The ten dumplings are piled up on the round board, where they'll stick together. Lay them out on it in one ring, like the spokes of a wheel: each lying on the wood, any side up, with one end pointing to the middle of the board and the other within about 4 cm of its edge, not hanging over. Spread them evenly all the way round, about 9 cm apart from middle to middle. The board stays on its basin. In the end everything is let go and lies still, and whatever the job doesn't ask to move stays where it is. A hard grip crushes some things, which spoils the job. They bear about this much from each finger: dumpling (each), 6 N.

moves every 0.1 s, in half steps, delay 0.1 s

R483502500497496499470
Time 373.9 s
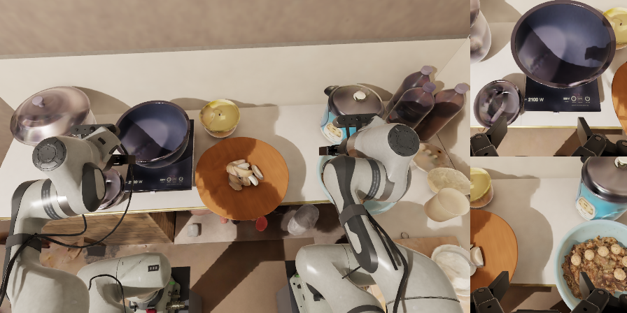C559 R582694368497587549600501505088e574648218 L401691361496588548600502504088e428647213

R466506499493492497470
R444512499488488496473
R438516501487488495483
R425522500485486496493
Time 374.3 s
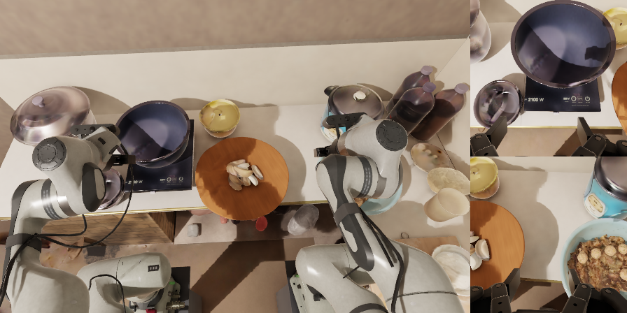C559 R573696368496590543599499513058e576645220 L401691361496588548600502504088e428647213

R420528499485484496500
R411536497482480495500
R408540499481480493500
R403544500478480493500
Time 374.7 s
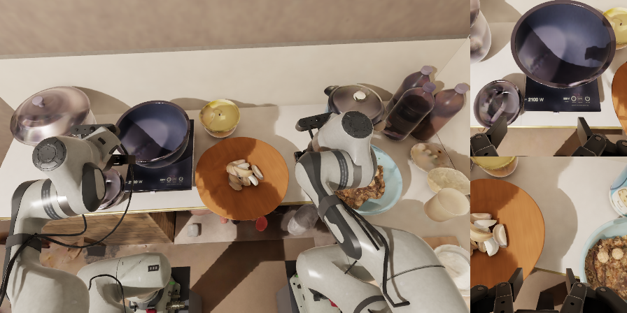C559 R555704367495595531596497527058e579638229 L401691361496588548600502504088e428647213

R403546500478480493500
R403550500479480495500
R406552500482482495500
R411552500484482494500
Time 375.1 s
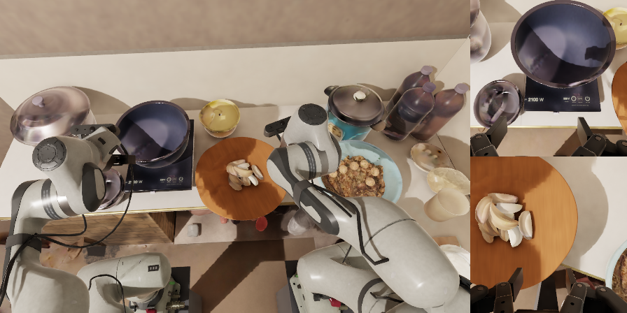C559 R536715366496599515591497541058e578628245 L401691361496588548600502504088e428647213

R415550502484482494500
R422546502485484496500
R430542504485486496500
R446534502488490496500
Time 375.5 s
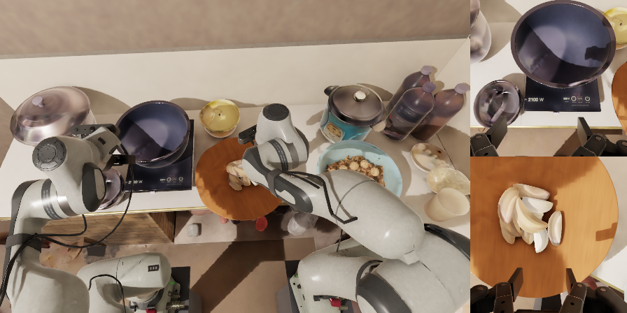C559 R521724366499600505586499552058e574622260 L401691361496588548600502504088e428647213

R455528501491492497500
R478512500
R492502498
hold
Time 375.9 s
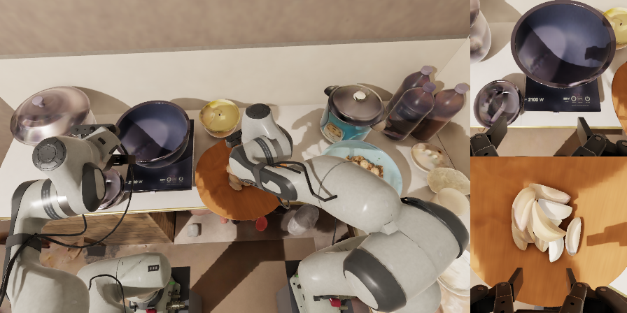C559 R514729366500600500583500556058e571620270 L401691361496588548600502504088e428647213

hold
hold
hold
R511506502500502500479
R523514506500504500479
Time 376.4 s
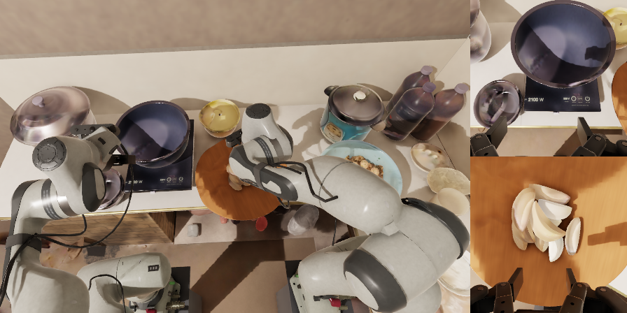C559 R515729366500600500583500555055e571620269 L401691361496588548600502504088e428647213

R547530512500510500482
R562538516503512501492
R562542516503512501500
R551540514503510501500
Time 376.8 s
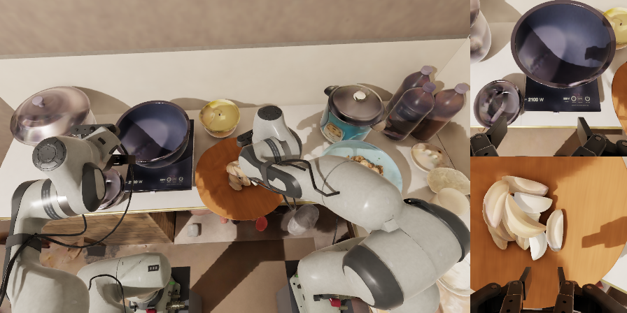C559 R526736369500600500588500548037e571620270 L401691361496588548600502504088e428647213

R527542508
R512548507
R499550503
R498548504
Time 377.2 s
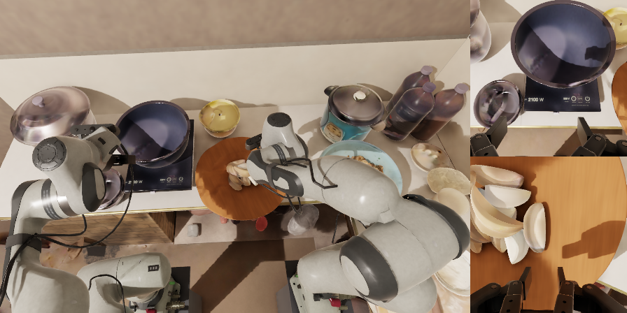C559 R530745369500600500589500546037e570620273 L401691361496588548600502504088e428647213

R499540503
R499534503
R499522503
R498516501
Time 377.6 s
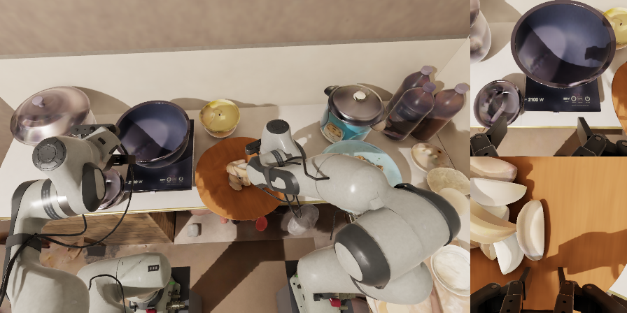C559 R530751369500600500589500546037e569620278 L401691361496588548600502504088e428647213

R498512501
R499512503
R499512503
R499512503
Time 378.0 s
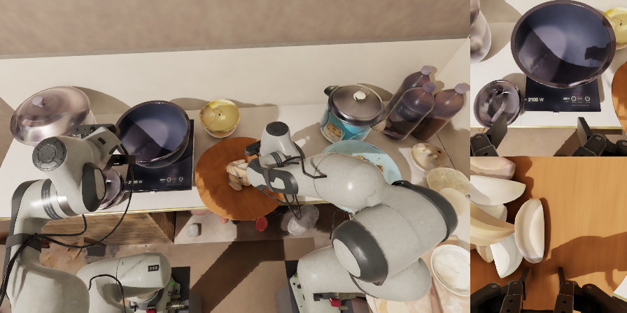C559 R529753369500600500589500546037e569620279 L401691361496588548600502504088e428647213

R499510503
R499510503
R499510503
R499510503
R499510503
R499510503
R499510503
R499510503
R499510503
R499510503
R499510503
R499510503
R499510503
R499510503
R499510503
R499506503
R499502503
R497498507
R495494511
R488496525
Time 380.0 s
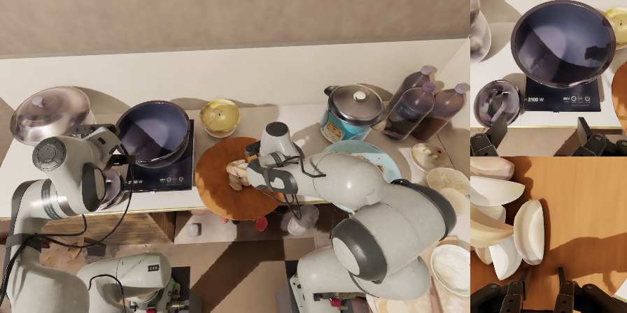C559 R529753370500600501589500546037e568620281 L401691361496588548600502504088e428647213

R484500533
R479504541
R481502539
R482500538
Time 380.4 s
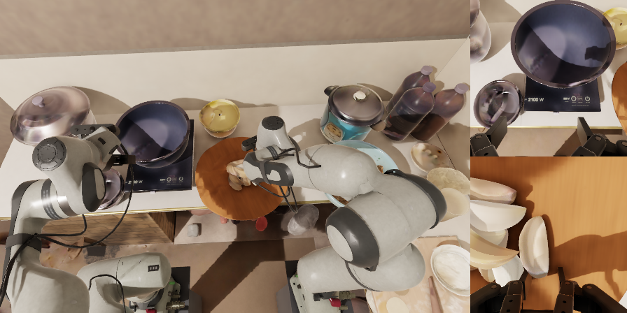C559 R525753377500600500589500546037e566620287 L401691361496588548600502504088e428647213

R482500538
R484502530
R487502521
R496502508
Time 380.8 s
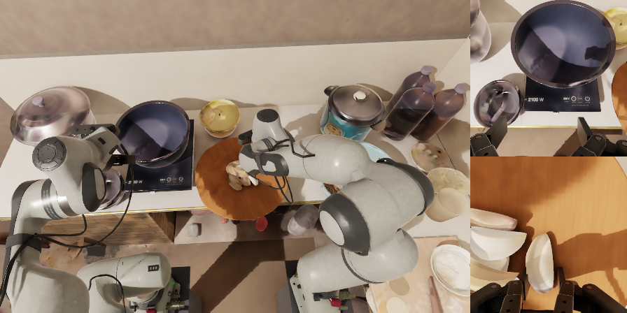C559 R522753383500600500589500546037e565621292 L401691361496588548600502504088e428647213

hold
hold
hold
hold
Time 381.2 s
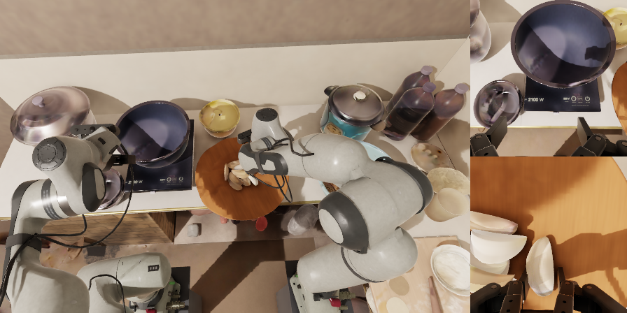C559 R522753383500600500589500546037e565621293 L401691361496588548600502504088e428647213

hold
hold
hold
hold
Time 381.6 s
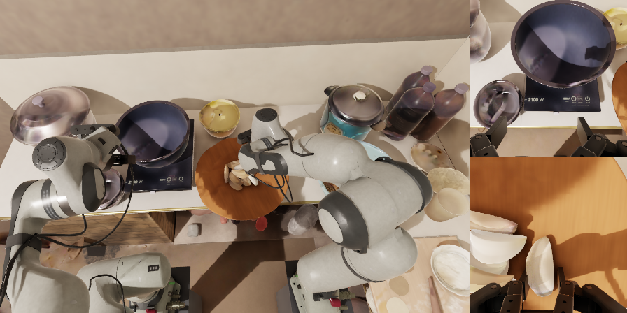C559 R522753383500600500589500546037e564621294 L401691361496588548600502504088e428647213

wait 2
R495500503500500500505
R492500506500498500505
R496500512500488500500
R503502515500480500500
R520500523498466501500
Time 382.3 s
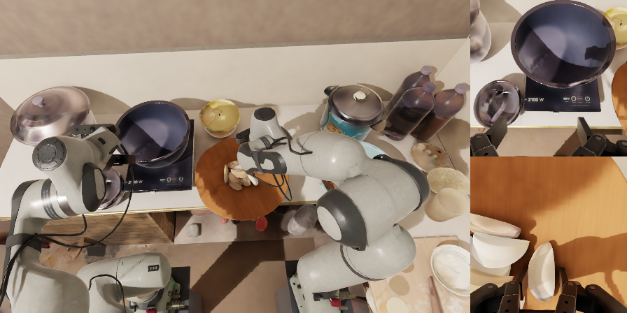C559 R522753385500600501585500552042e564622295 L401691361496588548600502504088e428647213

R532498526497454499500
R536496531497448499500
R530496533500446500500
R522498533500442500500
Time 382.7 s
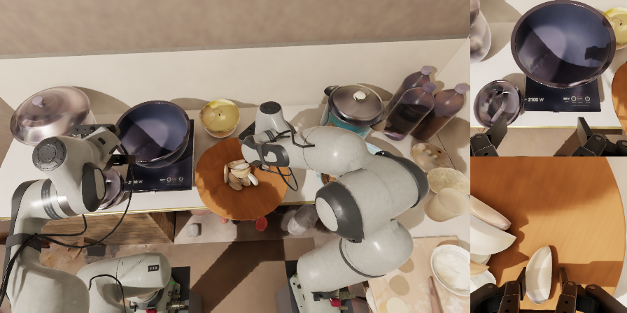C559 R528752392500600500560500580042e565623299 L401691361496588548600502504088e428647213

R523498535500438500500
R516498530498430501500
R510496522498422501500
R506496513498414501500
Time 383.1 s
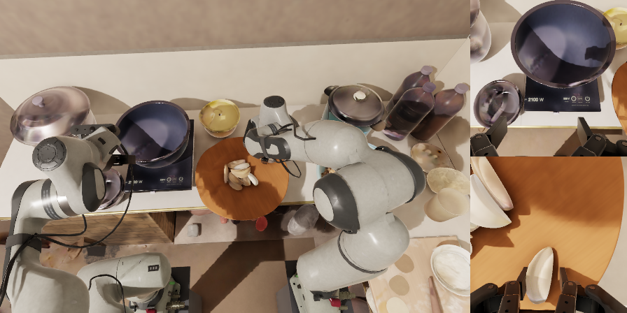C559 R531752398500600500512500599042e565623302 L401691361496588548600502504088e428647213

R503498508500408500500
R502500503500406500500
R502500503500404500500
R502498503498406501500
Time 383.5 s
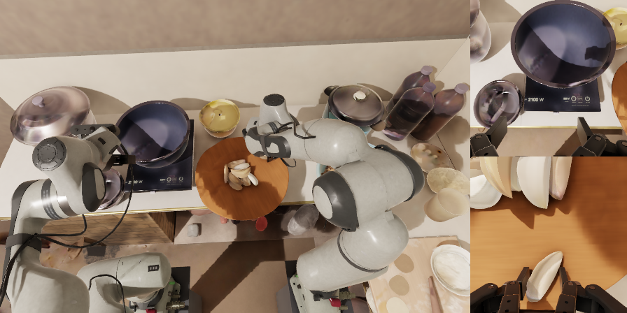C559 R532752399500600500444500583042e565624303 L401691361496588548600502504088e428647213

R504498502498410501500
R502500499498432501500
R501500497500454500500
R501500497500478500500
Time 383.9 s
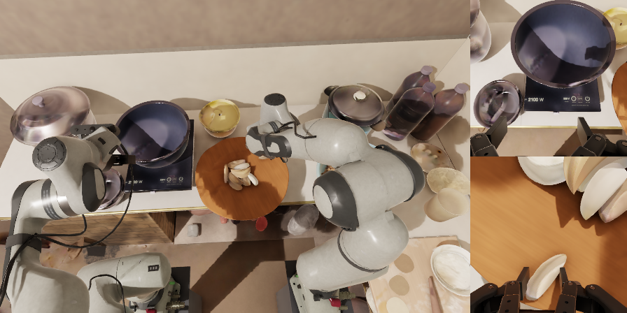C559 R532752400500600500411500545042e565624303 L401691361496588548600502504088e428647213

hold
hold
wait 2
R502500499500490500500
R501500502500480500500
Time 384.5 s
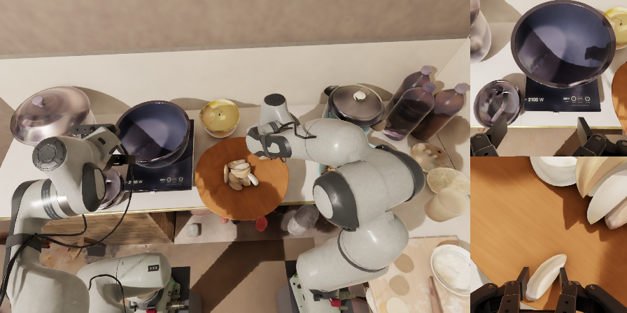C559 R532752400500600500408500540042e565624303 L401691361496588548600502504088e428647213

R502500503500474500500
R502500503500474500500
R501500502498486501500
hold
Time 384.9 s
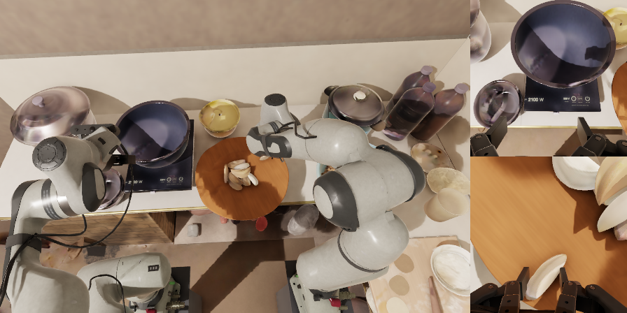C559 R532752400500600500403500525042e565624303 L401691361496588548600502504088e428647213

hold
hold
hold
R498490501500500500516
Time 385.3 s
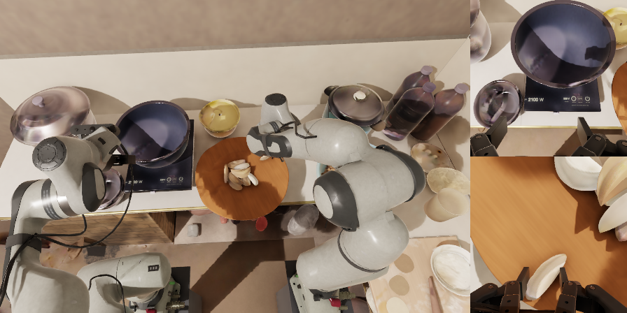C559 R532752400500600500403500525042e565623302 L401691361496588548600502504088e428647213

R498478501500500500516
R496454493500508500513
R492436484500518500500
R483434468500536500500
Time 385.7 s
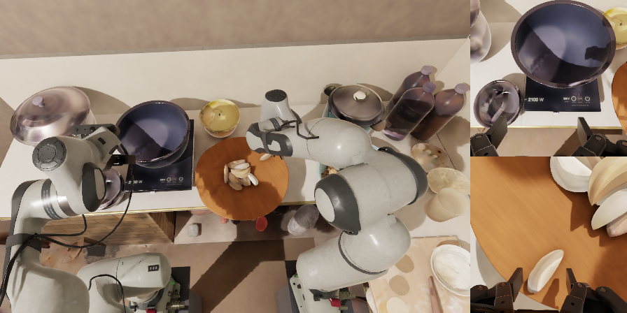C559 R532744399500600500405500531058e566622298 L401691361496588548600502504088e428647213

R476442458500550500500
R473466449500562500500
R470482445500568500500
R468494442501570497500
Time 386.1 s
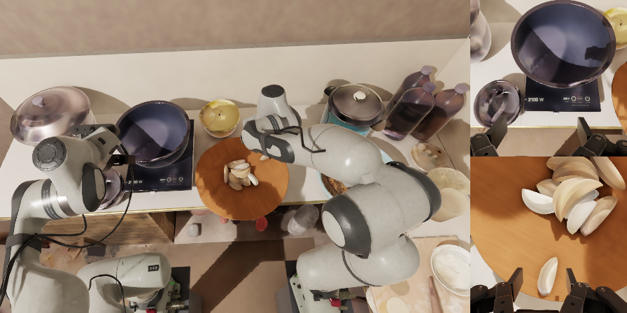C559 R526736390499600500428500569058e566621288 L401691361496588548600502504088e428647213

R468496442501572497500
R467494440500572500500
R468494442500572500500
R468494442502572499500
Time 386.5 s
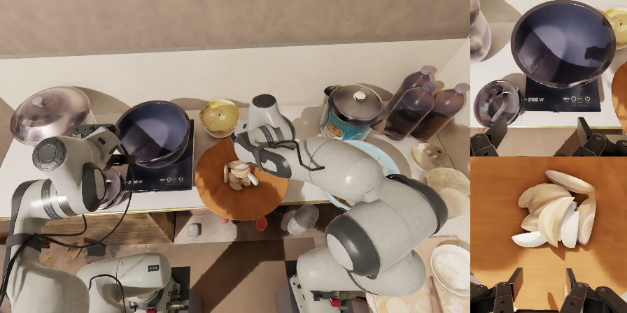C559 R519735379500600499473501596058e566620280 L401691361496588548600502504088e428647213

R465496441502572499500
R467496440502572499500
R470496441500572500500
R469494444500570500500
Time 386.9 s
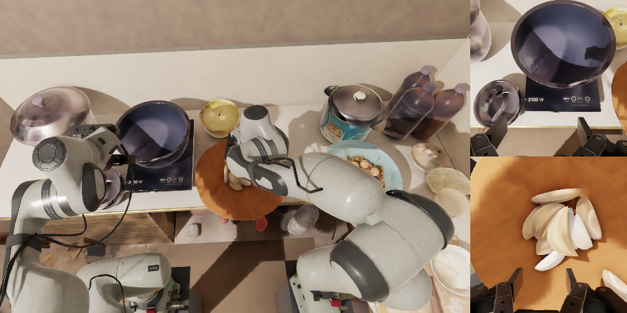C559 R512734367500600500527500596058e566621271 L401691361496588548600502504088e428647213

R470496445500570500500
R479498459502552499500
R487498473502534499500
R496498491500516500500
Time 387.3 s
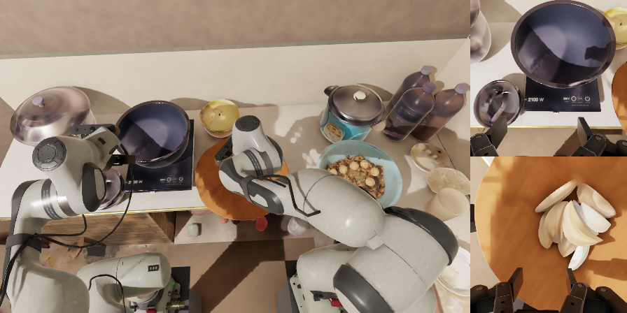C559 R507733358500600500561500579058e565621265 L401691361496588548600502504088e428647213

hold
hold
hold
hold
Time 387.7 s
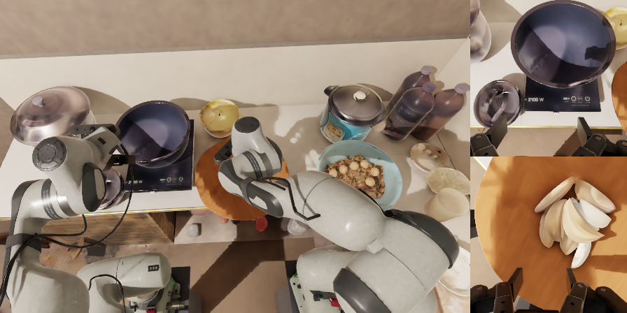C559 R507733358500600500563500578058e565622264 L401691361496588548600502504088e428647213

hold
R511504505500508500484
R521508510500516500484
R542516523500530500487
R553520529503540501500
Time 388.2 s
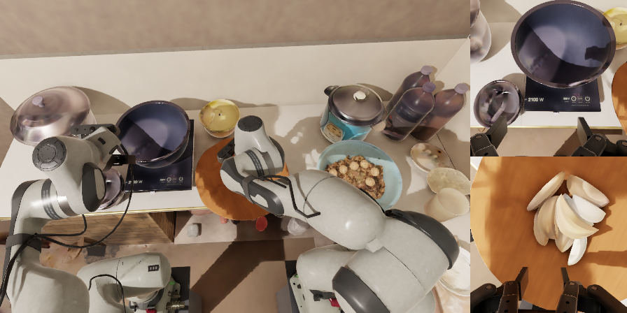C559 R511734360500600499572501570042e565621265 L401691361496588548600502504088e428647213

R555526531502538499500
R546526525502532499500
R522534514502518499500
R511542509502506499500
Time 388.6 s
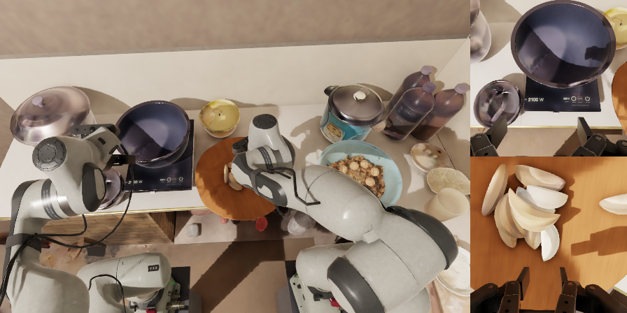C559 R520740365500600499586500552042e564621268 L401691361496588548600502504088e428647213

R501550502
R501550502
R501542502
R501536502
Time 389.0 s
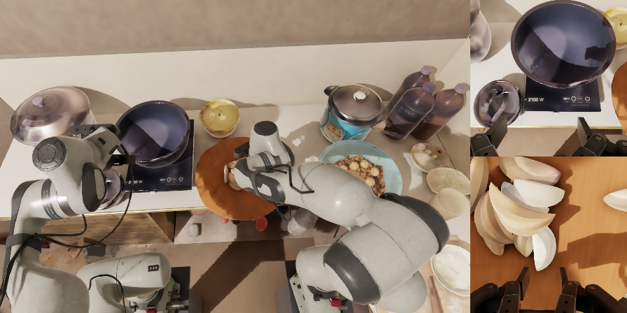C559 R520750365500600499586500552042e563621273 L401691361496588548600502504088e428647213

R499522506
R498516508
R491506518
R484502530
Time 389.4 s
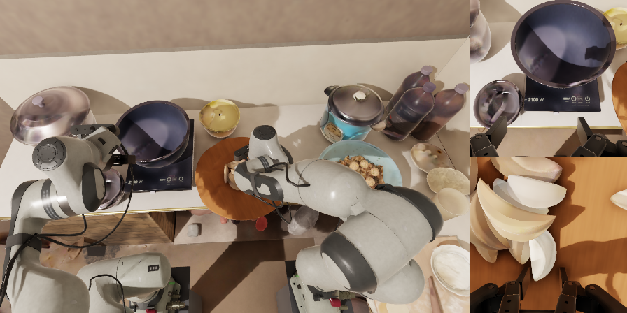C559 R519753366500600500586500552042e562620279 L401691361496588548600502504088e428647213

R481498537
R482500538
R502500535500504500500
R517500532500506500500
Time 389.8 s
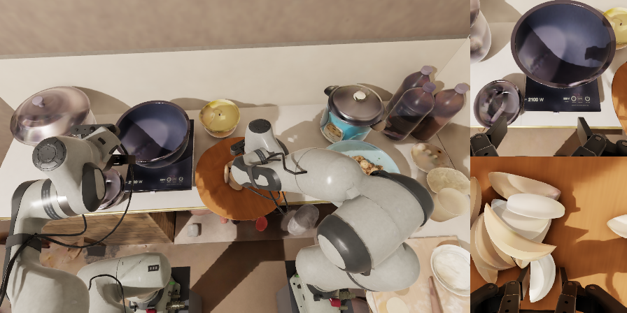C559 R516753373500600500586500551042e562621285 L401691361496588548600502504088e428647213

R538498528502514499500
R544496523502518499500
R549496520502524499500
R552496516500528500500
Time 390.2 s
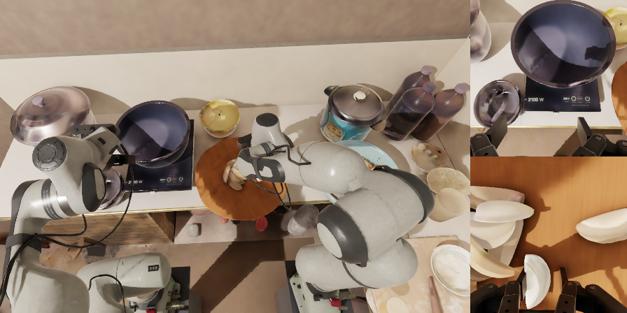C559 R525752379500600500592500539042e563621287 L401691361496588548600502504088e428647213

R539496508499520498500
R526496502499514498500
R510498501502506499500
R504498499
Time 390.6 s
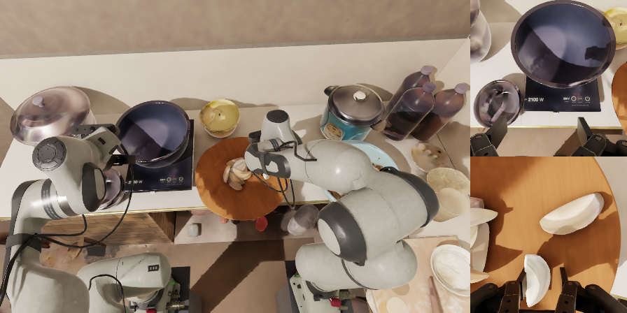C559 R531752380500600499596501528042e564621287 L401691361496588548600502504088e428647213

hold
hold
hold
hold
R498500494
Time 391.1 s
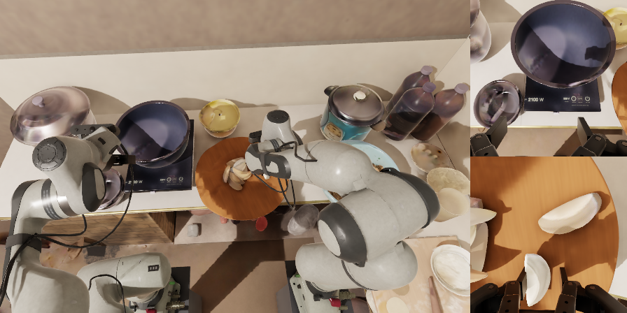C559 R531752380500600500596500528042e564621286 L401691361496588548600502504088e428647213

R496500491500502500500
R491502487500504500500
R490504485
R503504491500502500494
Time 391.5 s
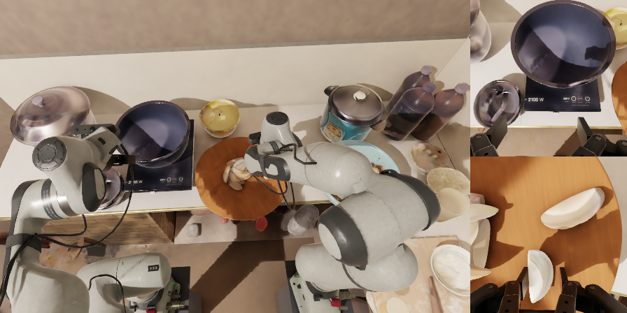C559 R529752378500600500596500527042e564620285 L401691361496588548600502504088e428647213

R521504498500502500494
R537502509500494500500
R546500510500486500500
R538498510500458500500
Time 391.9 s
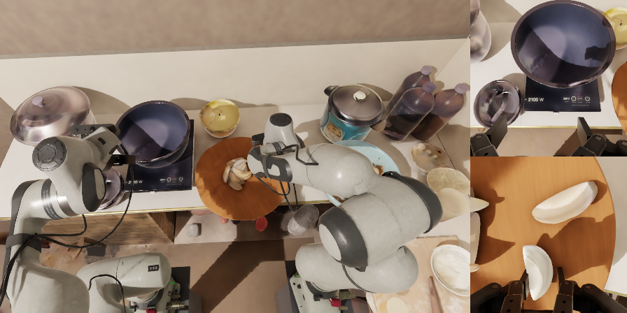C559 R535753378500600500595500531035e564620285 L401691361496588548600502504088e428647213

R529498507500432500500
R514500503500416500500
R510500501500410500500
R504500499498408501500
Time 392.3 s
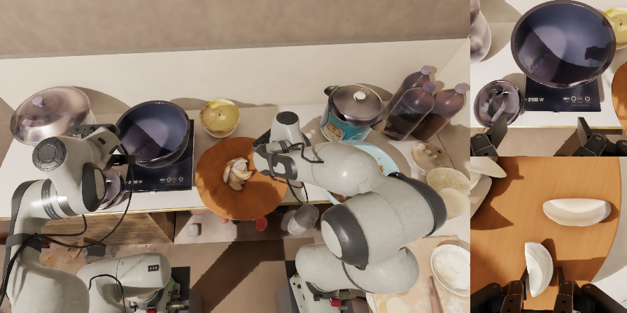C559 R540753379501600500561499579035e565620285 L401691361496588548600502504088e428647213

R503500501498406501500
R503500501498406501500
R502500499500408500500
R502500499500432500500
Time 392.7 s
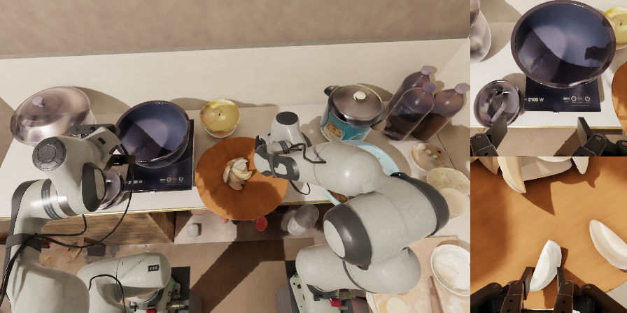C559 R540752379500600500495500600035e566620285 L401691361496588548600502504088e428647213

R502500499500456500500
R502500499500478500500
hold
hold
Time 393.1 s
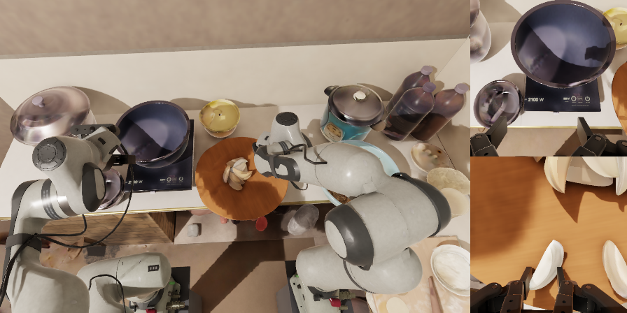C559 R540752379500600500476500597035e567620284 L401691361496588548600502504088e428647213

hold
R497500502500514500500
R494500502500528500500
R485502503500548500500
R478502503498562501500
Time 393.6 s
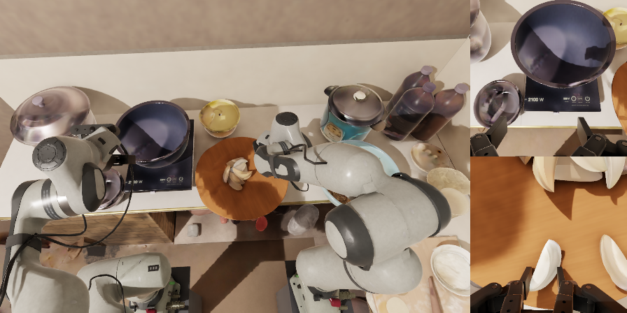C559 R539752379500600500496500600035e567620285 L401691361496588548600502504088e428647213

R482502505500562500493
R489500505500556500493
R499500510500518500495
R504500517500482500500
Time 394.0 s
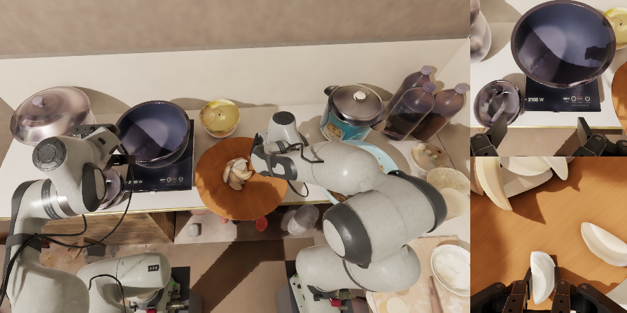C559 R536752380500600501529499596028e566620286 L401691361496588548600502504088e428647213

R505500521498452501500
R505502518497432499500
R504500507498426501500
R508498497500428500500
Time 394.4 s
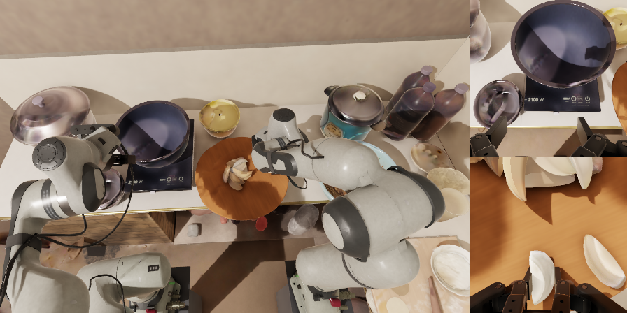C559 R537752383500600500485500599029e566620288 L401691361496588548600502504088e428647213

R512498485500472500500
R510498479500514500500
R503498483500554500500
R498498489500578500500
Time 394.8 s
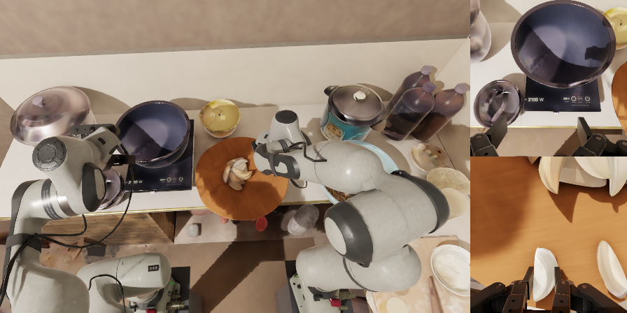C559 R539752380500600500489500599029e567620285 L401691361496588548600502504088e428647213

R497500495500566500500
R495500496500546500500
R498500497500524500500
hold
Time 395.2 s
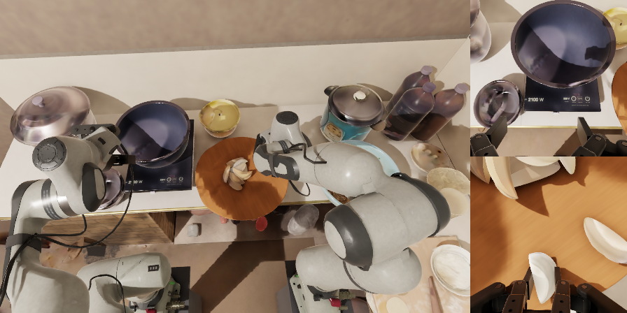C559 R539752379500600500525500597029e566620284 L401691361496588548600502504088e428647213

hold
hold
hold
R500488500500500500529
R500478500500500500529
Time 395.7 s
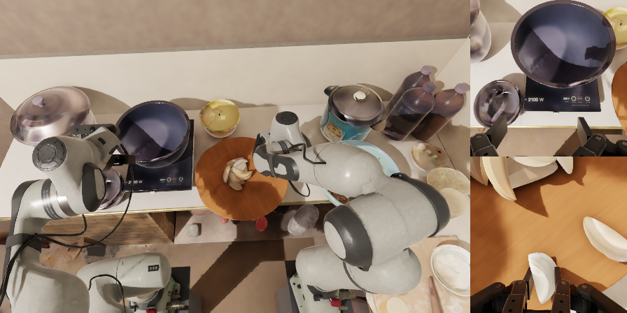C559 R539752379500600500525500597032e566620283 L401691361496588548600502504088e428647213

R492452496500504500526
R484436494498510501517
R464430486497524499507
R449438479497536499500
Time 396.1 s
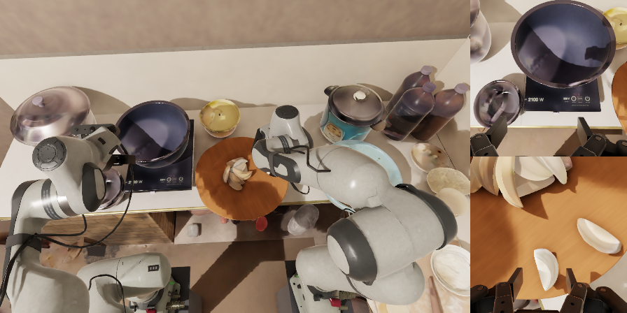C559 R536740378500600500534500594058e566620277 L401691361496588548600502504088e428647213

R432464474500544500500
R425480471500550500500
R421494469500554500500
R419494470498556501500
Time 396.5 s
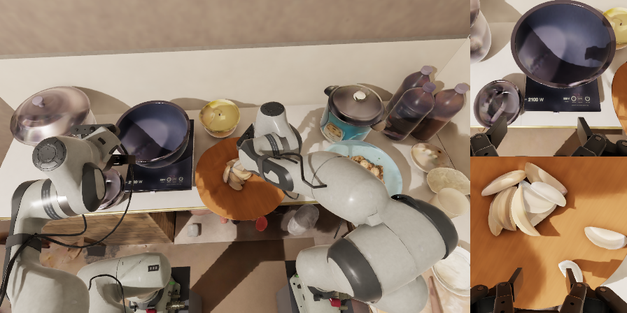C559 R521735372500600501565499576057e565621272 L401691361496588548600502504088e428647213

R419496470498556501500
R421496469497554499500
R418496471499556498500
R418494471500556500500
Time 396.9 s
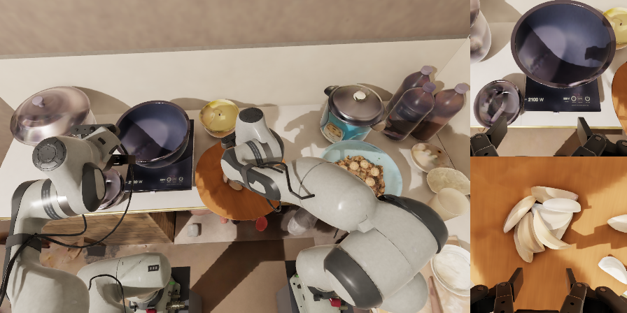C559 R505734366500600500591500542057e562621271 L401691361496588548600502504088e428647213

R421496472500554500500
R423496472498552501500
R441498480498538501500
R458498487498526501500
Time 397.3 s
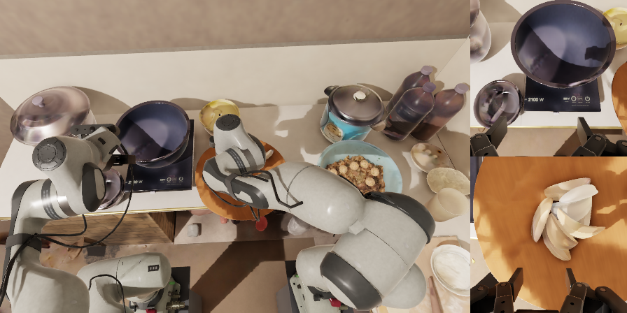C559 R490733360500600500600500508057e560621272 L401691361496588548600502504088e428647213

R485500496500514500500
R493500500
hold
hold
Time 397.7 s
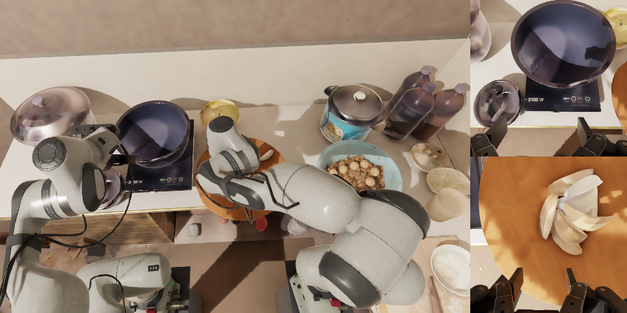C559 R488733359500600500600500502057e559621273 L401691361496588548600502504088e428647213

hold
hold
R493508504500506500484
R488516511498514501484
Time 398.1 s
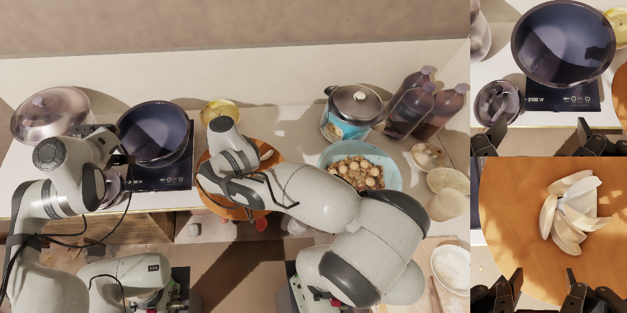C559 R488733360500600500600500500054e559621275 L401691361496588548600502504088e428647213

R480534521498524501488
R476544528500532500500
R478548522501526497500
R486544512499516498500
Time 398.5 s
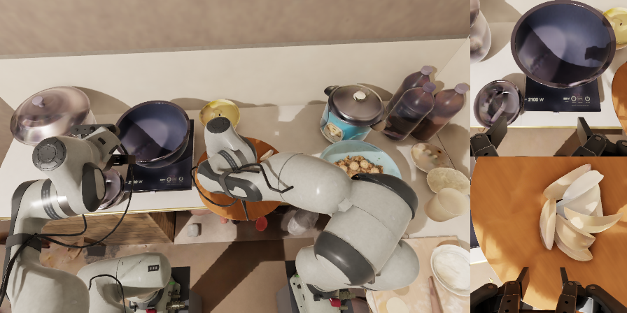C559 R484740363500600500599500483042e558621283 L401691361496588548600502504088e428647213

R496542505500506500500
R499544503
R500542500
R498532501
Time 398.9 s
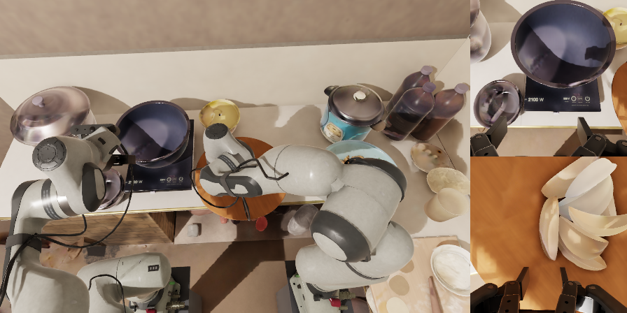C559 R483750364500600500598500479042e557622293 L401691361496588548600502504088e428647213

R499520506
R503514508
R506506520
R507502532
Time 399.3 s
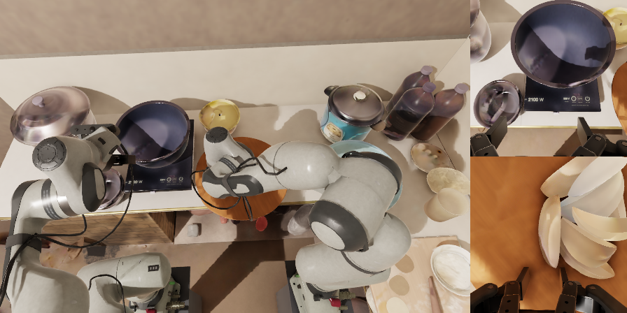C559 R484753366500600500598500479042e558623297 L401691361496588548600502504088e428647213

R507500539
R508500540
R510500539
R510500539
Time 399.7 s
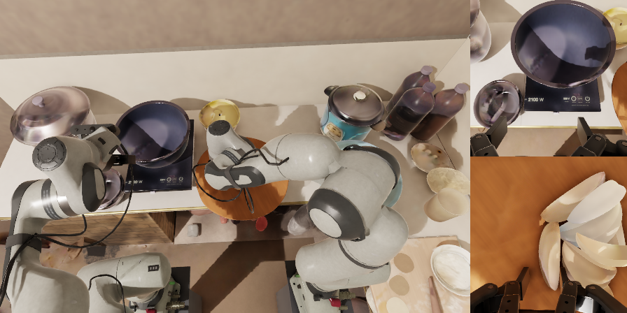C559 R485753374500600500598500479042e558624302 L401691361496588548600502504088e428647213

R507500529
R506500520
R503500508
hold
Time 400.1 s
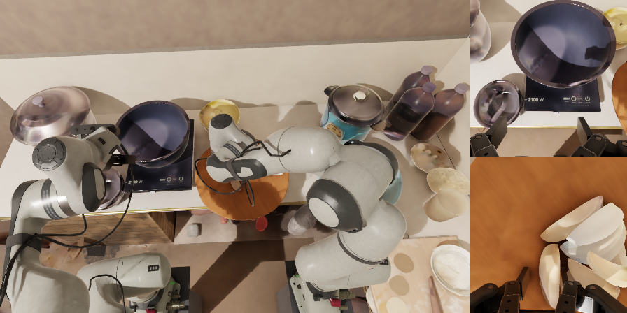C559 R486753378500600500598500479042e559625306 L401691361496588548600502504088e428647213

hold
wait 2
R496500505
R491498508500496500500
R476498511500484500500
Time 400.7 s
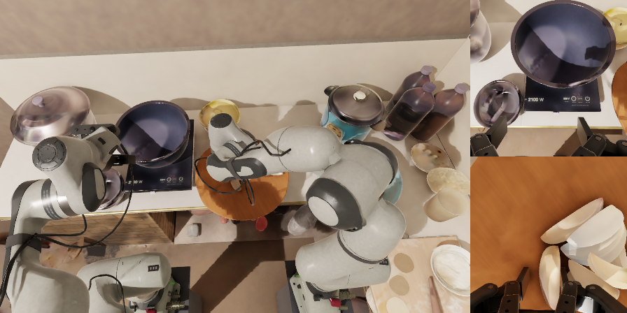C559 R485753379500600500598500480042e559626307 L401691361496588548600502504088e428647213

R465498509500474500500
R455498504500466500500
R454498500500462500500
R464496497499470498500
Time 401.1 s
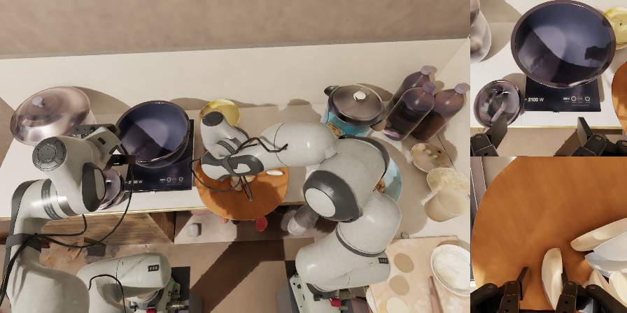C559 R477752380500600500600500504042e558628312 L401691361496588548600502504088e428647213

R477498498499478498500
R491498501500488500500
hold
hold
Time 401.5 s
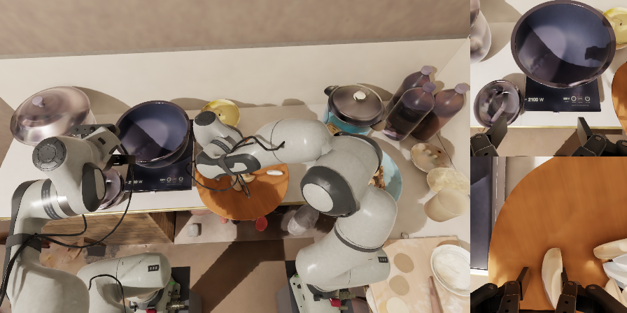C559 R474752380501600500599499514042e557629315 L401691361496588548600502504088e428647213

hold
R504500499
R510500501
R511500502
R507502500
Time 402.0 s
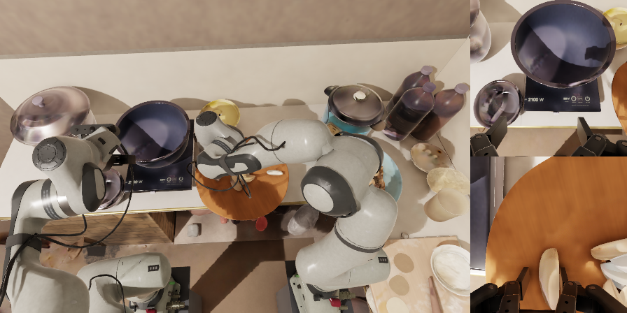C559 R476752380500600500599500514042e557629314 L401691361496588548600502504088e428647213

R492502496500490500486
R478502493500480500486
R468500492500458500489
R469500494497440499500
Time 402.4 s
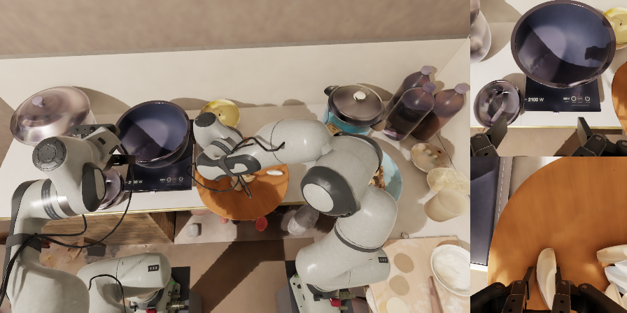C559 R472753379500600501595500531028e557630315 L401691361496588548600502504088e428647213

R482498498497426499500
R489498502500416500500
R495498503500412500500
R497500502498412501500
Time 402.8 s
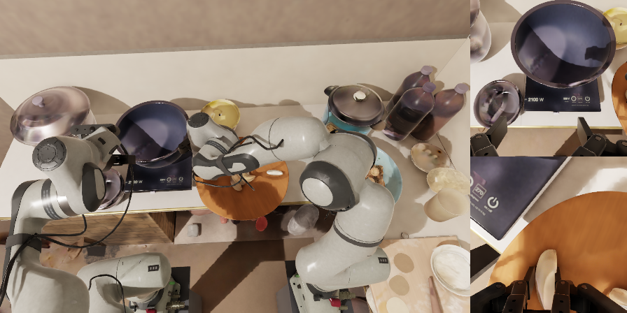C559 R470753379500600501560499580028e557632319 L401691361496588548600502504088e428647213

R498500501497412499500
R501500502500412500500
R499498498500416500500
R498500497500416500500
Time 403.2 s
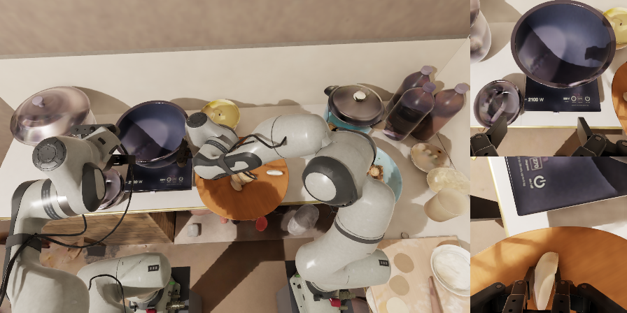C559 R469752379500600501499499600028e559633321 L401691361496588548600502504088e428647213

R501500497499438498500
R501500497499460498500
R500500500500482500500
hold
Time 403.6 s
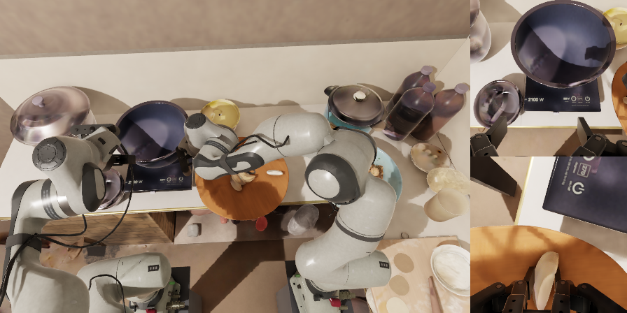C559 R469752378500600500466500594028e560633323 L401691361496588548600502504088e428647213

hold
hold
hold
R500488500500500500530
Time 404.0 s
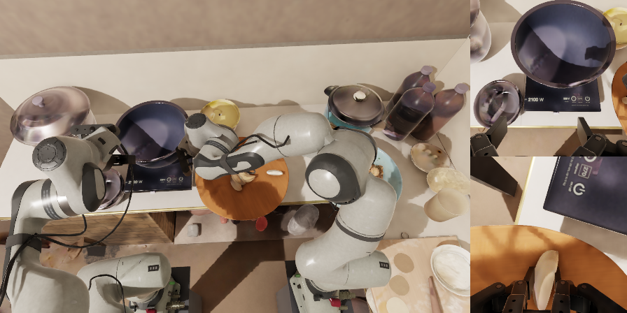C559 R469752378500600500467500594028e560633322 L401691361496588548600502504088e428647213

R500478500500500500530
R508454497499506498527
R513438491497512499517
R530434480500530500508
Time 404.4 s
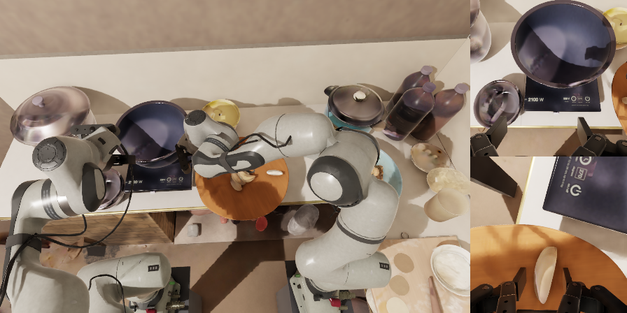C559 R470745378500600500471500596058e560630316 L401691361496588548600502504088e428647213

R543444471500546500500
R559470463499558498500
R556482462500564500500
R561496461501566502500
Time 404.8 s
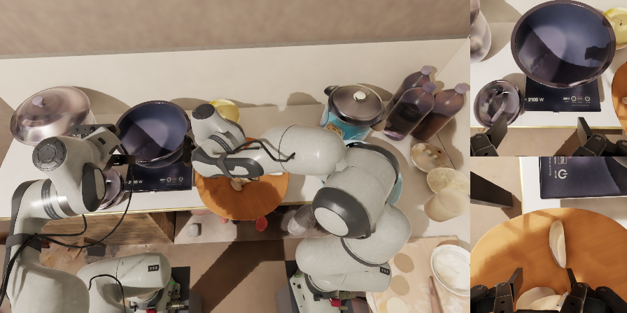C559 R480737372501600499512501599058e558624296 L401691361496588548600502504088e428647213

R561498461501566502500
R561498459501568502500
R558498461500568500500
R558498461500566500500
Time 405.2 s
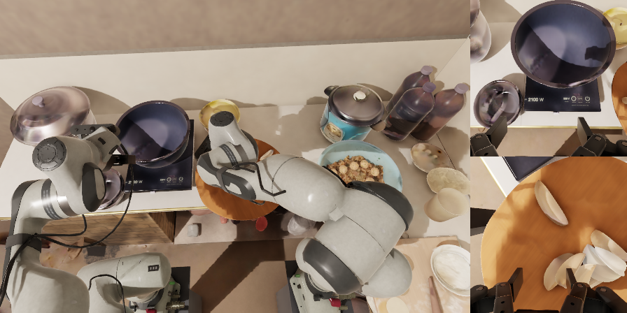C559 R493737365500600500559500581058e553623274 L401691361496588548600502504088e428647213

R556498462500564500500
R543496471501548502500
R529496478501532502500
R508496487501514502500
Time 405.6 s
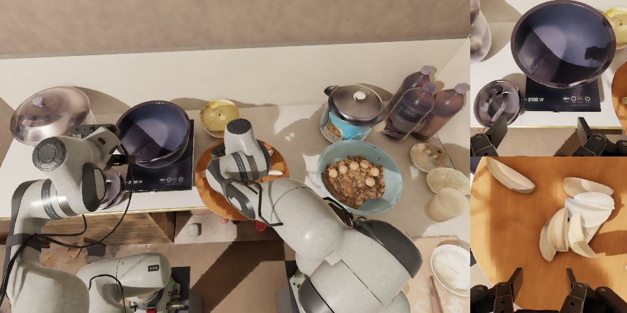C559 R502737359501600500584499555058e550625260 L401691361496588548600502504088e428647213

R502498496
R496498498
hold
hold
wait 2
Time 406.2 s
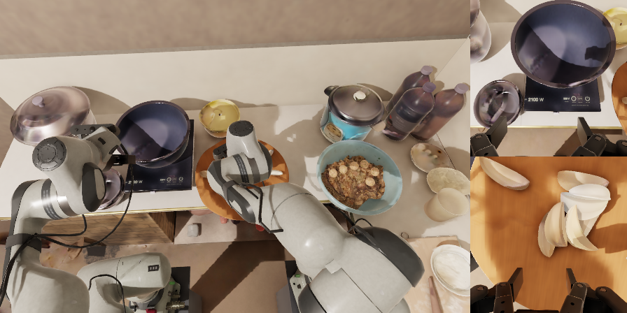C559 R503737358501600500584499554058e550626258 L401691361496588548600502504088e428647213

hold
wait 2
R495506503500510500484
R492516506500518500484
R488532508500522500487
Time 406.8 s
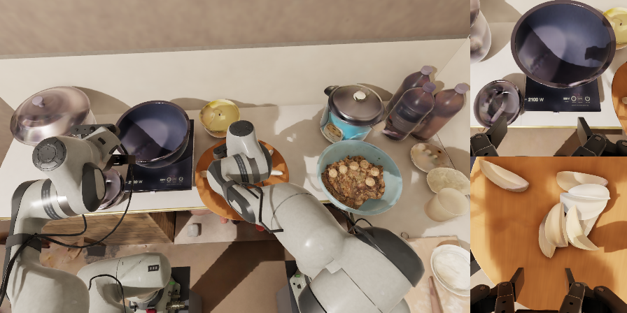C559 R502738359500600500588500548045e550625260 L401691361496588548600502504088e428647213

R488542511498522501500
R493548507500514500500
R498548504
R500544500
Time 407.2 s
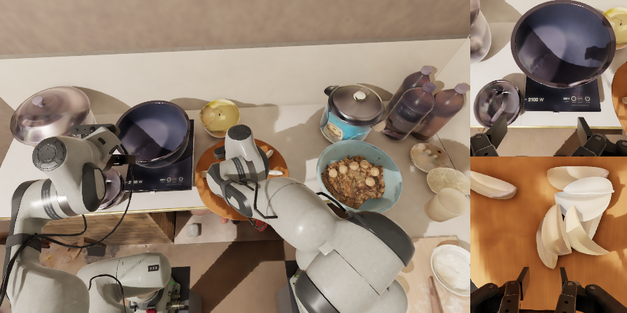C559 R500747360500600500592500539042e549624266 L401691361496588548600502504088e428647213

R498538501
R499526506
R499518506
R494508516
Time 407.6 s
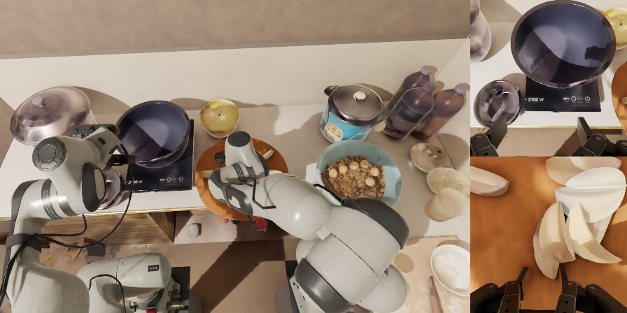C559 R500752360500600500592500539042e549623272 L401691361496588548600502504088e428647213

R488506525
R484502537
R484500540
R477500530
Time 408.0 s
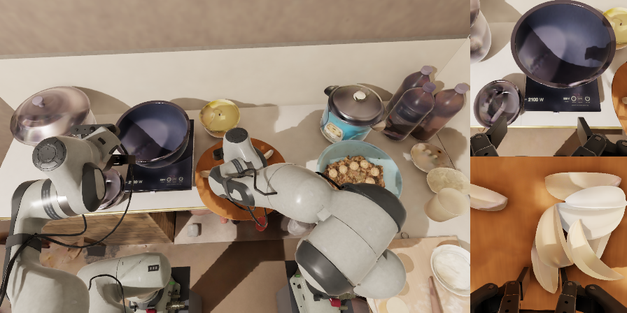C559 R498753366500600500592500539042e551623280 L401691361496588548600502504088e428647213

R472500519
R461500500
R454498485
R450496476
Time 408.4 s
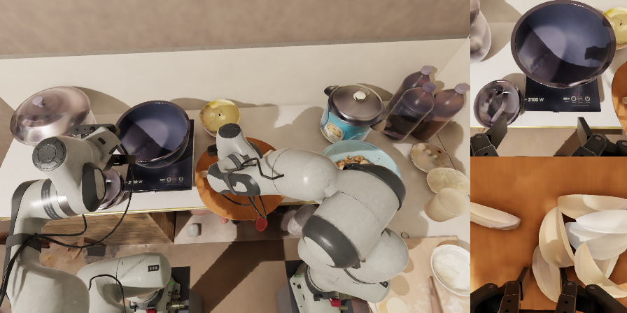C559 R490752367500600500592500539042e555622290 L401691361496588548600502504088e428647213

R454496478
R467498486
R477498491
R492500498
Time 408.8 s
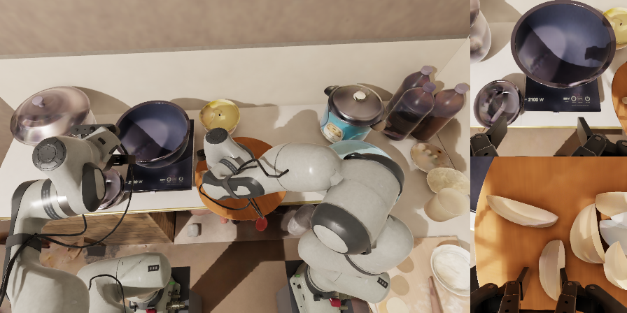C559 R483752363500600500592500539042e558623295 L401691361496588548600502504088e428647213

R495498496
hold
hold
hold
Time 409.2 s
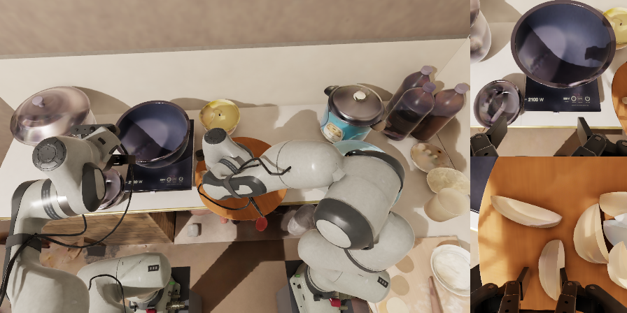C559 R482752363500600500592500539042e560623297 L401691361496588548600502504088e428647213

hold
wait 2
R503500505
R504500509500504500500
R506502513
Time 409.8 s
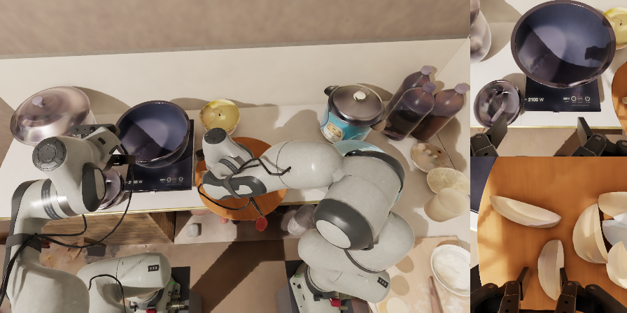C559 R483752364500600501593500538042e560623298 L401691361496588548600502504088e428647213

R505504514
R501506509498474501493
R498504504498448501492
R491502497498454501494
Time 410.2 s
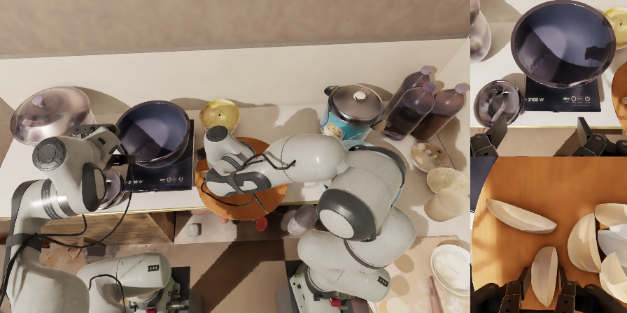C559 R484753365500600500584500554034e562624302 L401691361496588548600502504088e428647213

R488500496500468500500
R478500486500480500500
R475500478500488500500
R477500477500462500500
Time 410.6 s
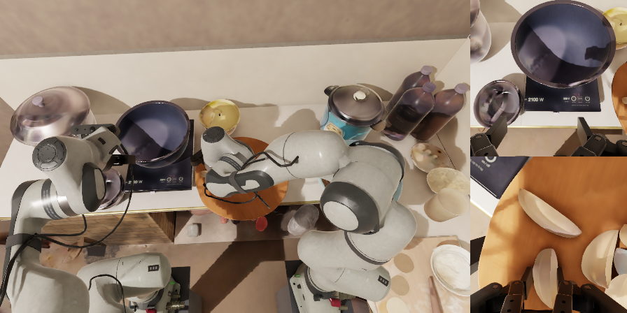C559 R480752363500600500574500568034e564624305 L401691361496588548600502504088e428647213

R482500476500436500500
R486500483497422499500
R491502487500418500500
R492500488500414500500
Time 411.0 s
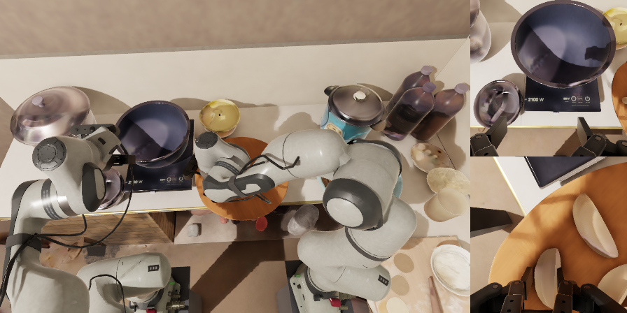C559 R477752359500600500527500596034e566625308 L401691361496588548600502504088e428647213

R495500489500412500500
R497500495497410499500
R497500502498410501500
R498500504498412501500
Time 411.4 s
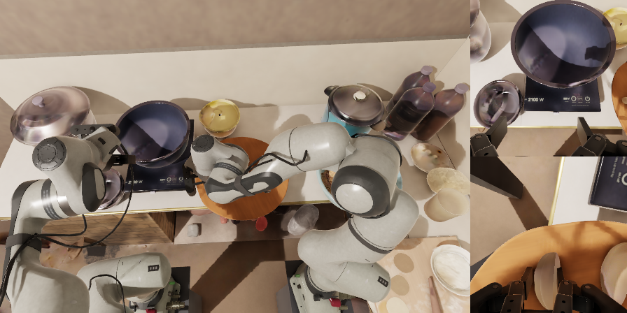C559 R476752358500600500461500592034e571628315 L401691361496588548600502504088e428647213

R498500501500414500500
R498500501500436500500
R497500502498458501500
R498500501498480501500
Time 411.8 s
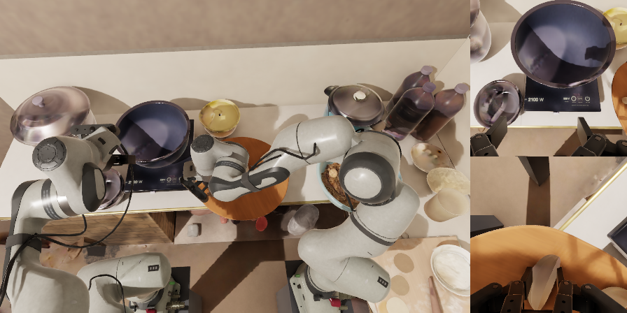C559 R476752358500600500422500563034e575631321 L401691361496588548600502504088e428647213

hold
hold
hold
hold
hold
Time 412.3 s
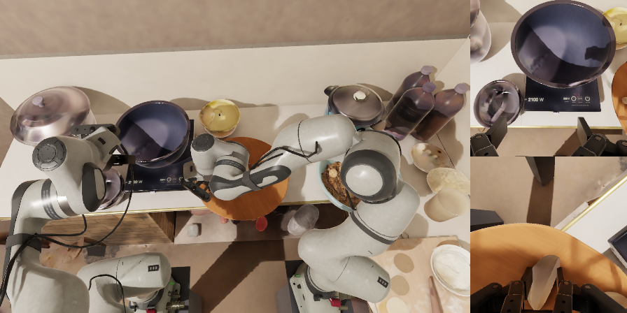C559 R476752358500600500421500561034e576632322 L401691361496588548600502504088e428647213

R500490500500500500524
R500478500500500500524
R508452504500508500521
R514438507500518500511
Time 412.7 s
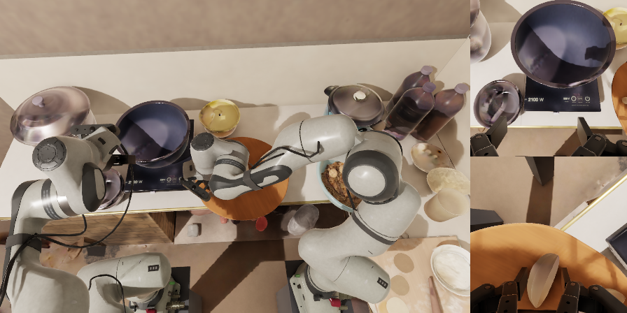C559 R476748358500600500422500563056e578631320 L401691361496588548600502504088e428647213

R527438515500540500500
R533448516499558498500
R532470515499574498500
R525484512502584499500
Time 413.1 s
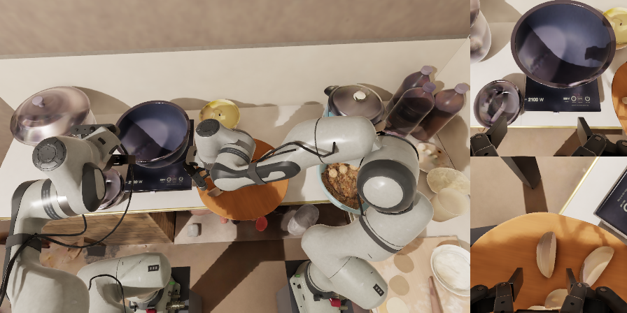C559 R482737362500600499454501589058e581628313 L401691361496588548600502504088e428647213

R518498509502590499500
R517502508500592500500
R519502511500592500500
R519502511500592500500
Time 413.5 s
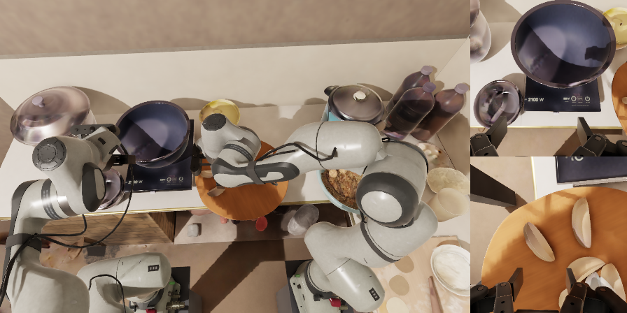C559 R486737364500600499521500598058e580625306 L401691361496588548600502504088e428647213

R516502509502592499500
R516502509502592499500
R517502510503592501500
R517502510501592502500
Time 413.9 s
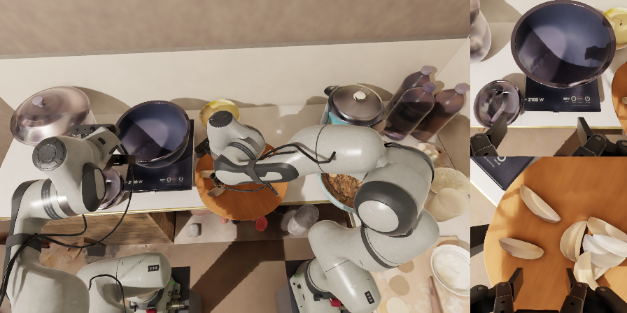C559 R490737366501600500579499561058e579623302 L401691361496588548600502504088e428647213

R518502512500594500500
R517502510500594500500
R517502510502592499500
R516502509500592500500
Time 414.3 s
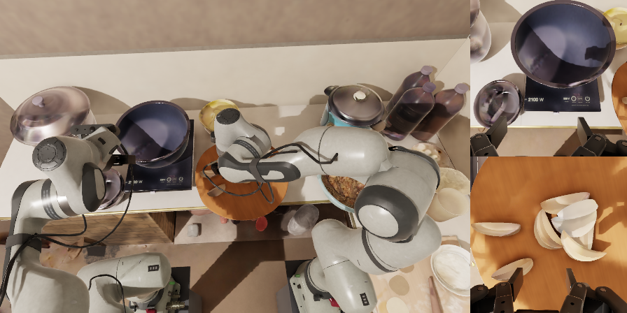C559 R494737369500600500600500495058e579623299 L401691361496588548600502504088e428647213

R518502509500592500500
R517502510500592500500
R517504510502592499500
R517504510502592499500
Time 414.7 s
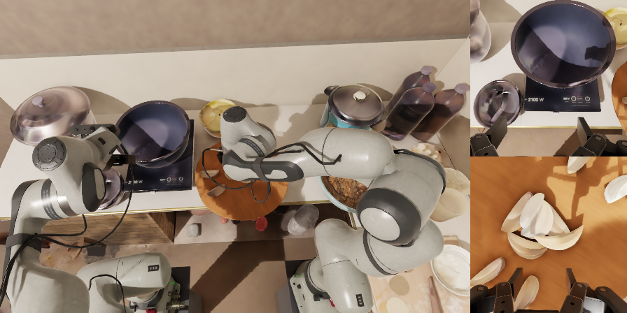C559 R498736371500600499573499432058e580622297 L401691361496588548600502504088e428647213

R518502512502592499500
R518502512500592500500
R518502512500592500500
R516504509500590500500
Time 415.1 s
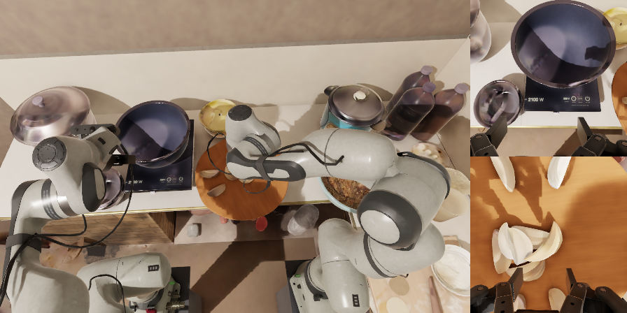C559 R502736374500600499512499401058e580622295 L401691361496588548600502504088e428647213

R509504506502566499500
R506504506502544499500
R503504505502522499500
R502502503
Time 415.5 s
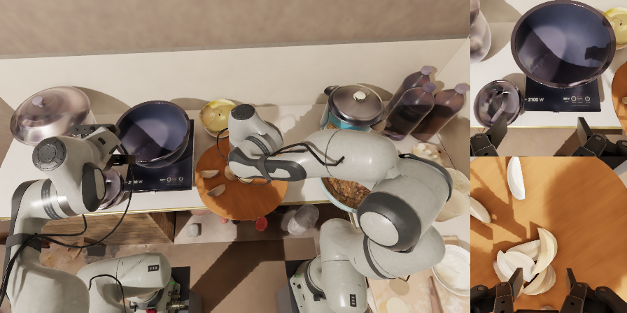C559 R504737374500600500477500403058e580622294 L401691361496588548600502504088e428647213

hold
hold
R513506498500498500485
R524510496500496500485
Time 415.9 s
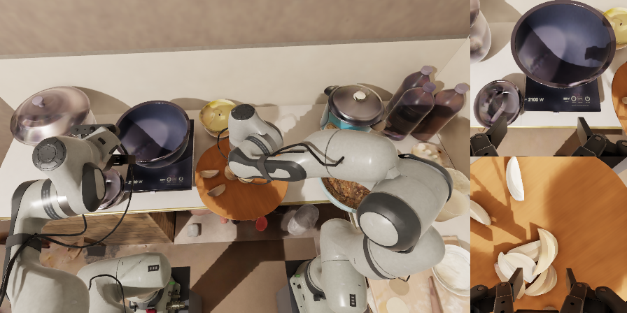C559 R504737375501600500477500403055e582622294 L401691361496588548600502504088e428647213

R547518488499494503488
R560520486499494503500
R556526486
R539528490501496502500
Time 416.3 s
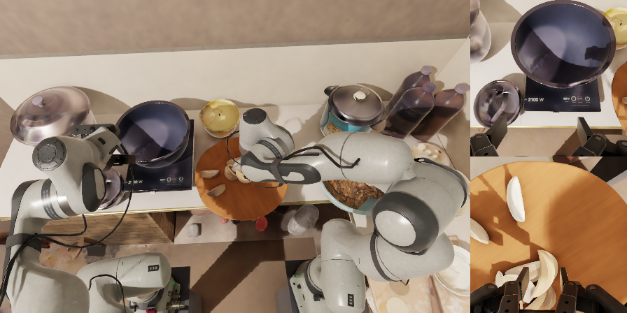C559 R515741372500600499480499402043e588622293 L401691361496588548600502504088e428647213

R514538495
R504546499e462492504
R499546503e451492506
R497540502
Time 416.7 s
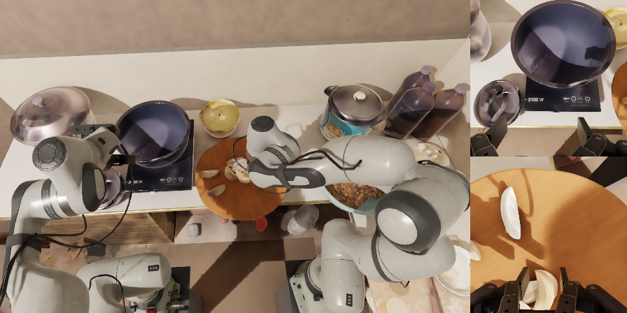C559 R517749371500600500481500402043e588622293 L401691361496588548600502504088e428647213

R496526501
R497518502
R486510505
R475506505
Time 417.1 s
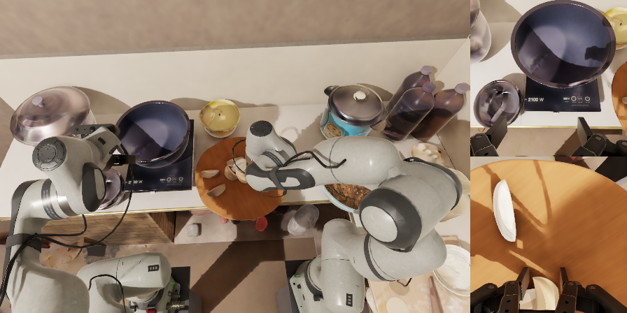C559 R516753371500600500481500402043e581622294 L401691361496588548600502504088e428647213

R462502509
R461500510
R462502509499488498500
R468502507500476500500
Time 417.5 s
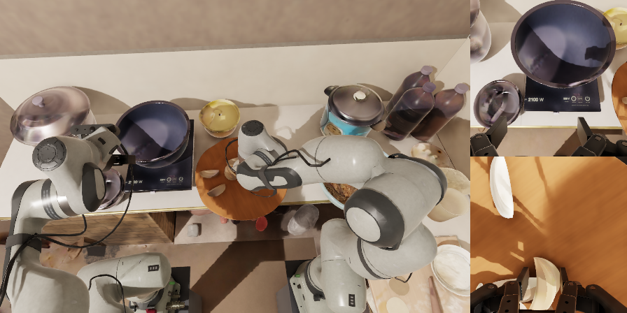C559 R509752373500600500485500401043e575621296 L401691361496588548600502504088e428647213

R482502502500448500500
R492500498498424501500
R501500494498422501500
R500498493498428501500
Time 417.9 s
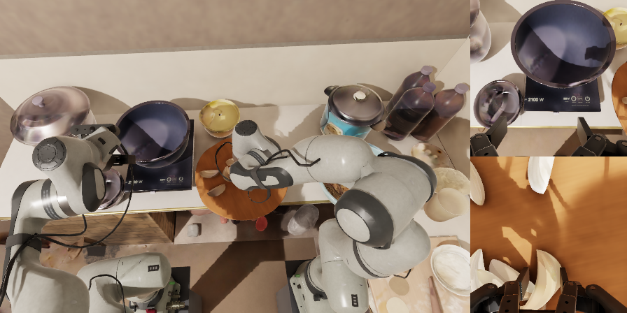C559 R506753373500600500532500405043e572622296 L401691361496588548600502504088e428647213

R500498483500476500500
R504500478500520500500
R508500468500526500500e544502501
R510498464500518500500e550504500
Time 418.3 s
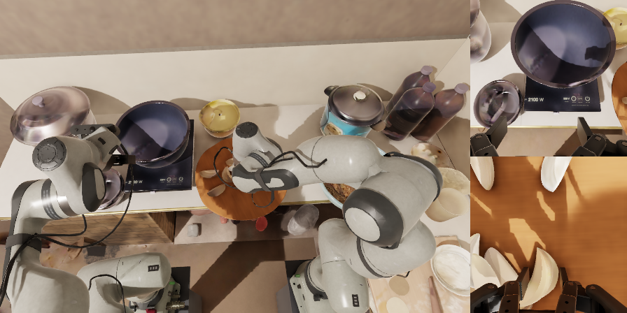C559 R506752368500600500534500406043e577622296 L401691361496588548600502504088e428647213

R514496464500484500500
R517496464500452500500
R524498467498444501500
R528498469498448501500
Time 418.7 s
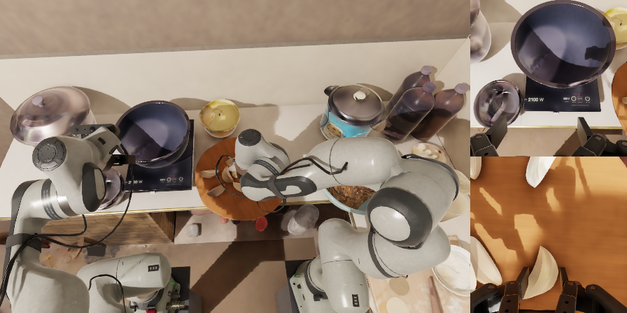C559 R509752361500600500556500417043e588623296 L401691361496588548600502504088e428647213

R523498477500462500500
R516500484500474500500
R508500494500488500500
R503500498
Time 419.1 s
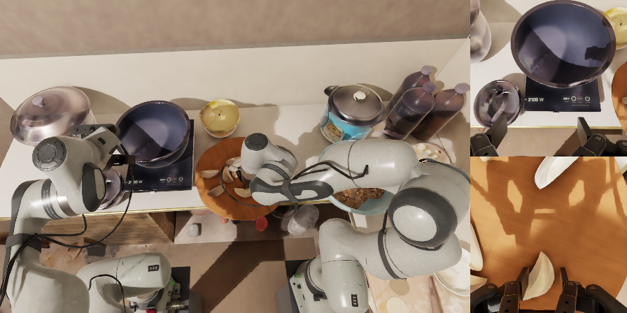C559 R513751358500600500572500431043e596625295 L401691361496588548600502504088e428647213

hold
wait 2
R496500498500514500500
R493500497500528500500
R486502497500552500500
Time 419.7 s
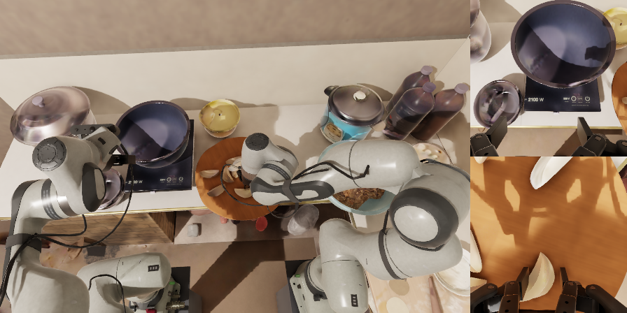C559 R512751358500600500564500423043e595624295 L401691361496588548600502504088e428647213

R482504498500572500500
R481504496499566498500
R483504497499556498500
R491506501500516500491
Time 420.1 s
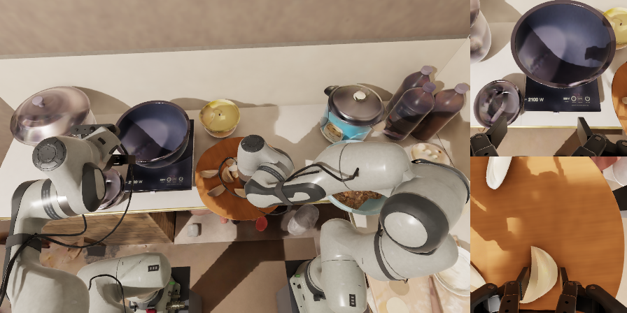C559 R509752357500600499522499402043e590623294 L401691361496588548600502504088e428647213

R496508501503480501491
R499506498500442500494
R502504499500416500500
R505502497497410499500e535514530
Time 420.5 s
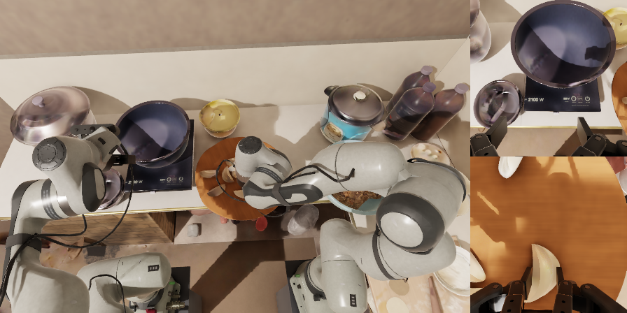C559 R508752356500600500557500418034e591624295 L401691361496588548600502504088e428647213

R509502499498414501500e541518528
R520502494498432501500
R532500493500446500500
R539500486500444500500
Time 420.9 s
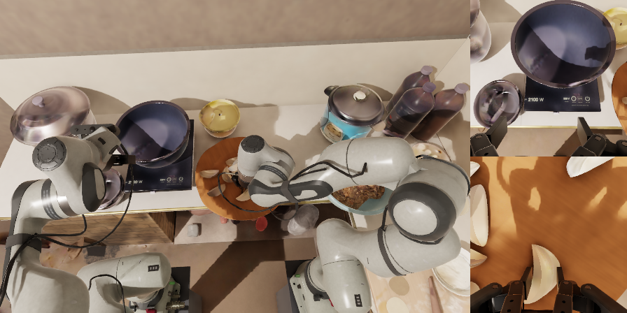C559 R512752355500600500591500458034e599627298 L401691361496588548600502504088e428647213

R542500486500438500500
R544500494498438501500
R547500498500442500500
R547500505500446500500
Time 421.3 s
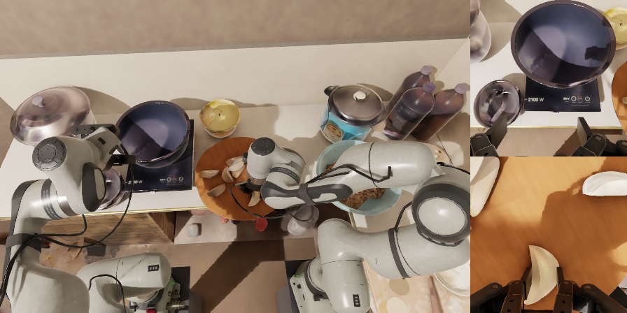C559 R520752354500600500600500503034e611632298 L401691361496588548600502504088e428647213

R547500509500446500500
R543500514498440501500
R539500515498434501500e555542504
R533500516500428500500
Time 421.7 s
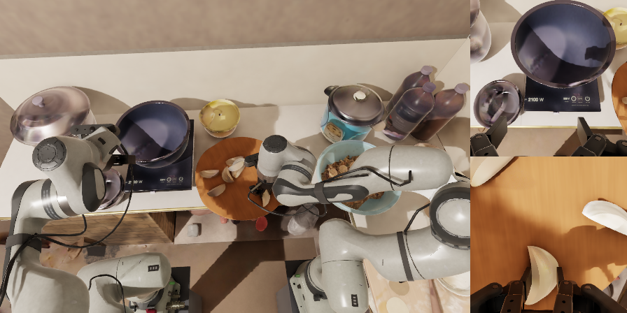C559 R529752356500600500589500546034e622639297 L401691361496588548600502504088e428647213

R527500518500422500500
R517498515500440500500
R512500511497460499500
R506500506499480498500
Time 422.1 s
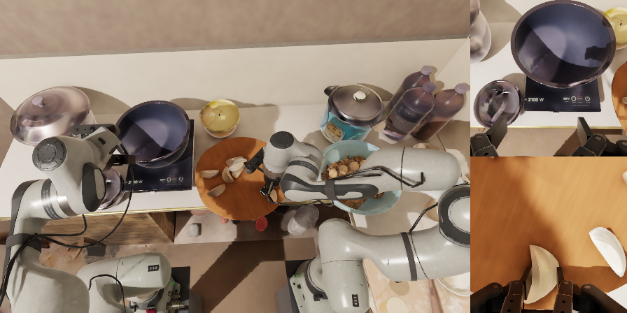C559 R533752358500600500563500578034e628645298 L401691361496588548600502504088e428647213

hold
hold
hold
hold
R500488500500500500523
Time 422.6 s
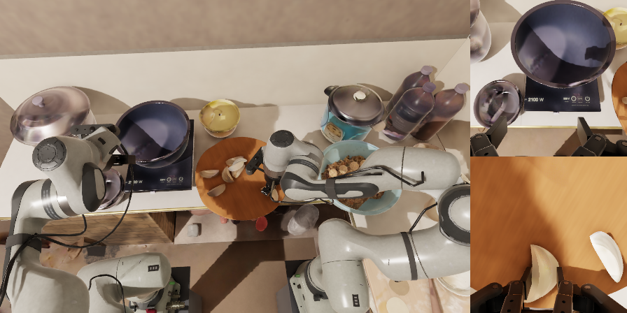C559 R533752359500600500558500581034e629646299 L401691361496588548600502504088e428647213

R500474500500500500523
R494446509500494500521
R492430520498486501511
R481434544498470501500
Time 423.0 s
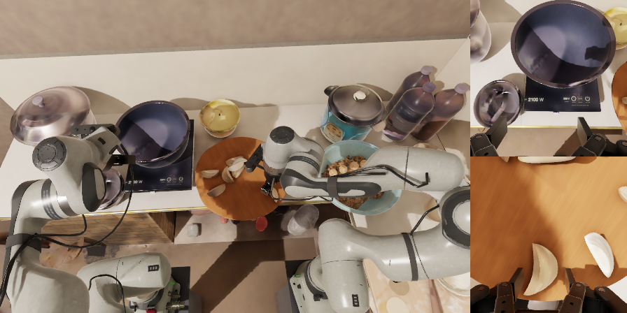C559 R532743361500600501555499584058e629647300 L401691361496588548600502504088e428647213

R472450562497456499500
R462478576497448499500
R460494585499444498500
R461502589500442500500
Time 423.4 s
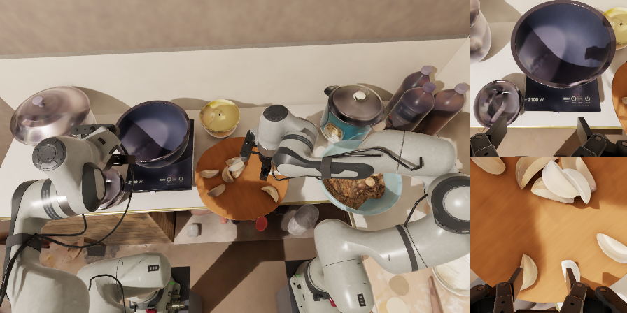C559 R526737375500600500520500598058e624647311 L401691361496588548600502504088e428647213

R464502589500442500500
R464500589499442498500e447504567
R463500588499442498500e443506565
R471498568499458498500
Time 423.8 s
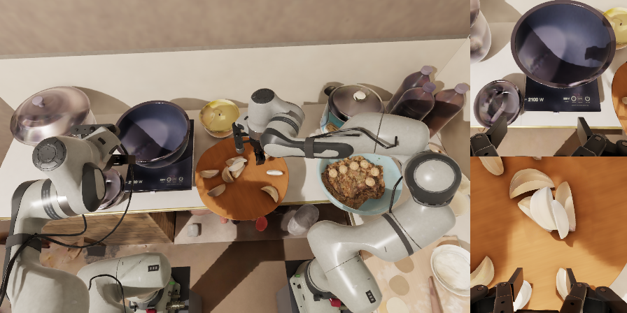C559 R518737393500600501477499597058e616649324 L401691361496588548600502504088e428647213

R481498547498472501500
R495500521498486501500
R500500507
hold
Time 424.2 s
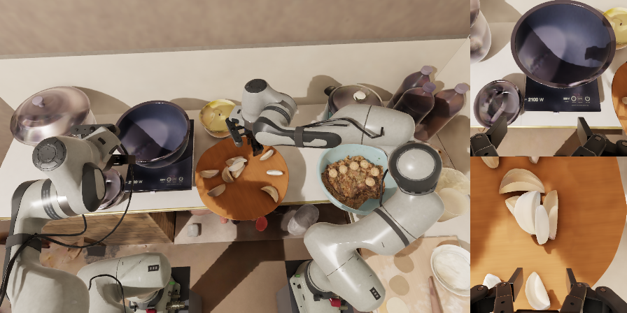C559 R516737399500600499466500594058e611650330 L401691361496588548600502504088e428647213

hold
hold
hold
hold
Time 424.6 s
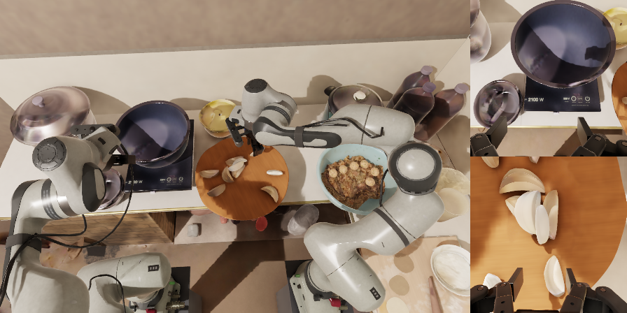C559 R516737399500600500466500594058e611650330 L401691361496588548600502504088e428647213

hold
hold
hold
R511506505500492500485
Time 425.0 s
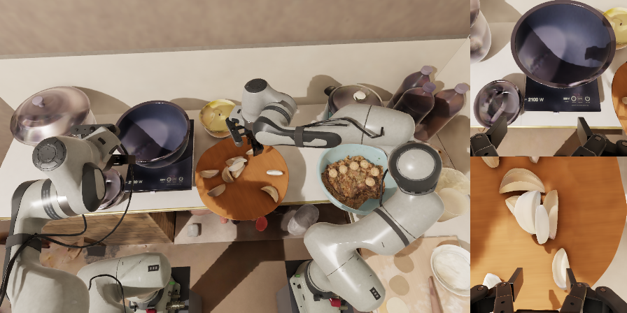C559 R516737399500600500465500594058e611650330 L401691361496588548600502504088e428647213

R521510513500486500485
R537520523500476500488
R546526529501468502500
R535534523501478502500
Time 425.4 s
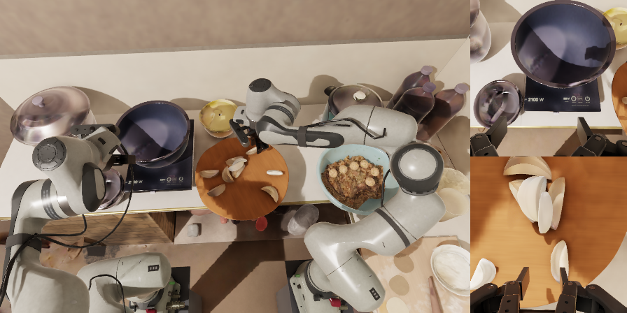C559 R521739402500600500453500588042e613652330 L401691361496588548600502504088e428647213

R519540514500488500500
R501546502
R496548501e491502508
R497540502e495500503
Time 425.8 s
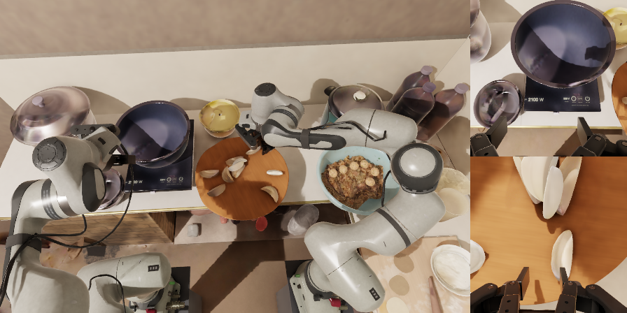C559 R525748404501600499445501584042e615655331 L401691361496588548600502504088e428647213

R499532503
R502520499500484500494
R501520497500470500494
R504518492498456501495
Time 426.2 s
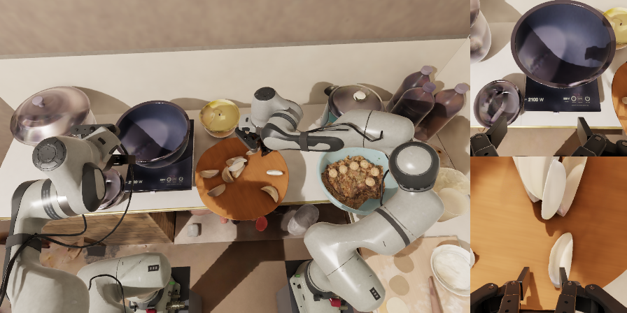C559 R525751406500600501436499577036e615656332 L401691361496588548600502504088e428647213

R509516484497448499500
R518516473496476501500e517500486
R526516468496508501500e517486474
R535514467497530499500
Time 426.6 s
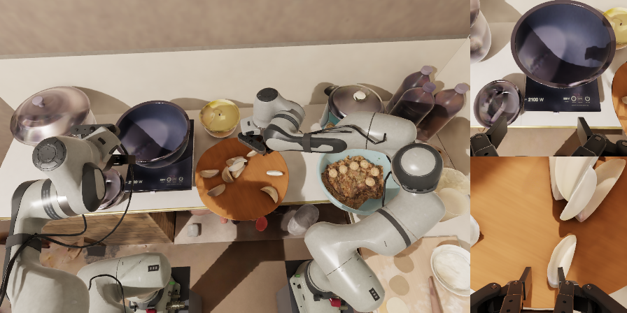C559 R527751404499600501424498565036e618657330 L401691361496588548600502504088e428647213

R536514468498540497500
R526514475498540497500
R515514483497536499500
R507514488497520499500
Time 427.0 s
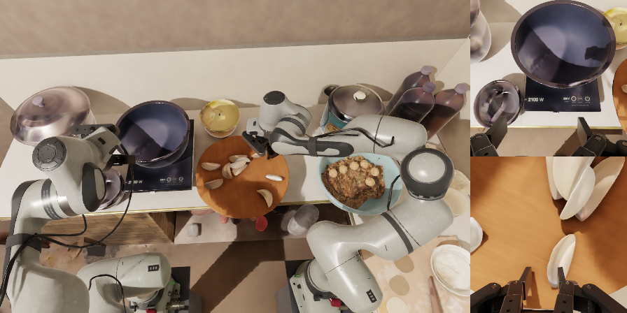C559 R531751401499600501445499584036e619653325 L401691361496588548600502504088e428647213

R506514491e495492496
R506514491
R506514491
R506514491
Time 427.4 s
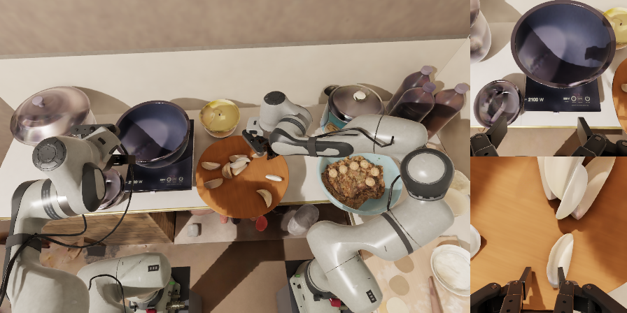C559 R531751400499600501447499585036e619652325 L401691361496588548600502504088e428647213

R504514492
R504514492
R504512492
R504512492
R504512492
R504514492
R504512492
R504512492
R500512493497504499500
R495512496497508499500
R483514500499516498500
R471514503499522498500
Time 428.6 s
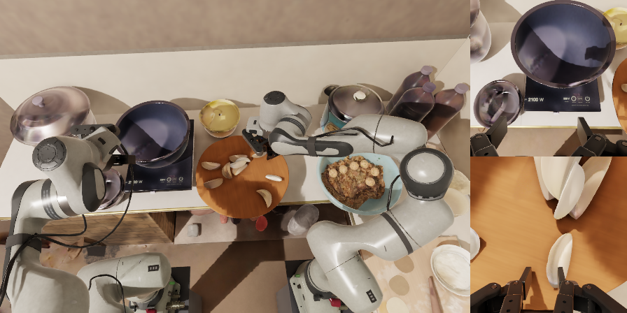C559 R531751401500600501453499588036e617652326 L401691361496588548600502504088e428647213

R465514505498526501500
R466512504497530502500
R482512495498550501494
R491508490500566500494
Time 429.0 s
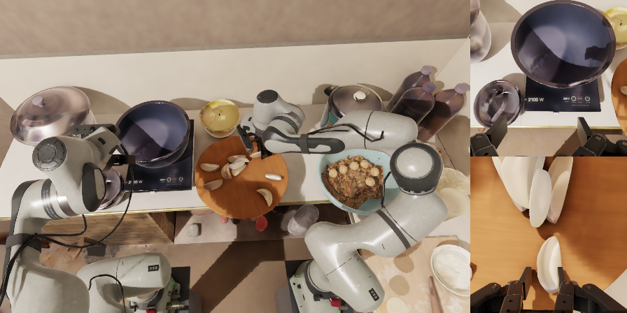C559 R525752402500600500478500597035e613650328 L401691361496588548600502504088e428647213

R500506486500534500500e479468483
R510506486498500501500e493482486
R508504494498456501500
R506504501500424500500
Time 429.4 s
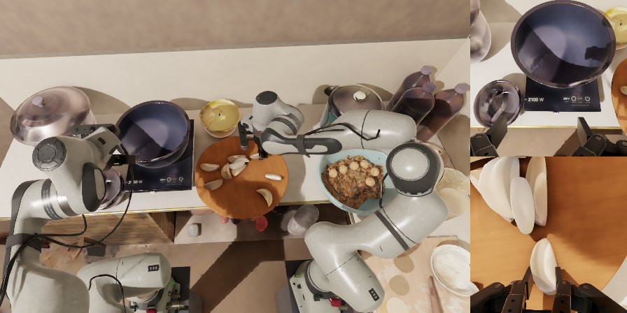C559 R526752401500600501479499598030e611647327 L401691361496588548600502504088e428647213

R499504503498410501500
R496502505498408501500
R501500502499408498500e512516507
R504500499500406500500e510508501
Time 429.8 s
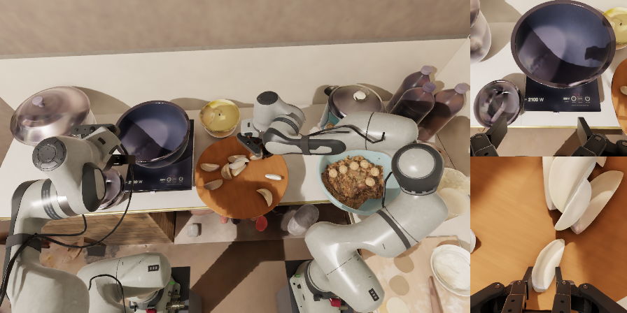C559 R526752401500600500422500562030e615652328 L401691361496588548600502504088e428647213

R511500495500424500500
R518500495500444500500
R525500490500492500500
R528500488498532501500
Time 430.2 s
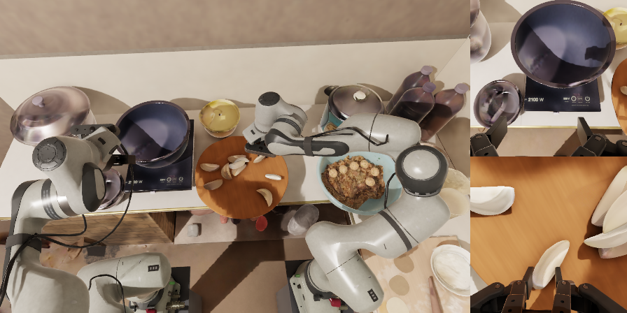C559 R529752401500600500405500530030e617653327 L401691361496588548600502504088e428647213

R522500490500562500500
R514500493500578500500e477454472
R502500499502586499500e458446477
R501500504500590500500
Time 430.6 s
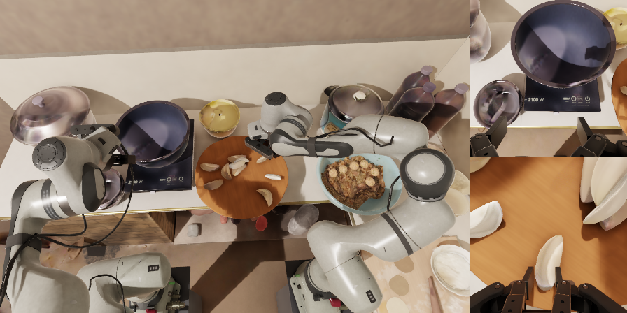C559 R533751400500600500434500575030e616648323 L401691361496588548600502504088e428647213

R498502504500570500500
R499504503500548500500
R498502501500522500500
hold
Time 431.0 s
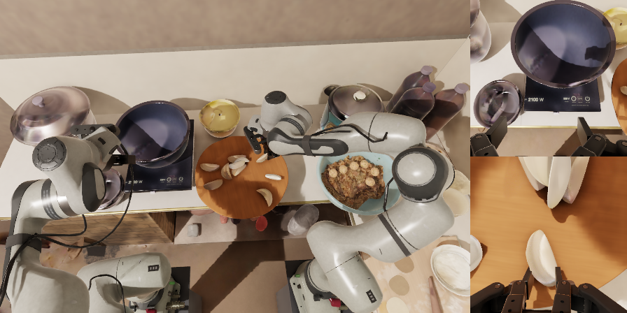C559 R533751400501600500466500594030e612643321 L401691361496588548600502504088e428647213

hold
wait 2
R496500498501492502505
R492500496501482502506
R486500490500464500500
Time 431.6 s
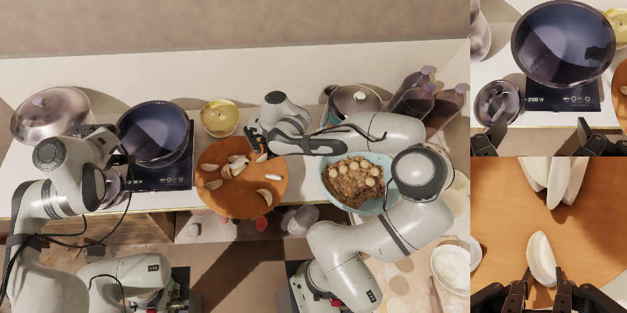C559 R532751400500600500460500591036e612644321 L401691361496588548600502504088e428647213

R484502487500450500500
R491502490500434500500
R497500495500422500500
R507500496500430500500e520516501
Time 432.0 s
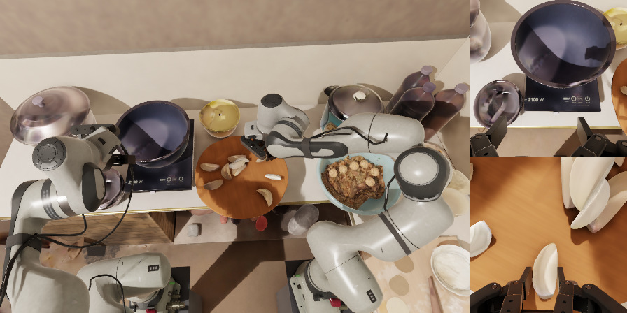C559 R530752398500600500422500562036e614646323 L401691361496588548600502504088e428647213

R508498494500444500500e514508495
R513498487500492500500
R515498483500538500500
R514500486502566499500
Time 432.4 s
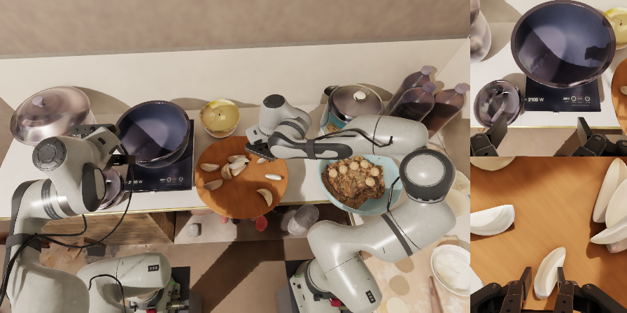C559 R532752396499600499417500556036e616646321 L401691361496588548600502504088e428647213

R512500489502578499500
R506500498501582497500
R503500505500580500500e452456482
R498500516500548500500e458470495
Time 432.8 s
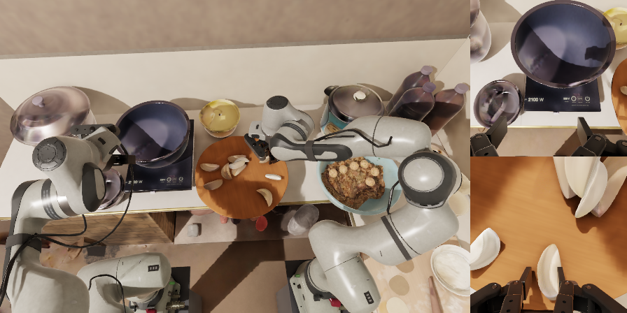C559 R533751396499600500463500593036e612641318 L401691361496588548600502504088e428647213

R495500521502514499500
R492500520499478498500
R496502519498452501500
R497500509498430501500
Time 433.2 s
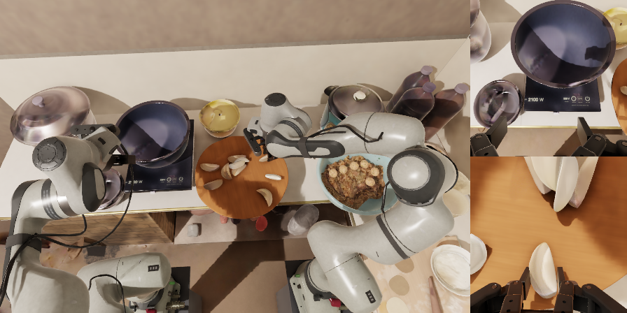C559 R532751400500600500452500588036e609640319 L401691361496588548600502504088e428647213

R499502503500416500500
R501500497500434500500
R499498498500456500500e508506502
R503498501500480500500e498496497
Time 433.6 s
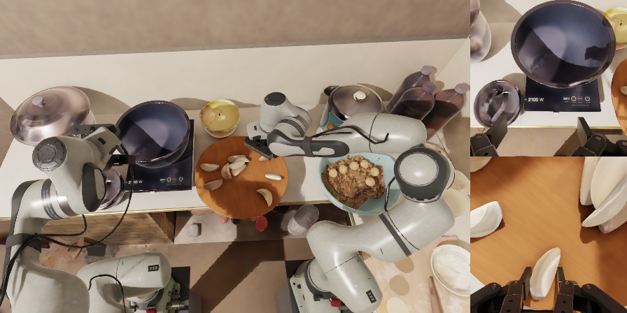C559 R532752400499600500417499555036e613644321 L401691361496588548600502504088e428647213

hold
hold
hold
hold
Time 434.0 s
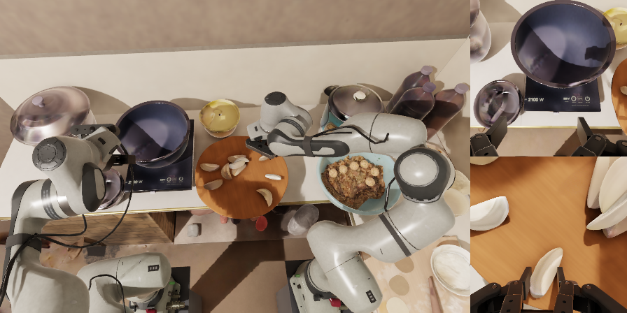C559 R532751400499600500415500553036e613644321 L401691361496588548600502504088e428647213

R500488500502500499522
R500474500502500499522
R486446493500502500519
R473428485499502498509
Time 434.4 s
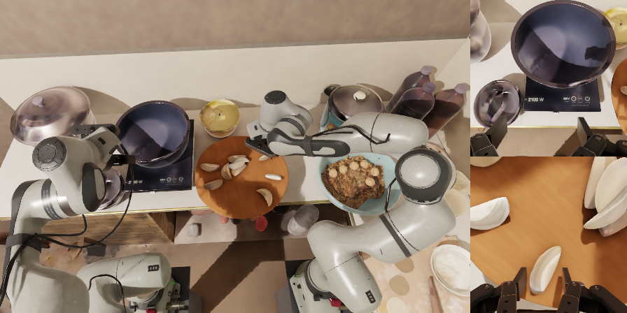C559 R531747400499600500416499554058e612643320 L401691361496588548600502504088e428647213

R443436473499504498500
R424456462499508498500
R407486454499508498500e442472508
R402496455499510498500e435472510
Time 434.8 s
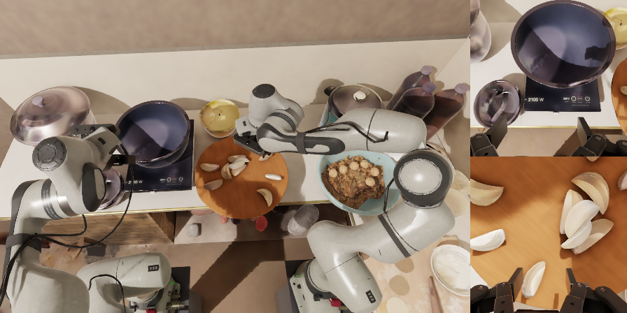C559 R516737392499600500418500557057e606639319 L401691361496588548600502504088e428647213

R423500468502508499500
R445500479
R482500495
hold
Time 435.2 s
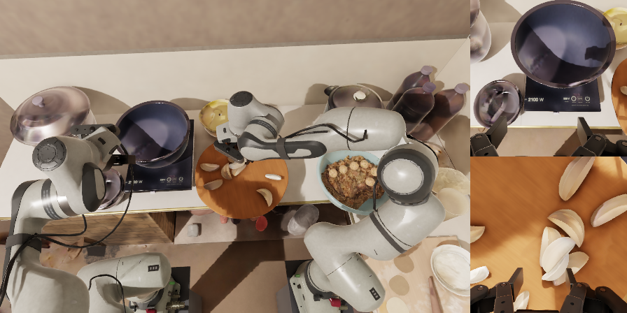C559 R504737387500600501420500560057e598635320 L401691361496588548600502504088e428647213

hold
hold
hold
R492502506498510501485
R482504510498520501485
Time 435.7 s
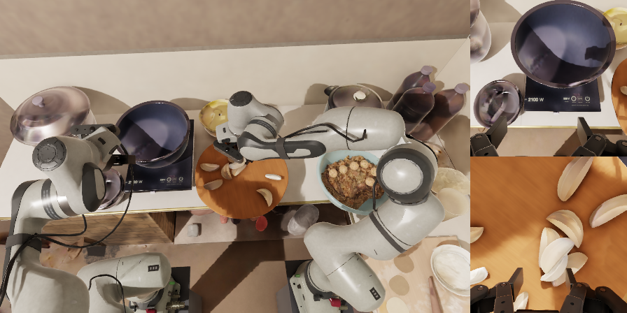C559 R504737387499600500422500562055e596635321 L401691361496588548600502504088e428647213

R462508523500536500488
R450508529501548497500
R440510533501552497500
R441510535500554500500
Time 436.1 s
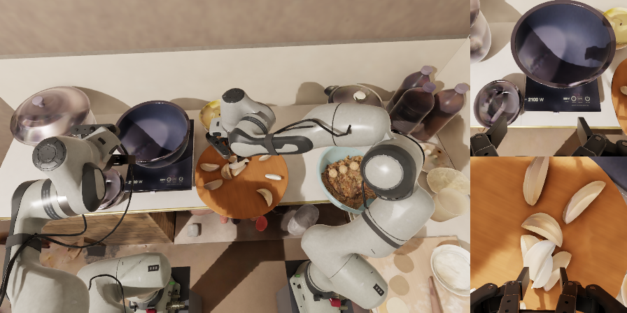C559 R495738392500600500446500584042e587635325 L401691361496588548600502504088e428647213

R447514536500554500500
R447512536500552500500e439514527
R455516526499538498500e451516524
R467522520502526499500
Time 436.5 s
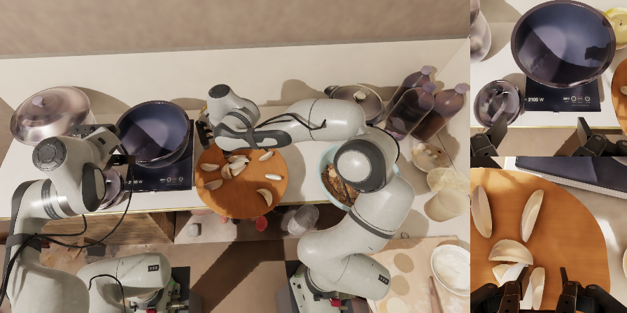C559 R484741399500600500478500598042e576638330 L401691361496588548600502504088e428647213

R490536509500514500500
R497546507
R499544503
R498536501
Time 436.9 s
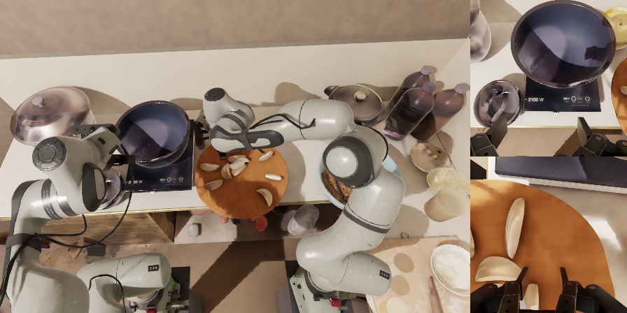C559 R483749400500600499484501599042e573640334 L401691361496588548600502504088e428647213

R500524500
R504518502
R515510504
R524504503
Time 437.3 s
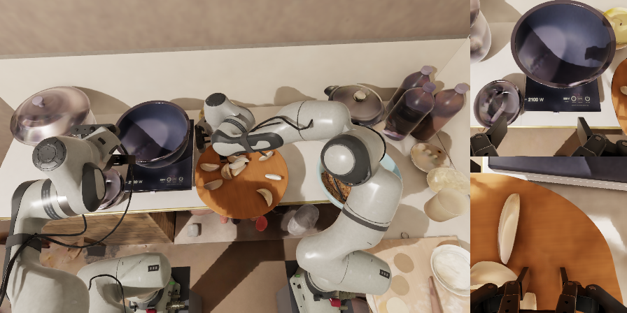C559 R484753400500600499485501599042e574641335 L401691361496588548600502504088e428647213

R536500503
R543496503
R543498500
R543498500
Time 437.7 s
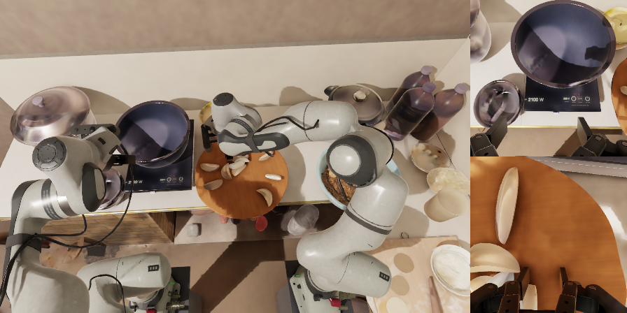C559 R492753401500600500485500599042e577639332 L401691361496588548600502504088e428647213

R540498499e508480473
R540498499e505478472
R531498499
R521500498
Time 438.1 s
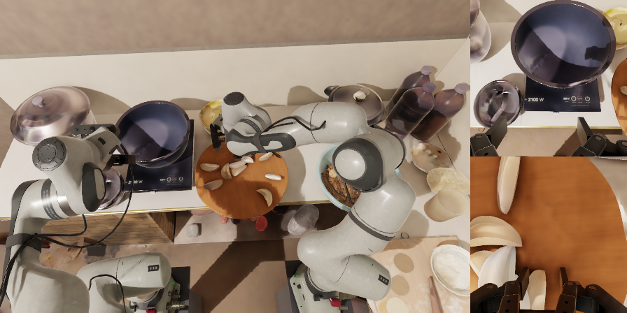C559 R500753401500600500485500599042e579636328 L401691361496588548600502504088e428647213

R509500499
hold
hold
hold
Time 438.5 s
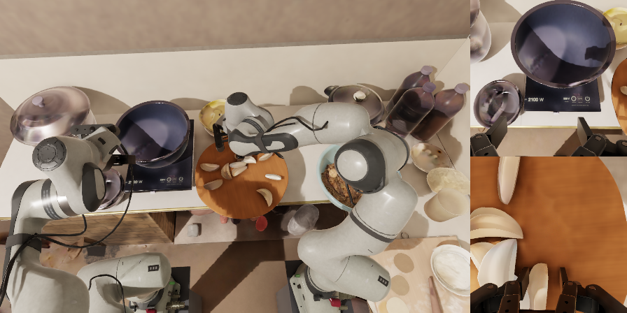C559 R501753401500600500485500599042e580636327 L401691361496588548600502504088e428647213

hold
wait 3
R503500498500502500500
R508500497500506500500
R517500493502512499500
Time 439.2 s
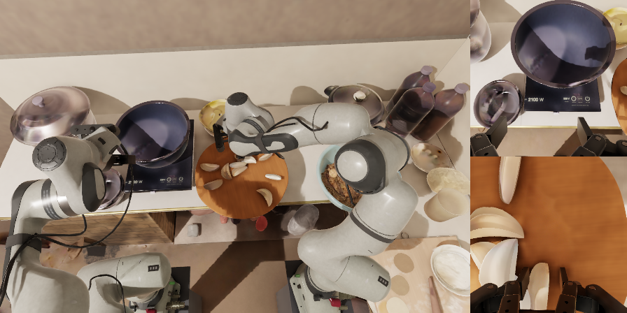C559 R502753400500600500486500599042e580635326 L401691361496588548600502504088e428647213

R523500492502516499500
R520500491500528500491
R516498494500542500491
R507498500500558500493
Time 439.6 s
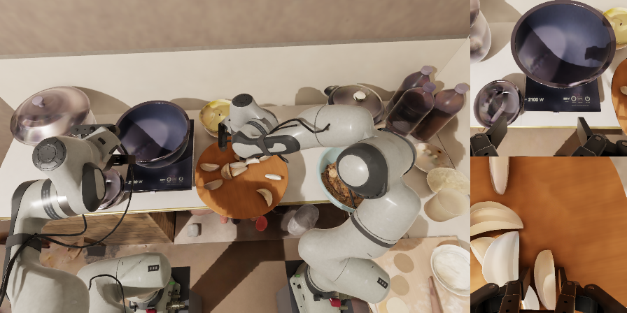C559 R506753399500600500507500600033e579633323 L401691361496588548600502504088e428647213

R503500501500570500500
R502500511500554500500
R505500518502532499500
R511500527500534500500
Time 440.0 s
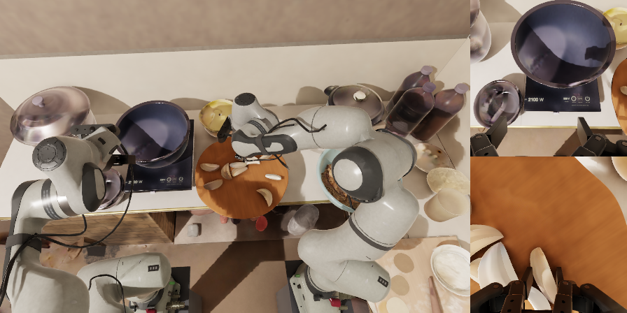C559 R507752401500600500544500590033e577631321 L401691361496588548600502504088e428647213

R513500527500544500500
R516500528499552498500e485502503
R517500525499560498500
R514500517499546498500
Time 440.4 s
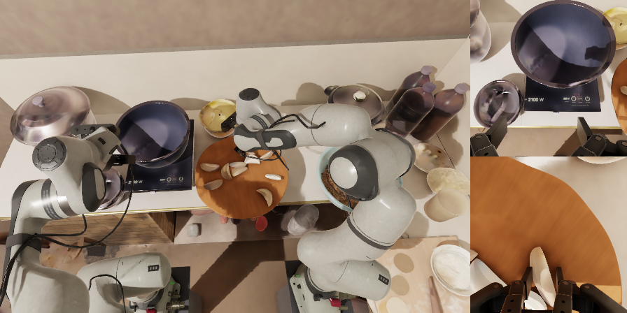C559 R510752406500600500575500566033e576632322 L401691361496588548600502504088e428647213

R511500512500528500500
R503502505500514500500
hold
hold
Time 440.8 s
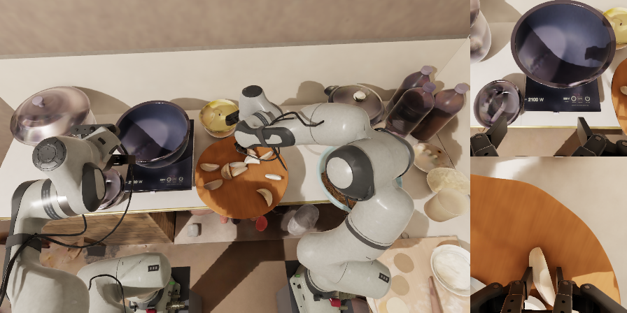C559 R512752407500600500583500556033e575631321 L401691361496588548600502504088e428647213

hold
hold
hold
hold
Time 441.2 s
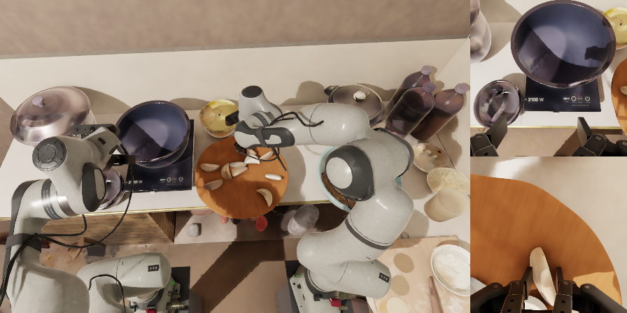C559 R512752407500600500583500556033e574632322 L401691361496588548600502504088e428647213

hold
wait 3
R500500500500486500500
R500500500500472500500
R499502498498474501495
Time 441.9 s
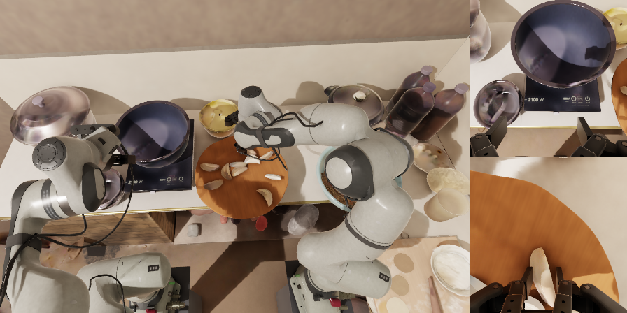C559 R512752408500600501577499564033e574632322 L401691361496588548600502504088e428647213

R499504498498480501495
R500504500500518500500
R500502500500554500500
R508502504500548500500
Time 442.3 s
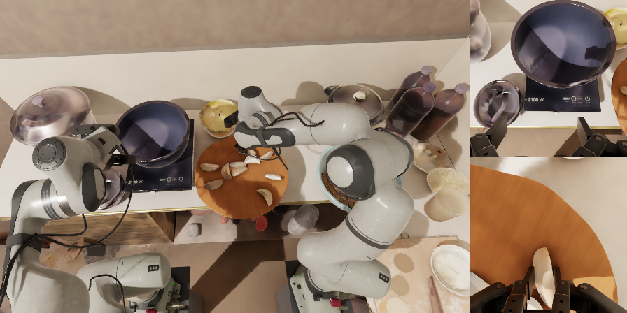C559 R511752408500600500584500554028e575632322 L401691361496588548600502504088e428647213

R514500507500530500500
R524500510500536500500
R527500511498546501500
R526500507498560501500
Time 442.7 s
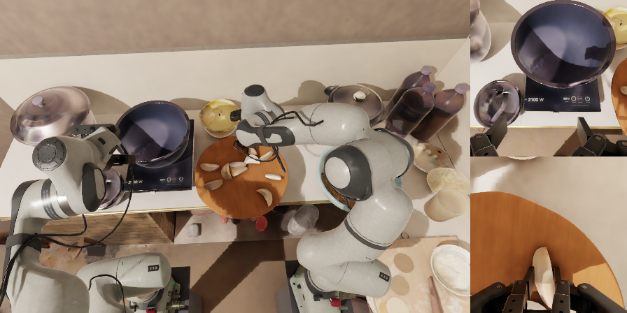C559 R516752410500600500596500528028e574631321 L401691361496588548600502504088e428647213

R526500502500572500500
R519500499502582499500e478488478
R512500497500586500500
R506500498500584500500
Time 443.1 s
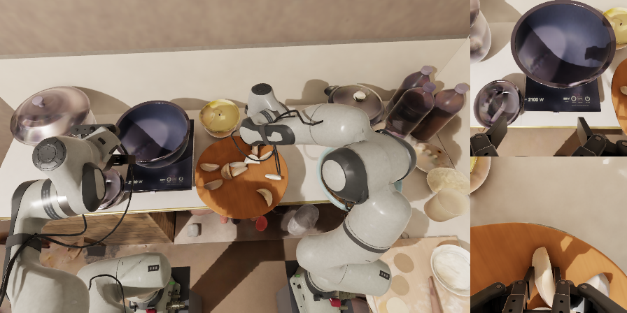C559 R520752411500600500595500469028e572630319 L401691361496588548600502504088e428647213

R504500502500584500500
R501502502500562500500
R497502499500542500500
R499502498500520500500
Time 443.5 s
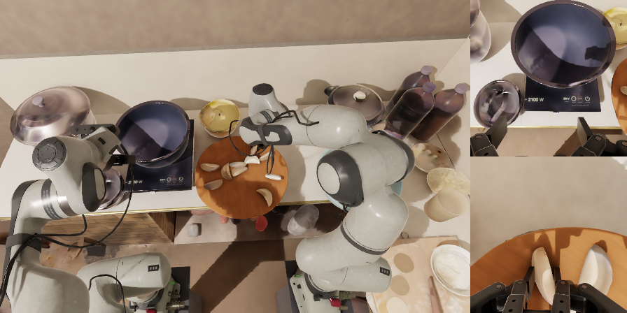C559 R520752411500600500570500429028e570629317 L401691361496588548600502504088e428647213

hold
hold
hold
hold
R502486499500500500530
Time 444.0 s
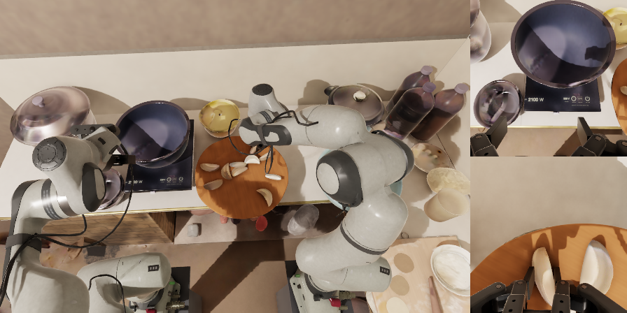C559 R520752411500600500569500427028e569629316 L401691361496588548600502504088e428647213

R502472499500500500530
R502444484498504501527
R500428468498508501517
R505436436498518501508
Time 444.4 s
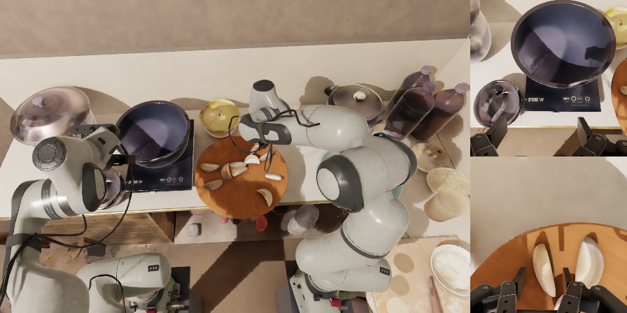C559 R521742409500600500566500425058e567626309 L401691361496588548600502504088e428647213

R507456413500526500500
R508486420500522500500
R504496442500516500500
R500502476499510503500
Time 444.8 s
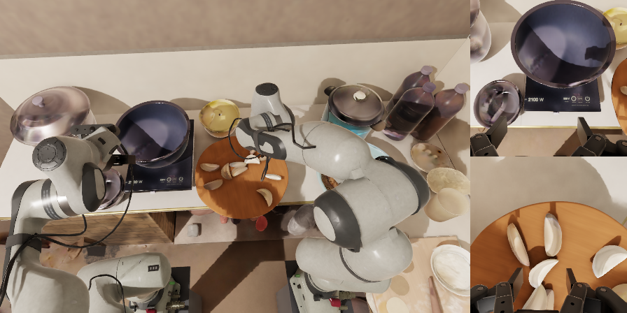C559 R522736394501600500554499416058e562621293 L401691361496588548600502504088e428647213

R499502496
hold
hold
hold
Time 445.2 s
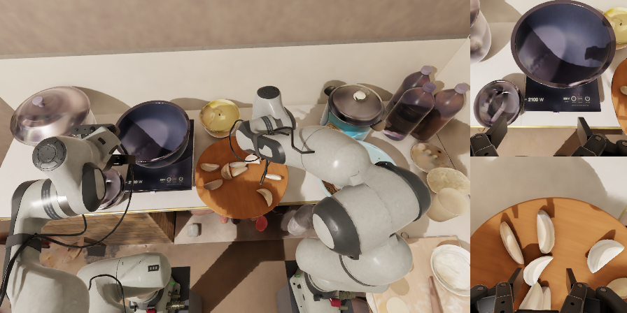C559 R522737393500600500553500415058e562621290 L401691361496588548600502504088e428647213

R508504504498498501487
R517508510498496501487
R537518526500492500490
R549522537500490500500
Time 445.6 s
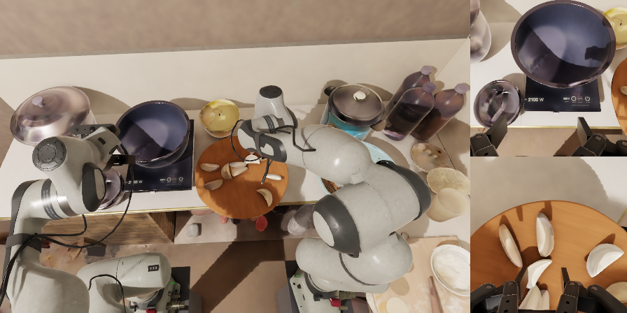C559 R526738395500600500555500417045e563621293 L401691361496588548600502504088e428647213

R543528531500492500500
R530530523500494500500
R511536509
R503544505
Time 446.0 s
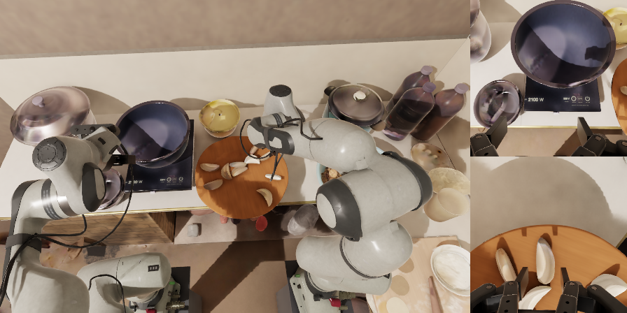C559 R532744400500600499559500419045e566622299 L401691361496588548600502504088e428647213

R501544502
R499538503
R501524502
R501516502
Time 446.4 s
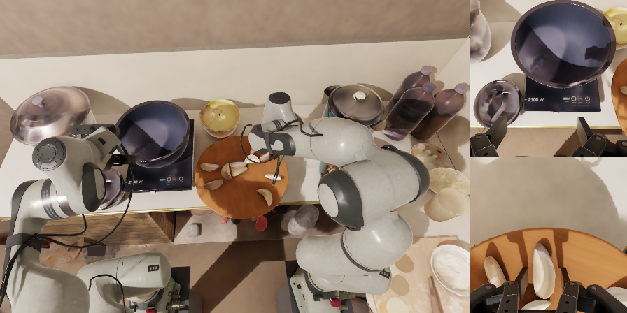C559 R532752400500600499559500419045e567623303 L401691361496588548600502504088e428647213

R505508497502508499487
R508502490502516499487
R514498481502522499489
R515496476500526500500
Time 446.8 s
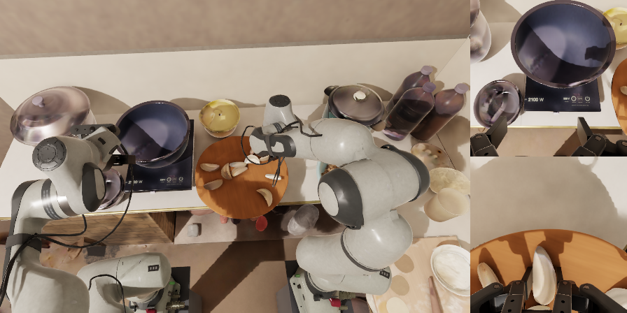C559 R534753398500600500551500414031e567623302 L401691361496588548600502504088e428647213

R513498479500520500500
R508500487500512500500
R504500495500506500500
hold
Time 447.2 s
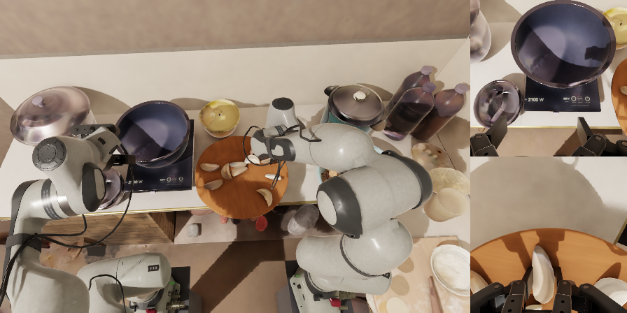C559 R535752395500600499542499409031e566622299 L401691361496588548600502504088e428647213

hold
hold
R502490499500502500527
R502478499500500500527
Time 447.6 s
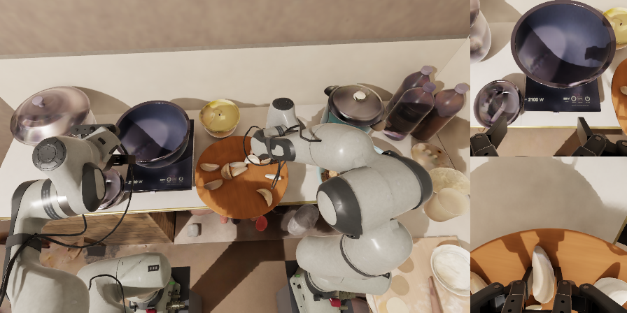C559 R536752395500600499541500409034e566622298 L401691361496588548600502504088e428647213

R494454499500492500523
R484438498500484500514
R468436500500462500505
R460446498500444500500
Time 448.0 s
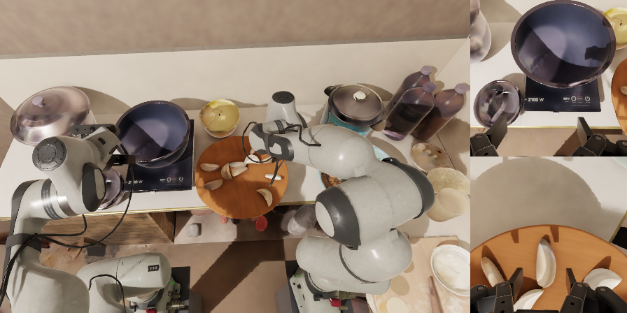C559 R533741395500600500555500416058e564621293 L401691361496588548600502504088e428647213

R464470500498428501500
R474484501498416501500
R479496502498410501500
R481500503500408500500
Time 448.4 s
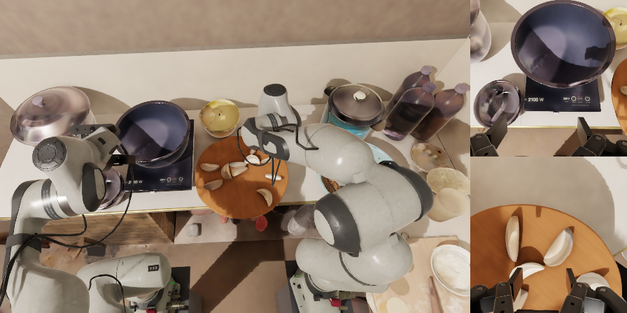C559 R526737395500600500592500462058e563621292 L401691361496588548600502504088e428647213

R481502503500408500500
R481500503500408500500
R479500502500408500500
R481500503500408500500
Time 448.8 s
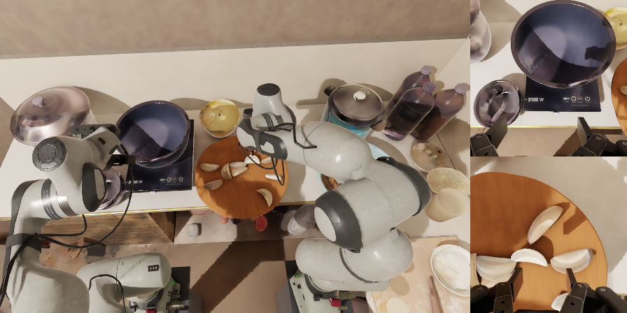C559 R522737395500600500595500530058e563622294 L401691361496588548600502504088e428647213

R481500503500408500500
R481500503497408499500
R482500502497408499500
R479500502500408500500
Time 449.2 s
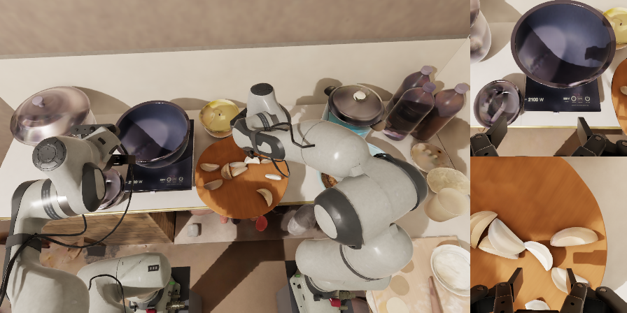C559 R518737395500600500554500584058e563622296 L401691361496588548600502504088e428647213

R479500502500408500500
R478500503500410500500
R479500505500408500500
R482500505498408501500
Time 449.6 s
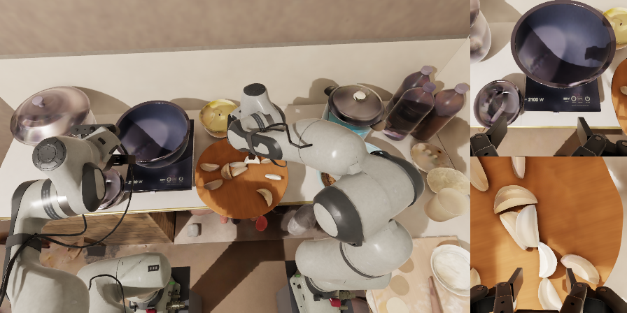C559 R514737395500600500487500599058e563622297 L401691361496588548600502504088e428647213

R481500501500410500500
R479500502500412500500
R485502503500434500500
R489502505500458500500
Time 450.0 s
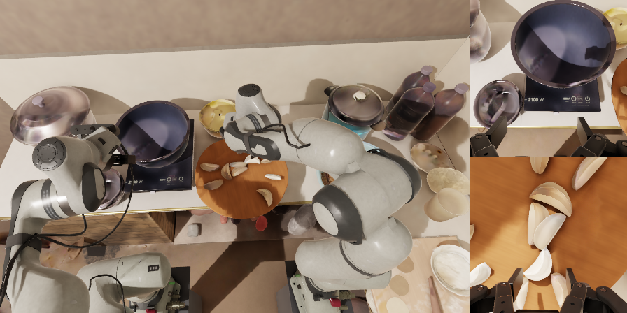C559 R510737395500600500437500578058e563623298 L401691361496588548600502504088e428647213

R496502505500480500500
R497500502
hold
hold
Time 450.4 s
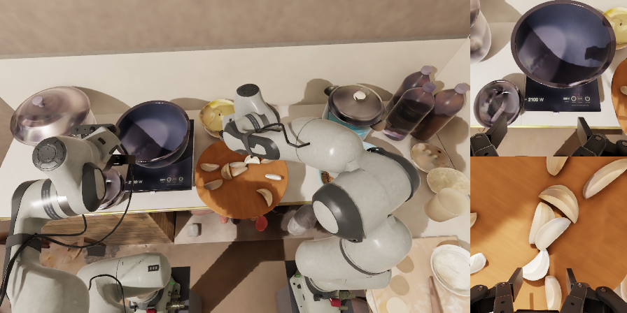C559 R510737395500600500427500568058e563623299 L401691361496588548600502504088e428647213

R500504500500514500489
R504508499500530500489
R508518497500552500491
R511526498500570500500
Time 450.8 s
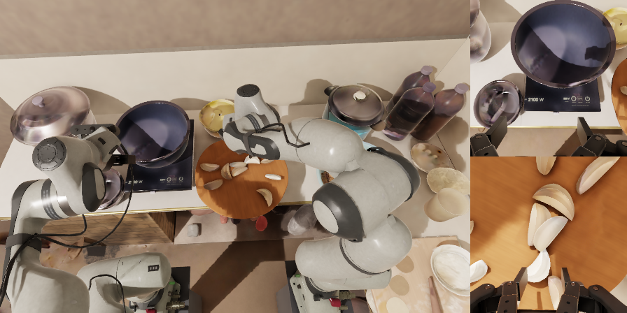C559 R510738395500600500444500583047e563623300 L401691361496588548600502504088e428647213

R508534497500556500500
R507536500500534500500
R503540501502514499500
R501546502
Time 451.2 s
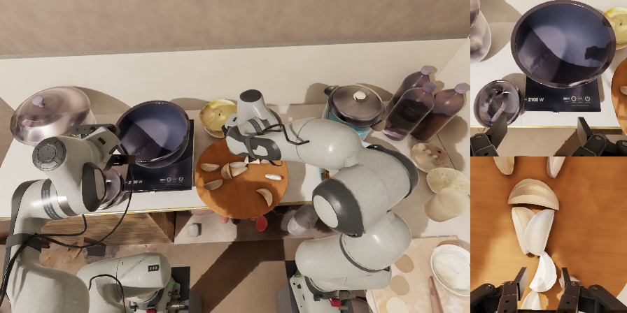C559 R512745394500600499470501595047e563624303 L401691361496588548600502504088e428647213

R498544501
R499536503
R504520502
R503512498
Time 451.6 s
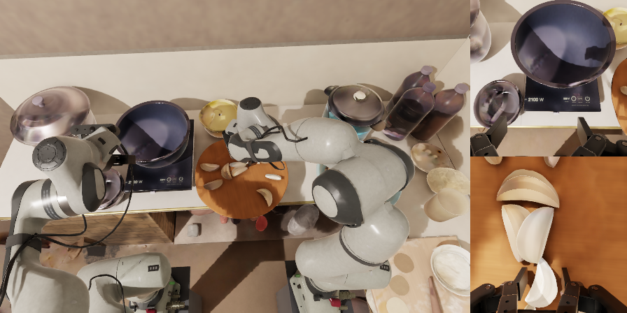C559 R512753394500600500470500595047e564625306 L401691361496588548600502504088e428647213

R511506488
R517502479
R525498469
R524498464
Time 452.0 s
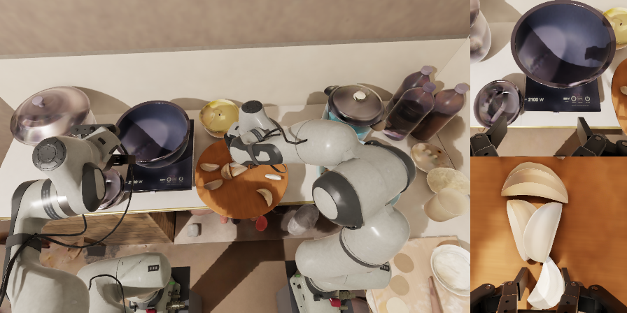C559 R515753391501600500470500595047e564624303 L401691361496588548600502504088e428647213

R524500464
R523500465
R518498473
R512498482
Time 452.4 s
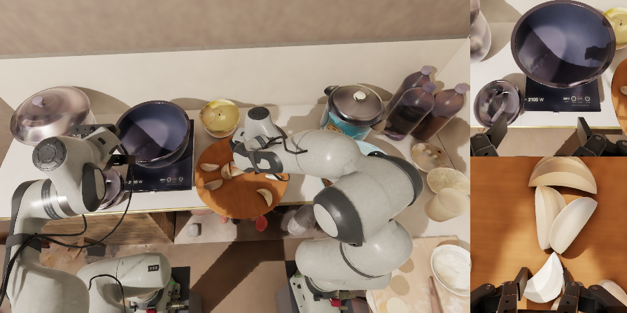C559 R519753384501600500470500595047e562622296 L401691361496588548600502504088e428647213

R504500492
hold
hold
hold
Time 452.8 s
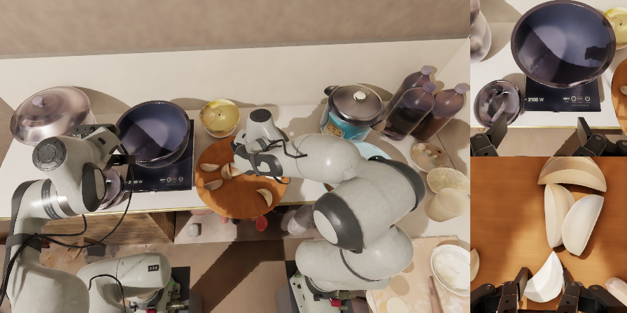C559 R520753383500600500470500595047e562622294 L401691361496588548600502504088e428647213

R501498502501518502490
R501496502501534502490
R501496504500564500493
R501498504499586498500
R500500507499594498500
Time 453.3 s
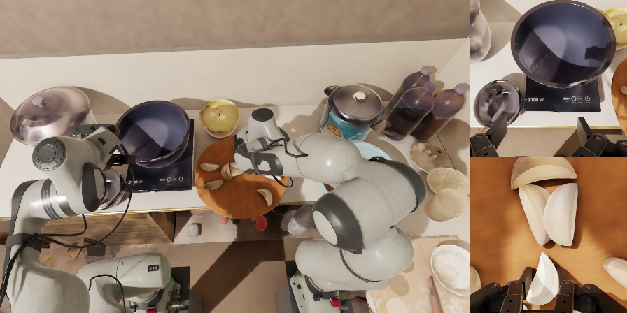C559 R520752384500600500515500599036e562622294 L401691361496588548600502504088e428647213

R498502508499596498500
R498502504499582498500
R497500502500568500500
R492498488500514500500
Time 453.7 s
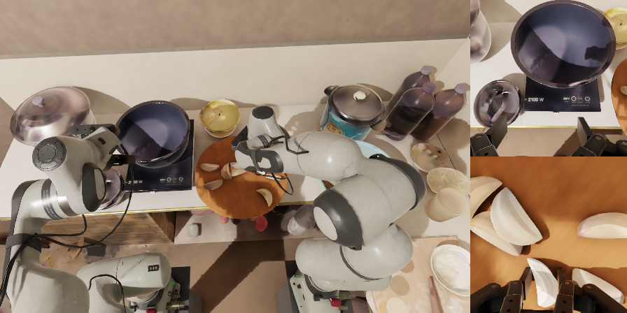C559 R520753385500600500570500572036e562622294 L401691361496588548600502504088e428647213

R490498478500464500500
R485498464500452500500
R485498460500460500500
R480498456500486500500
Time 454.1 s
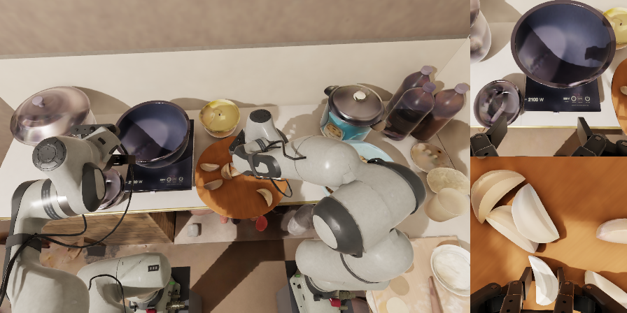C559 R517752379500600500547500588036e561621290 L401691361496588548600502504088e428647213

R478498452500510500500
R473498453502520499500
R472498451500524500500
R469498454500526500500
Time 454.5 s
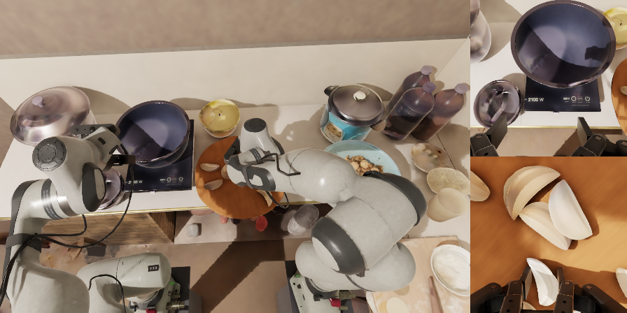C559 R512752370500600500557500582036e559621282 L401691361496588548600502504088e428647213

R470498455500526500500
R465498459500520500500
R460496462500516500500
R468498474499512498500
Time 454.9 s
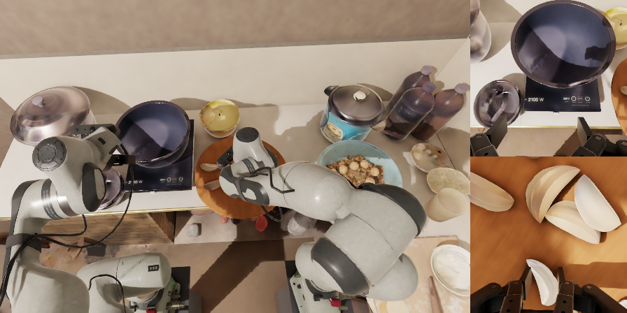C559 R505752361499600500569500573036e557621277 L401691361496588548600502504088e428647213

R479498483499508498500
R491498494
hold
hold
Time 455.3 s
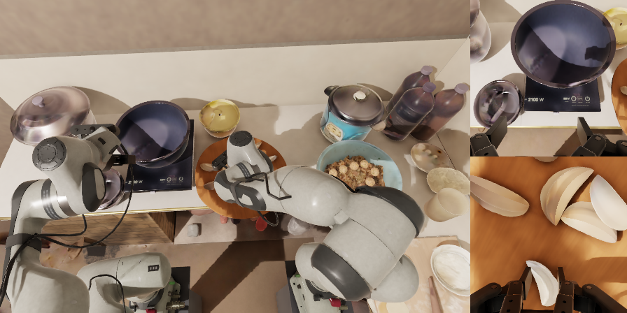C559 R502751359500600500571500570036e557621276 L401691361496588548600502504088e428647213

hold
R503500498500490500500
R509500496500482500500
R518502495500472500500
R522502493500464500500
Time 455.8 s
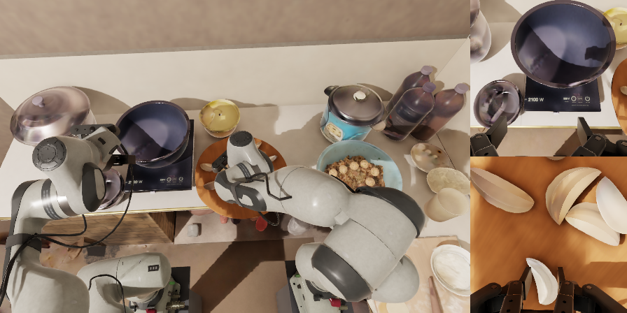C559 R504752359500600500562500579036e557621275 L401691361496588548600502504088e428647213

R512504489500482500493
R502506489500504500493
R489504481500532500495
R483502471500554500500
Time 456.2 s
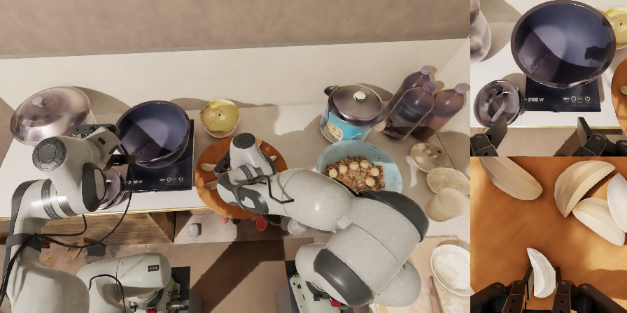C559 R504752357500600499563501577029e557622272 L401691361496588548600502504088e428647213

R476500468502562499500
R472496473502562499500
R465496480502560499500
R462498482500558500500
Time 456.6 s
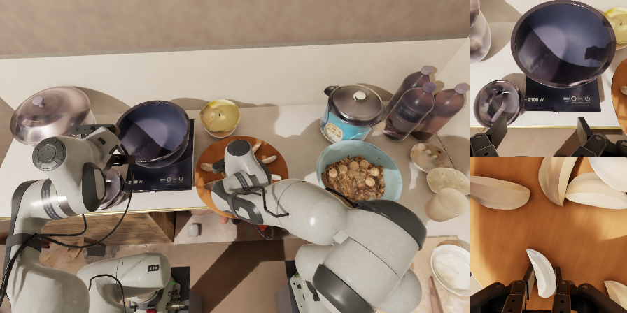C559 R498752351500600500591500541030e555622268 L401691361496588548600502504088e428647213

R461496488500562500500
R463498491500568500500
R471498500499578498500
R476498504499586498500
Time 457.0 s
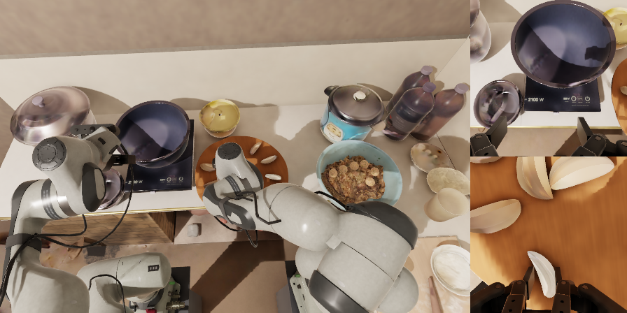C559 R491751349500600500600500490030e552623267 L401691361496588548600502504088e428647213

R484498508500590500500
R487498509502588499500
R492500506501568497500
R495500503501546497500
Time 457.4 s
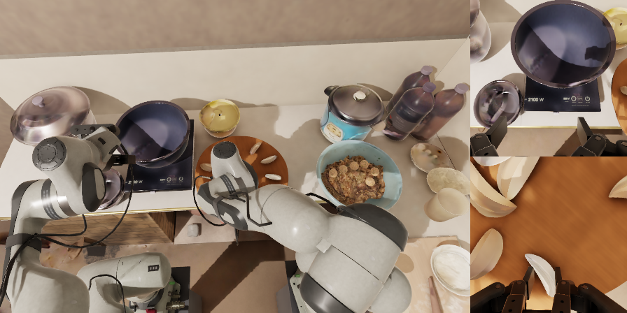C559 R488751350500600500576500435030e549624267 L401691361496588548600502504088e428647213

R498500504500522500500
hold
hold
hold
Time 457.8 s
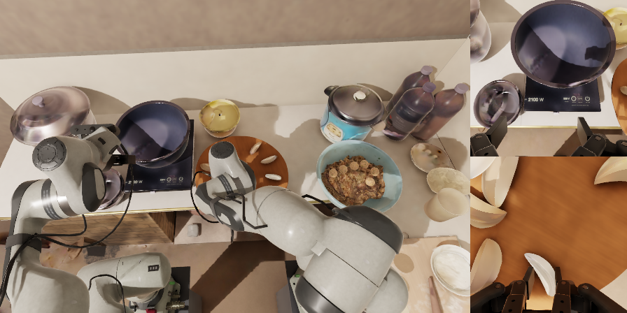C559 R488751351500600500569500428030e547625266 L401691361496588548600502504088e428647213

hold
R500500500500512500500
R499500498500522500500
R499500498500526500500
R498500497500528500500
R499500498500516500500
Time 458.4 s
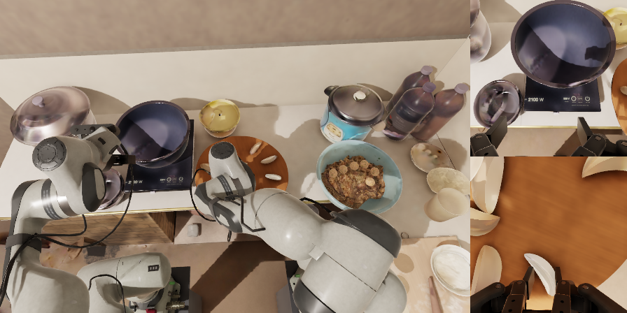C559 R487751351500600500555500416030e546625264 L401691361496588548600502504088e428647213

hold
hold
hold
hold
R500488500500500500528
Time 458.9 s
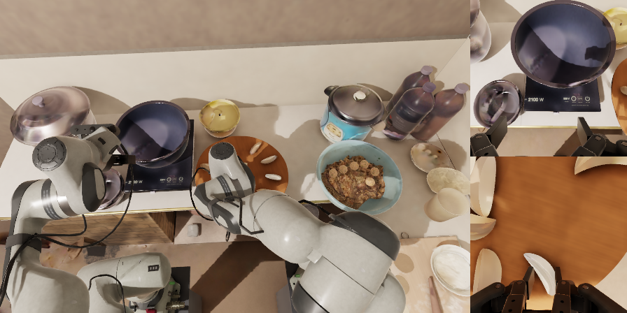C559 R487751351500600500553500415030e546626263 L401691361496588548600502504088e428647213

R500474500500500500528
R502446513500506500525
R504430524500512500516
R511438555497524499506
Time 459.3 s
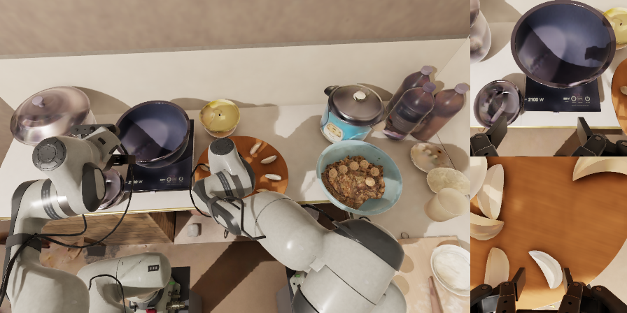C559 R488742354500600501550501413058e546626262 L401691361496588548600502504088e428647213

R516458574497532499500
R519486596499538498500
R515496598500540500500
R512502600502540499500
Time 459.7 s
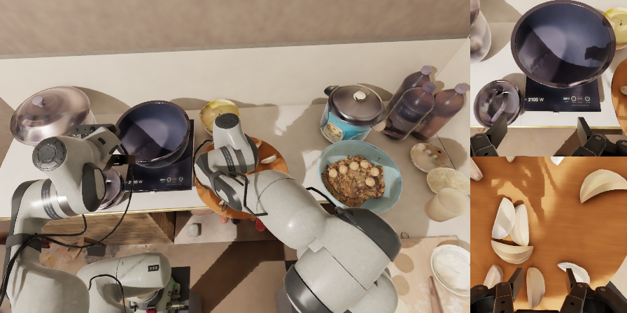C559 R492737371500600500524500403058e545625272 L401691361496588548600502504088e428647213

R514502599500540500500
R508502577499530498500
R502500554500520500500e487508542
R497502521501510497500e473510503
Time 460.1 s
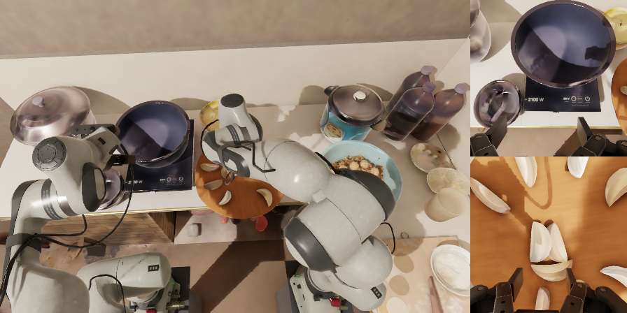C559 R495736387499600499502499400058e546624286 L401691361496588548600502504088e428647213

R495502503
R496498498
R501496502
hold
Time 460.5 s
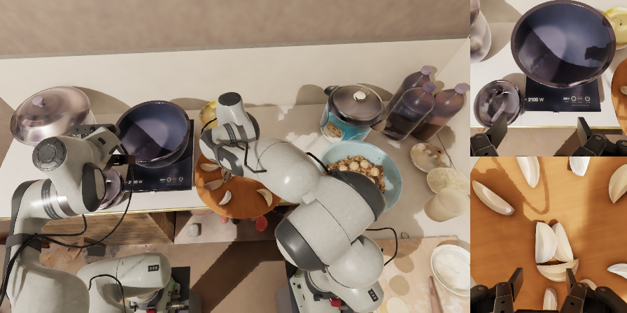C559 R494737388500600500500500400058e543625287 L401691361496588548600502504088e428647213

hold
hold
hold
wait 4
R512504504501492502488
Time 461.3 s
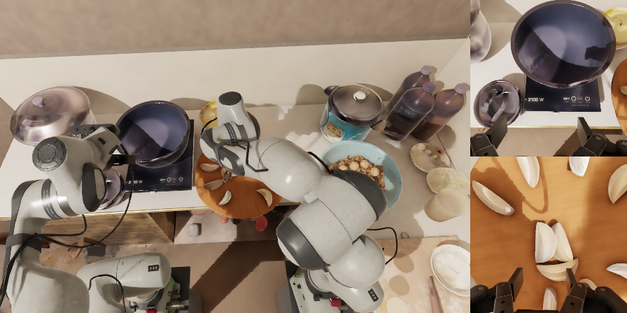C559 R494737388500600499501499400058e545625287 L401691361496588548600502504088e428647213

R525506505501484502488
R549514508500472500491
R564518512500462500500
R565520514500462500500
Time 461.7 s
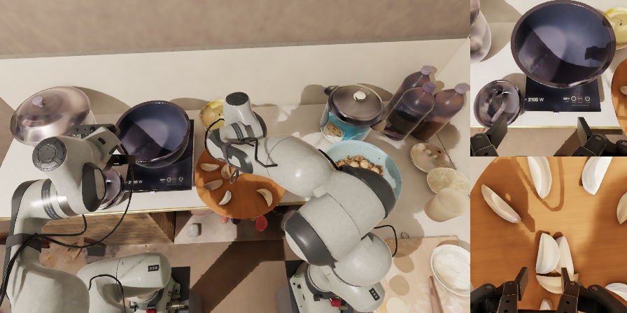C559 R503739389501600500520500402046e550624289 L401691361496588548600502504088e428647213

R561520512499464503500
R539524508500476500500
R519532504500488500500
R504542502
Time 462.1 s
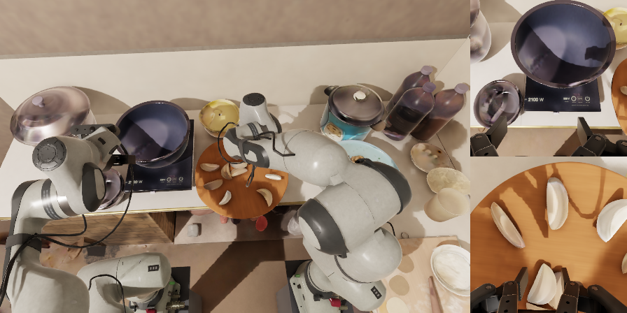C559 R512744391501600499537499407046e554623293 L401691361496588548600502504088e428647213

R503546505e452512504
R503544501
R489536498
R492516506501496502500
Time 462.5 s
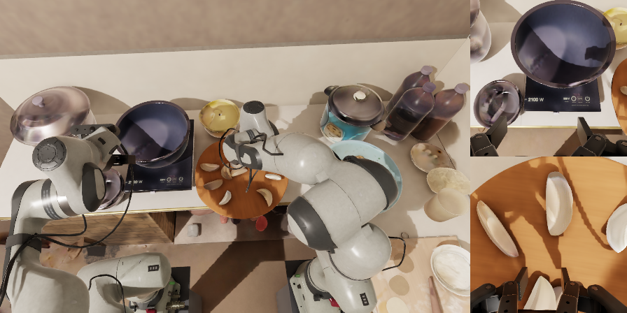C559 R511752391501600500538500407046e549625295 L401691361496588548600502504088e428647213

R502508513499494503500
R489504519500488500500
R481504525499484498500
R479504529499484498500
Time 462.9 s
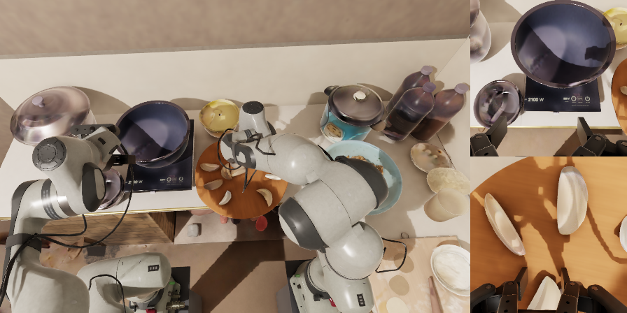C559 R510753394500600500545500411046e544626296 L401691361496588548600502504088e428647213

R479502529498482501500
R480500516498492501500
R480502506
R477504487499514498500
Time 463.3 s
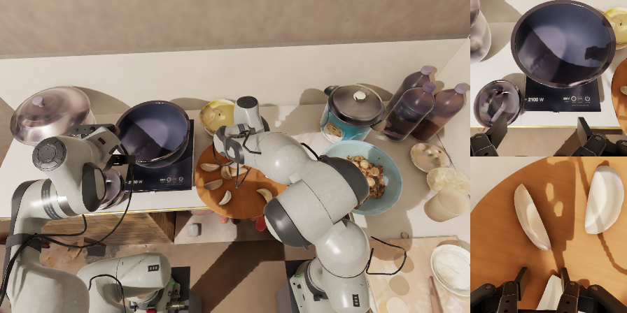C559 R505752398500600500551500414046e539629297 L401691361496588548600502504088e428647213

R477506477500524500500
R480504470500526500500
R483502471500526500500e490500475
R483500475500524500500e489502476
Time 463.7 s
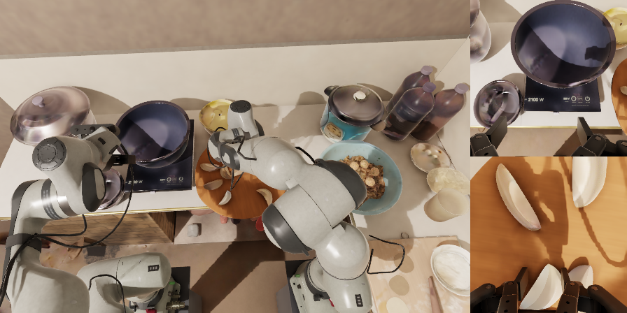C559 R501753393500600500534500406046e537629294 L401691361496588548600502504088e428647213

R483502478499520498500
R486504497499508498500
R491502516500496500500
R494502531500490500500
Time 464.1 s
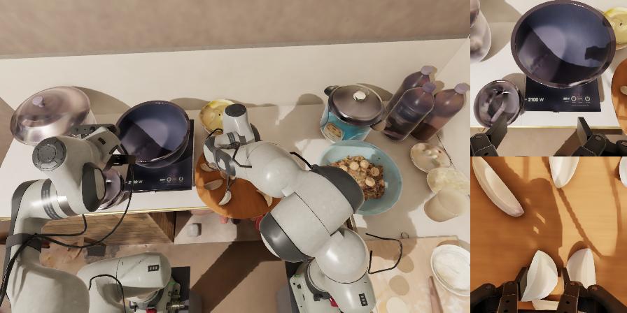C559 R497752392500600500528500404046e535630292 L401691361496588548600502504088e428647213

R494504533499486498500
R493506526497488499500
R496504519498492501500
R500506507
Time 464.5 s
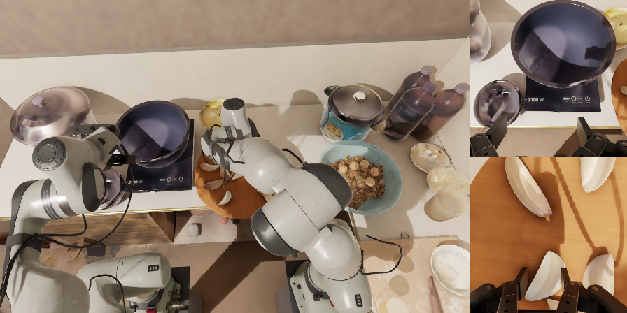C559 R496752397500600500536500407046e532632295 L401691361496588548600502504088e428647213

R499506503
R497506499
R500506500
R501504502
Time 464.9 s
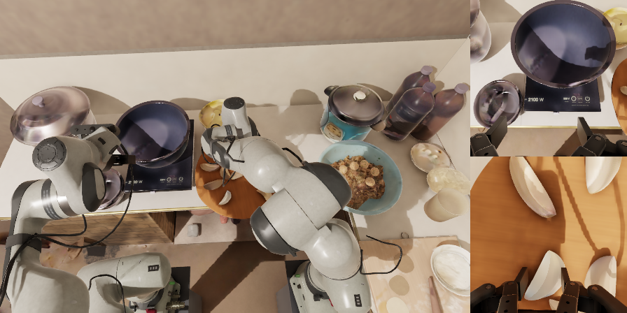C559 R496752397500600500536500407046e532632295 L401691361496588548600502504088e428647213

R501504502
R501504502
hold
hold
hold
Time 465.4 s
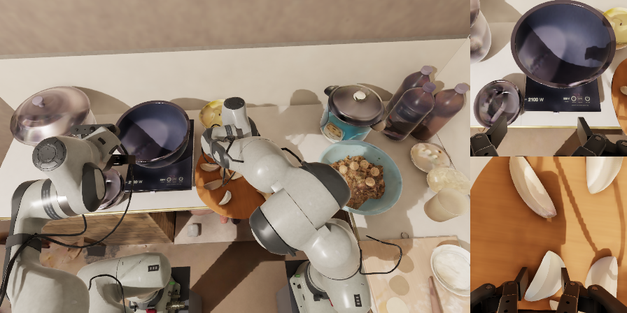C559 R496753398500600500536500407046e531633295 L401691361496588548600502504088e428647213

hold
R499502498500514500500
R497502495500528500500
R492500491499550498500
R487500487499566498500
R490500499500560500494
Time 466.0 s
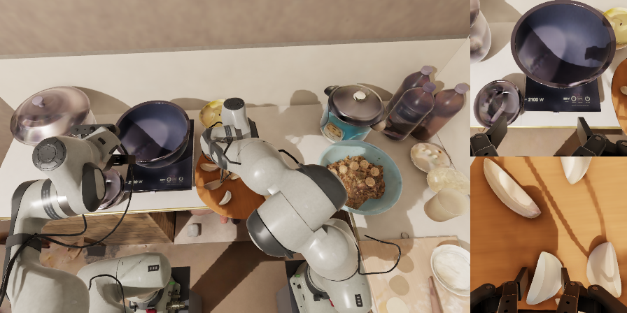C559 R495754397500600499502499400046e528634294 L401691361496588548600502504088e428647213

R494494516502548499494
R506492534500534500500e466526506
R509492545500524500500e465530516
R510492551498510501500
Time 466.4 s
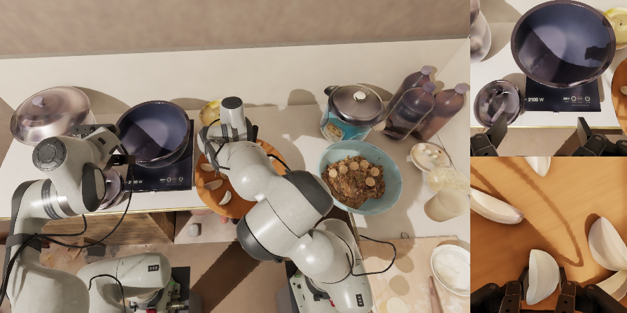C559 R496753403500600501475501403040e523638295 L401691361496588548600502504088e428647213

R515492550498500501500
R512490547498484501500
R511494541498472501500
R502496528500446500500
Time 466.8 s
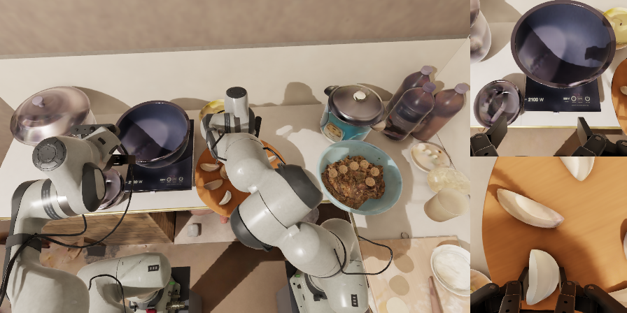C559 R499753412500600500485500401040e521642301 L401691361496588548600502504088e428647213

R498494523500424500500
R491490516500414500500
R487490513498412501500e510500518
R492492506498410501500e509498510
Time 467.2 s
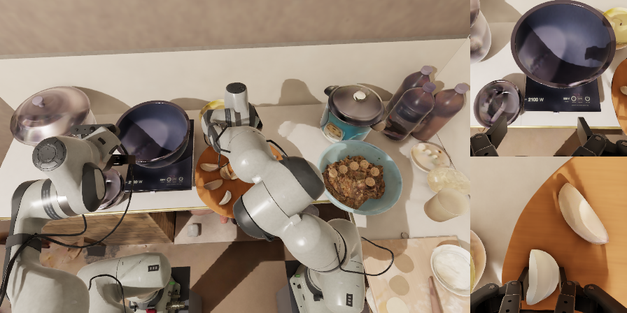C559 R498753416501600500545500411040e523642306 L401691361496588548600502504088e428647213

R494494499498408501500
R499492496501408502500
R504488495501406502500
R504490492500406500500
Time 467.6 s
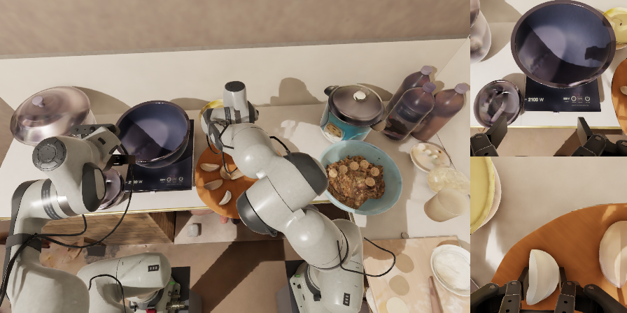C559 R498752415501600500592499461040e525641308 L401691361496588548600502504088e428647213

R502494496500408500500e513492501
R502494499501408502500e508496502
R502492499499410503500
R502494499498432501500
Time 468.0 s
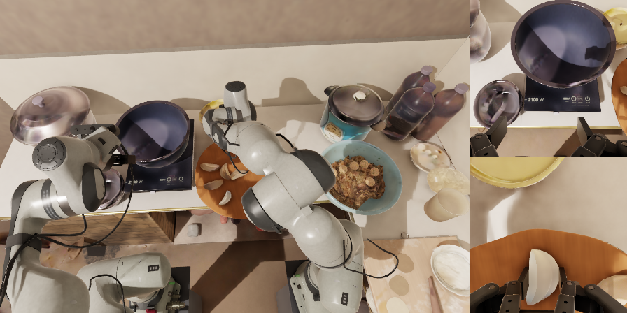C559 R499753415500600500596500529040e528639309 L401691361496588548600502504088e428647213

R503492501500454500500
R500492500500478500500
R496492498
R499492498
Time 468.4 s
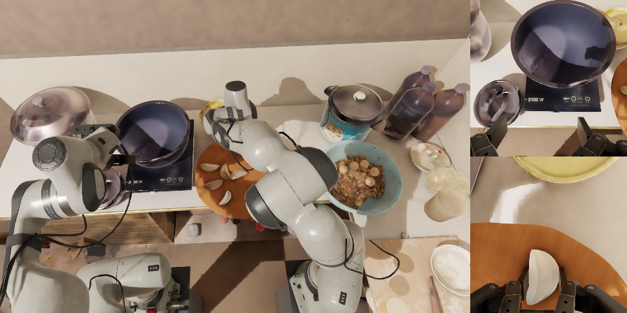C559 R499753415501600500588500548040e530639310 L401691361496588548600502504088e428647213

R500492500
R497492499
R497492499
R499492498
R502496499
hold
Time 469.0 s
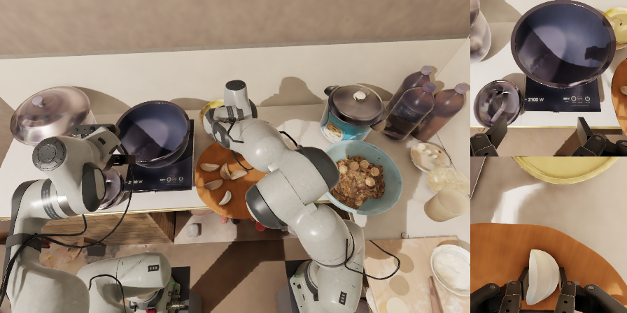C559 R498752415500600500588500547040e530638310 L401691361496588548600502504088e428647213

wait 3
R500498500500516500500
R500498500500534500500
R501500497500560500500
R501502497500580500500
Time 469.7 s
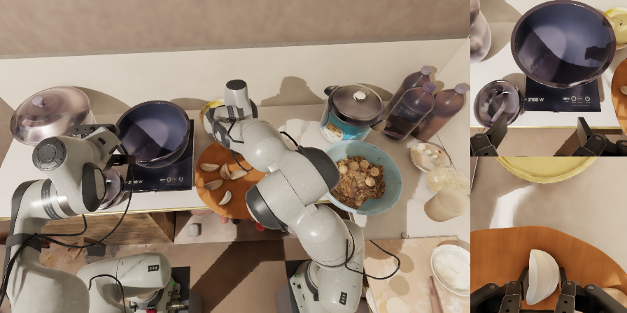C559 R499751415500600499597500523040e529638309 L401691361496588548600502504088e428647213

R501504497502566499500
R499502498502544499500e474512486
R498502501500522500500e482510491
hold
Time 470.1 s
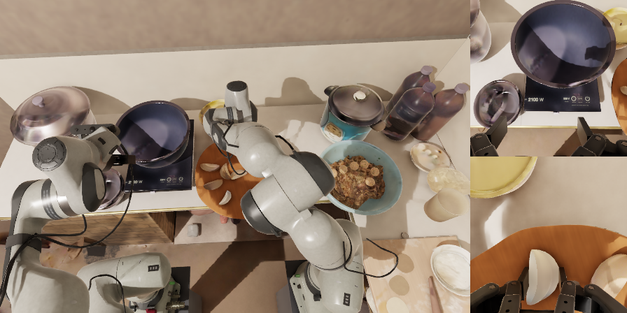C559 R499751414501600500599499487040e527639307 L401691361496588548600502504088e428647213

hold
hold
hold
hold
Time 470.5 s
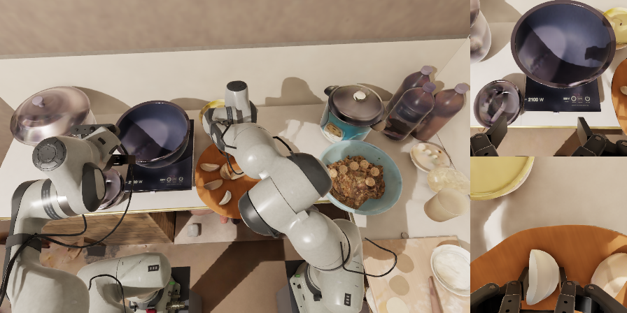C559 R499751414500600500599500487040e526640307 L401691361496588548600502504088e428647213

hold
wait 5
R500500500500484500500
R500500500500470500500
R497498499500448500500
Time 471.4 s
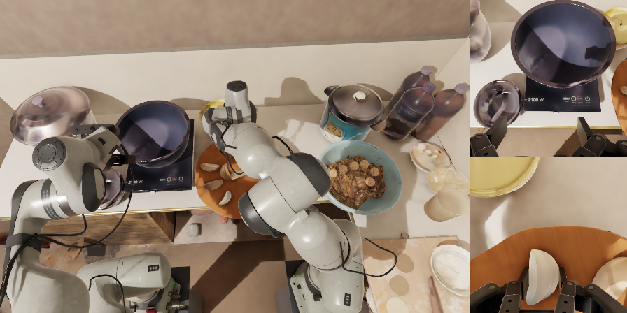C559 R499752414500600500600500499040e526640307 L401691361496588548600502504088e428647213

R497496499500428500500
R497496499501440502500
R500500500501460502500
R500500500500480500500e498500497
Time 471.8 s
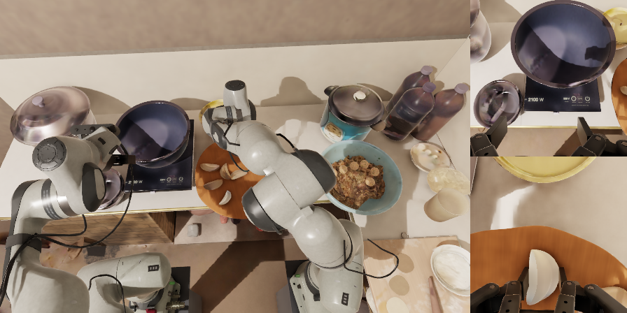C559 R498751415500600500592500540040e528639308 L401691361496588548600502504088e428647213

Re494502494
hold
hold
hold
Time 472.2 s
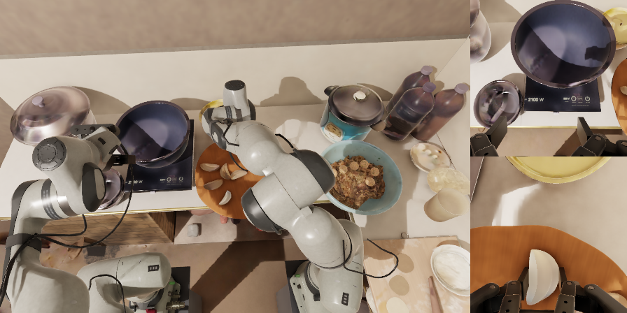C559 R498751415500600500591500542040e528639308 L401691361496588548600502504088e428647213

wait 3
R501500497500514500500
R502500499500528500500
R503500498502550499500
R505500497502568499500
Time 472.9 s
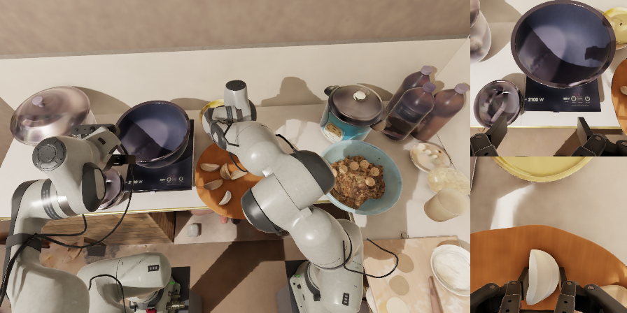C559 R498751414500600500598500522040e527639307 L401691361496588548600502504088e428647213

R505500497502556499500
R503500498500538500500
R501500502500518500500e484510494
Re486508497
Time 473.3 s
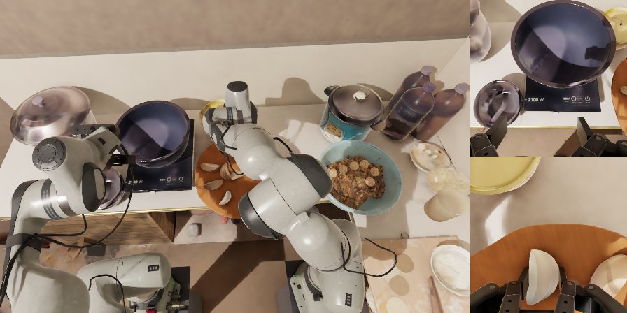C559 R499751414500600500600500491040e525640305 L401691361496588548600502504088e428647213

hold
hold
hold
hold
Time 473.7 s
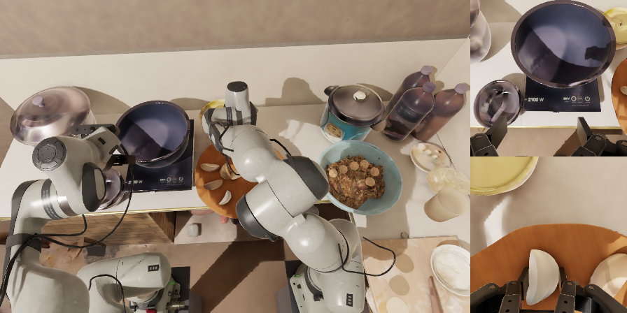C559 R499751414500600500600500492040e524641305 L401691361496588548600502504088e428647213

hold
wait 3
R499502496500506500505
R499502491500512500505
R497504488500514500500
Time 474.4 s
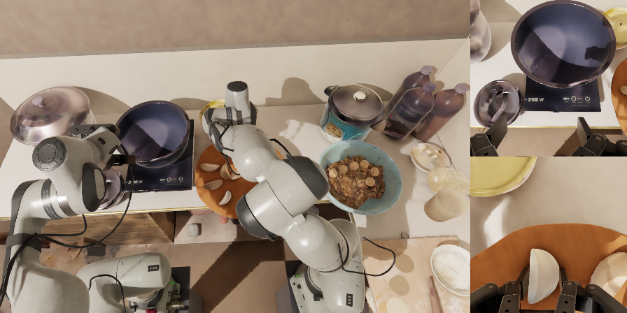C559 R499751413500600500599500487045e524641305 L401691361496588548600502504088e428647213

R495504486500514500500
R497508492500520500500
R501510497502526499500
R501508502502518499500
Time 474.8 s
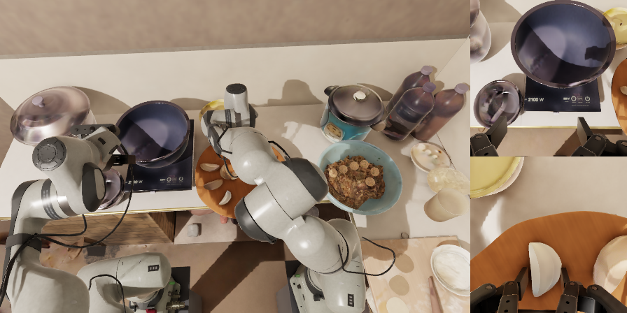C559 R498753412501600499596499473045e523641303 L401691361496588548600502504088e428647213

R496504501503508501500
R488498503501474502500
R484498508500444500500
R483498507498428501500
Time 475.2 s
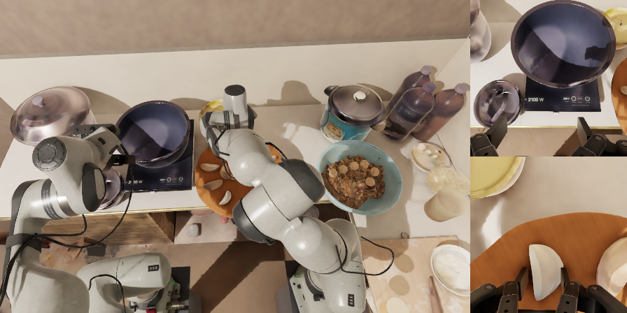C559 R496753412501600500599499490045e523641304 L401691361496588548600502504088e428647213

R491498504498420501500
R503498501499434503500e508496504
R509498503501452502500e504496499
R516500506500494500500
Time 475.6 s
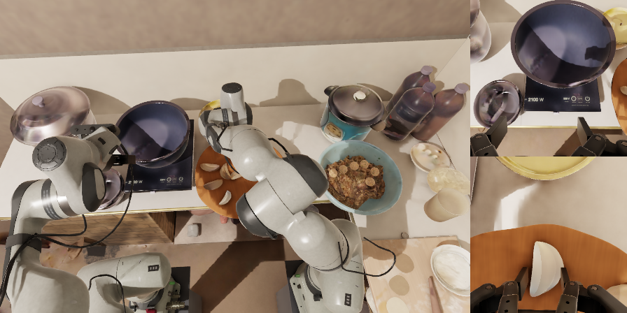C559 R496753413500600500593500537045e524641306 L401691361496588548600502504088e428647213

R520500508500532500500
R516498509500562500500
R503498505500576500500
R496500501502560499500
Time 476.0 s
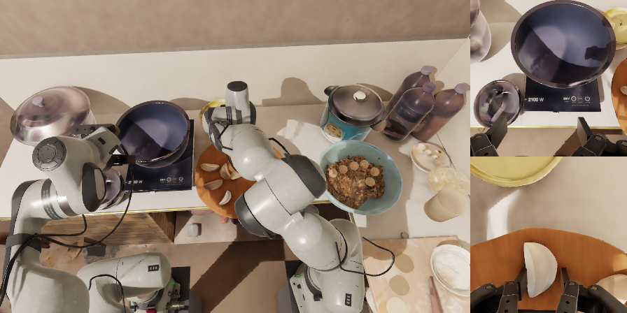C559 R499752415500600499600500498045e523642306 L401691361496588548600502504088e428647213

R496500501502542499500
R500498500500520500500e484510491
Re489506495
hold
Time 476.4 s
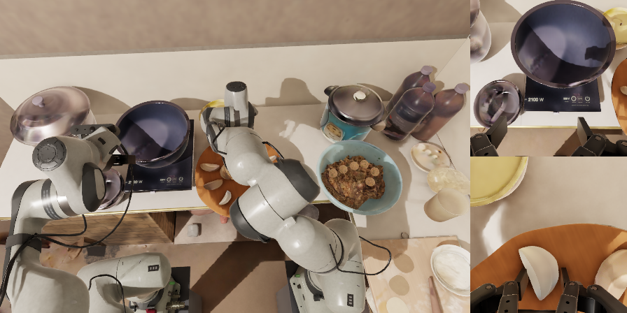C559 R498752415501600499598499480045e520644305 L401691361496588548600502504088e428647213

hold
hold
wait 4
R500488500500500500513
R500478500500500500513
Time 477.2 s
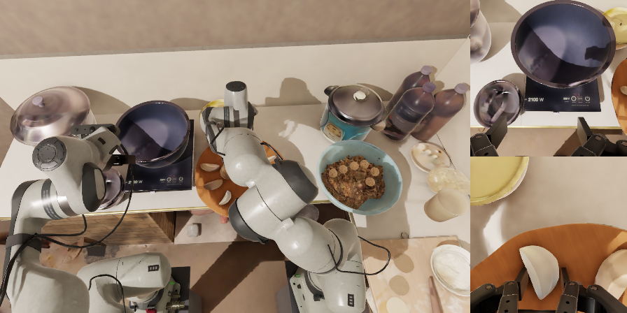C559 R498752415501600500598499480046e520644304 L401691361496588548600502504088e428647213

R499452491500508500510
R499436481500516500500
R497436456500530500500
R499450438499542498500
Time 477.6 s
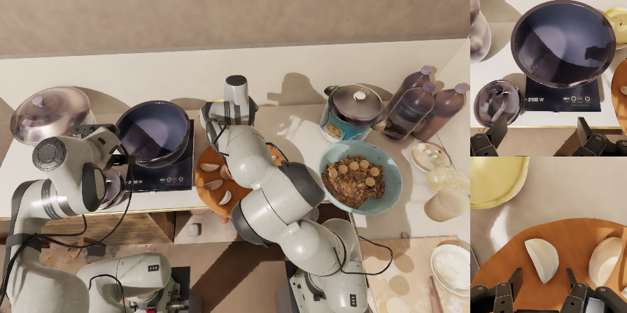C559 R498741412499600500595501468058e522640298 L401691361496588548600502504088e428647213

R499476423499552498500
R497488420501558497500
R497498417502562499500e493494415
R495500417502562499500e486504408
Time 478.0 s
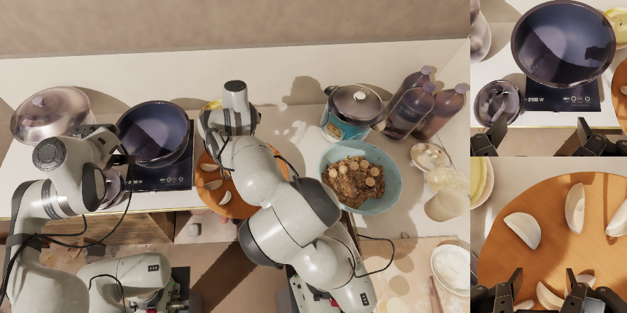C559 R497737398500600499577499437058e525635286 L401691361496588548600502504088e428647213

R497500420502560499500
R498500422499560498500
R500498442500544500500
R499498460500530500500
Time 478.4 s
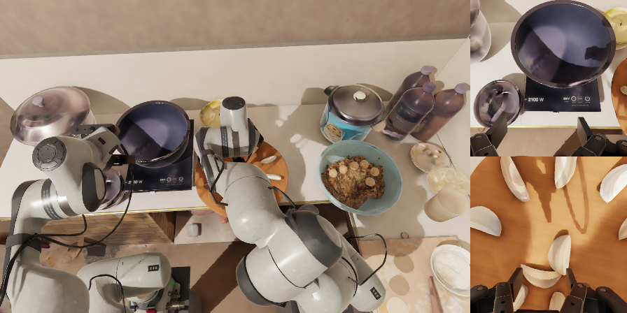C559 R496737380500600499541499409058e523637269 L401691361496588548600502504088e428647213

R500500483500514500500
R504500495
hold
hold
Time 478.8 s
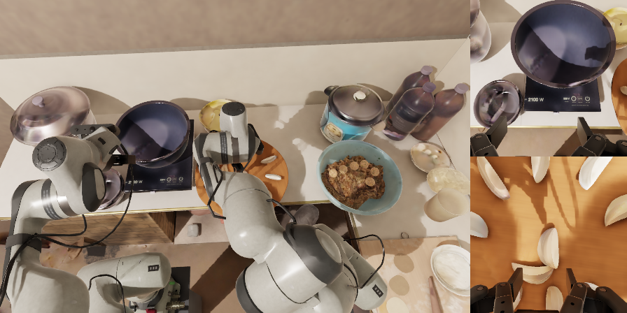C559 R496737378500600500536500407058e523638265 L401691361496588548600502504088e428647213

hold
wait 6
R507512500500498500495
R516522502500496500495
R524538503500494500500
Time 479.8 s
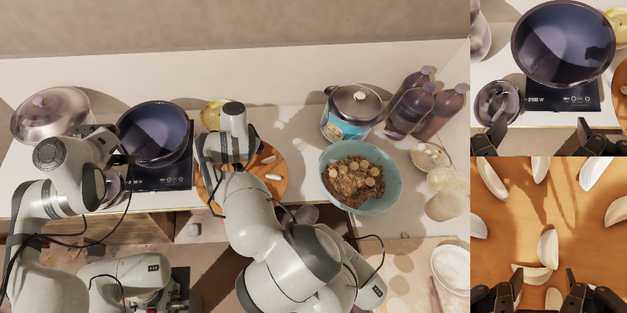C559 R498739378501600499537499407053e522638266 L401691361496588548600502504088e428647213

R523546506501494502500
R513550505
R505548504
R498540501
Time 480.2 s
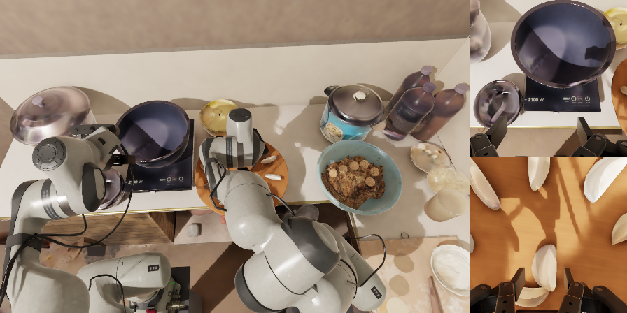C559 R501749379500600499539499408053e522638269 L401691361496588548600502504088e428647213

R498532501
R499520498
R495510496
R499502481501508502487
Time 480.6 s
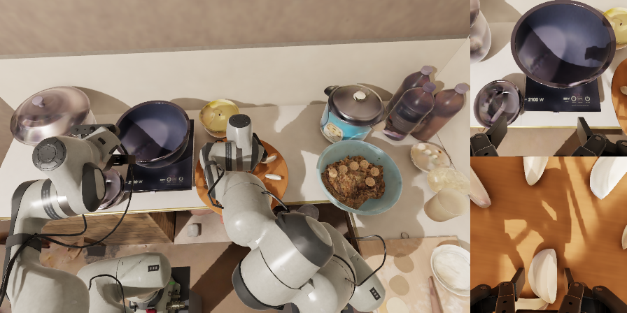C559 R501753378500600499539499408053e521639269 L401691361496588548600502504088e428647213

R506498467501514502487
R514496452502520499490
R516498446502526499500
R515496447502532499500
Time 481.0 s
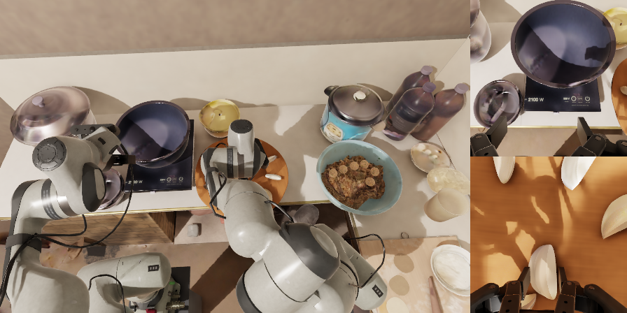C559 R502753370500600499526499403040e522639262 L401691361496588548600502504088e428647213

R514496449500534500500
R510496462500524500500
R507496474503514501500
R504498488503506501500
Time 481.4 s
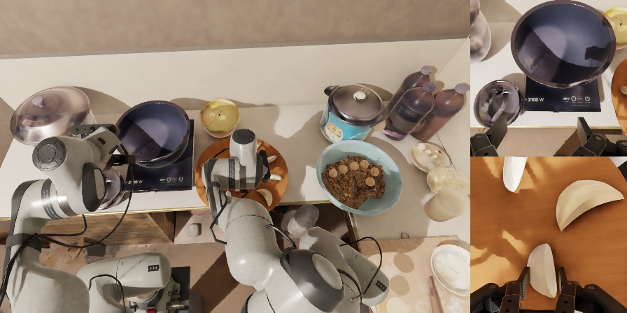C559 R504752362500600499508499400040e523642252 L401691361496588548600502504088e428647213

R502498496
hold
hold
hold
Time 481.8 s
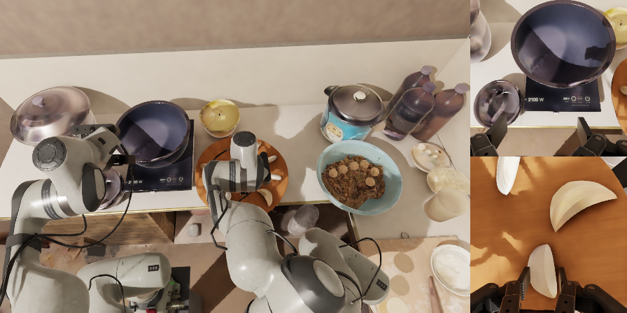C559 R504752362500600500507500400040e523643251 L401691361496588548600502504088e428647213

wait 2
R501502502500490500500
R502502503500482500500
R504504499500484500500
R507506493500486500500
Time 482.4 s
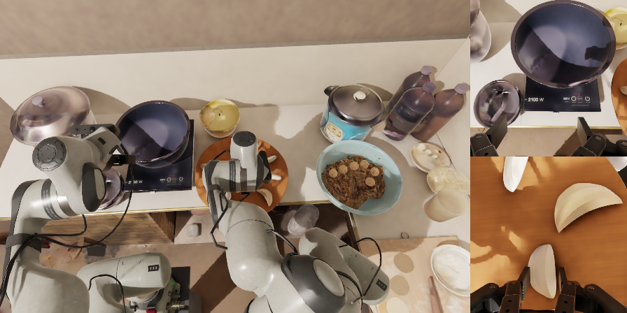C559 R504752362500600500516500401040e524642250 L401691361496588548600502504088e428647213

R510504472500494500500
R512500453500504500500
R512500439
R509498438500500500500
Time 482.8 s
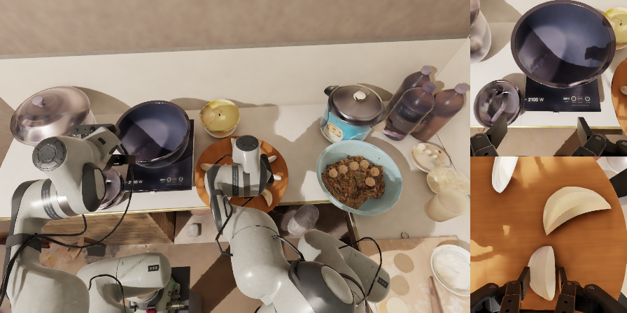C559 R506752356500600500518500402040e527642246 L401691361496588548600502504088e428647213

R507498449500480500500
R507496457500464500500
R507498474500436500500
R507498486500414500500
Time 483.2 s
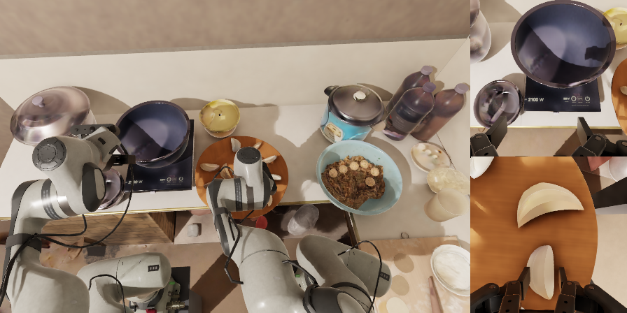C559 R507752345501600500545500411040e535643237 L401691361496588548600502504088e428647213

R509500496498408501500
R515500497498406501500
R513500498500404500500
R512500497500404500500
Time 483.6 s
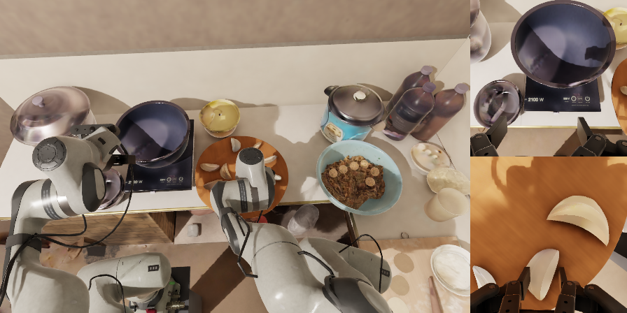C559 R509752345500600500592500462040e541637241 L401691361496588548600502504088e428647213

R507500500500404500500
R505500504498404501500
R501502504500404500500e542464544
R498502504500406500500e542466544
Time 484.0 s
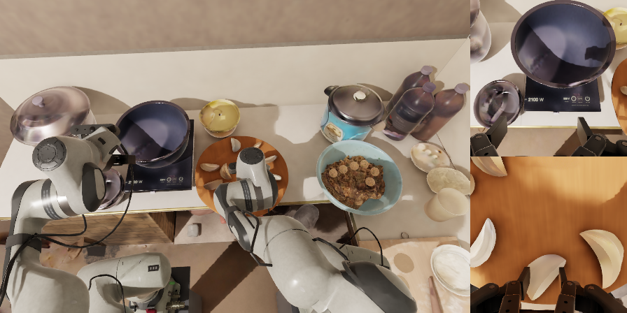C559 R509751345501600500594499533040e548631246 L401691361496588548600502504088e428647213

R498502504498428501500
R501502502498452501500
R501500502500478500500
hold
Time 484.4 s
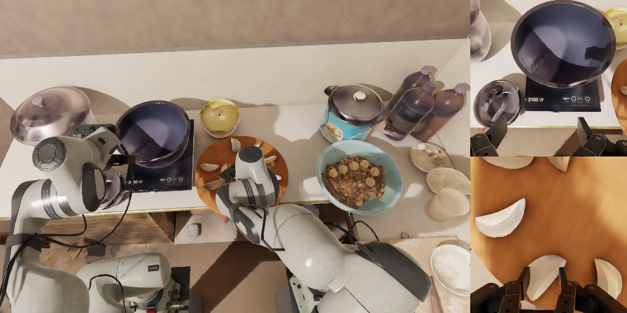C559 R509751345500600500575500566040e553627251 L401691361496588548600502504088e428647213

hold
hold
hold
hold
hold
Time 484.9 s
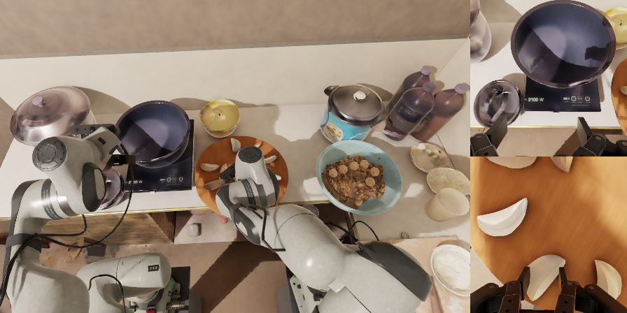C559 R509751345500600500575500566040e553627251 L401691361496588548600502504088e428647213

hold
R500488500500500500518
R500476500500500500518
R494450509500504500515
R488432518500506500506
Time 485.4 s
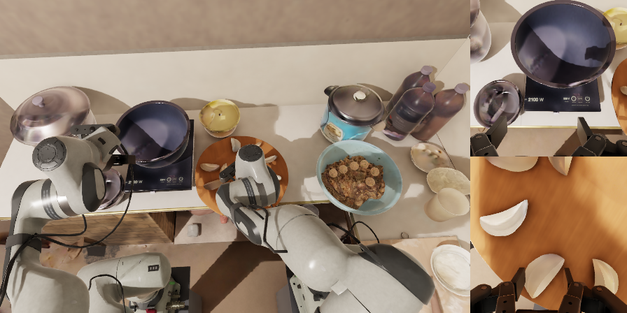C559 R508747346500600500576500565058e553627251 L401691361496588548600502504088e428647213

R470436542500514500500
R461452560499522498500
R449482578497526499500
R443494584497530499500
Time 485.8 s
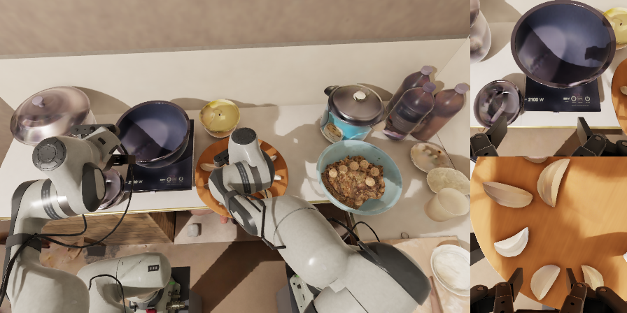C559 R501737357500600500585500553058e551626258 L401691361496588548600502504088e428647213

R440502586499530498500
R439500582499528498500
R454500560500520500500
R471500546500514500500
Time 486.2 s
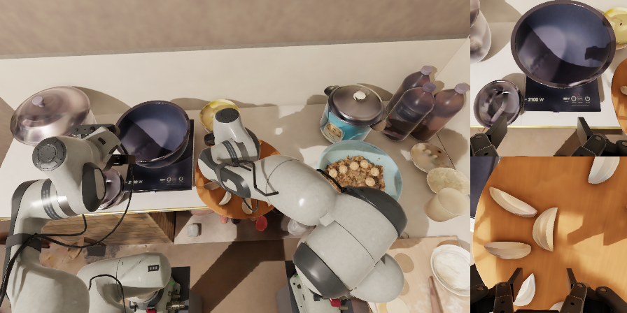C559 R490737373499600500593501536058e551623279 L401691361496588548600502504088e428647213

R490502517501508497500e524498546
R491500504
hold
hold
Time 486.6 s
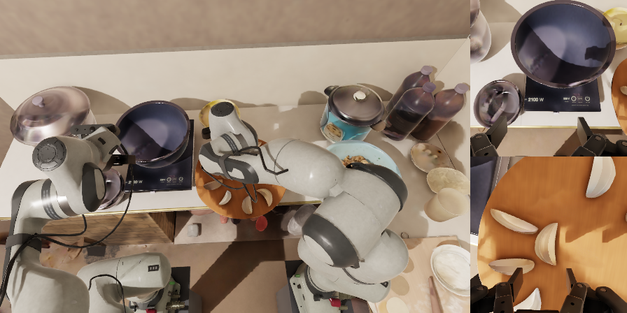C559 R488737376500600500595500532058e555622289 L401691361496588548600502504088e428647213

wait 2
R499510506500500500492
R496520515500502500492
R489538527498504501494
R486546536
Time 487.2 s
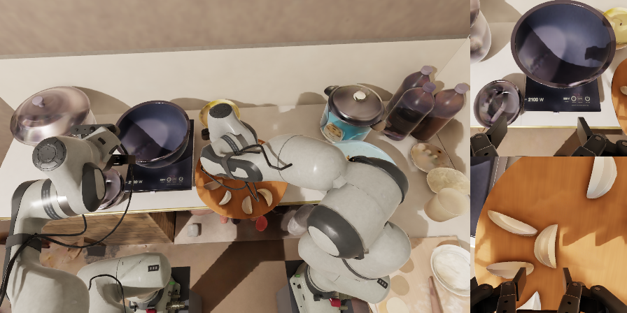C559 R487741378501600500595499531050e560624298 L401691361496588548600502504088e428647213

R489550527
R495542513502502499500
R493528500
R498530501
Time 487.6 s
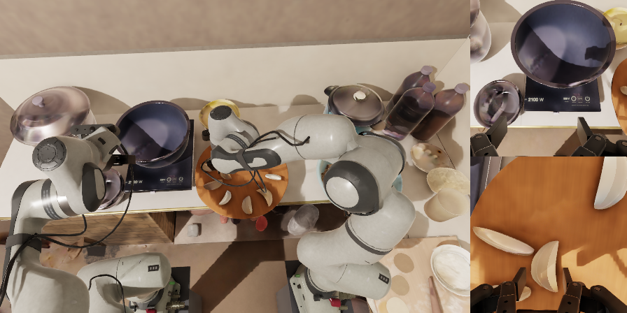C559 R486750381501600500595500530050e569628315 L401691361496588548600502504088e428647213

R506524506500504500487
R506514506500506500487
R516502506502520499489
R528500510501534502500
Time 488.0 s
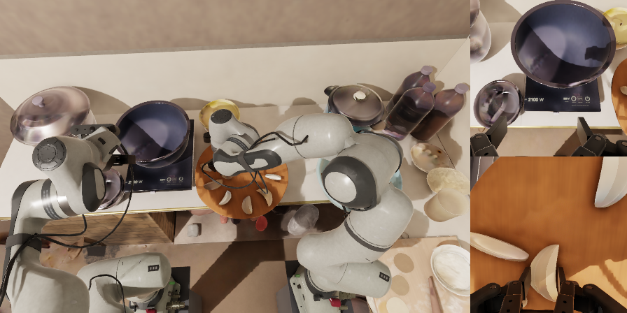C559 R487753382501600499597500523037e569628316 L401691361496588548600502504088e428647213

R538498510501550502500
R534500508500562500500
R521500503501576497500
R513500501500586500500
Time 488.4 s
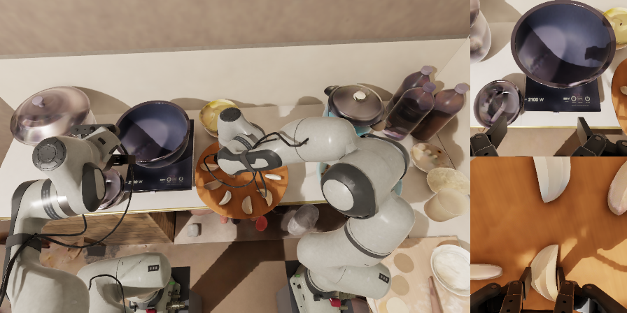C559 R494753384501600499597499477037e567626311 L401691361496588548600502504088e428647213

R510500501501592502500
R510500501502592499500
R502500499502590499500
R496500498500588500500
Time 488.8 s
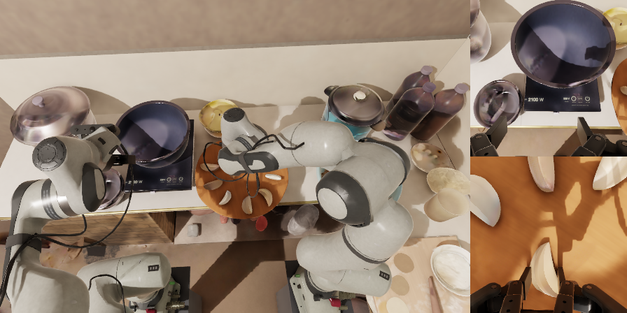C559 R496752384500600500567500425037e565625308 L401691361496588548600502504088e428647213

R492500506500548500500
R488500511500510500500
R480500523500480500500e500512532
R476502533500460500500e502518542
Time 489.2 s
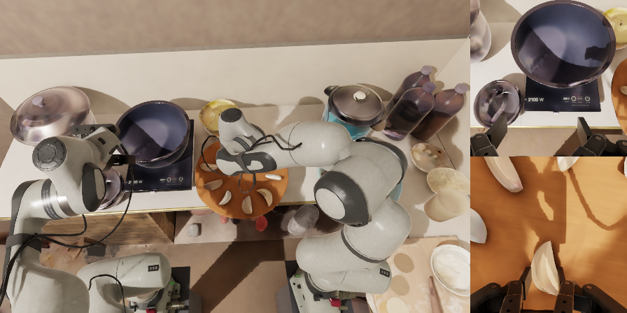C559 R493752386500600500547500412037e564626310 L401691361496588548600502504088e428647213

R471502539498462501500
R471502543497474499500
R472500548499480498500
R469500547500484500500
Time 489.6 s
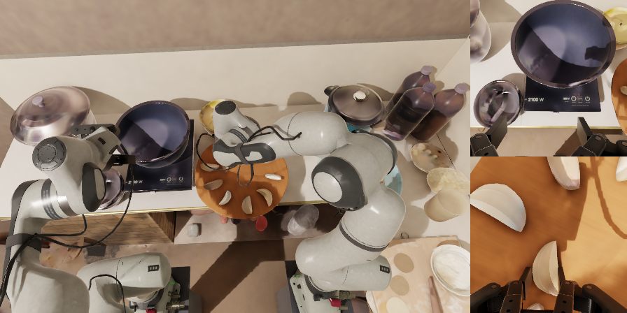C559 R487752394500600500566500425037e565631320 L401691361496588548600502504088e428647213

R470500542500478500500
R475502541500472500500
R475502534499450498500
R479502529499432498500
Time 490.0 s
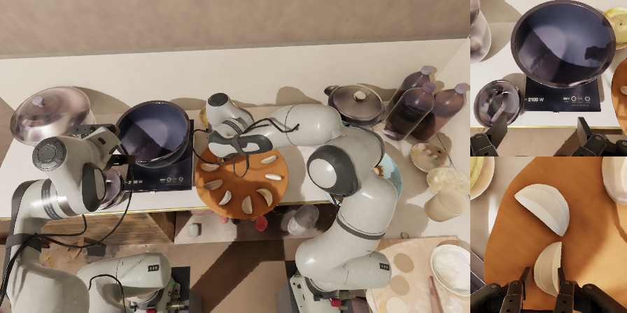C559 R482752402500600500582500443037e564637328 L401691361496588548600502504088e428647213

R486502522497420499500
R490502517498414501500e500518522
R497500509498410501500e505512514
R498500504500408500500
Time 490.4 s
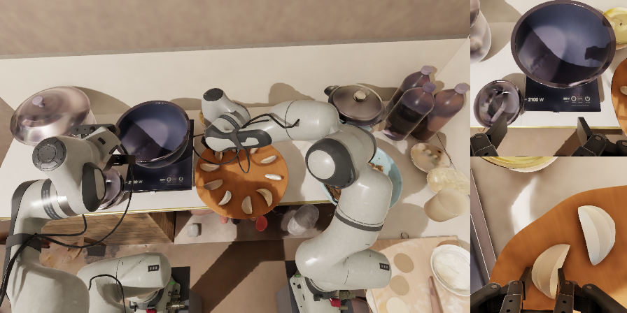C559 R479752405500600500600500494037e565641334 L401691361496588548600502504088e428647213

R498500501500406500500
R501500502498406501500
R503500501498408501500
R502500499497410499500e508508509
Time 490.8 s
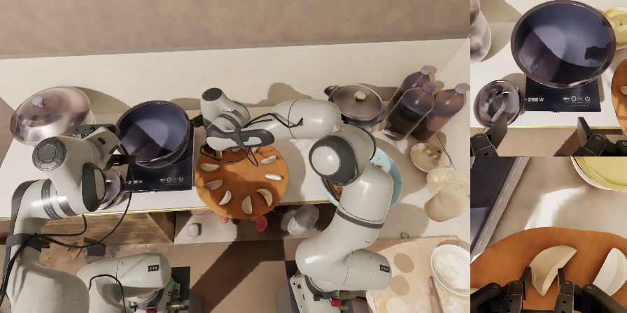C559 R479752405500600500575500566037e567643336 L401691361496588548600502504088e428647213

R500500500500432500500e503504505
R499500498500454500500
R500500500500478500500
hold
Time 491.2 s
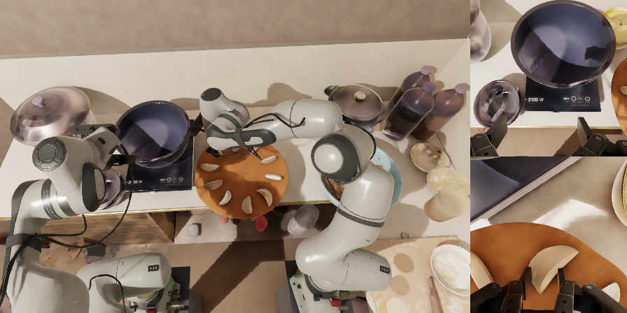C559 R479752405500600500546500589037e568644338 L401691361496588548600502504088e428647213

hold
hold
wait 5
R498500501500516500506
R495500503500532500506
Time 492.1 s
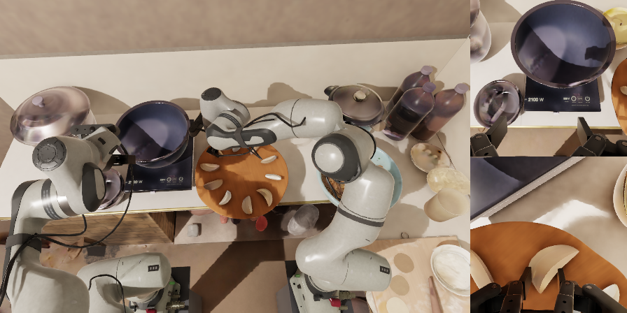C559 R479752406500600500550500587038e568645338 L401691361496588548600502504088e428647213

R490500507500558500500
R488500511500576500500
R488500511500574500500
R490502509500566500500
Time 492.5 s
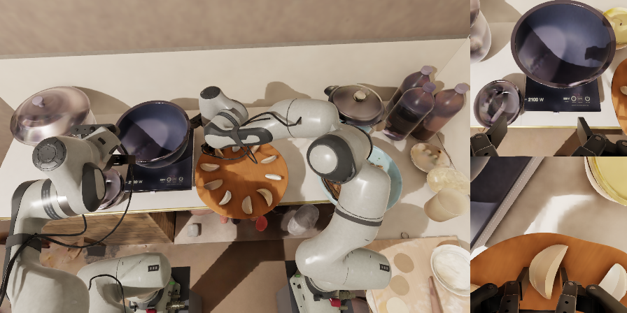C559 R477752407500600499585500553043e565644337 L401691361496588548600502504088e428647213

R499504506500550500494e478490486
R505504504502540499494e483486482
R515500504503504501500
R522498504501472502500
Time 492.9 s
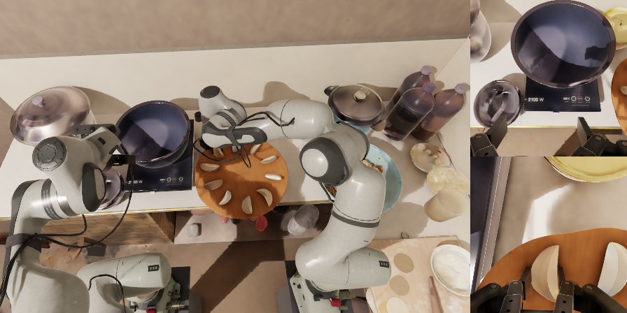C559 R477753408501600500595499532036e563644336 L401691361496588548600502504088e428647213

R525498505499450503500
R521496503500440500500
R505498497500428500500
R499498498500418500500
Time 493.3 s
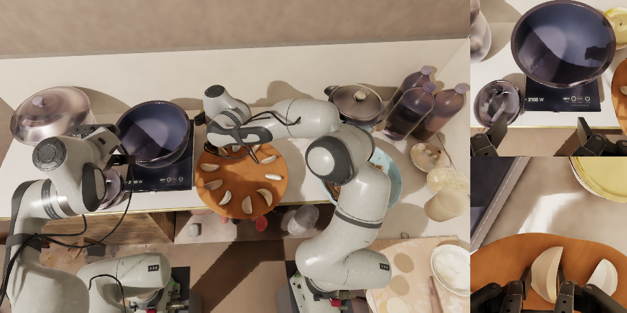C559 R481753409501600500572500570036e566643336 L401691361496588548600502504088e428647213

R495498496498456501500
R496498491500496500500e493494493
R493498483500536500500e481480479
R494498480500566500500
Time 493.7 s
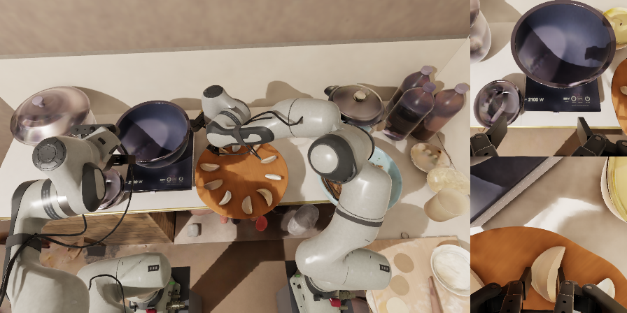C559 R479752407500600499565500576036e566644337 L401691361496588548600502504088e428647213

R501498490502562499500
R502500496502546499500
R502500499501524502500
R502500499501506502500
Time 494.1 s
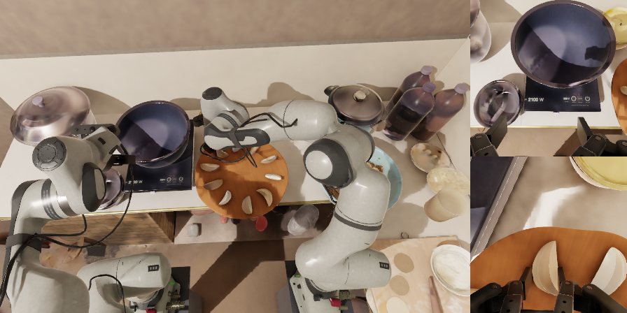C559 R479752406501600500587500550036e564641334 L401691361496588548600502504088e428647213

hold
hold
hold
R502488499500500500521
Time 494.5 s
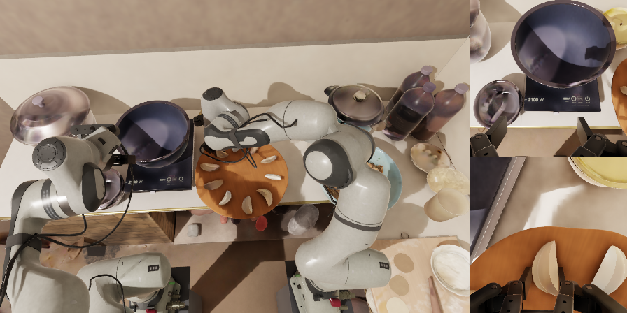C559 R479752406500600500587500550036e564640333 L401691361496588548600502504088e428647213

R502478499500500500521
R507452493500500500518
R513434487500498500509
R529422471500496500500
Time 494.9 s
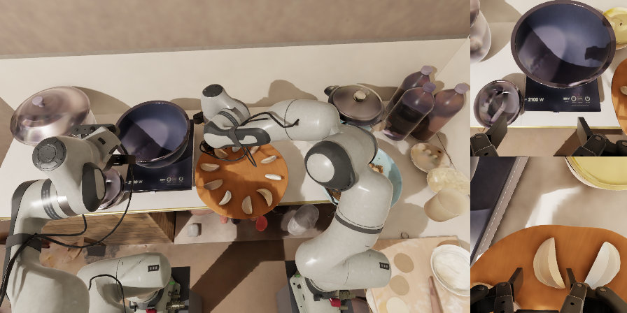C559 R480744405500600500586500550058e564636328 L401691361496588548600502504088e428647213

R540424456497494499500
R555434441497492499500
R557438438500490500500
R561442433501490502500
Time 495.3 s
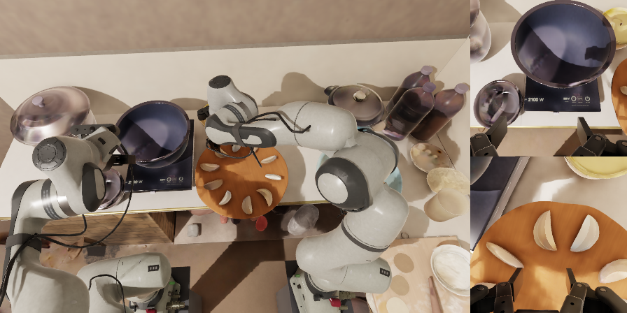C559 R490730395501600499583500555058e563627308 L401691361496588548600502504088e428647213

R560442431501490502500
R559440434500490500500
R558438432500488500500e452504357
R557440435499488503500e481510382
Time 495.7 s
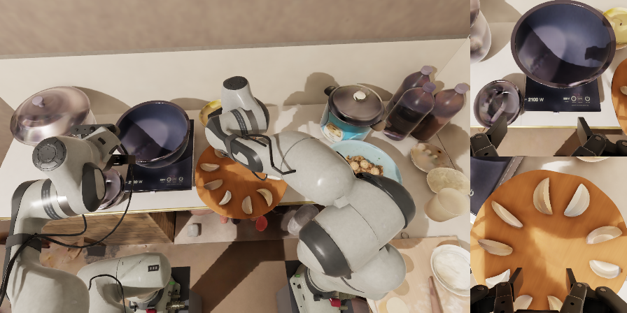C559 R502717382501600501579499562058e553623277 L401691361496588548600502504088e428647213

R563446436499490503500
R561448437498490501500
R555446434500490500500
R540458452498492501500
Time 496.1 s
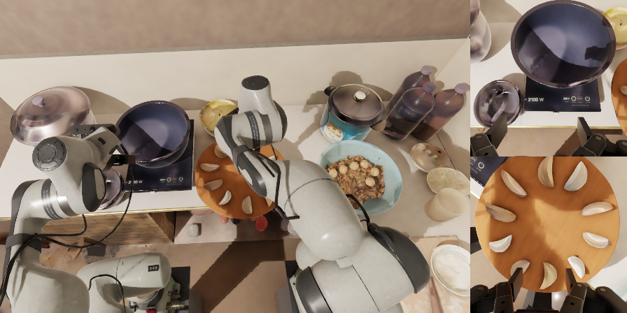C559 R514706369501600500574499567058e551626258 L401691361496588548600502504088e428647213

R529472468
R511492488
R504498495
hold
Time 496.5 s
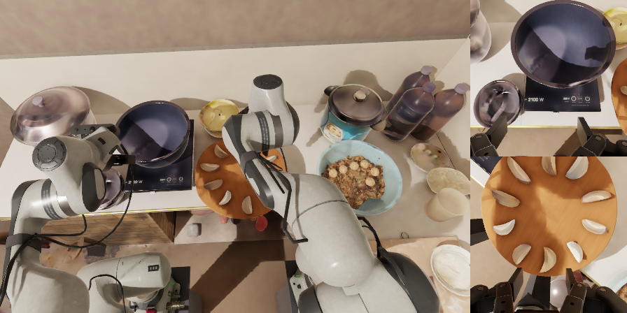C559 R518702365500600500573500569058e552628251 L401691361496588548600502504088e428647213

hold
hold
hold
hold
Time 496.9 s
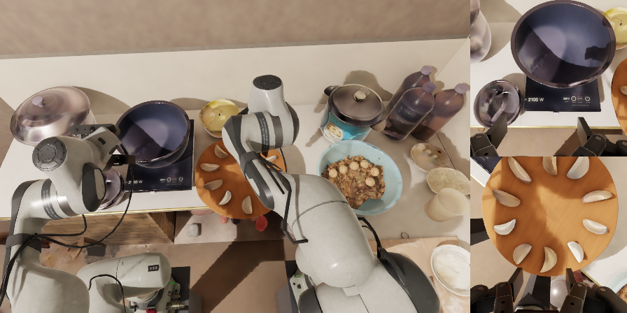C559 R518702365500600500573500569058e552628251 L401691361496588548600502504088e428647213

hold
hold
hold
hold
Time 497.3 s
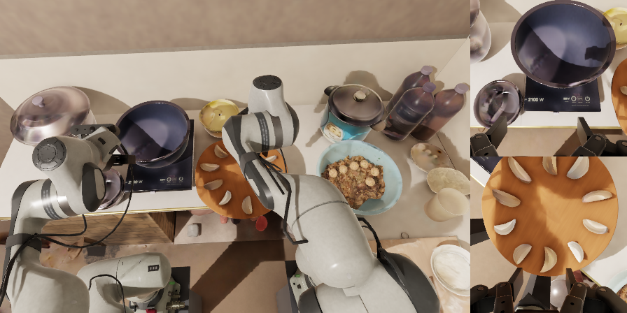C559 R518702365500600500573500569058e552628251 L401691361496588548600502504088e428647213

hold
hold
hold
hold
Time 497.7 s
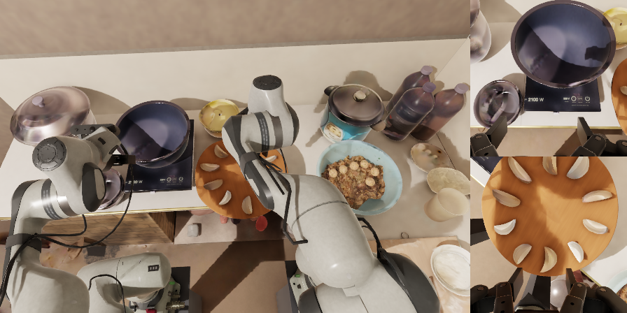C559 R518702365500600500573500569058e552628251 L401691361496588548600502504088e428647213

done
